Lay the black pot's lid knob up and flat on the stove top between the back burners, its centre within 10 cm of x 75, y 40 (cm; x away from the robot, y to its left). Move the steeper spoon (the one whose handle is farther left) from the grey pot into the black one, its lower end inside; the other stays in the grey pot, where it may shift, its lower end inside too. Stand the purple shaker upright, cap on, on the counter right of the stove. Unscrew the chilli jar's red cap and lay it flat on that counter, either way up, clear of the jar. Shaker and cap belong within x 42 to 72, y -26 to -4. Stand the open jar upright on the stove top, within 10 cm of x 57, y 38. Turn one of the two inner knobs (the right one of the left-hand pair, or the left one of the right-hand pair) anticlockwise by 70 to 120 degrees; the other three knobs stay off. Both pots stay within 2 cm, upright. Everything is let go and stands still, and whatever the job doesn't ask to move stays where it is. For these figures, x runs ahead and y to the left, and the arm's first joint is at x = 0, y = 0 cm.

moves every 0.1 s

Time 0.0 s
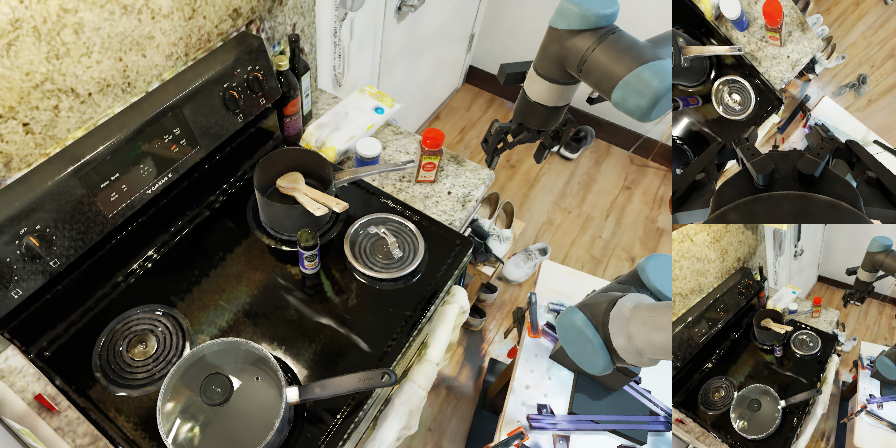C554 R584658400498600499598502520085

R496500513500501500500
R491501526500502500500
R485509543500505500500
R483517550500507499500
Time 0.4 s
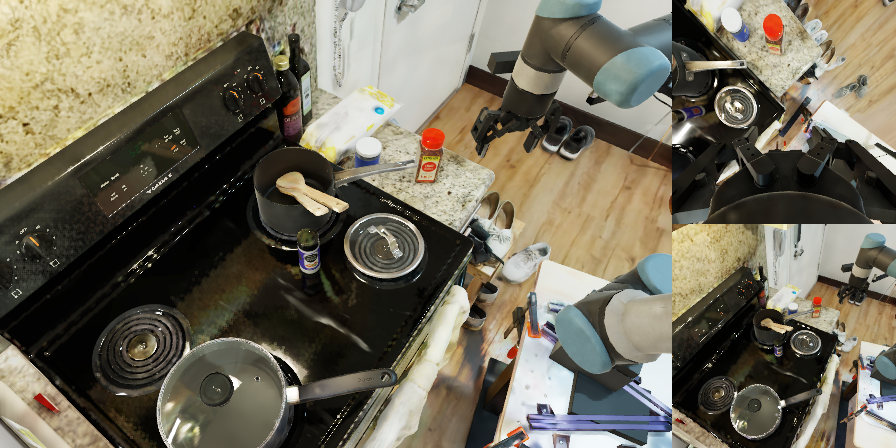C554 R581660411498600500599502516085

R482526557500509499500
R482529558500509499500
R482530555500509500500
R483528552499508499500
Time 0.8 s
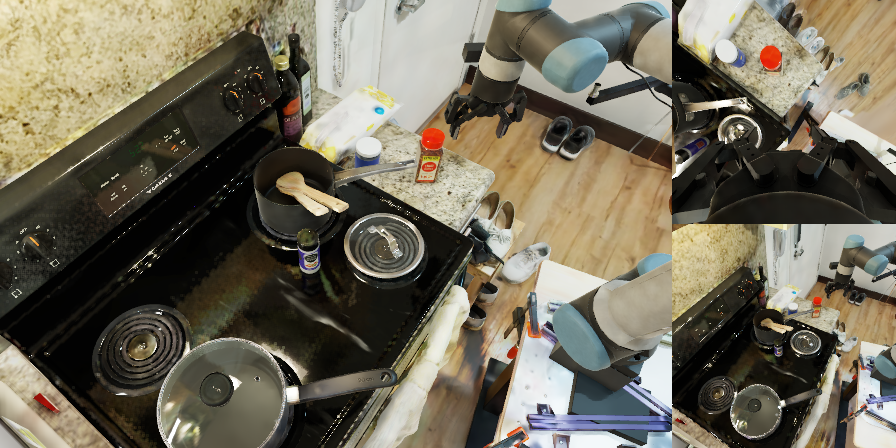C554 R574669431499600500600501506085

R482529554499508499500
R481532559500509499500
R481533561500510499500
R482533559500510499500
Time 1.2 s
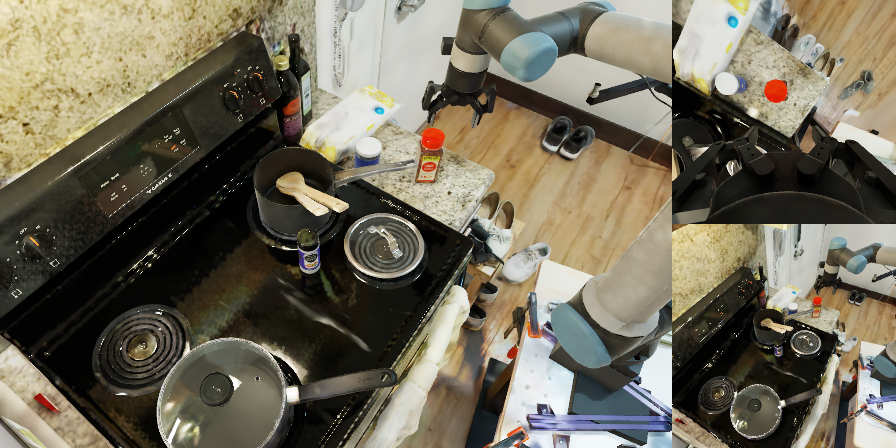C554 R566680452500600500600500494085

R485527548499507500500
R488522538500504500500
R494512520
R498506509
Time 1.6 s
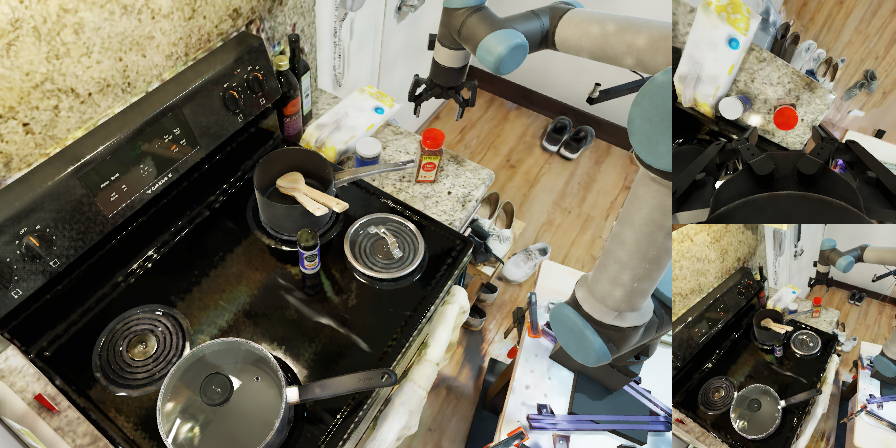C554 R562687464500600500599500489085

hold
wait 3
R501511499500500500491
R502520500500500500491
R502529500499500500491
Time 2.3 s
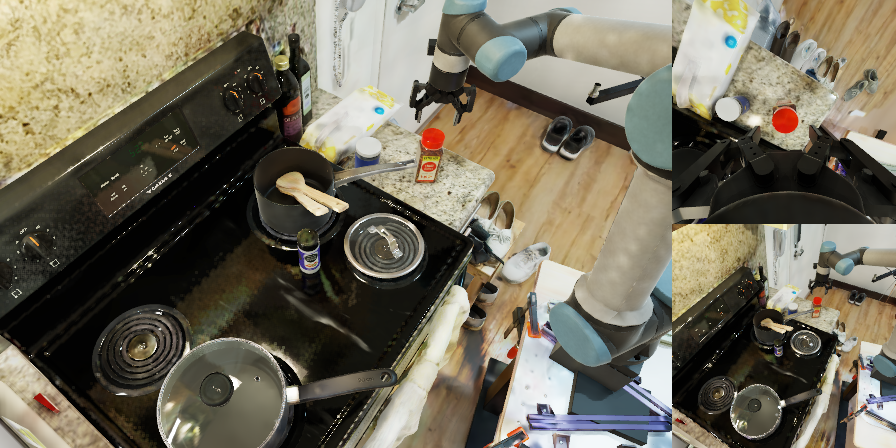C554 R563691464500600500599500489076

R502532500
R501531499
R500529499
R500517499
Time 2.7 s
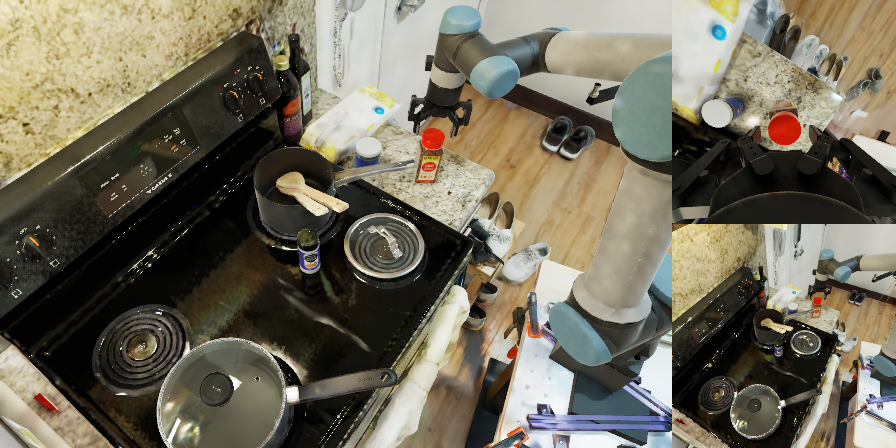C554 R563700465500600500599500489076

R500509499
hold
hold
R500500499500500500460
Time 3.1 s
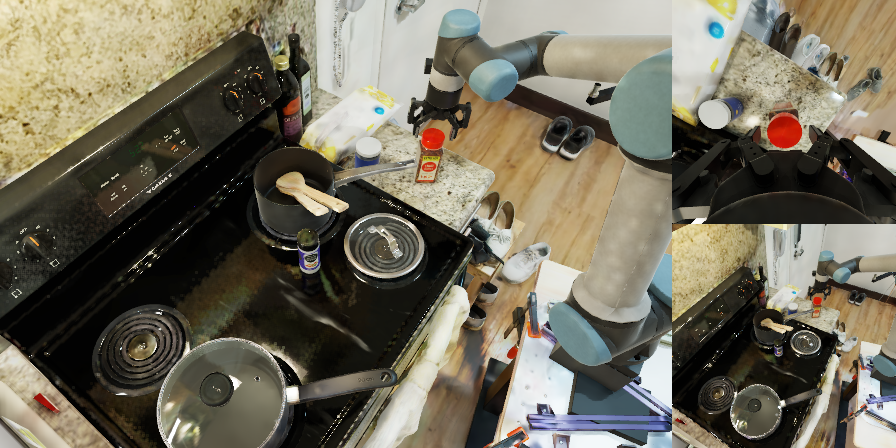C554 R563702465500600499599500489075

R500500499500500500460
R500500499500500500460
R500500500500500500460
R500500500500500500460
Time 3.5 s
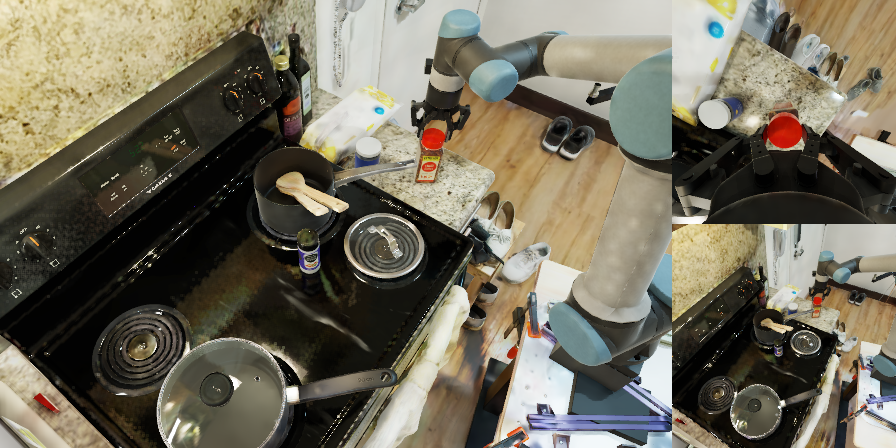C554 R563702464500600499599500489052

R500500499500500500460
R500501499500496500460
R500503500500492500490
R500503500500474500490
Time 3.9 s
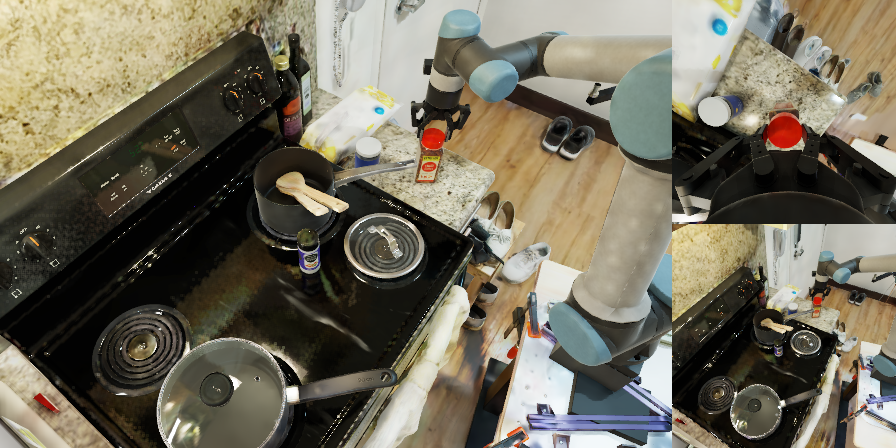C554 R563702465500600500600500497052

R500503499500460500490
R500503498500447499490
R500503498500445499490
R501503499499443499490
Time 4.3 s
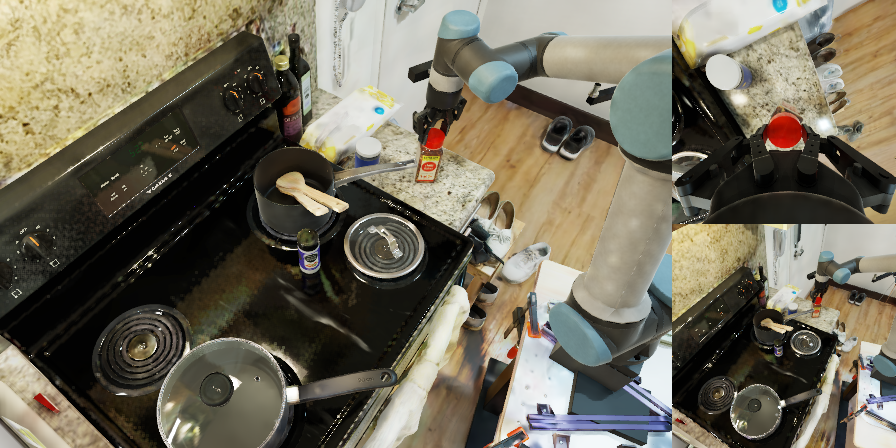C554 R563702465500600501583500556052

R501503499499442500490
R501503499499443500490
R501503498500444500490
R501503499500453499490
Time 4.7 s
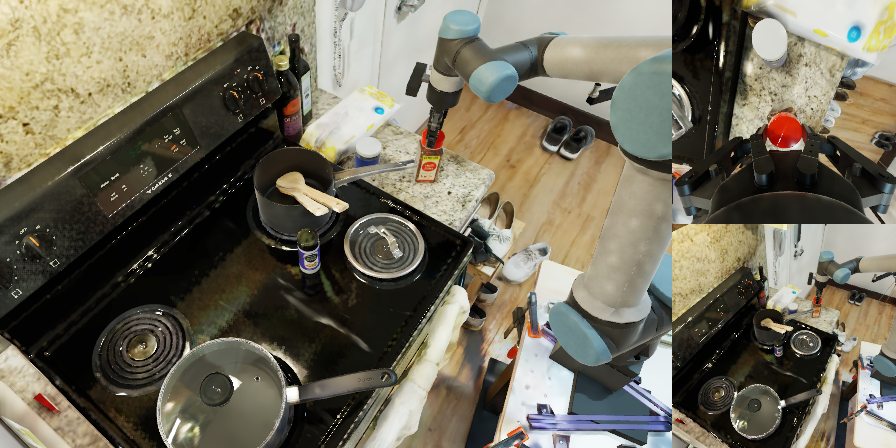C554 R563702465500600501526500597052

R501503499499461499490
R501496499499479499490
R501489499499491499490
R501483499
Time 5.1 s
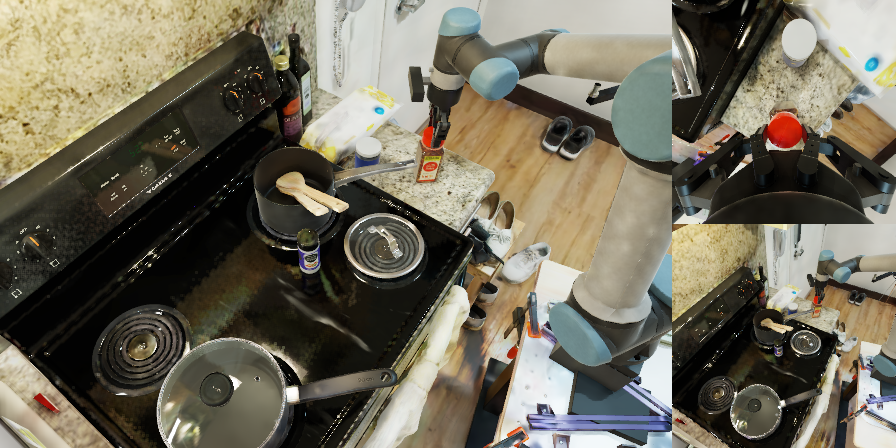C554 R563700465500600500500500600052

R500481500
R500479501
R499478501
R499485501
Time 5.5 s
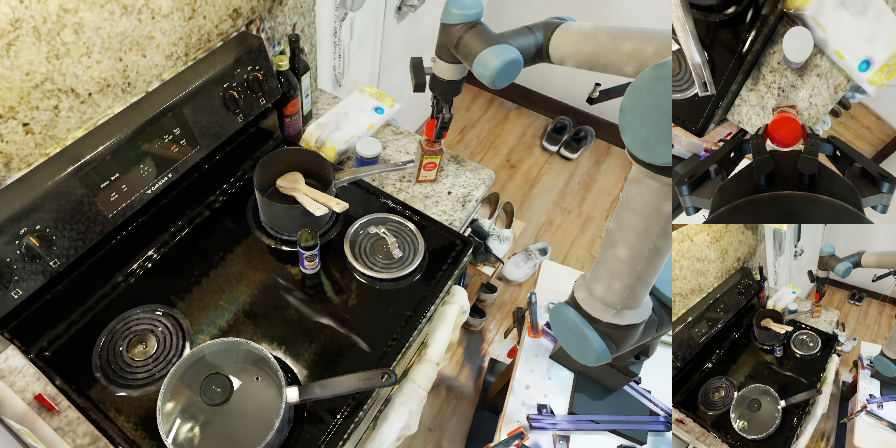C554 R563694464501600499500501600052

R499492501
R499497502
R499497501
R500497501
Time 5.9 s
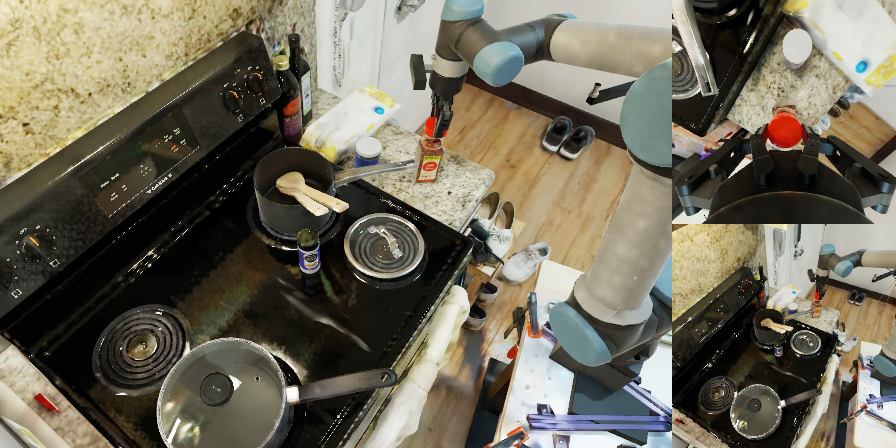C554 R563693465501600499500501600052

R500498501
hold
hold
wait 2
R500484500500502500490
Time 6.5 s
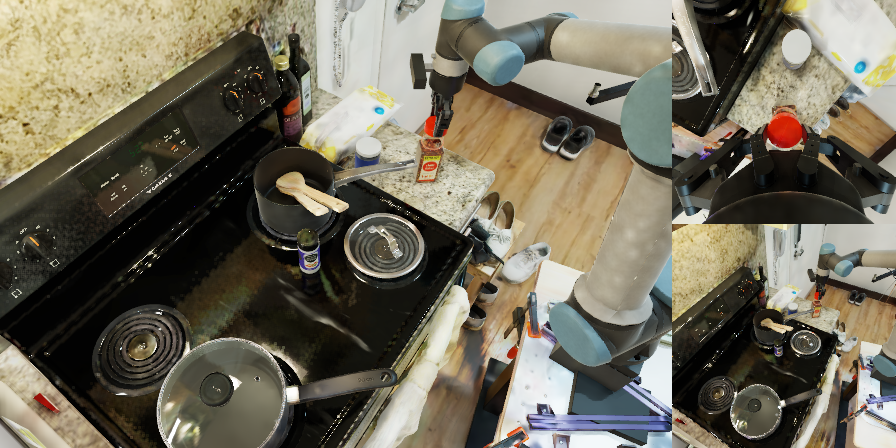C554 R563693465501600500500500600052

R499469501
R489467519500507501490
R479478536500509501490
R472506549500514500490
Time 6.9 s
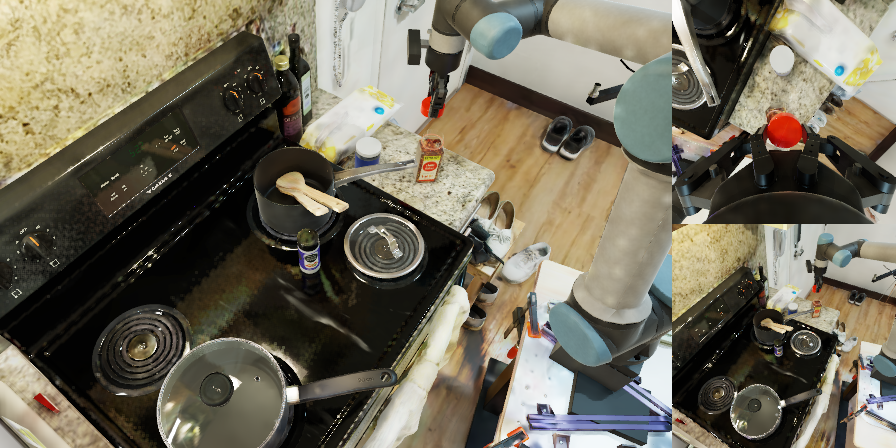C554 R559683473500600500509500600052

R472527548500515500490
R479548539500516500490
R485553531500515500490
R494562522500516500490
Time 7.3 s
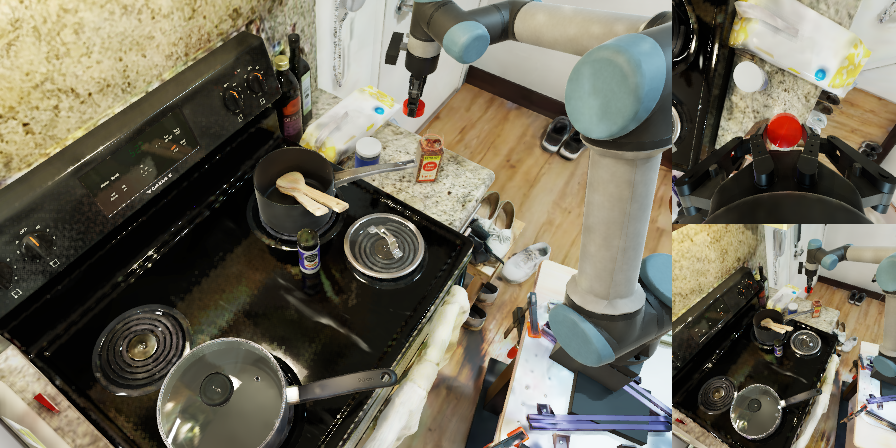C554 R552699486500600500528500596052

R498567519500518500490
R502569513500518500490
R502567509499517500490
R502556503499511500490
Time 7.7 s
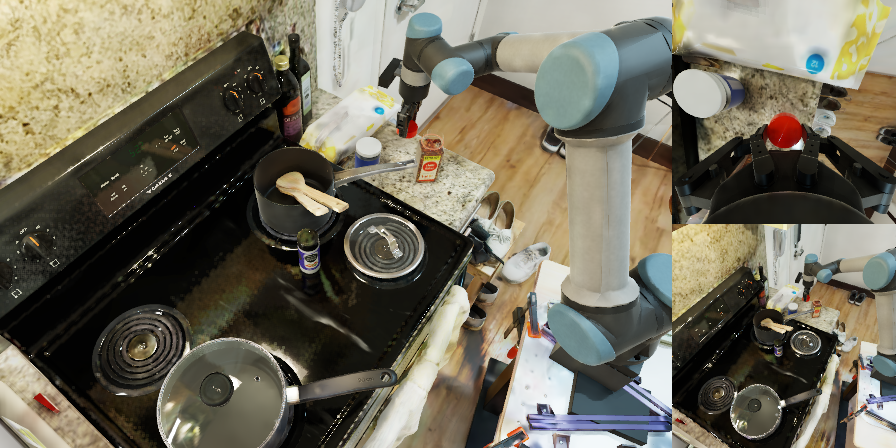C554 R552722491500600500548500588052

R501547500499506500490
R501532498
R501524498
R501513498
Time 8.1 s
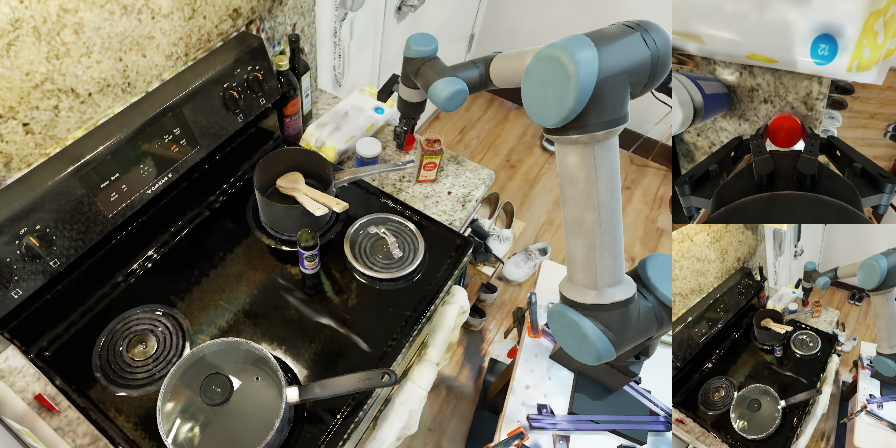C554 R552732491500600500550500586052

R501508498
R501504498
R501504498
R500503499
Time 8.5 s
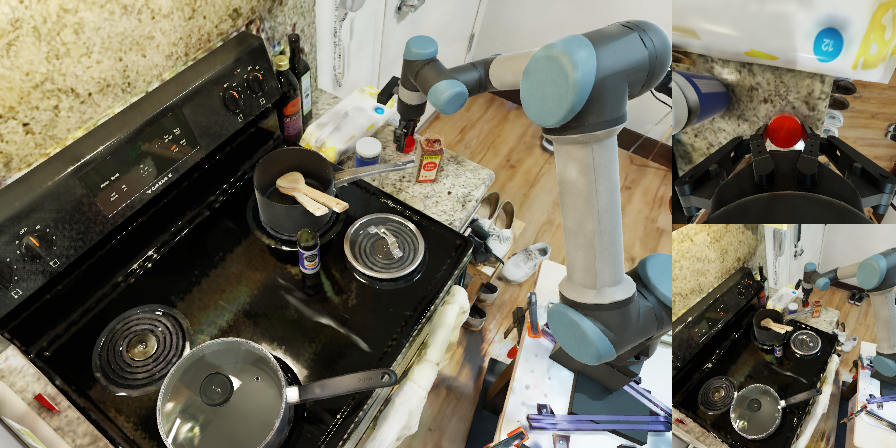C554 R552733491500600500550500586052

hold
hold
hold
R500500500500500500520
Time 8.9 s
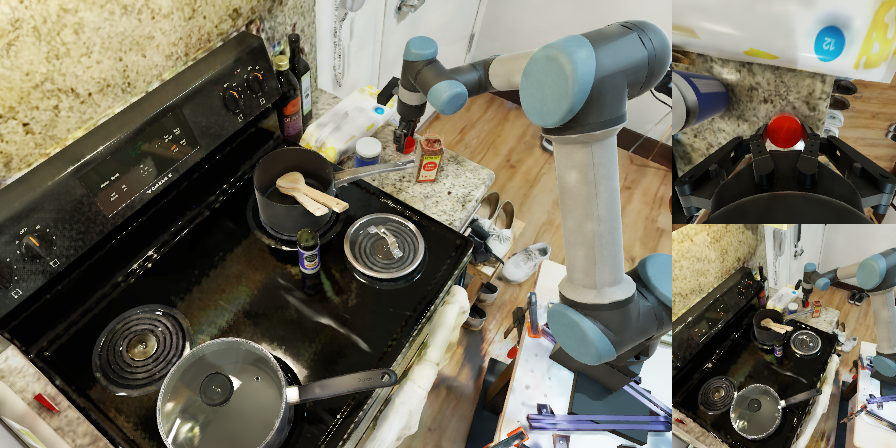C554 R552734491500600499550500586052

R500500500500500500520
R500500500500500500520
R500500500500500500514
hold
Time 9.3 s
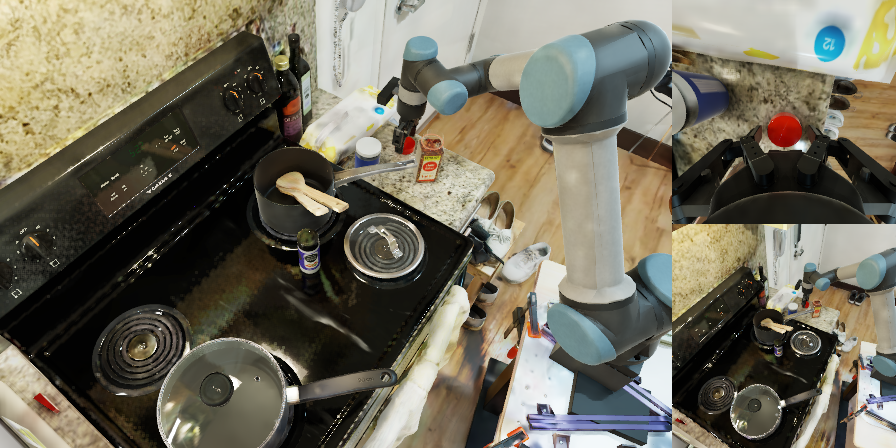C554 R552734491500600499550500586072

hold
hold
R501487501
R501474501
R499452501500494500500
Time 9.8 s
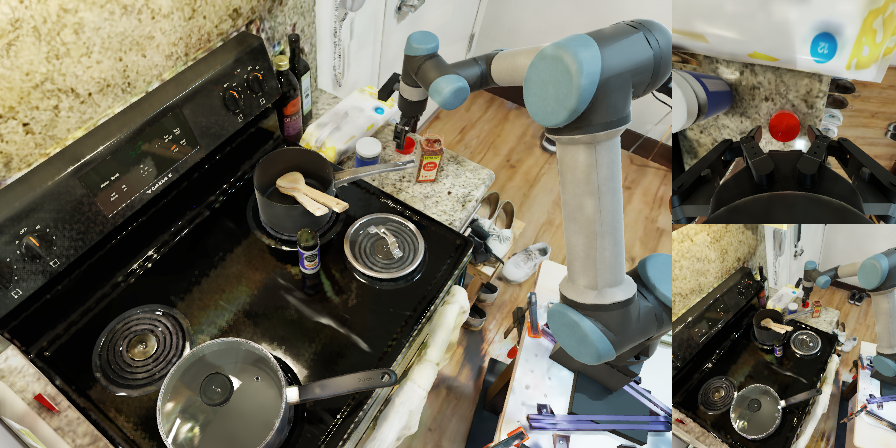C554 R552729491500600499550501587072

R496440501501488500500
R492429496501480500500
R489427491501477501500
R492433485501478501500
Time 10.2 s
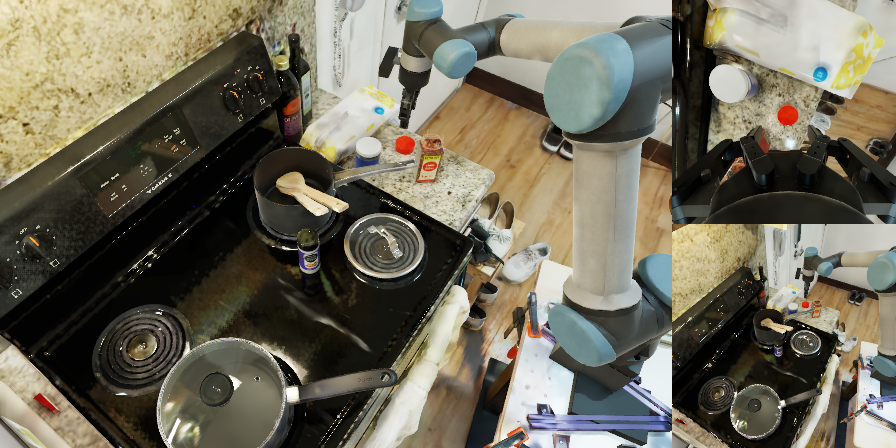C554 R550706489500600499528501596072

R497441483501481501500
R508454476501484500500
R515460471501484500500
R526474461501483500510
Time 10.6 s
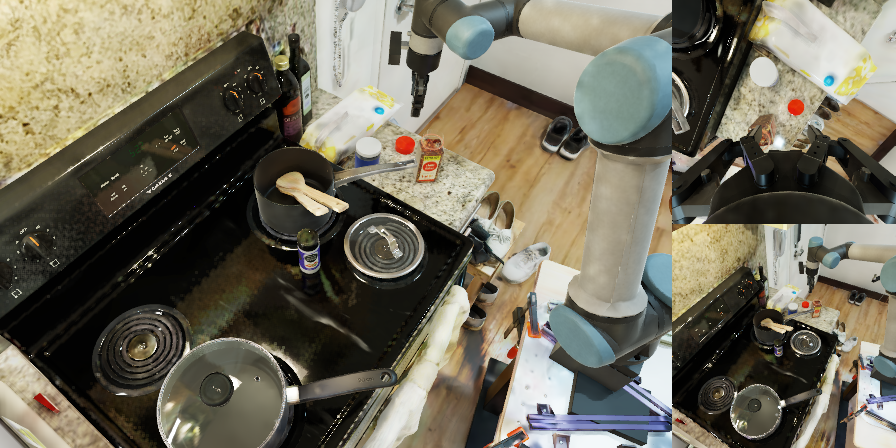C554 R553691480500600499508501600072

R533483456501481500510
R530499457500485500509
R523507464500490500500
R511508480500496500500
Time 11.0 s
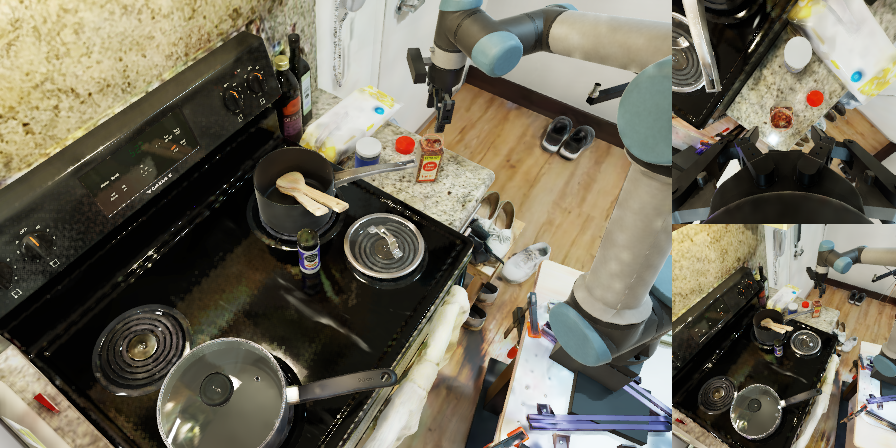C554 R563691466500600499491501600082

R505501492
R500497500
R500497500
R500497500
R500497501
R500498501
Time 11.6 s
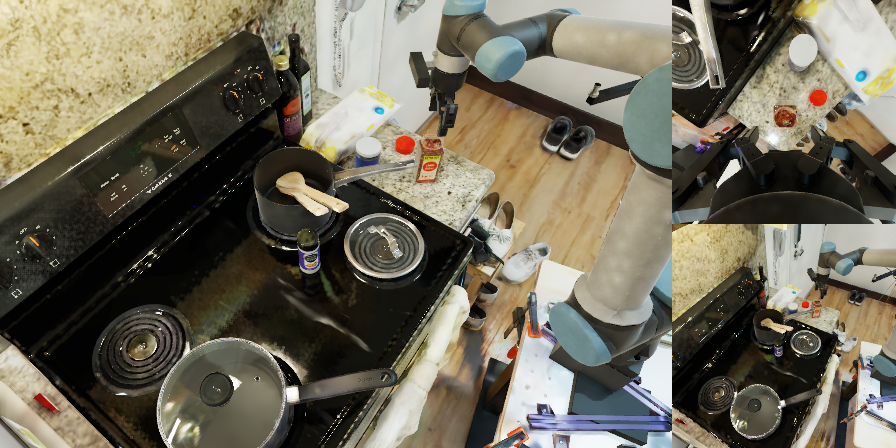C554 R563691465500600499490501599082

hold
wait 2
R500508500500502500500
R499518501500504500500
R499528501500504500500
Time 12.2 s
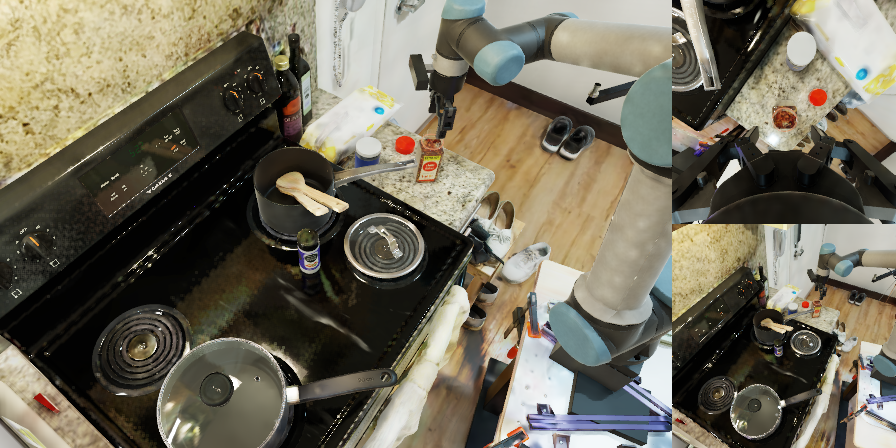C554 R563694465500600500493500600082

R500531500500503500500
R501533499
R501533498
R500531499
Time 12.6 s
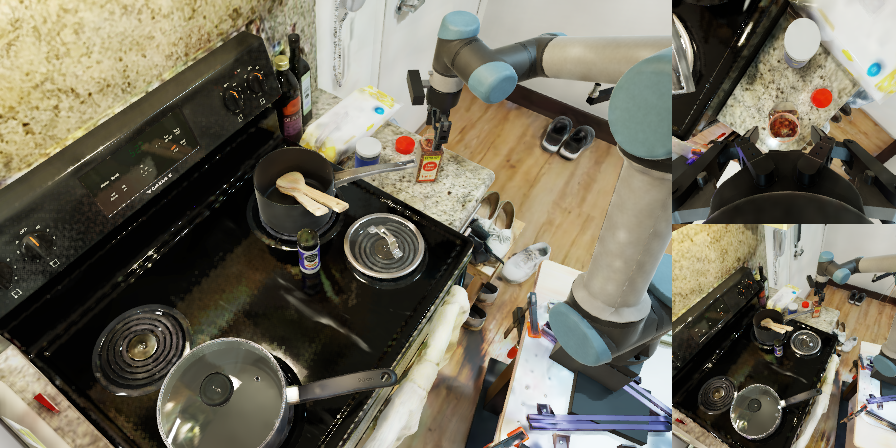C554 R563704465500600500494500600082

R500530498
R500520499
R501511498
R501503498
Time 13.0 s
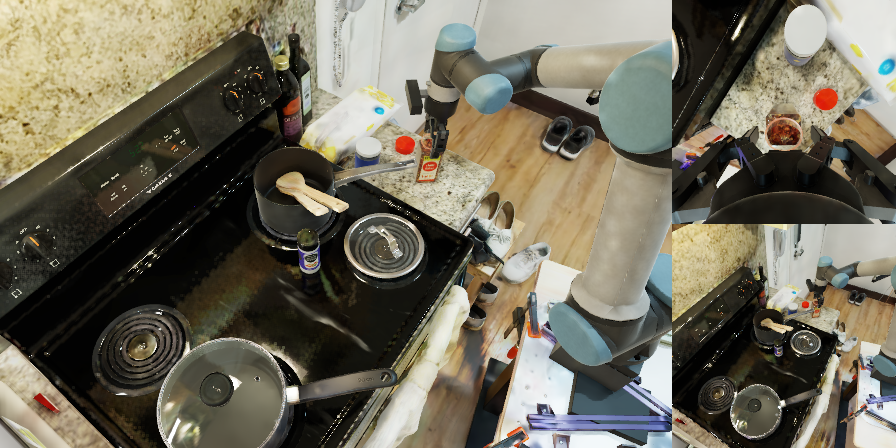C554 R563710465500600500495500600082

R501503498
R500503499
R500503499
R500502499
hold
R500501499500500500460
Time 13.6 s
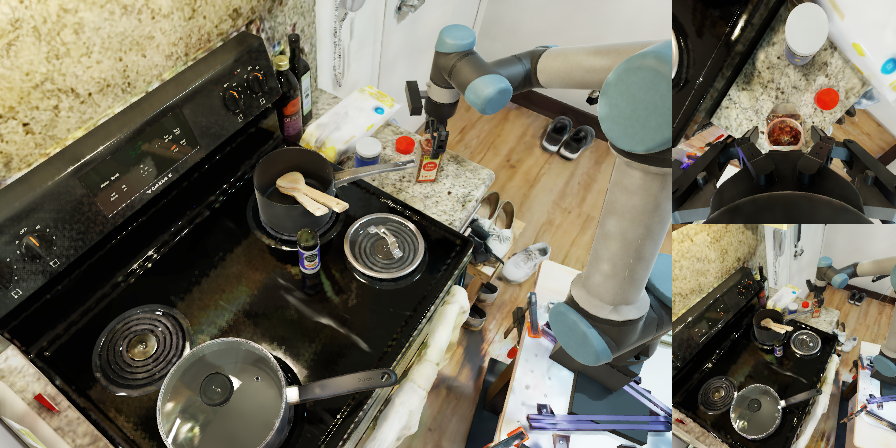C554 R563710465500600500495500600081

R500500500500500500460
R500500500500500500460
R500499500500500500460
R500500500500500500460
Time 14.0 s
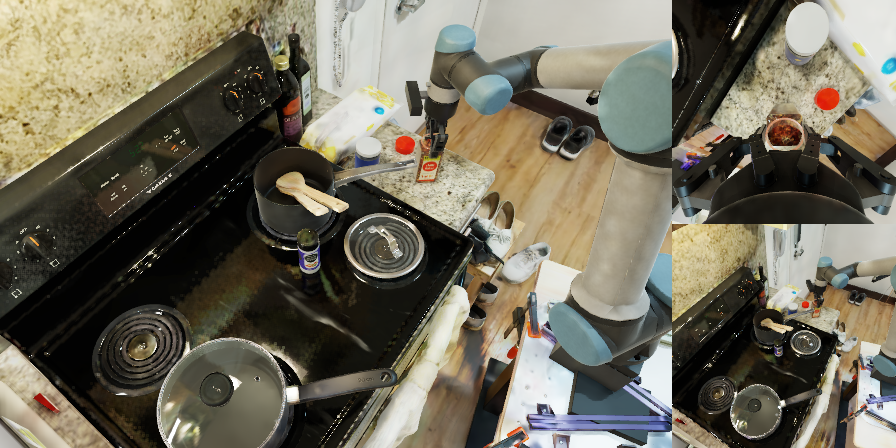C554 R563710465500600500495500600054

R500500500500500500460
R499485503500500500460
R498470506
R503456494
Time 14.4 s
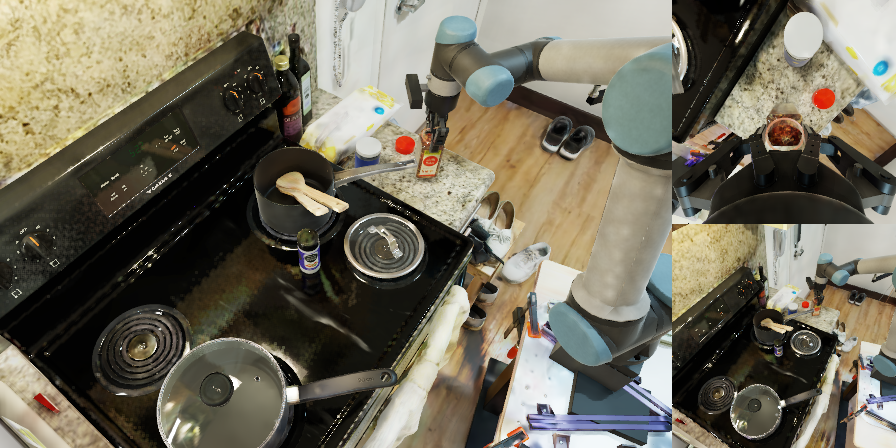C554 R563704466500600499495501600054

R508455480
R515457457
R516461445501499500490
R515466433
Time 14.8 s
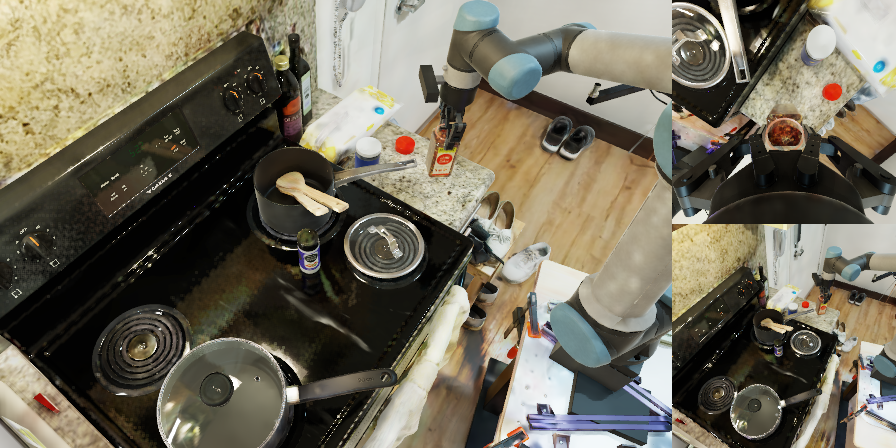C554 R568690450500600500494500600054

R511468432500498500490
R499471431
R487472431500498500490
R476478440
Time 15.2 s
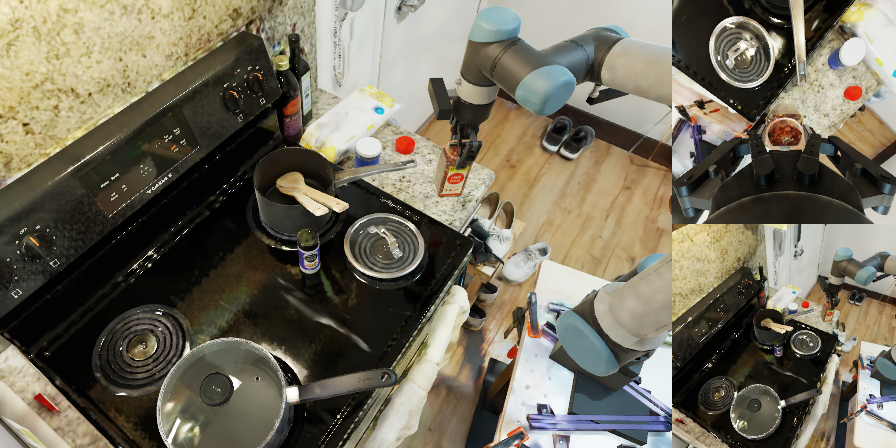C554 R567680426501600500492501600054

R473482450
R468486456500499500490
R464485456
R457487451501498501490
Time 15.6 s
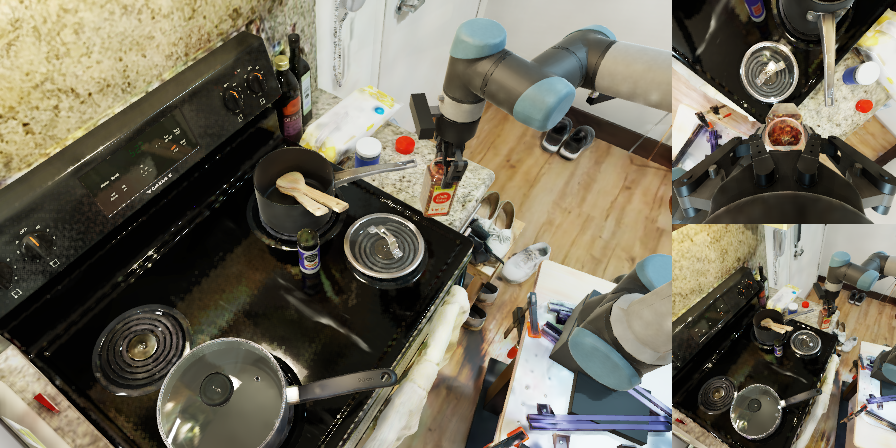C554 R555675409501600500491501600054

R452489449
R450493445500498501490
R451495444
R450498444500498500490
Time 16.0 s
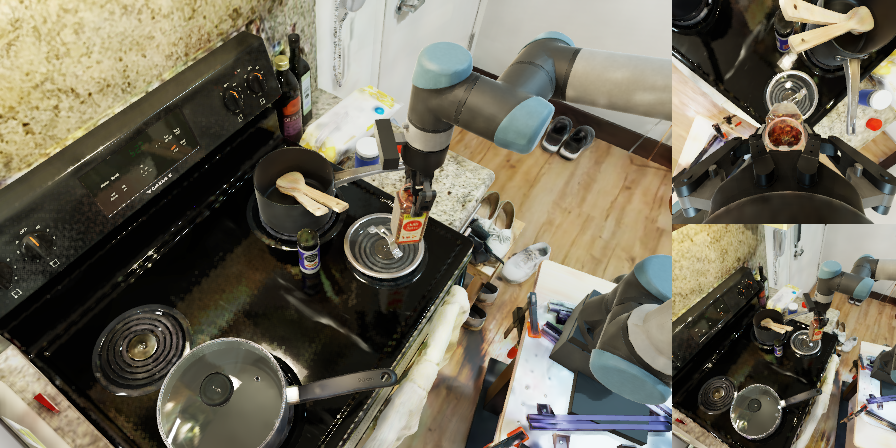C554 R538673389500600500489500599054

R449500445
R445504449
R443506452500499500490
R437508459500498500490
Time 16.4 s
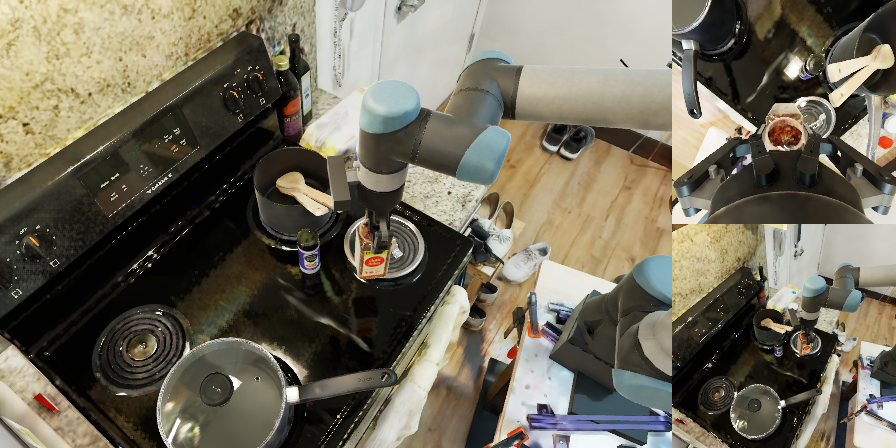C554 R518675370501600500487500599054

R434508463
R431511469500498501490
R430512472
R434520477
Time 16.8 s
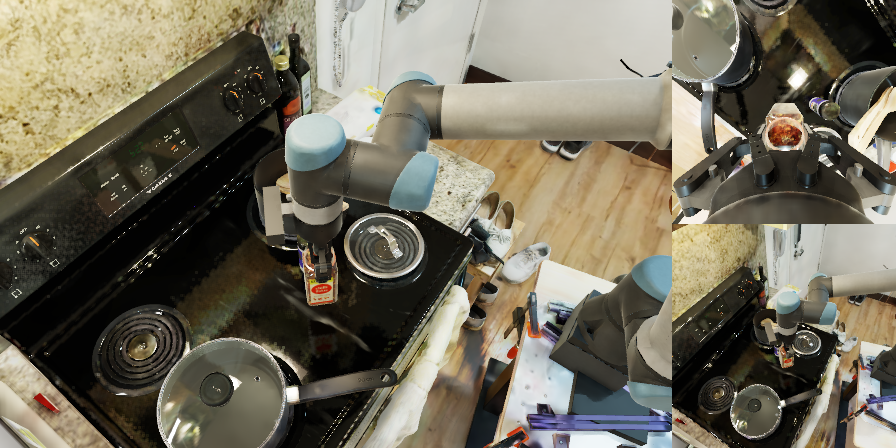C554 R494679359500600500485500599054

R438525480
R463535489
R483540496
R500534501
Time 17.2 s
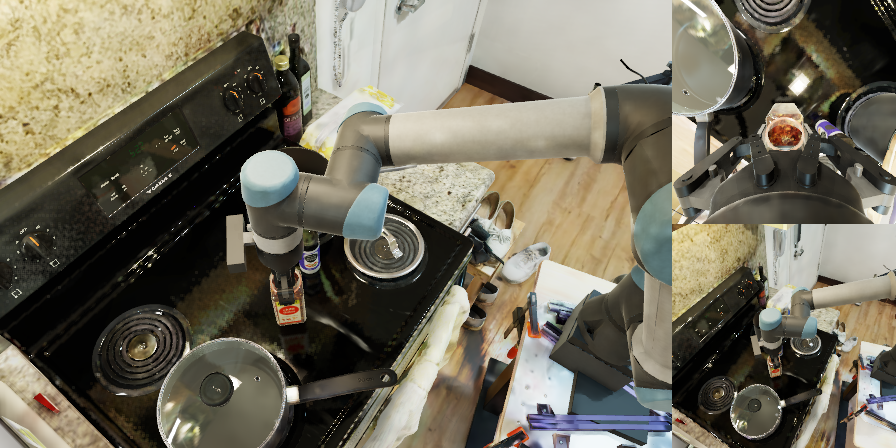C554 R482692355500600500485500599054

R501524501
R501510501
R500505501
hold
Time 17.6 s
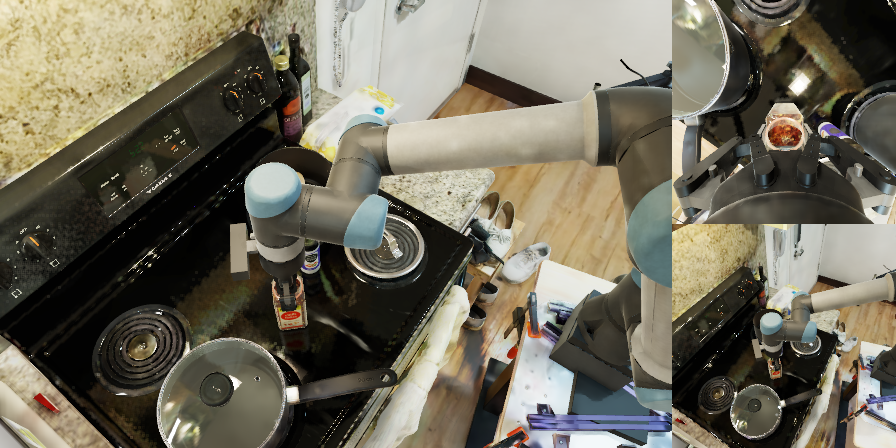C554 R482696355500600500485500599054

hold
R499500501500499500526
R499500501500499500526
R499500500500500500526
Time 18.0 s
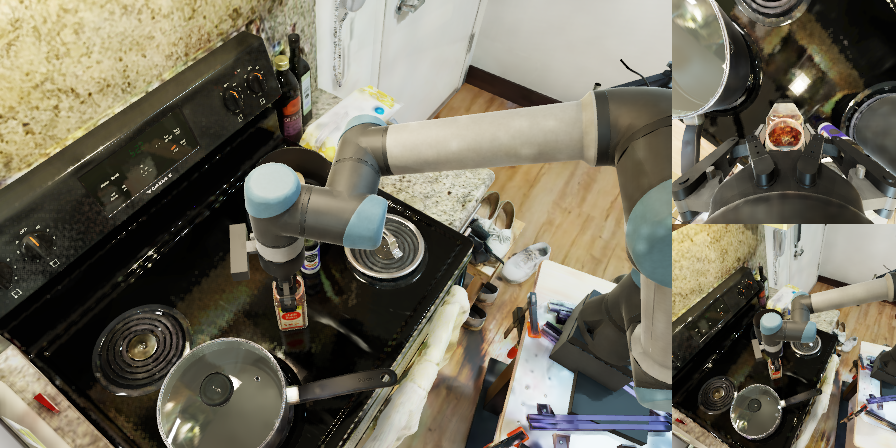C554 R482696355500600500484500599060

R500500500500500500520
R500500500500500500507
hold
hold
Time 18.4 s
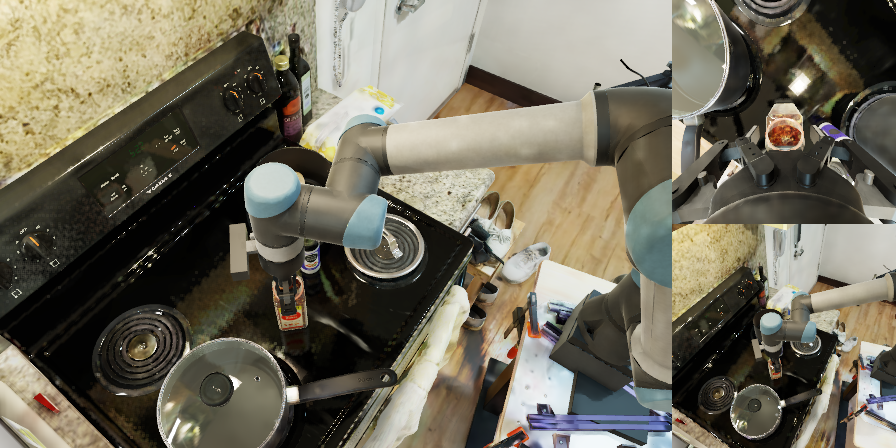C554 R482696355500600500484500599080

hold
R500488500
R500477500
R502459505
R504450509
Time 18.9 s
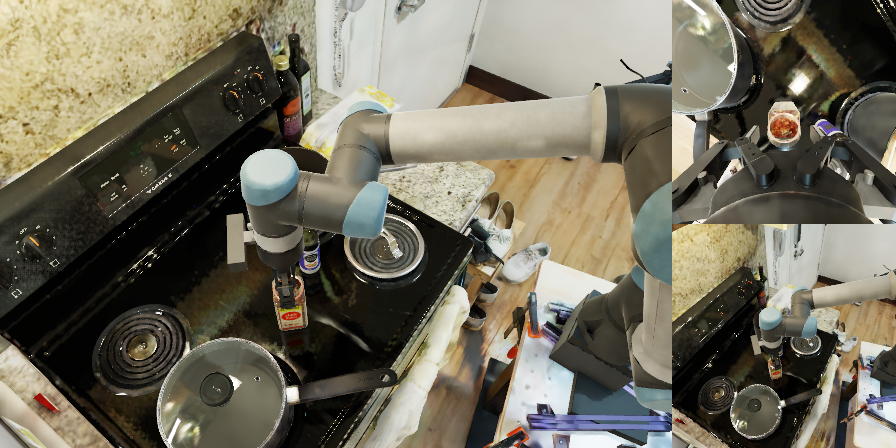C554 R483687356501600500484500599080

R498446497500501502500
R491450481500501504500
R481461458499502507500
R477468447499503508500
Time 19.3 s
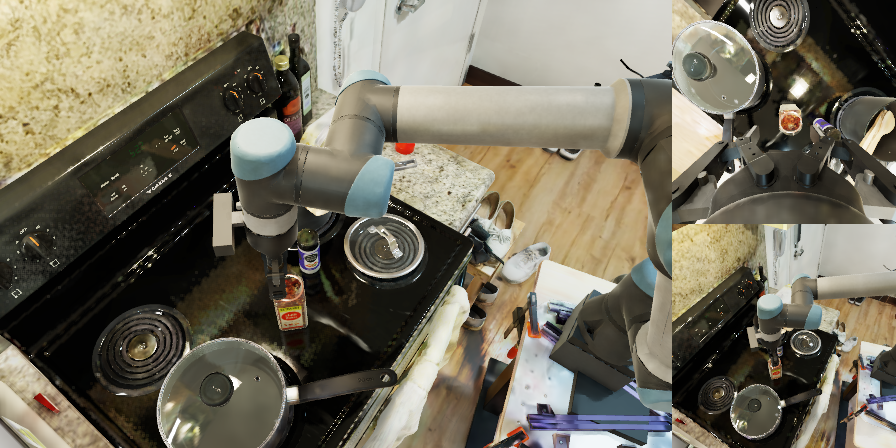C554 R479671348496600499486500599080

R476481443499503508500
R478489449499503507500
R477496449499502507500
R475495445499503507500
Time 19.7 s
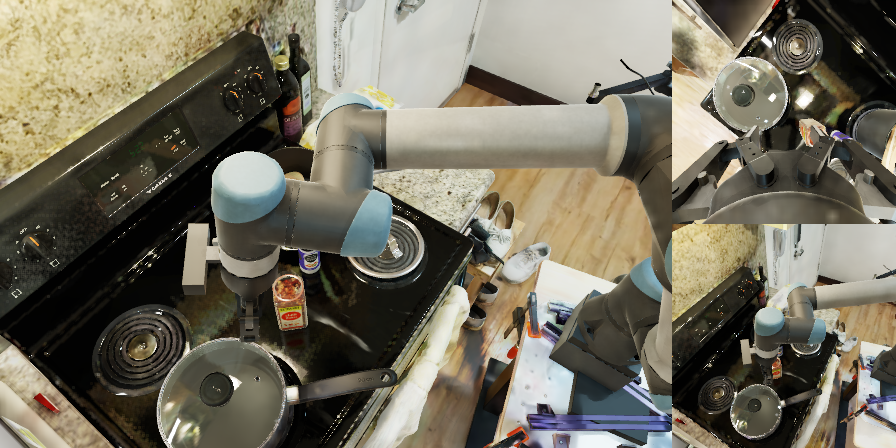C554 R470667329486599499490500600080

R475498444500502507500
R477501446500503507500
R481508456500502506500
R484512464499501504500
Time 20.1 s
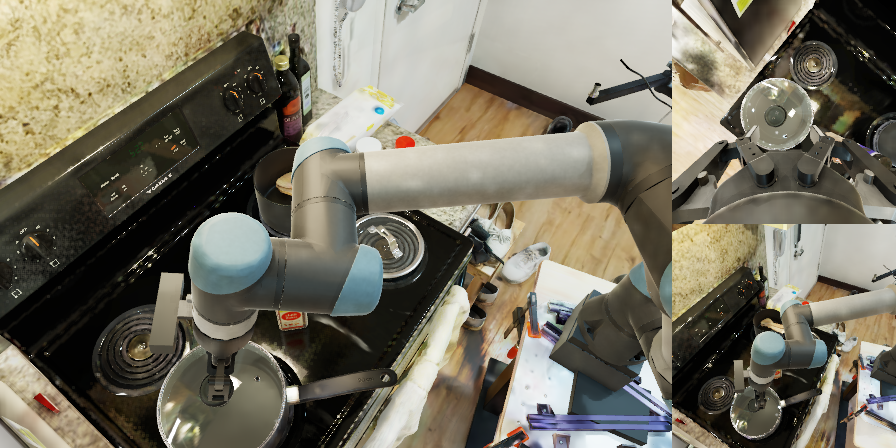C554 R463668311479598499493500600080

R491510481
R496504491
hold
hold
R500509498500500500495
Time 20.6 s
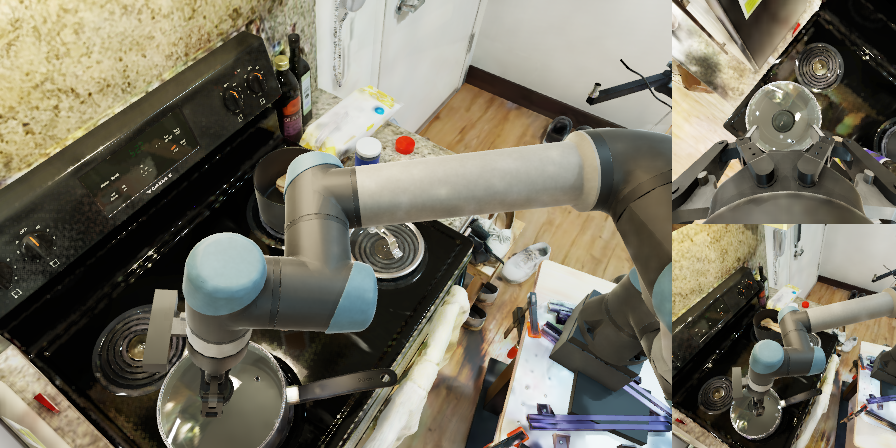C554 R461670308478597498493500600080

R500519497500500500495
R499529497500500500495
R498532498
R496532499
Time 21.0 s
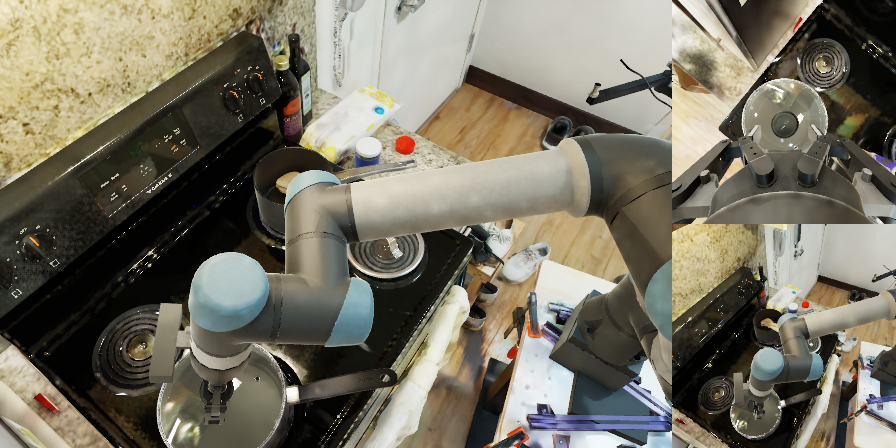C554 R460679307477597498493500600075

R495530499
R497519500
R499510500
R501503500
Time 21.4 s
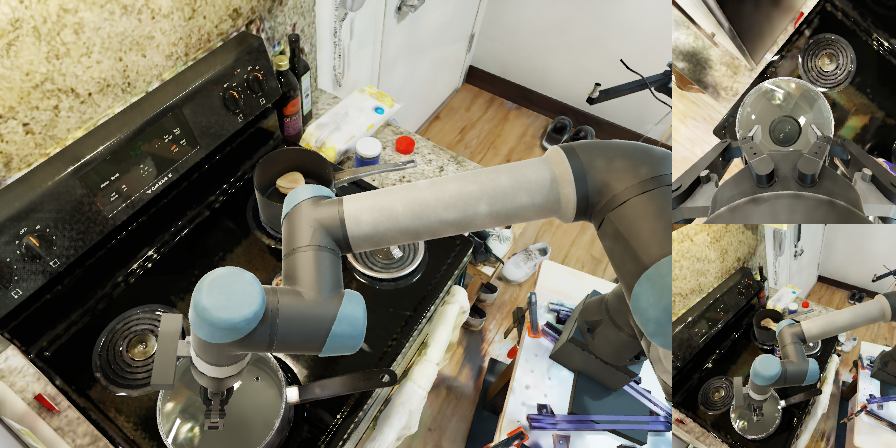C554 R459685307477597498493500600075

R501503500
R501502500
R501502500
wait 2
R501501500500500499460
R501500500500500499460
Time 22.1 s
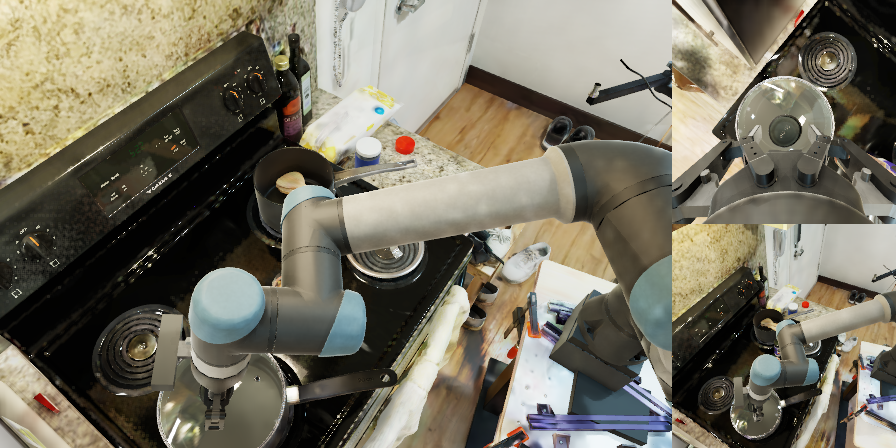C554 R459685307478598498493500600066

R500500500500500500460
R500499500500500501460
R500499500500500500460
R501499500500500500460
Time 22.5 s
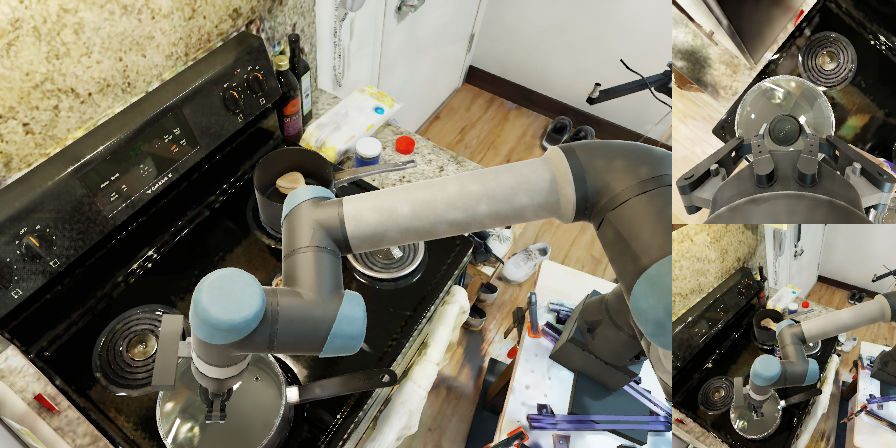C554 R459685307478598498493500600050

R500499500500500500460
hold
hold
hold
R500487500
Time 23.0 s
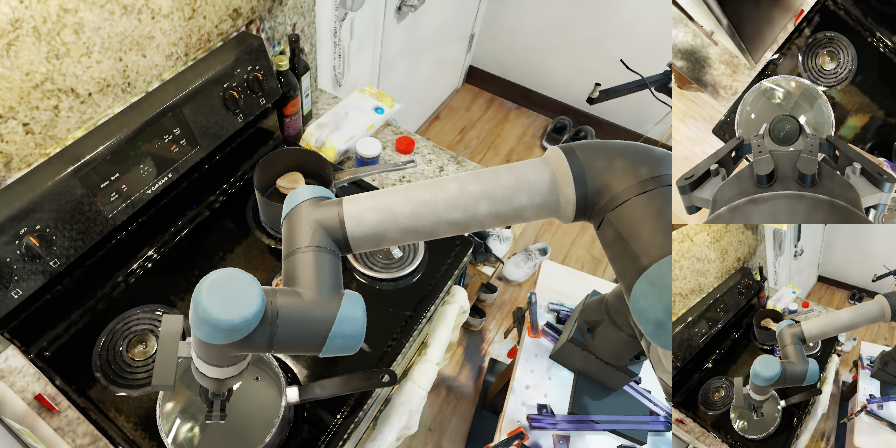C554 R459685307478598498493500600050

R500475499
R501459495
R502452491
R497449506500502501490
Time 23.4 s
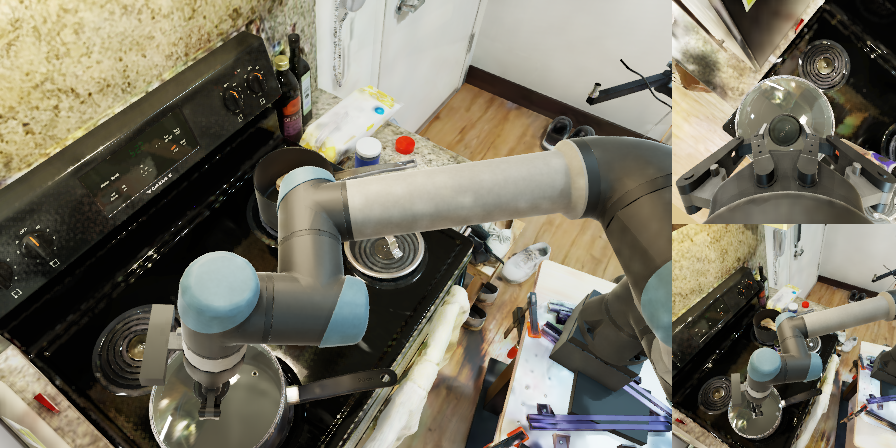C554 R460673305479598498493500600050

R491452523500504501490
R482463548500507501490
R477474559500508501490
R474493568500510501490
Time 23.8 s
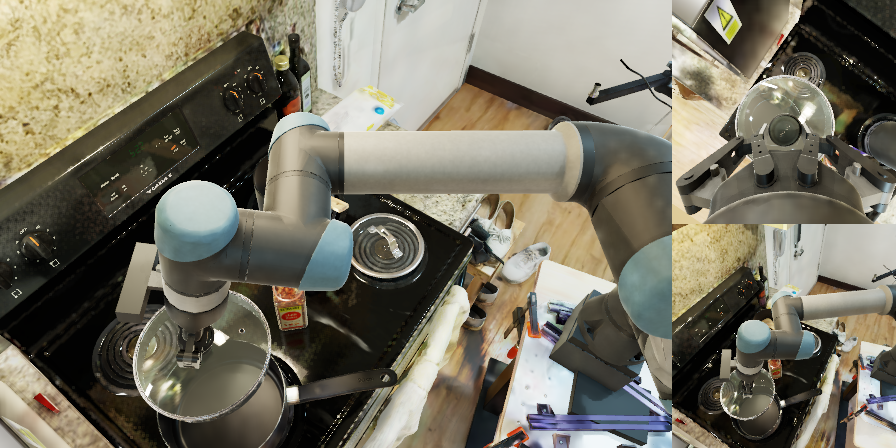C554 R454662321478598500501500600050

R473504568500510500490
R477512562500510500490
R479512556500508500490
R482513555500508501490
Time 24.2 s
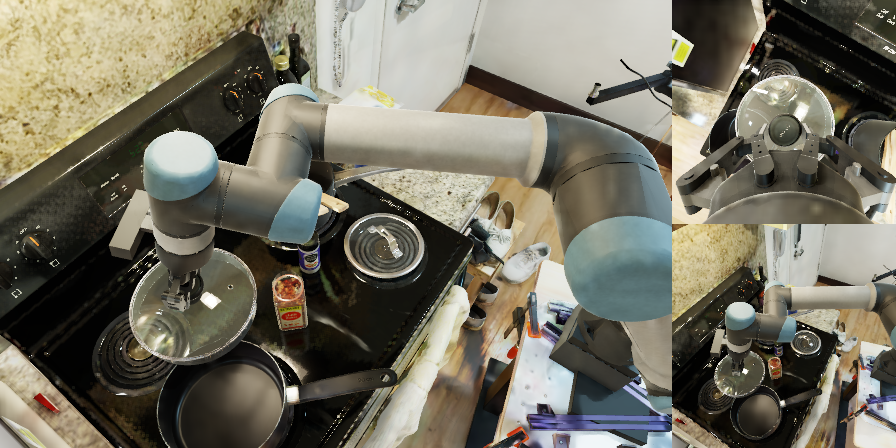C554 R446666343479598502513500599050

R482513559500509501490
R486522562500510501490
R489530562500510500490
R494541561501510500490
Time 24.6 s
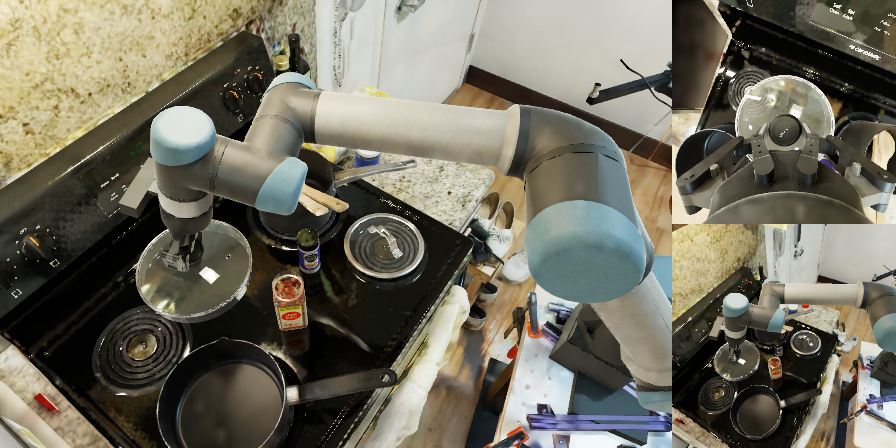C554 R441675364479598505524500597050

R496546558501510500490
R499552548500510500490
R499554540500508500490
R500550522500505500490
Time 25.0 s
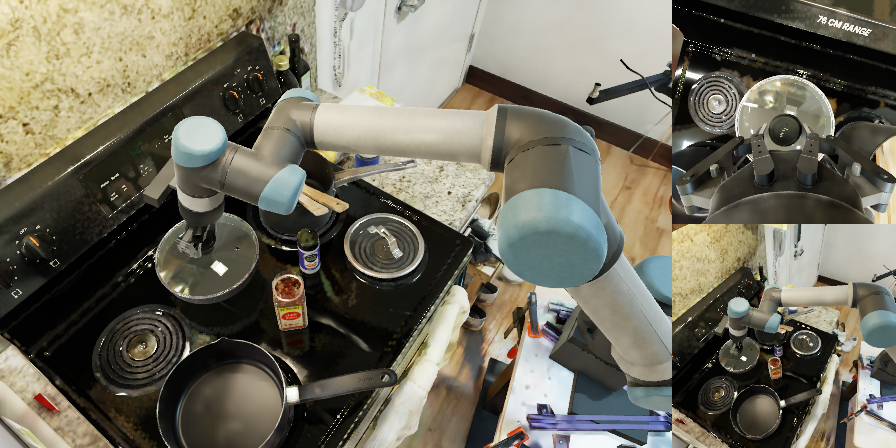C554 R440693380479598508535500594050

R500543509
R500530500
R500521499
R500510500
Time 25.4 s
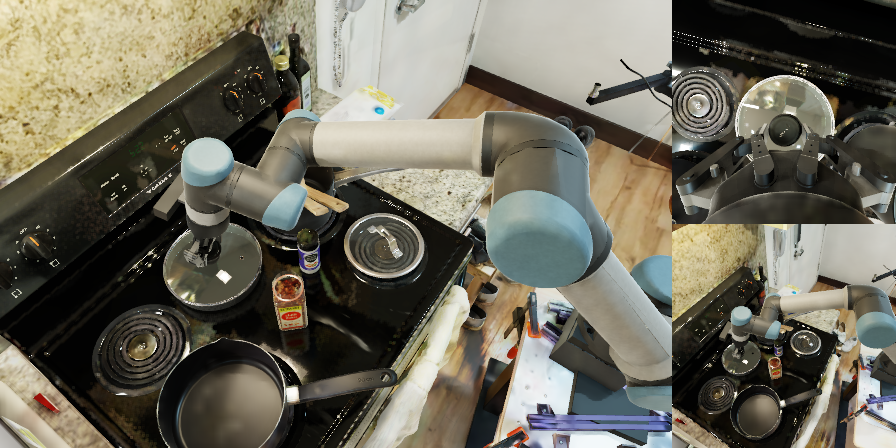C554 R440703381479598508536500593050

R500505500
hold
hold
R500501501500500500523
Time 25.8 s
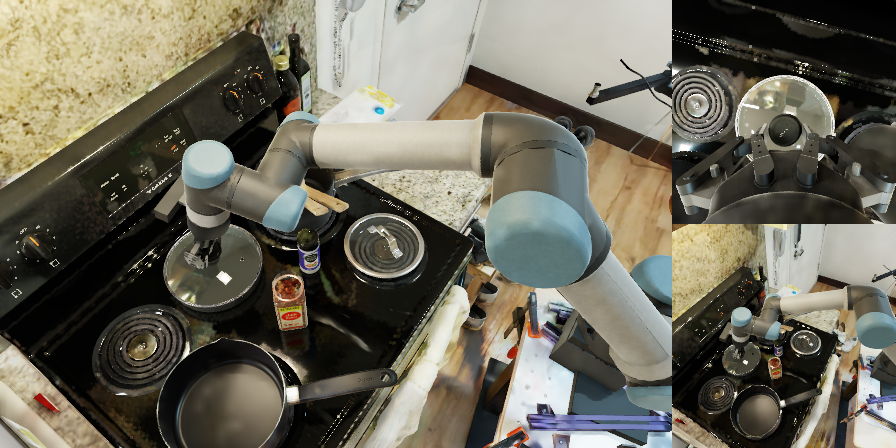C554 R440703381479598508536500593050

R500501500500500500523
R500501500500500500523
R500501500500500500517
hold
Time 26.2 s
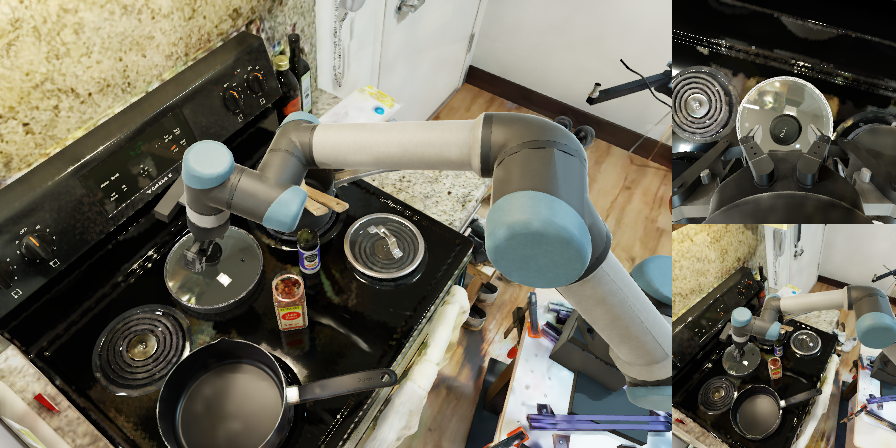C554 R440703381479597508536500593073

hold
hold
R502489499
R503476497
R508462497499503500500
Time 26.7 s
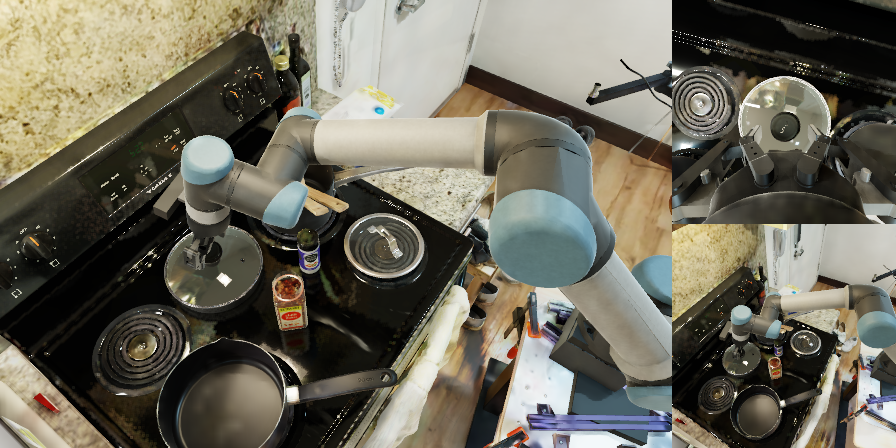C554 R441700380480598508536500593073

R511455497499506499500
R525452502497514498500
R535452506496519497500
R546454509496523496500
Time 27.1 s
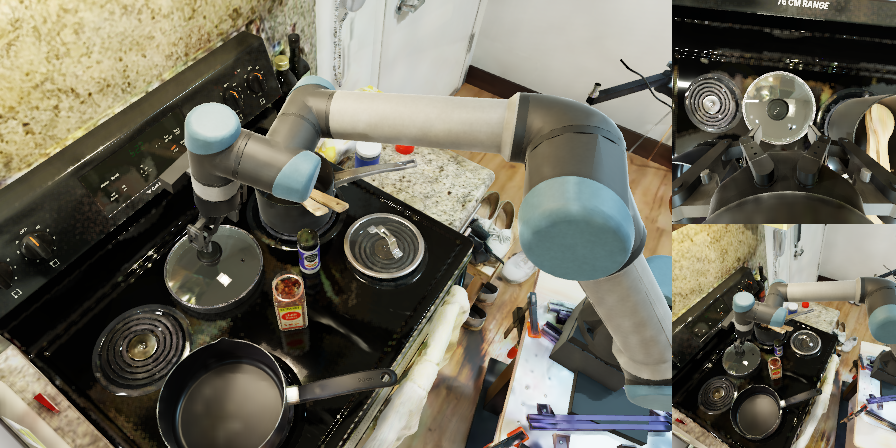C554 R449687381484598507549501587073

R547457510496523496500
R545463510496521496500
R542467510496519497500
R547466510496520496462
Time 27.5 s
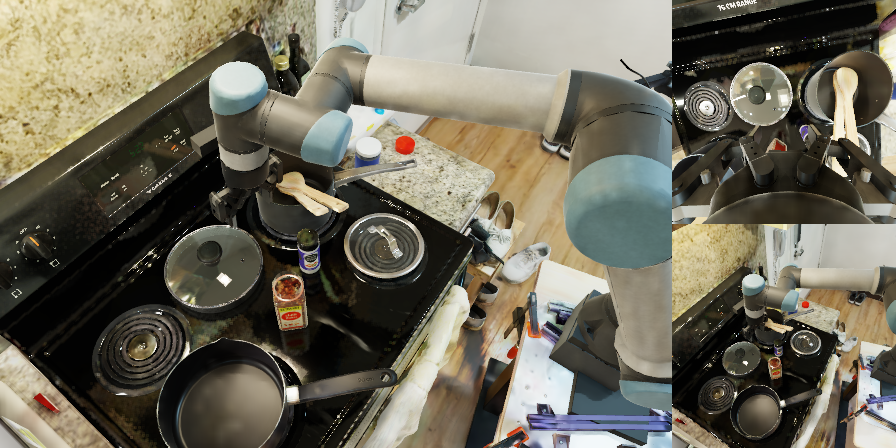C554 R465674384491599506570502571073

R554464511495523496462
R560469512495525495463
R561477512495525496478
R552493510497517497494
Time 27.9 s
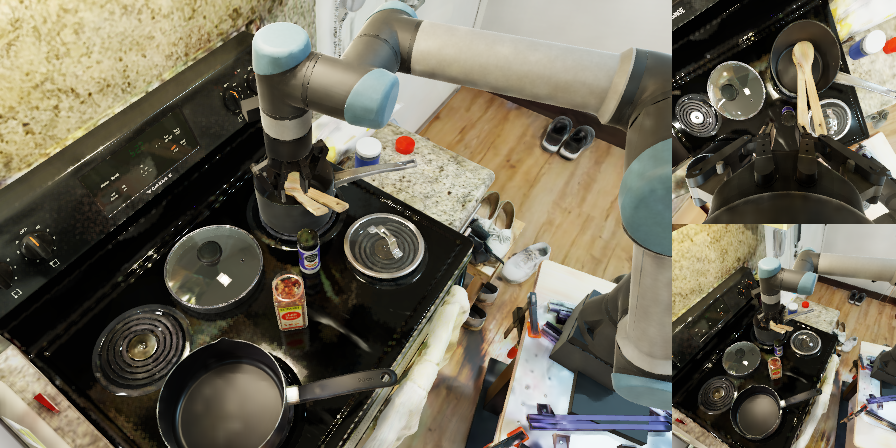C554 R487664389499600501589500545035

R542503507498510499500
R522506503499503499500
R510500501
R500496500
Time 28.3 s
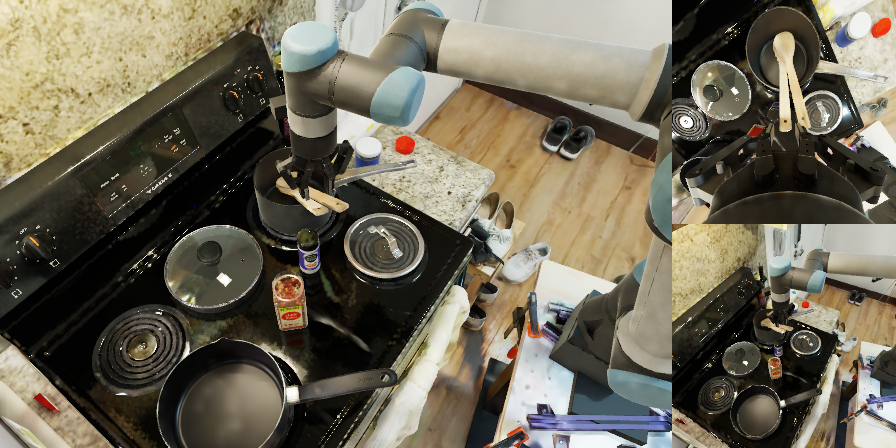C554 R495666390501600500592499540035

R500497500
R500497500
R500497500
R500498500
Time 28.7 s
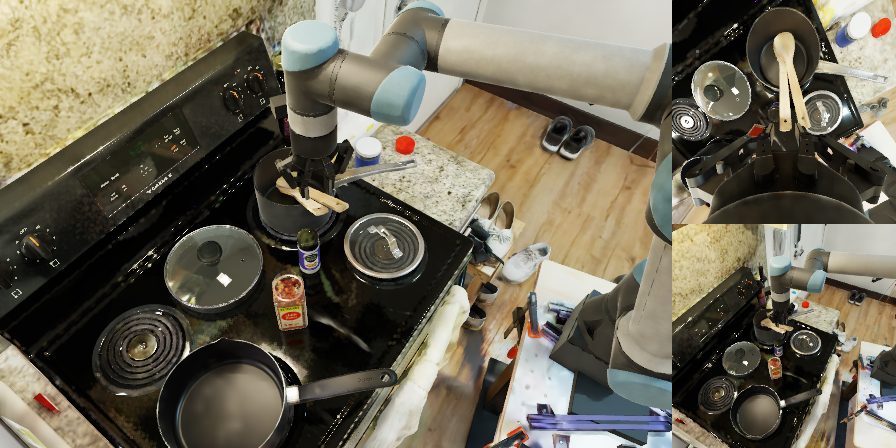C554 R495665390501600499592499540035

hold
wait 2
R501509500
R502519499500499501500
R502529499
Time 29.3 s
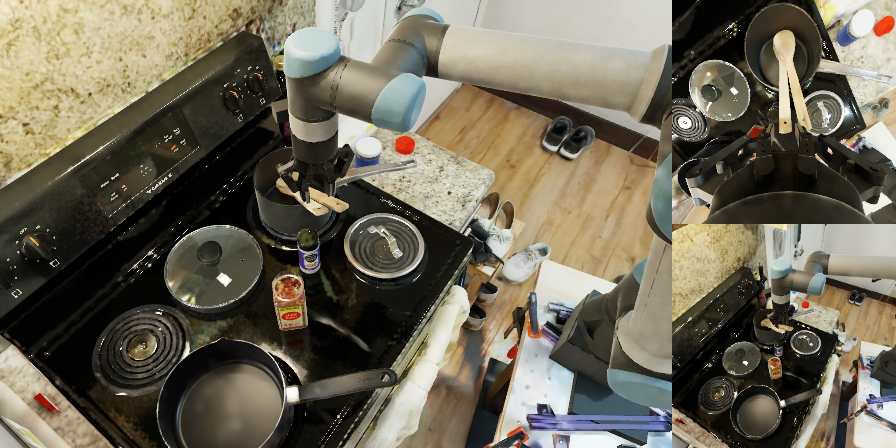C554 R495668390500600500592500540035

R501530499
R500530500
R500529500
R500520500
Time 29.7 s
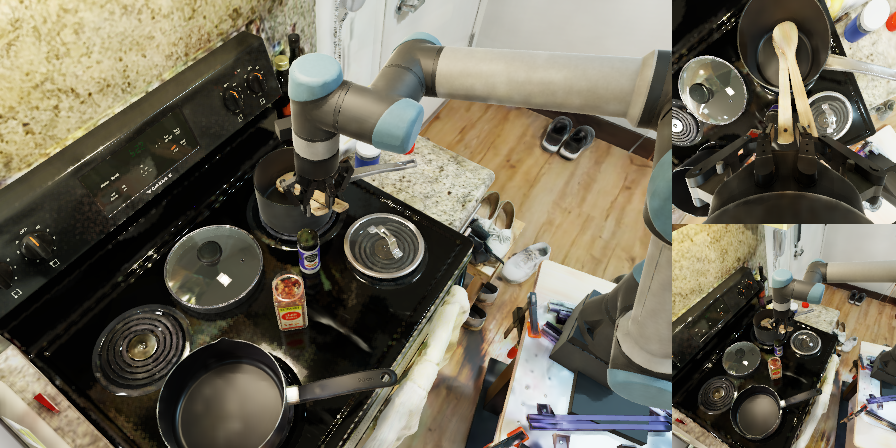C554 R496678390499600500592501540035

R501511500
R501504500
R501504500
R500504500
R500503500
R500503500
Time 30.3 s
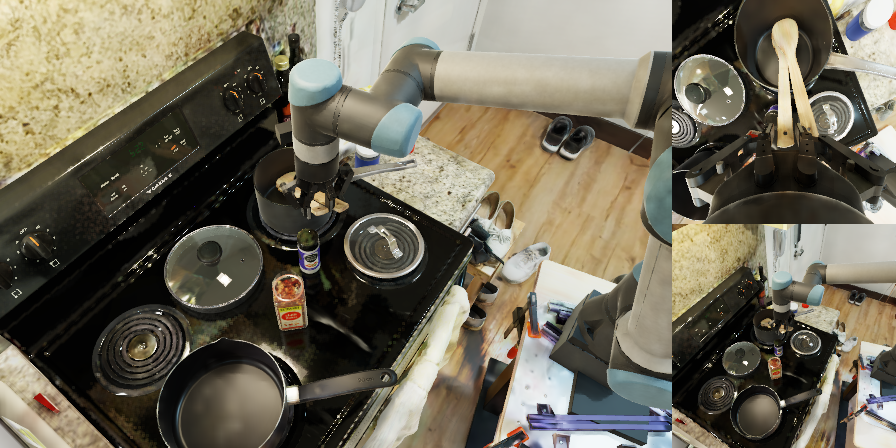C554 R496680390500600500592501540035

hold
R500501500500500499465
R500500500500500499465
R500500500500500500466
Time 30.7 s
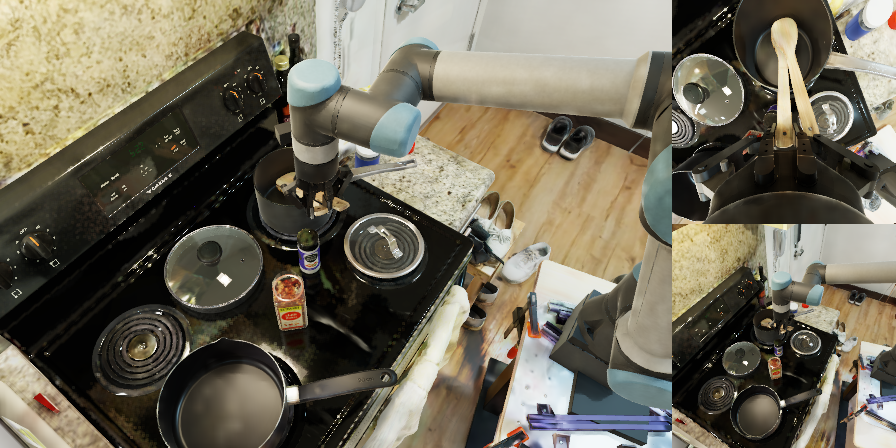C554 R496680390500600499592500540024

R500500499500499500476
R500499499500500500476
R500499499500500500476
hold
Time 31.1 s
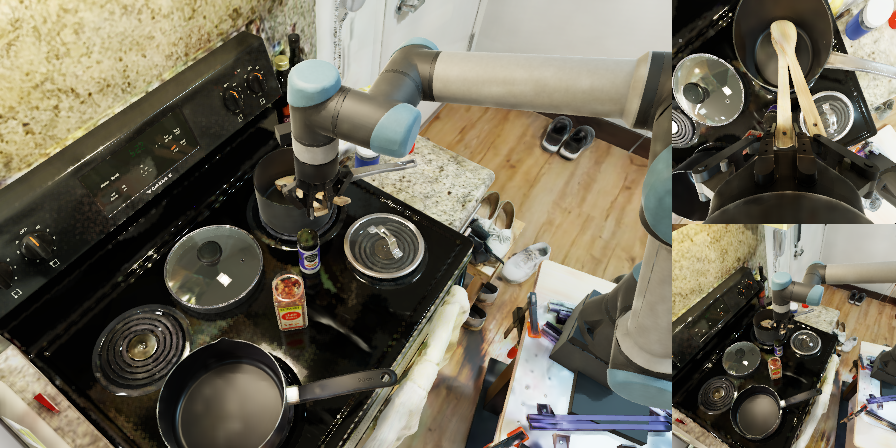C554 R496680390500600499592500540024

hold
hold
hold
R501492492
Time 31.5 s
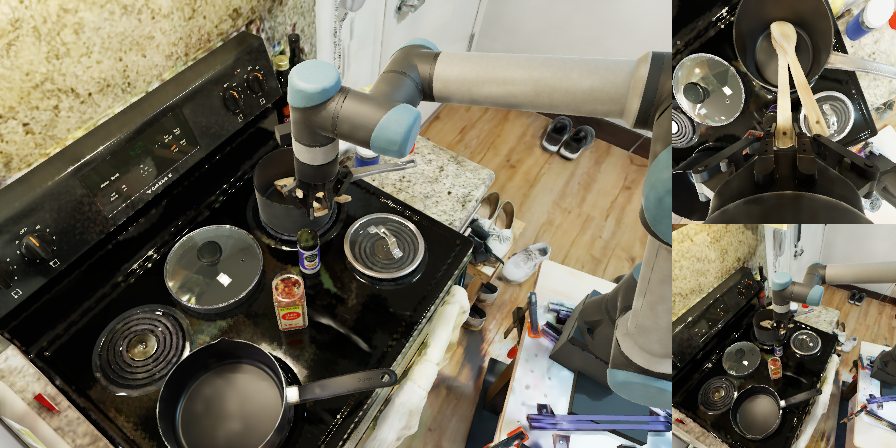C554 R496680390500600499591500540024

R501486485
R501481478
R500481478
R501480477
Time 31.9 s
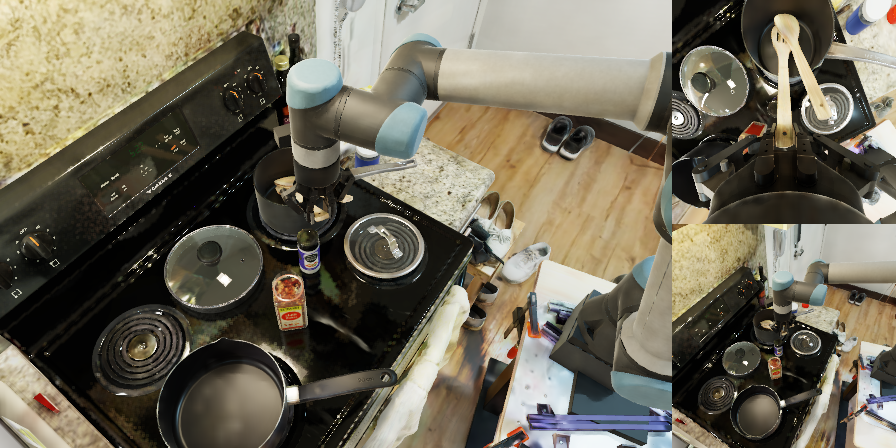C554 R496675383500600499591500540024

R501479478
R501479478
R500479478
R500480477
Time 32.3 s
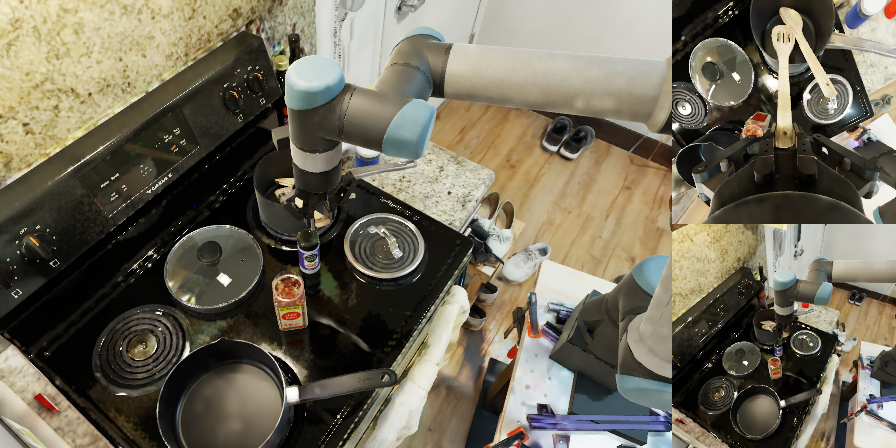C554 R497668375501600499591500540024

R500480476
R500478477
R500475478
R499462486
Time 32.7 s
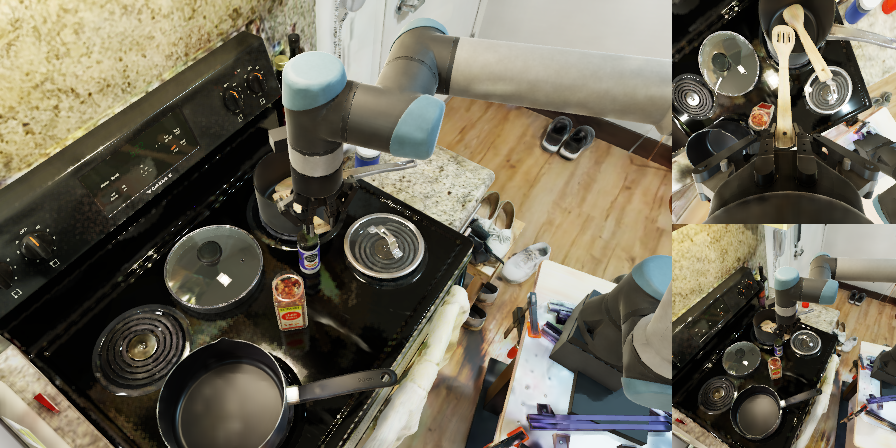C554 R497660367501600499591500540024

R497450494
R497446488501498501490
R498450477501496501490
R502469453502491501490
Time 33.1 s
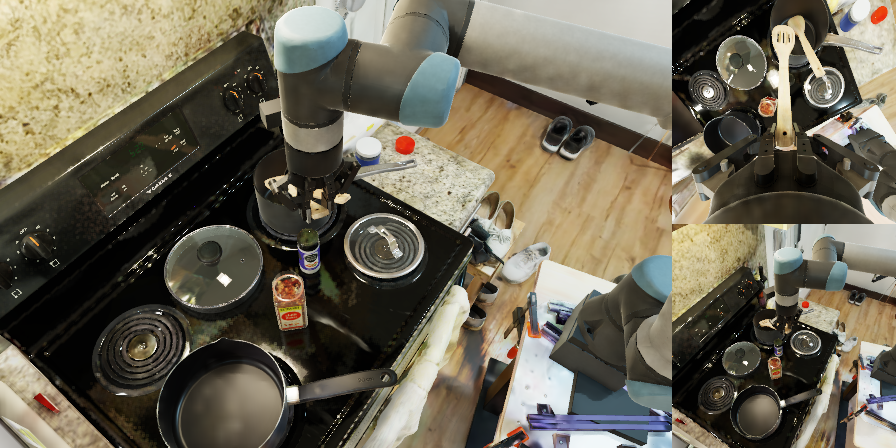C554 R497643360500600500590500544024

R504481440502487502490
R506499429502484502490
R505504431502483503490
R505510439502485502490
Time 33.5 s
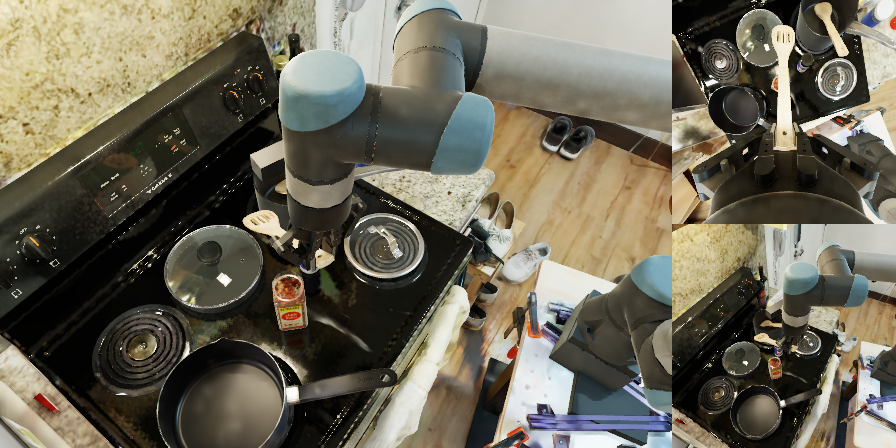C554 R499641336497600502580501560024

R505511448503487502490
R505511451502488502490
R506510448502487502490
R505511441502485502490
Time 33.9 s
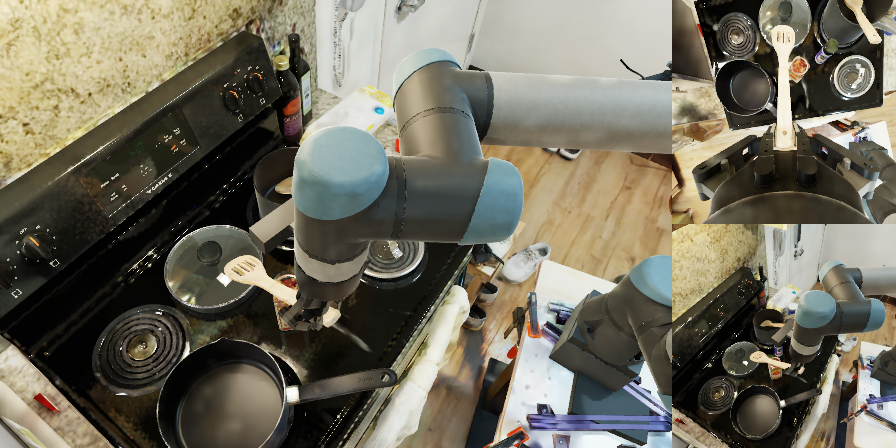C554 R501645317494600504569501572024

R504514435503484502490
R502521431503483502490
R501524432503483502490
R498534443502486502490
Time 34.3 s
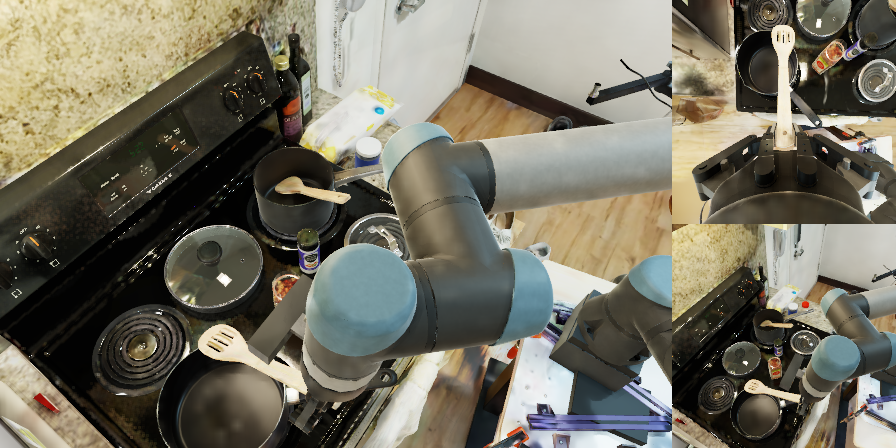C554 R502652293490599505553501585024

R495541453502488502490
R490550480501494501490
R487552500501497500490
R485554513
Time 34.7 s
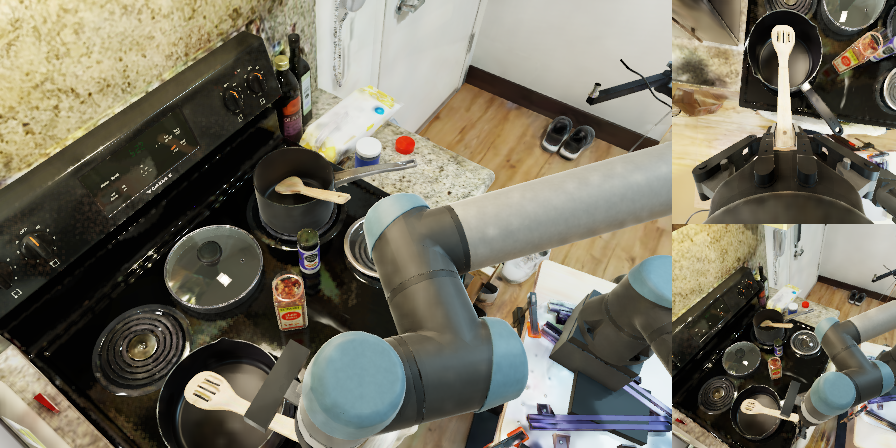C554 R498668286488599506546500589024

R486553512
R488545508
R490538507
R493527504
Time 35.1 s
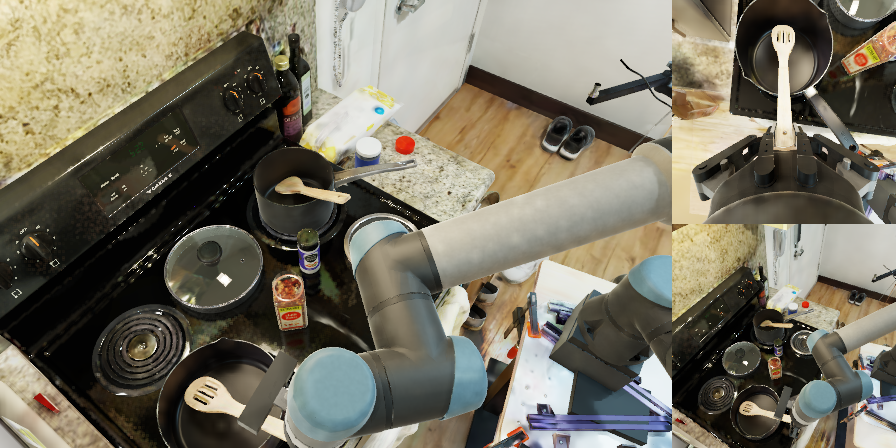C554 R494683289488599506546500589024

R495522504
R497513503
R498508502
R499504501
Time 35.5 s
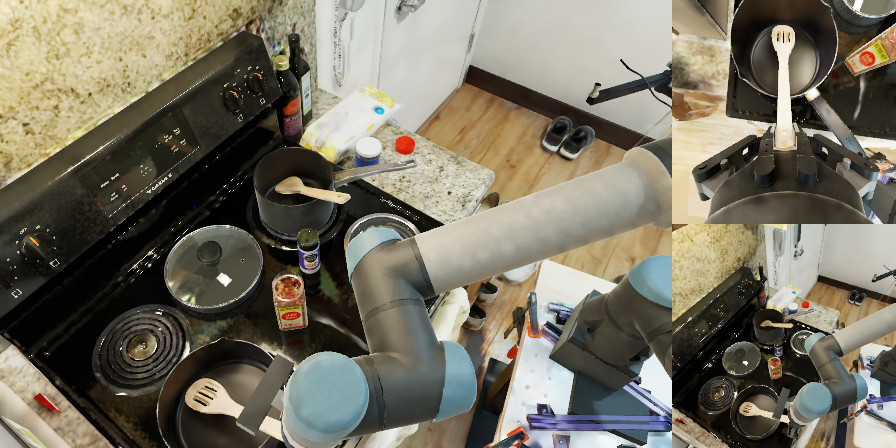C554 R493686289488599506546500589024

R500503501
R500503501
R500502501
hold
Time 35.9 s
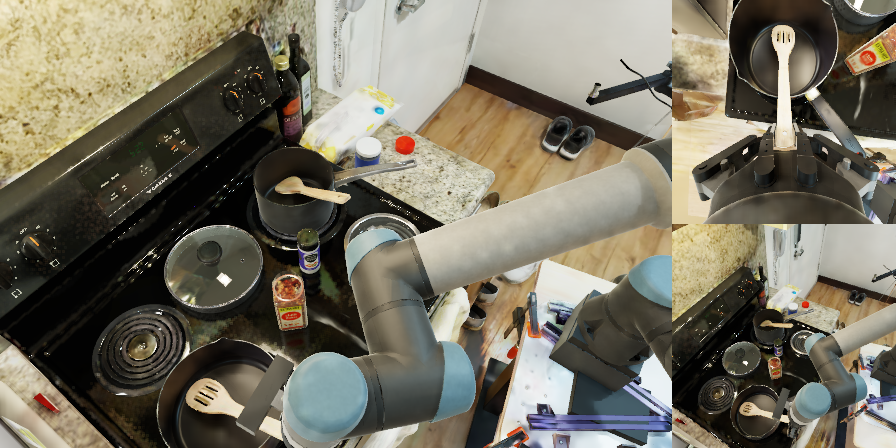C554 R493687289488599506546500589024

R500501500500500500526
R500501500500500500526
R500501500500500500526
R500500500500500500519
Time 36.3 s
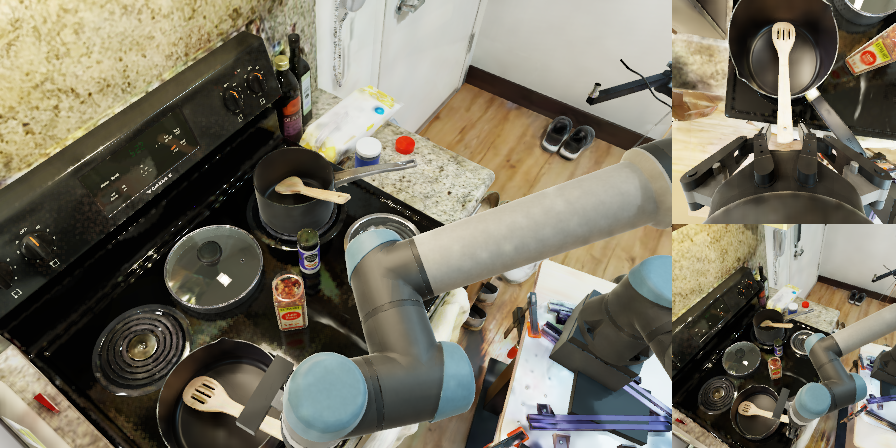C554 R493687289488599506546500589047

R500500500500500500506
hold
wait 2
R502486496
R504472492
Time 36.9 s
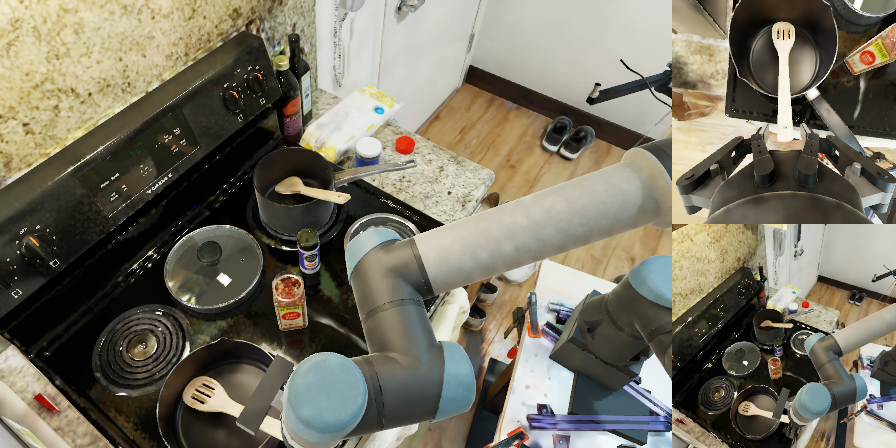C554 R494685289489599506546500589050

R505454499500504500500
R504447510500509500500
R501456537501518501500
R497470557501524501500
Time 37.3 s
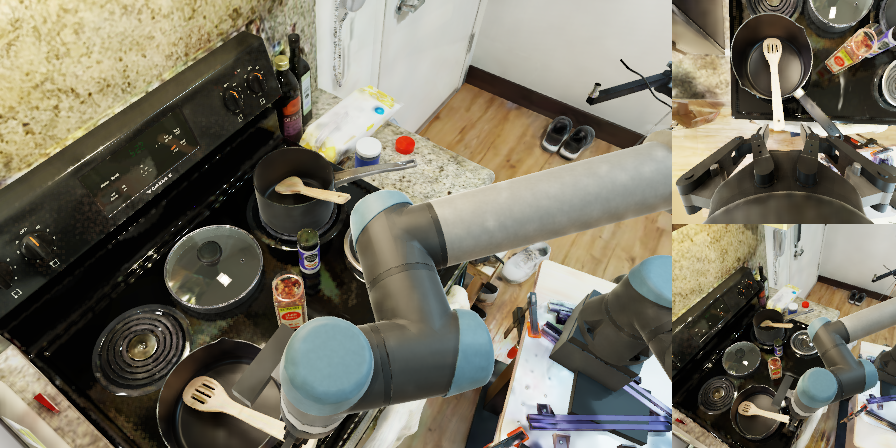C554 R495671295490599508558499582050

R495486573501529502500
R495491575501531501500
R496498575501532501500
R496500574501532501500
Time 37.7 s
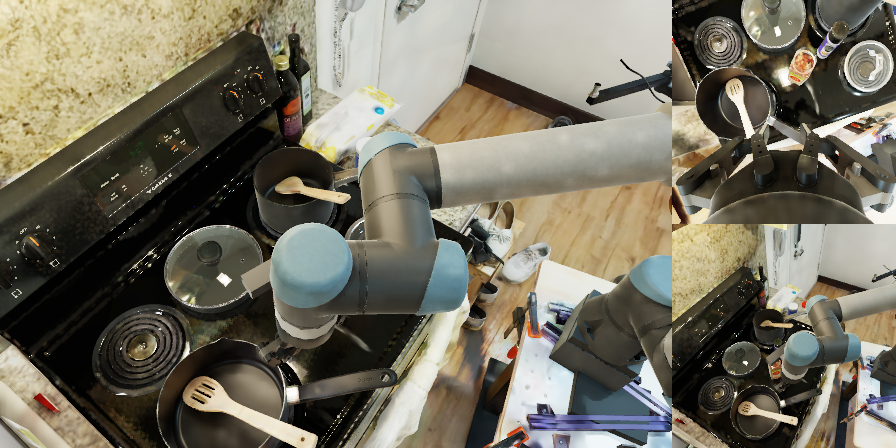C554 R493669322494599512584499554050

R497503568501530501500
R498504563502527501500
R498504558502525501500
R498505558501525501500
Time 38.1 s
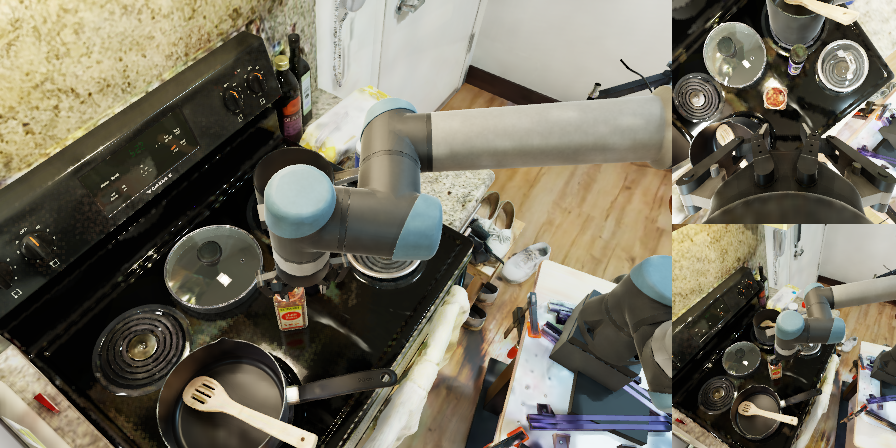C554 R491671344497599515598499522050

R497505563501528500516
R496505569501530500516
R495507571501531500515
R496510569501530501500
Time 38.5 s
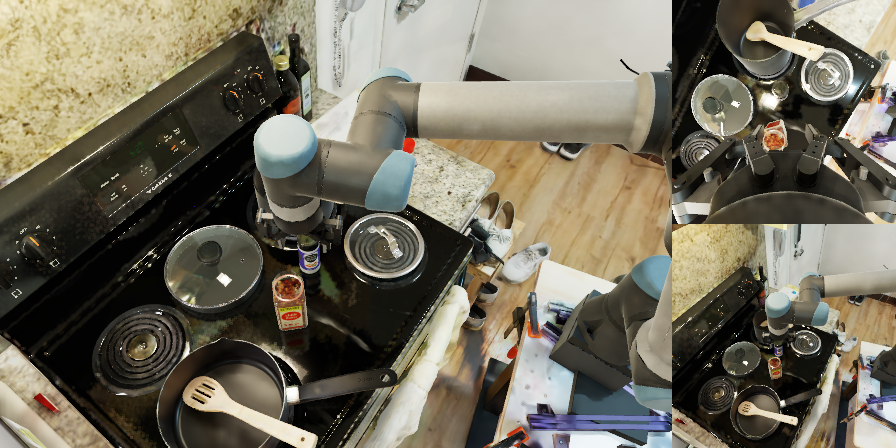C554 R490674369503599516599499485066

R497513555501519501500
R498515544501509500500
R498509523
R499504510
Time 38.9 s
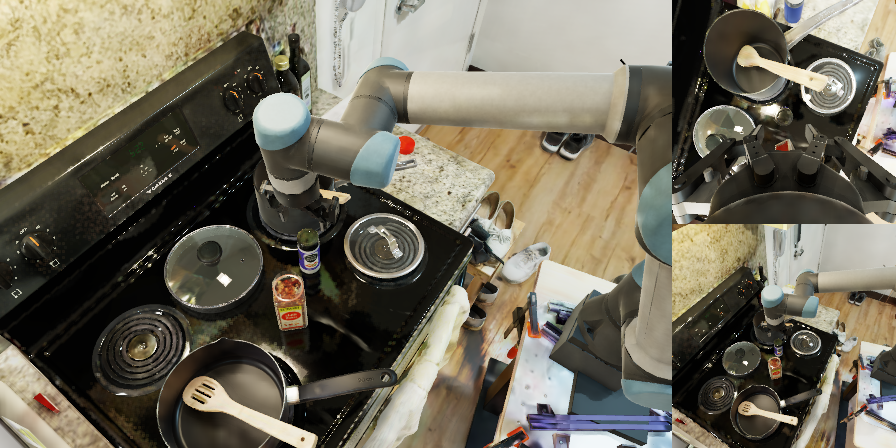C554 R489679382505599516596499472066

R499498501
hold
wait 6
R500512500
R501525500
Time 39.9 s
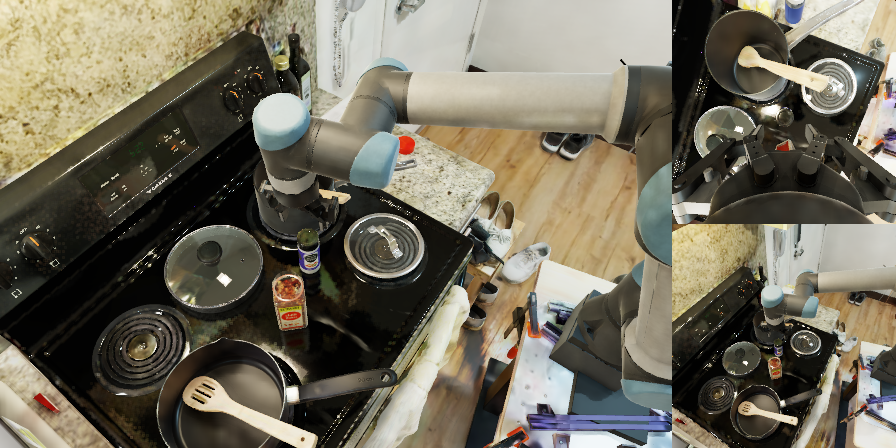C554 R489680383505599516596500472066

R502537501
R502539503
R502539505
R503538507
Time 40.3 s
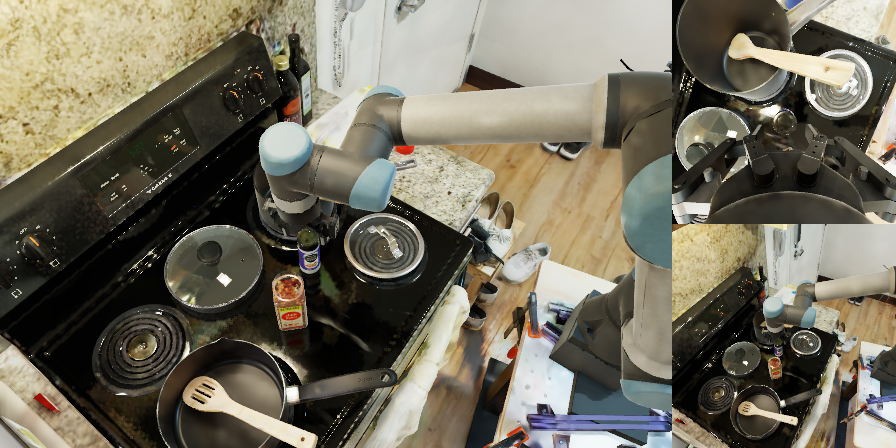C554 R489692383505599517596500473066

R503536507
R503535506
R502522504
R502511502
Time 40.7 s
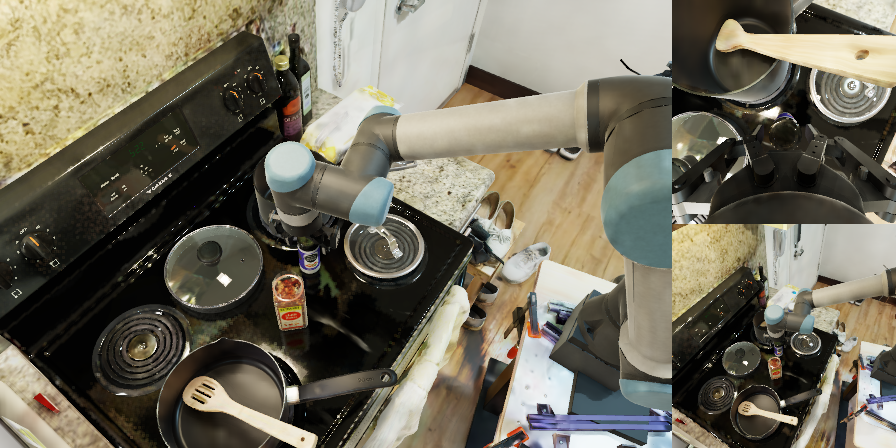C554 R490703385505599517596500473066

R502502501
R501502500
R501501500
hold
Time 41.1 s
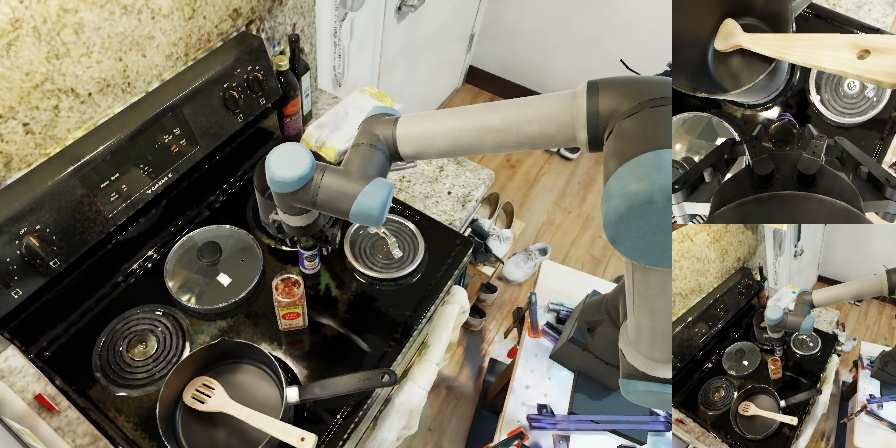C554 R490704385505599516596500473066

R500499500500500500460
R500499500500500500460
R500499500500500500460
R500499500500500501460
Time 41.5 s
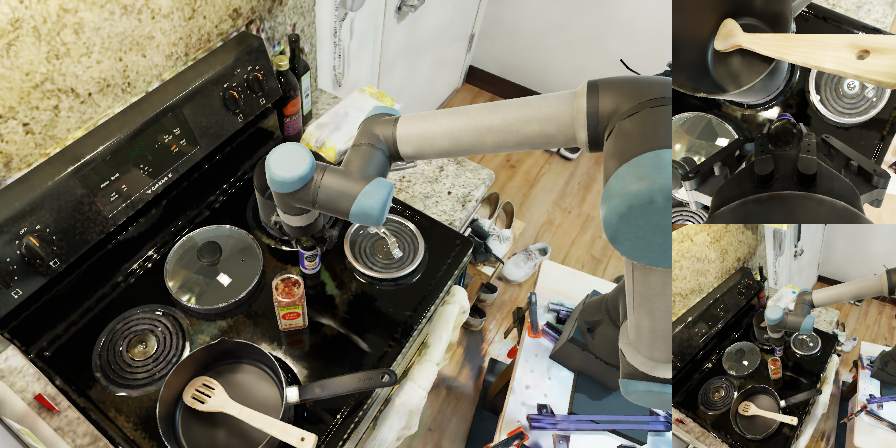C554 R490704385505599516596500473042

R500499500500500501460
R500499500500500500460
R500499500500500500460
hold
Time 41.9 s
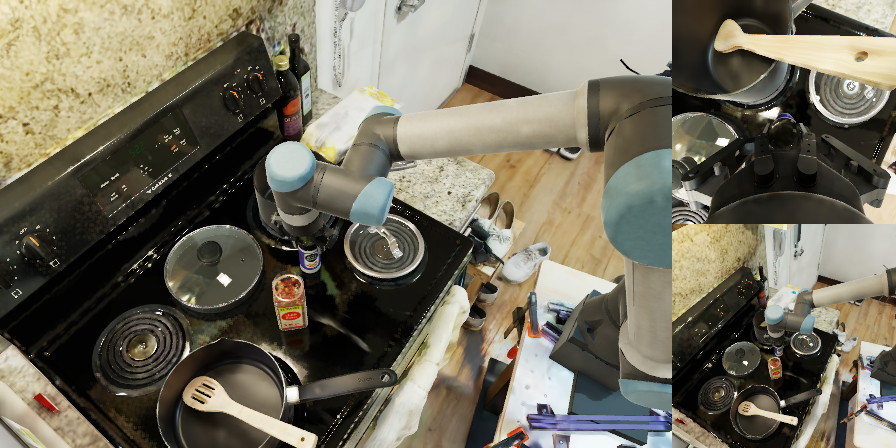C554 R490704386505599516596500472042

hold
hold
hold
R500486500
R501473499
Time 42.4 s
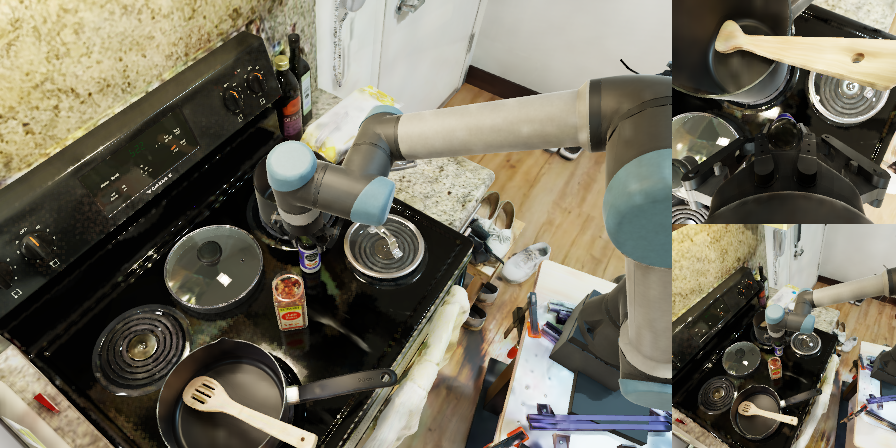C554 R490703386505599516596500472042

R500452499500497500490
R498442499500494500490
R489431503500488500490
R482427505500485501490
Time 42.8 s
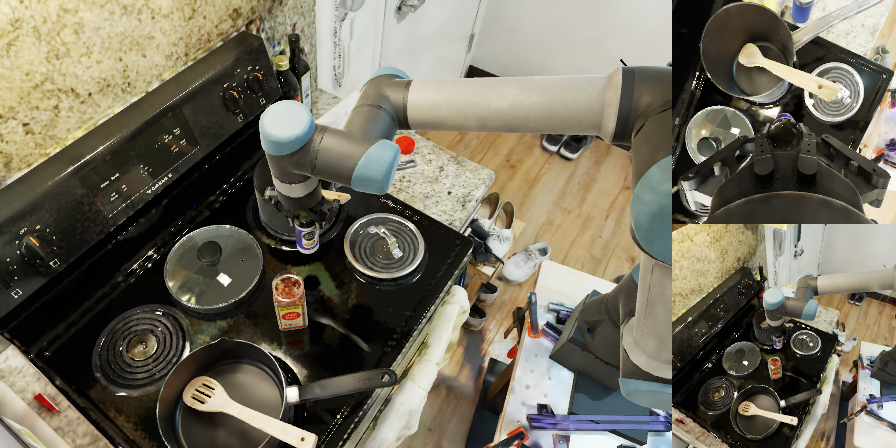C554 R489681386504599517598499482042

R477433518500483501490
R478440528500484501490
R487456543500486500490
R496466549500487500490
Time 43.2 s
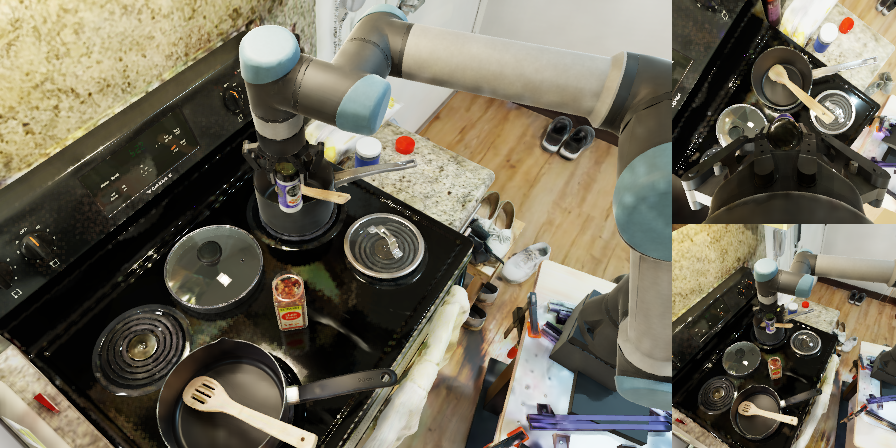C554 R482660397500599517600500501042

R511482560500486500490
R520488566500484500490
R534500567500483500490
R542506562500483500490
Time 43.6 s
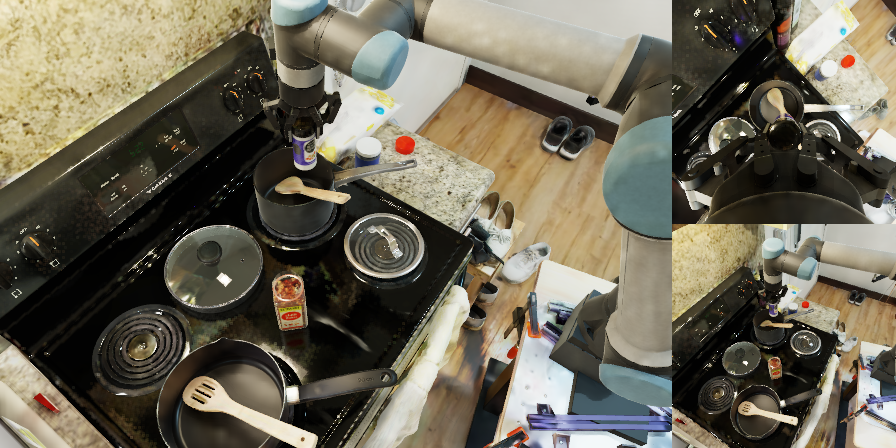C554 R490657420496599517598500521042

R549514554500483500490
R552516549500483500490
R554521544500483500490
R555524542500482500490
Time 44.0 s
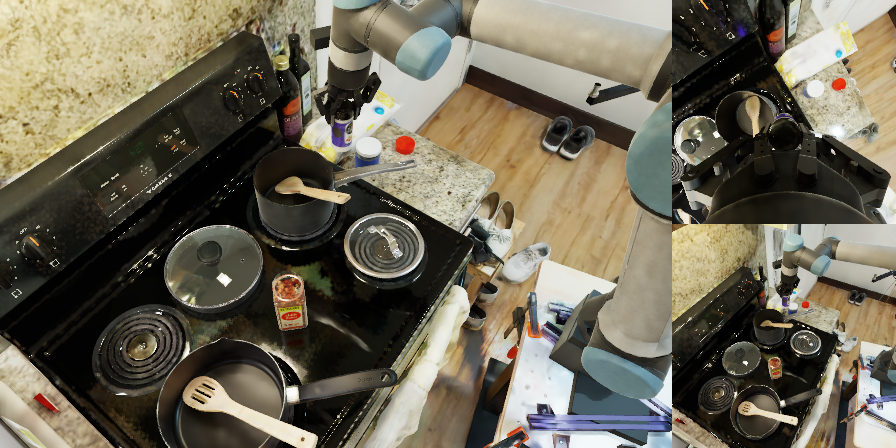C554 R509664438493599515591500541042

R554528539500482500490
R555530537500482500490
R553535534500483500490
R552538532500483500490
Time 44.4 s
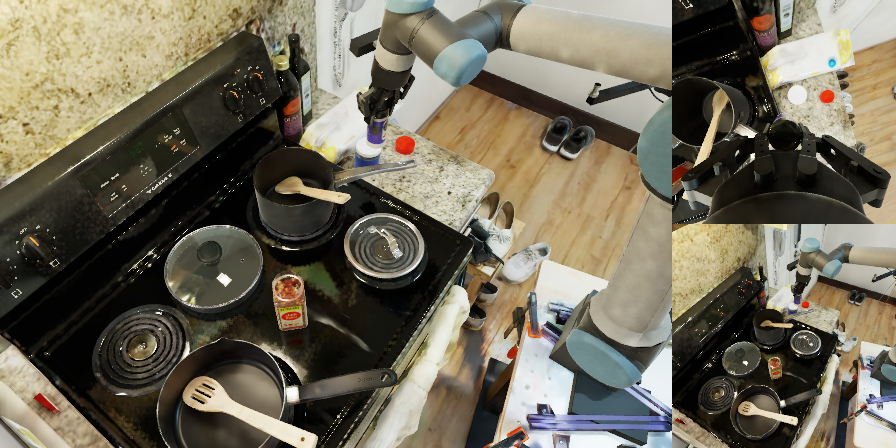C554 R529675451490599513579500561042

R544540526500485500490
R539539522500486500490
R532543518500487501490
R530548517500486501490
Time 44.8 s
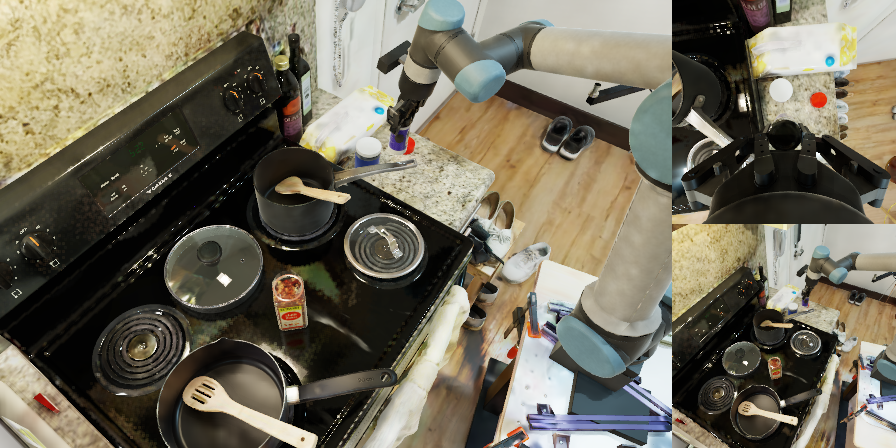C554 R543690460487598512567500574042

R522558511500488500490
R515564507500490499490
R506558502500495500490
R502547500
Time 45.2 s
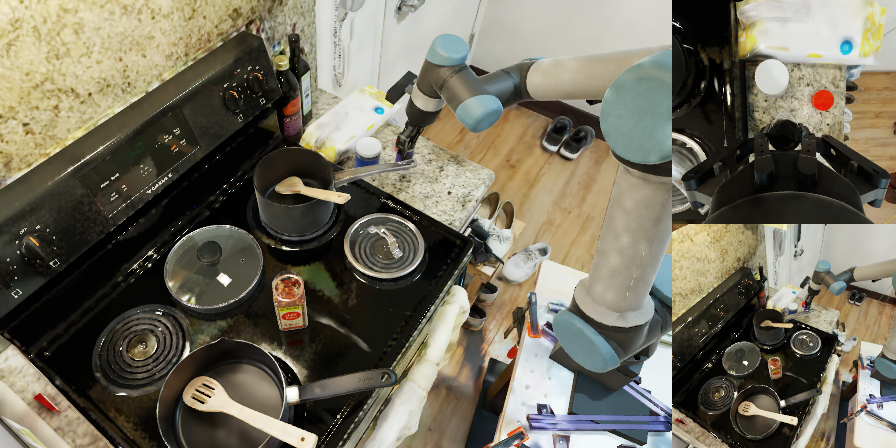C554 R547710462486598511559500581042

R499531499
R500523499
R500512499
R500507498
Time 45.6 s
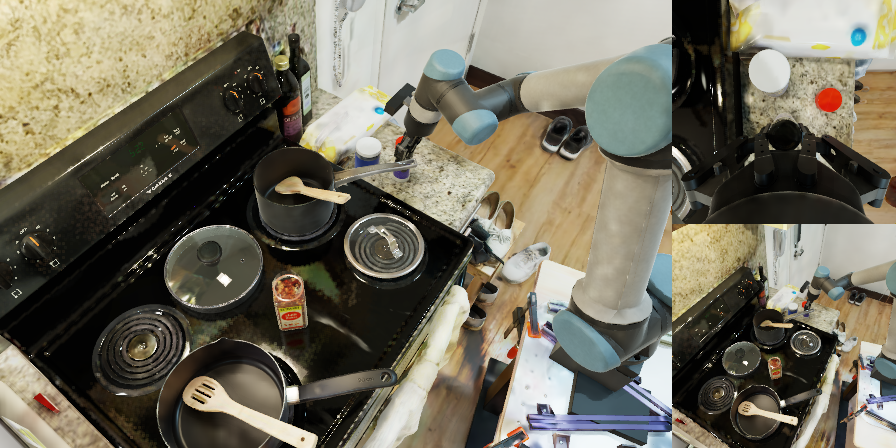C554 R547717462486598511559500581042

R500503499
R500503499
R500502499
hold
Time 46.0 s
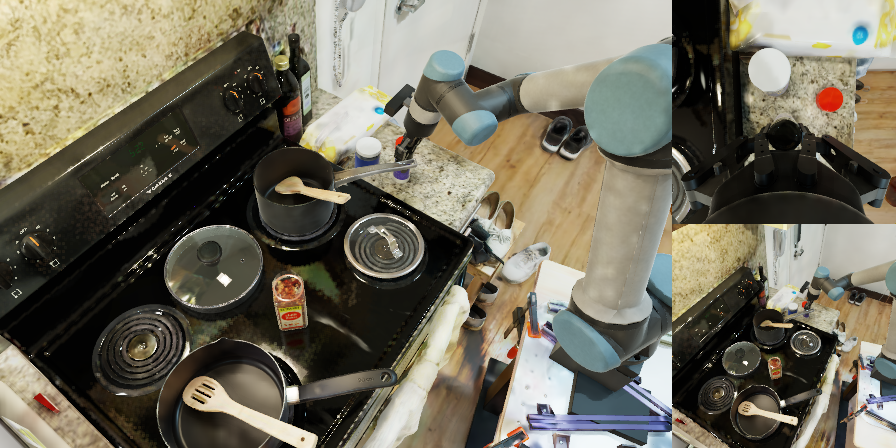C554 R547717462486598510559500581042

R500501499499500500526
R500501500500500500526
R500500500500500500526
R500499501500500500520
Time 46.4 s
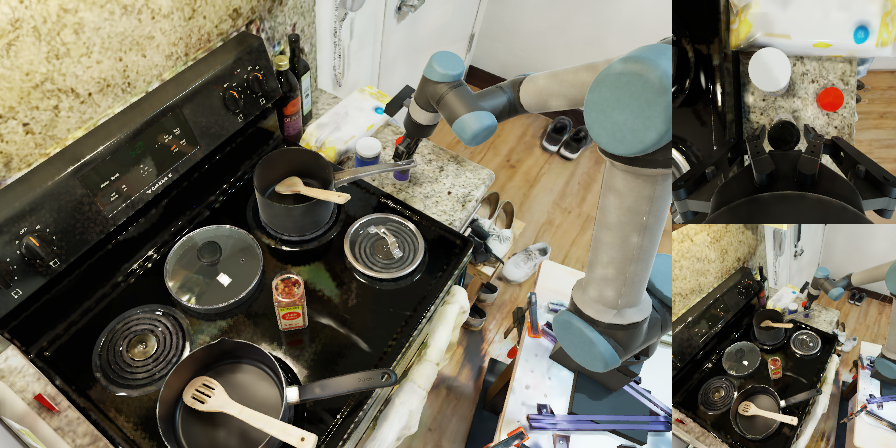C554 R547718462486598510559500581064

R500500500500500499508
hold
hold
hold
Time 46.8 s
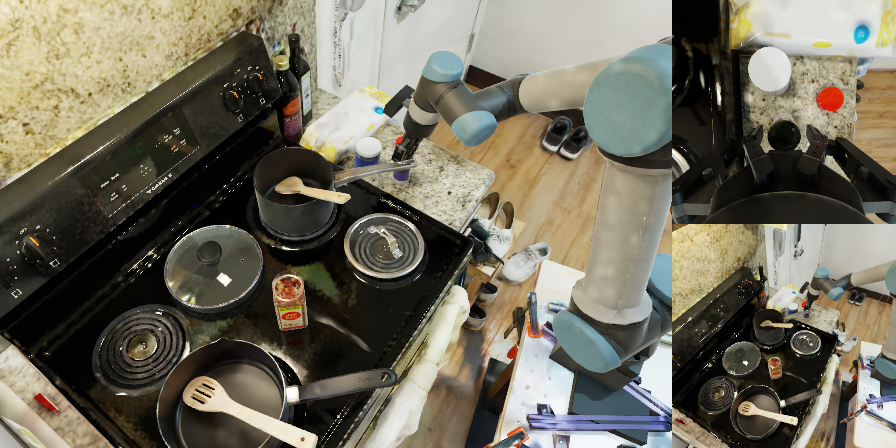C554 R547718462486599510559500581068

hold
R502488499
R504476498
R509459497
R513452497
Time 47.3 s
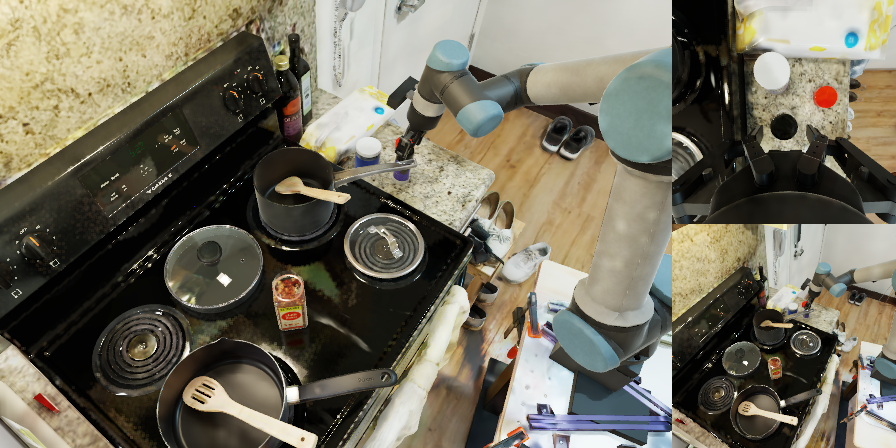C554 R549709461487599510559500581068

R505448496501500502500
R494451495503500504500
R472455493506500509500
R459457491509500512500
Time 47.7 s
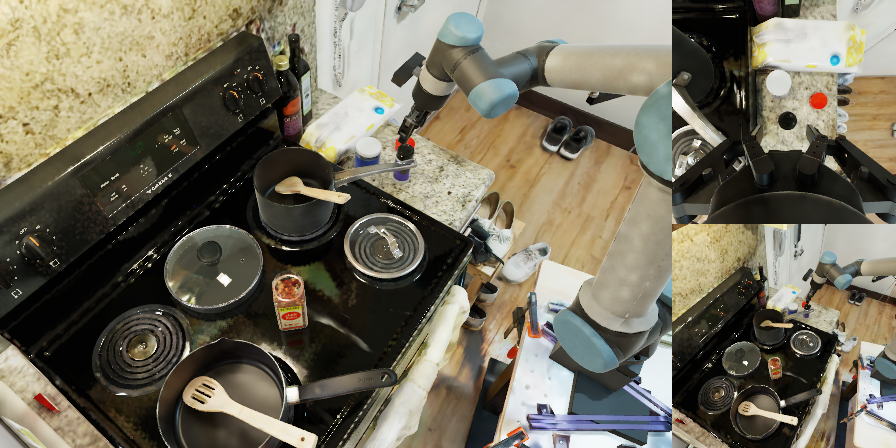C554 R545692459480597514559500581068

R444459490511500515500
R441460490512500516500
R437464490512500517500
R438467490512500516500
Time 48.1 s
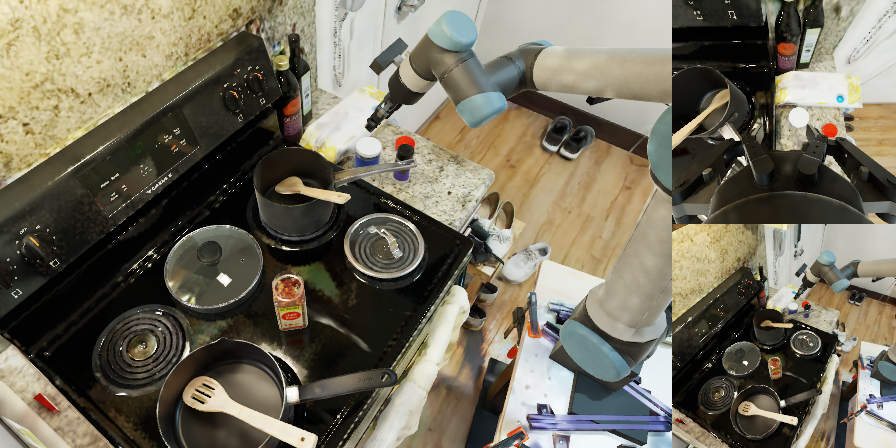C554 R527680456464590526559500581068

R444474491511500514500
R451478492509500512500
R457481493508500511500
R458480494508500510500
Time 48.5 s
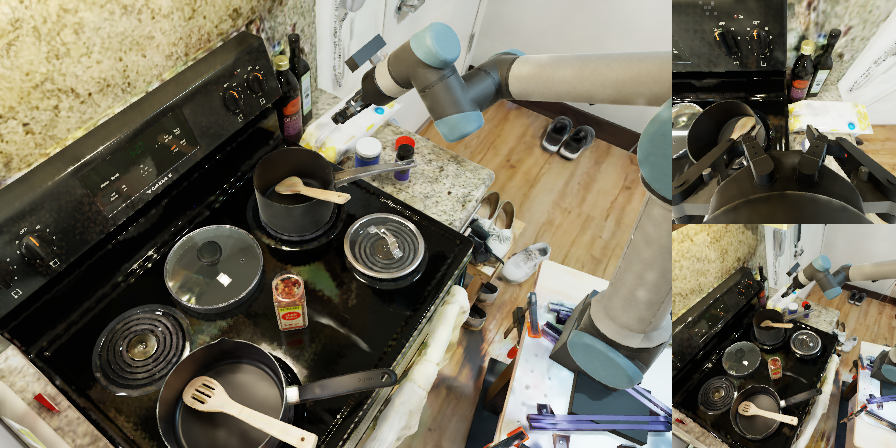C554 R506671452449577537559500581068

R452477493509500512500
R444474492510500514500
R437472490511500516460
R436472490512500516460
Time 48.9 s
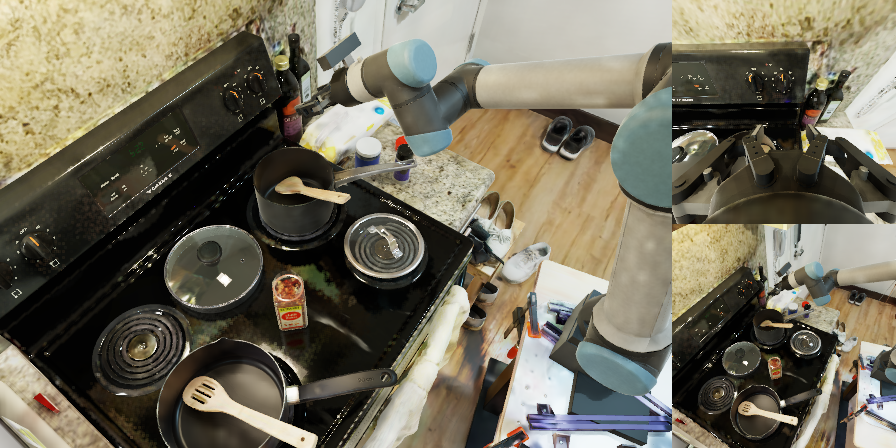C554 R486662449436562546559500581059

R436477491512500515460
R437482492511500515475
R448495495506500509491
R458504497503500504500
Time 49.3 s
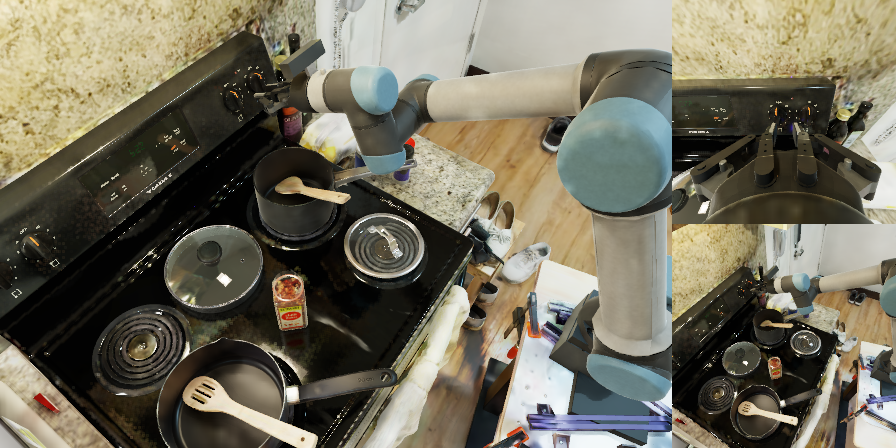C554 R465657447428546552559500581027

R477507499
R490503499
hold
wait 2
R493507502
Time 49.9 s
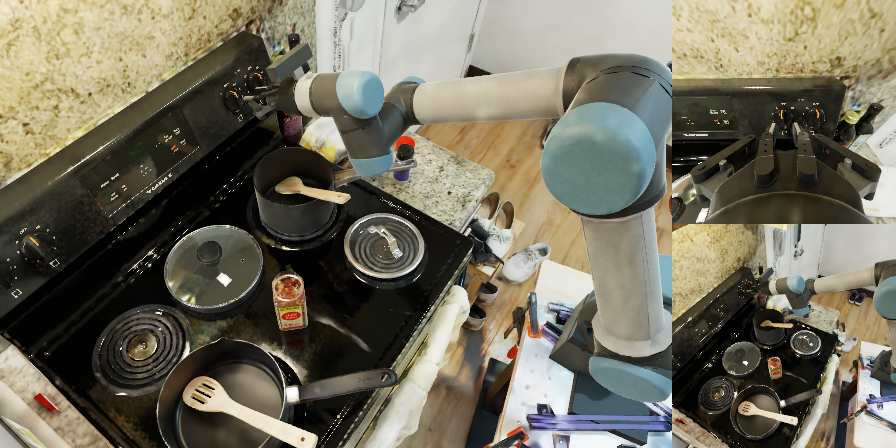C554 R461659447428546552559500581027

R486514504
R481517508
R482514510
R486509510
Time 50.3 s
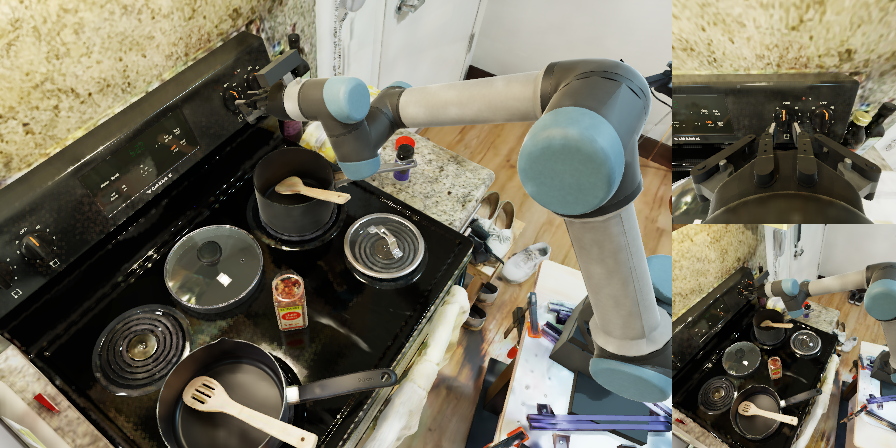C554 R455664450428545552559500581027

R490507507
R493505505
R493505505
R495504504
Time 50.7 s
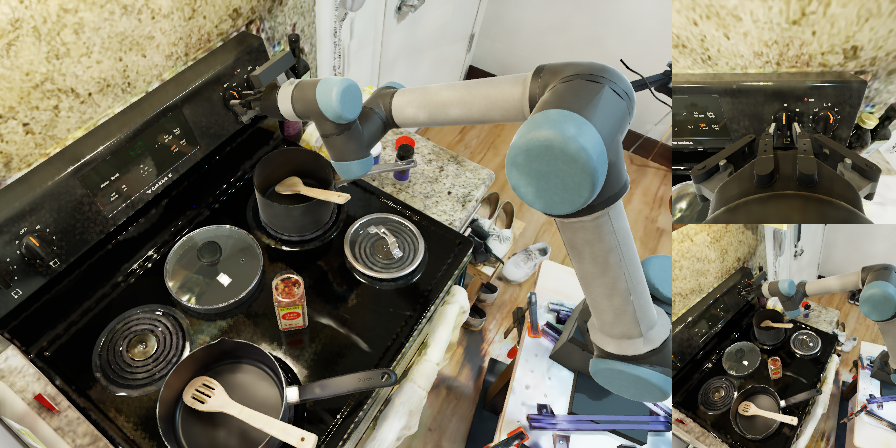C554 R453665452428545552559500581027

R497502502
hold
hold
R500502500514491490500
R501503500528483479500
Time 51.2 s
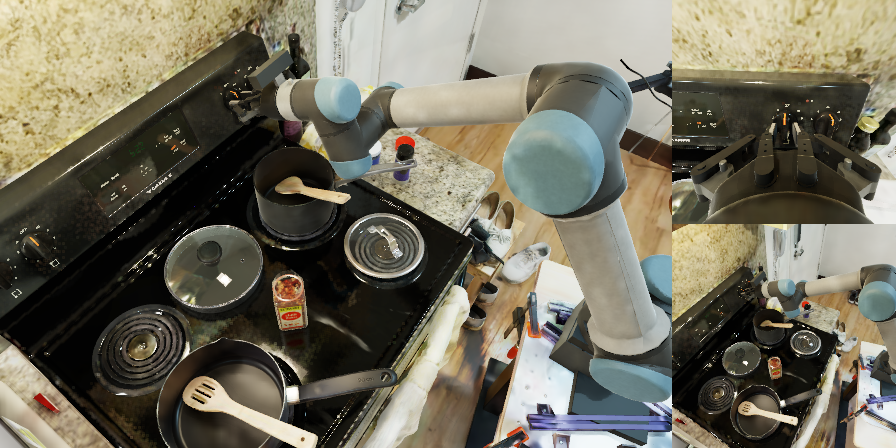C554 R452665452428545552554489584027

R501503500538476472500
R501503501538476471500
R501503501538475472500
R502504501539476471500
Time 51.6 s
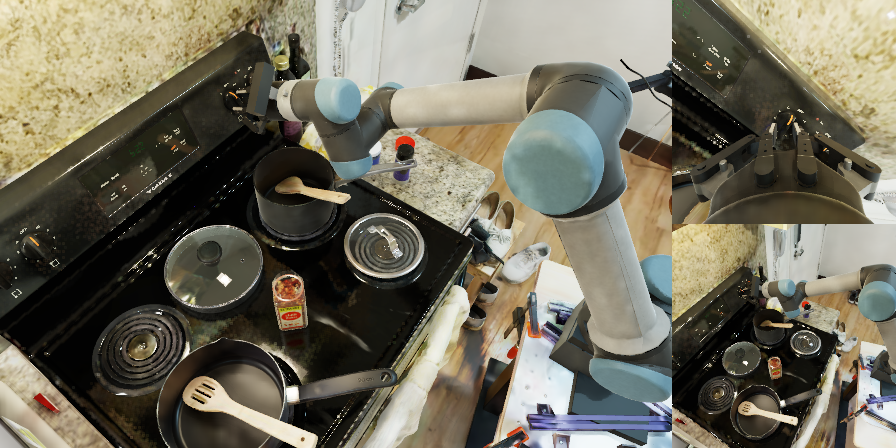C554 R452666452428545552514436575027

R502503502538476472500
R502503502539476471500
R502502502538476472500
R503502502539476472500
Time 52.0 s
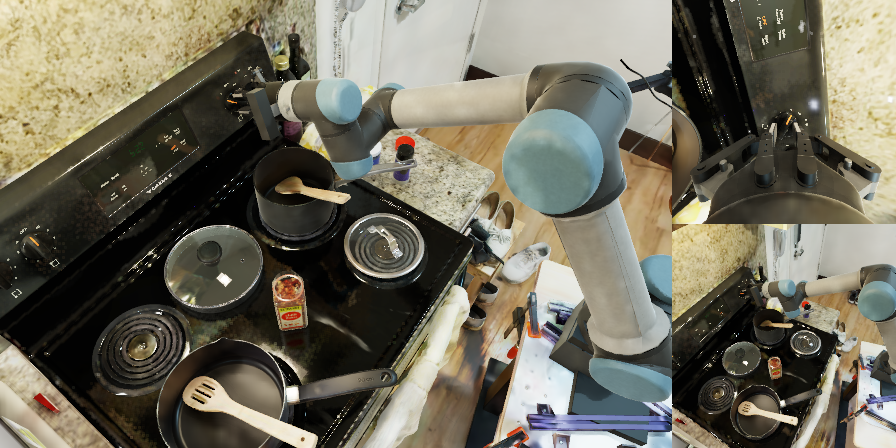C554 R453666453428545553468411533027

R503501503538476472500
R502501503538476471500
R502501502524485482500
R501499502511493492500
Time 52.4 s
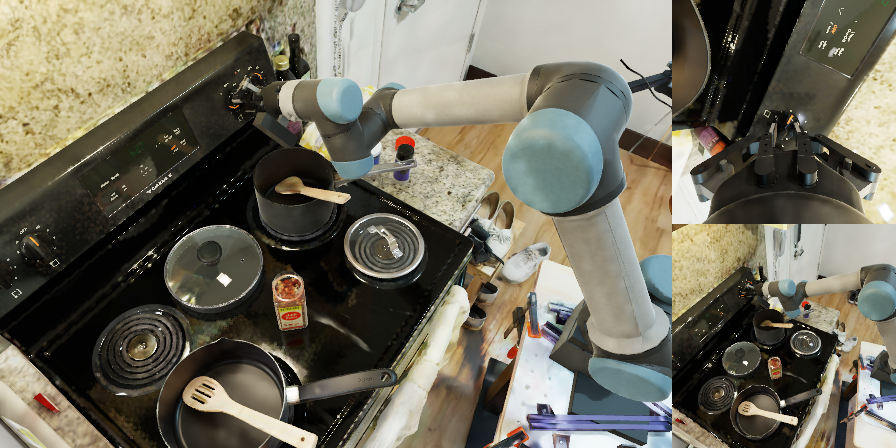C554 R453666453428546552440421487027

hold
hold
hold
hold
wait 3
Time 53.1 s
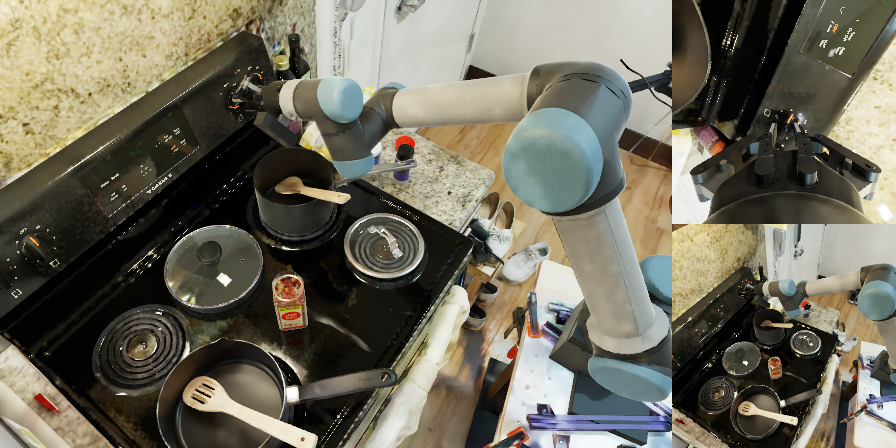C554 R453666454428546552440421487027

R507496495500500501518
R513492490500500501518
R519485486500500500540
R520480485500500500540
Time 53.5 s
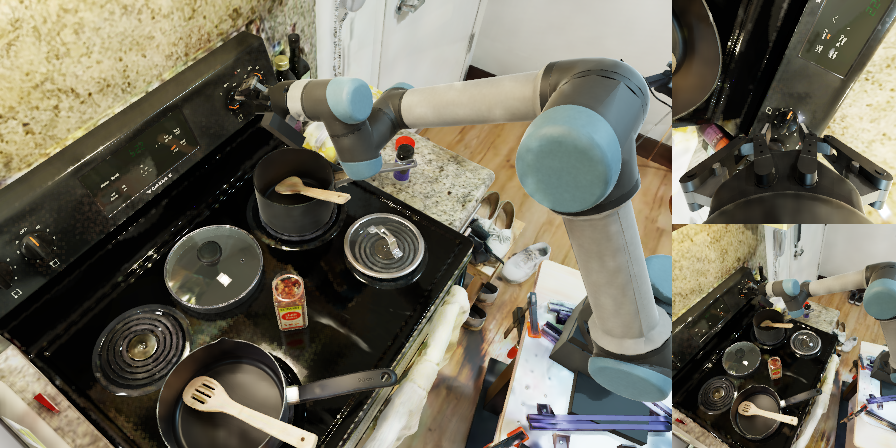C554 R458663450428545552441421487051

R523474483500500500540
R524472482500500500528
R522474484500500500515
R519479486
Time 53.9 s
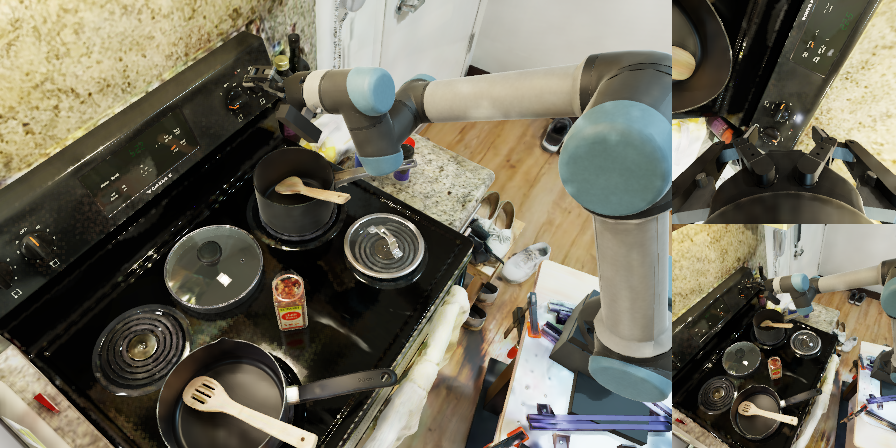C554 R466654445428545552441421487085

R511489492
R505495496
hold
hold
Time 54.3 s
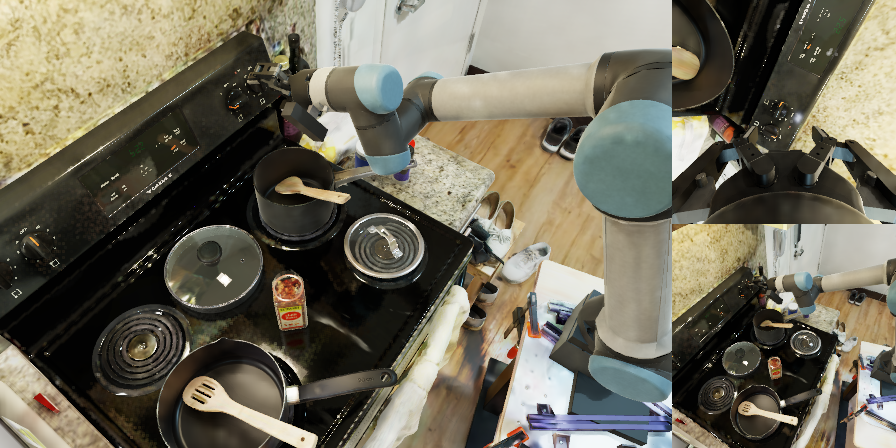C554 R468652443428545552441420487085

hold
hold
hold
hold
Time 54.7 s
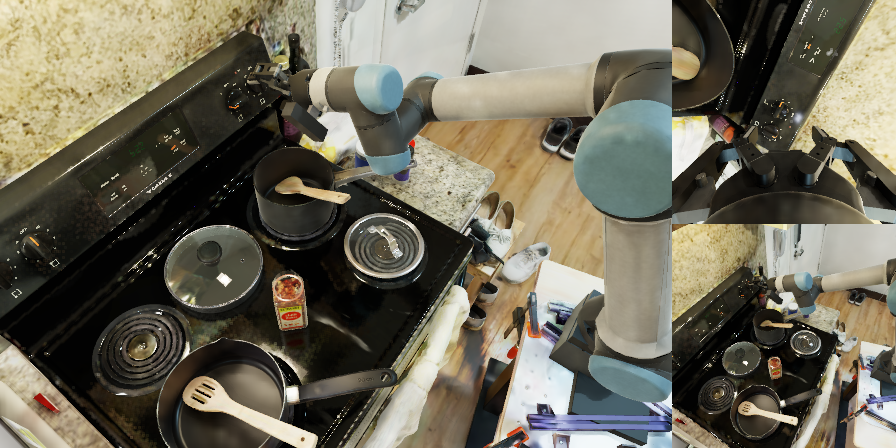C554 R468652443428545552441421487085

hold
hold
hold
hold
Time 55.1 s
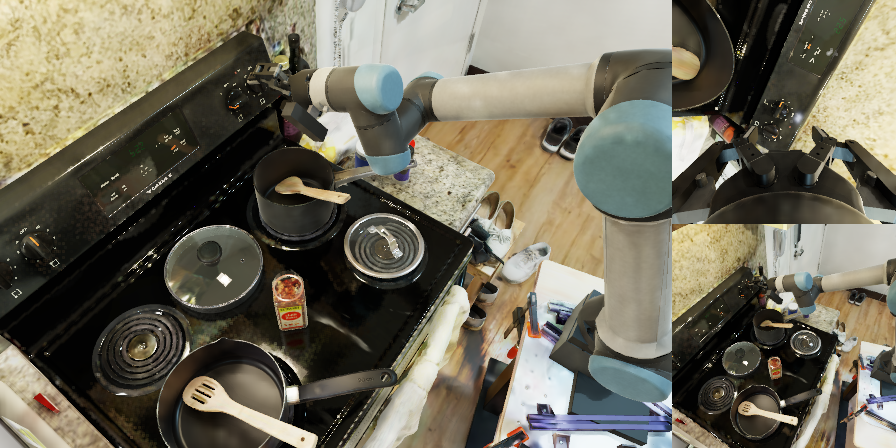C554 R468652443428545552441421487085

hold
hold
hold
hold
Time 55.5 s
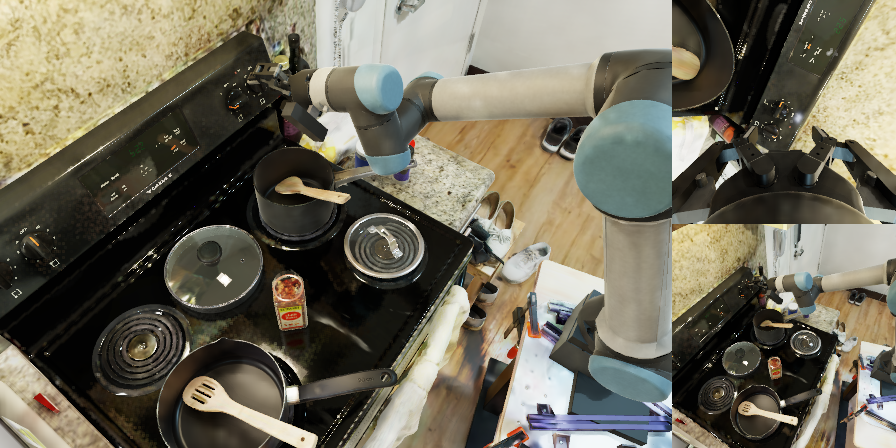C554 R468652443428545552441421487085

done
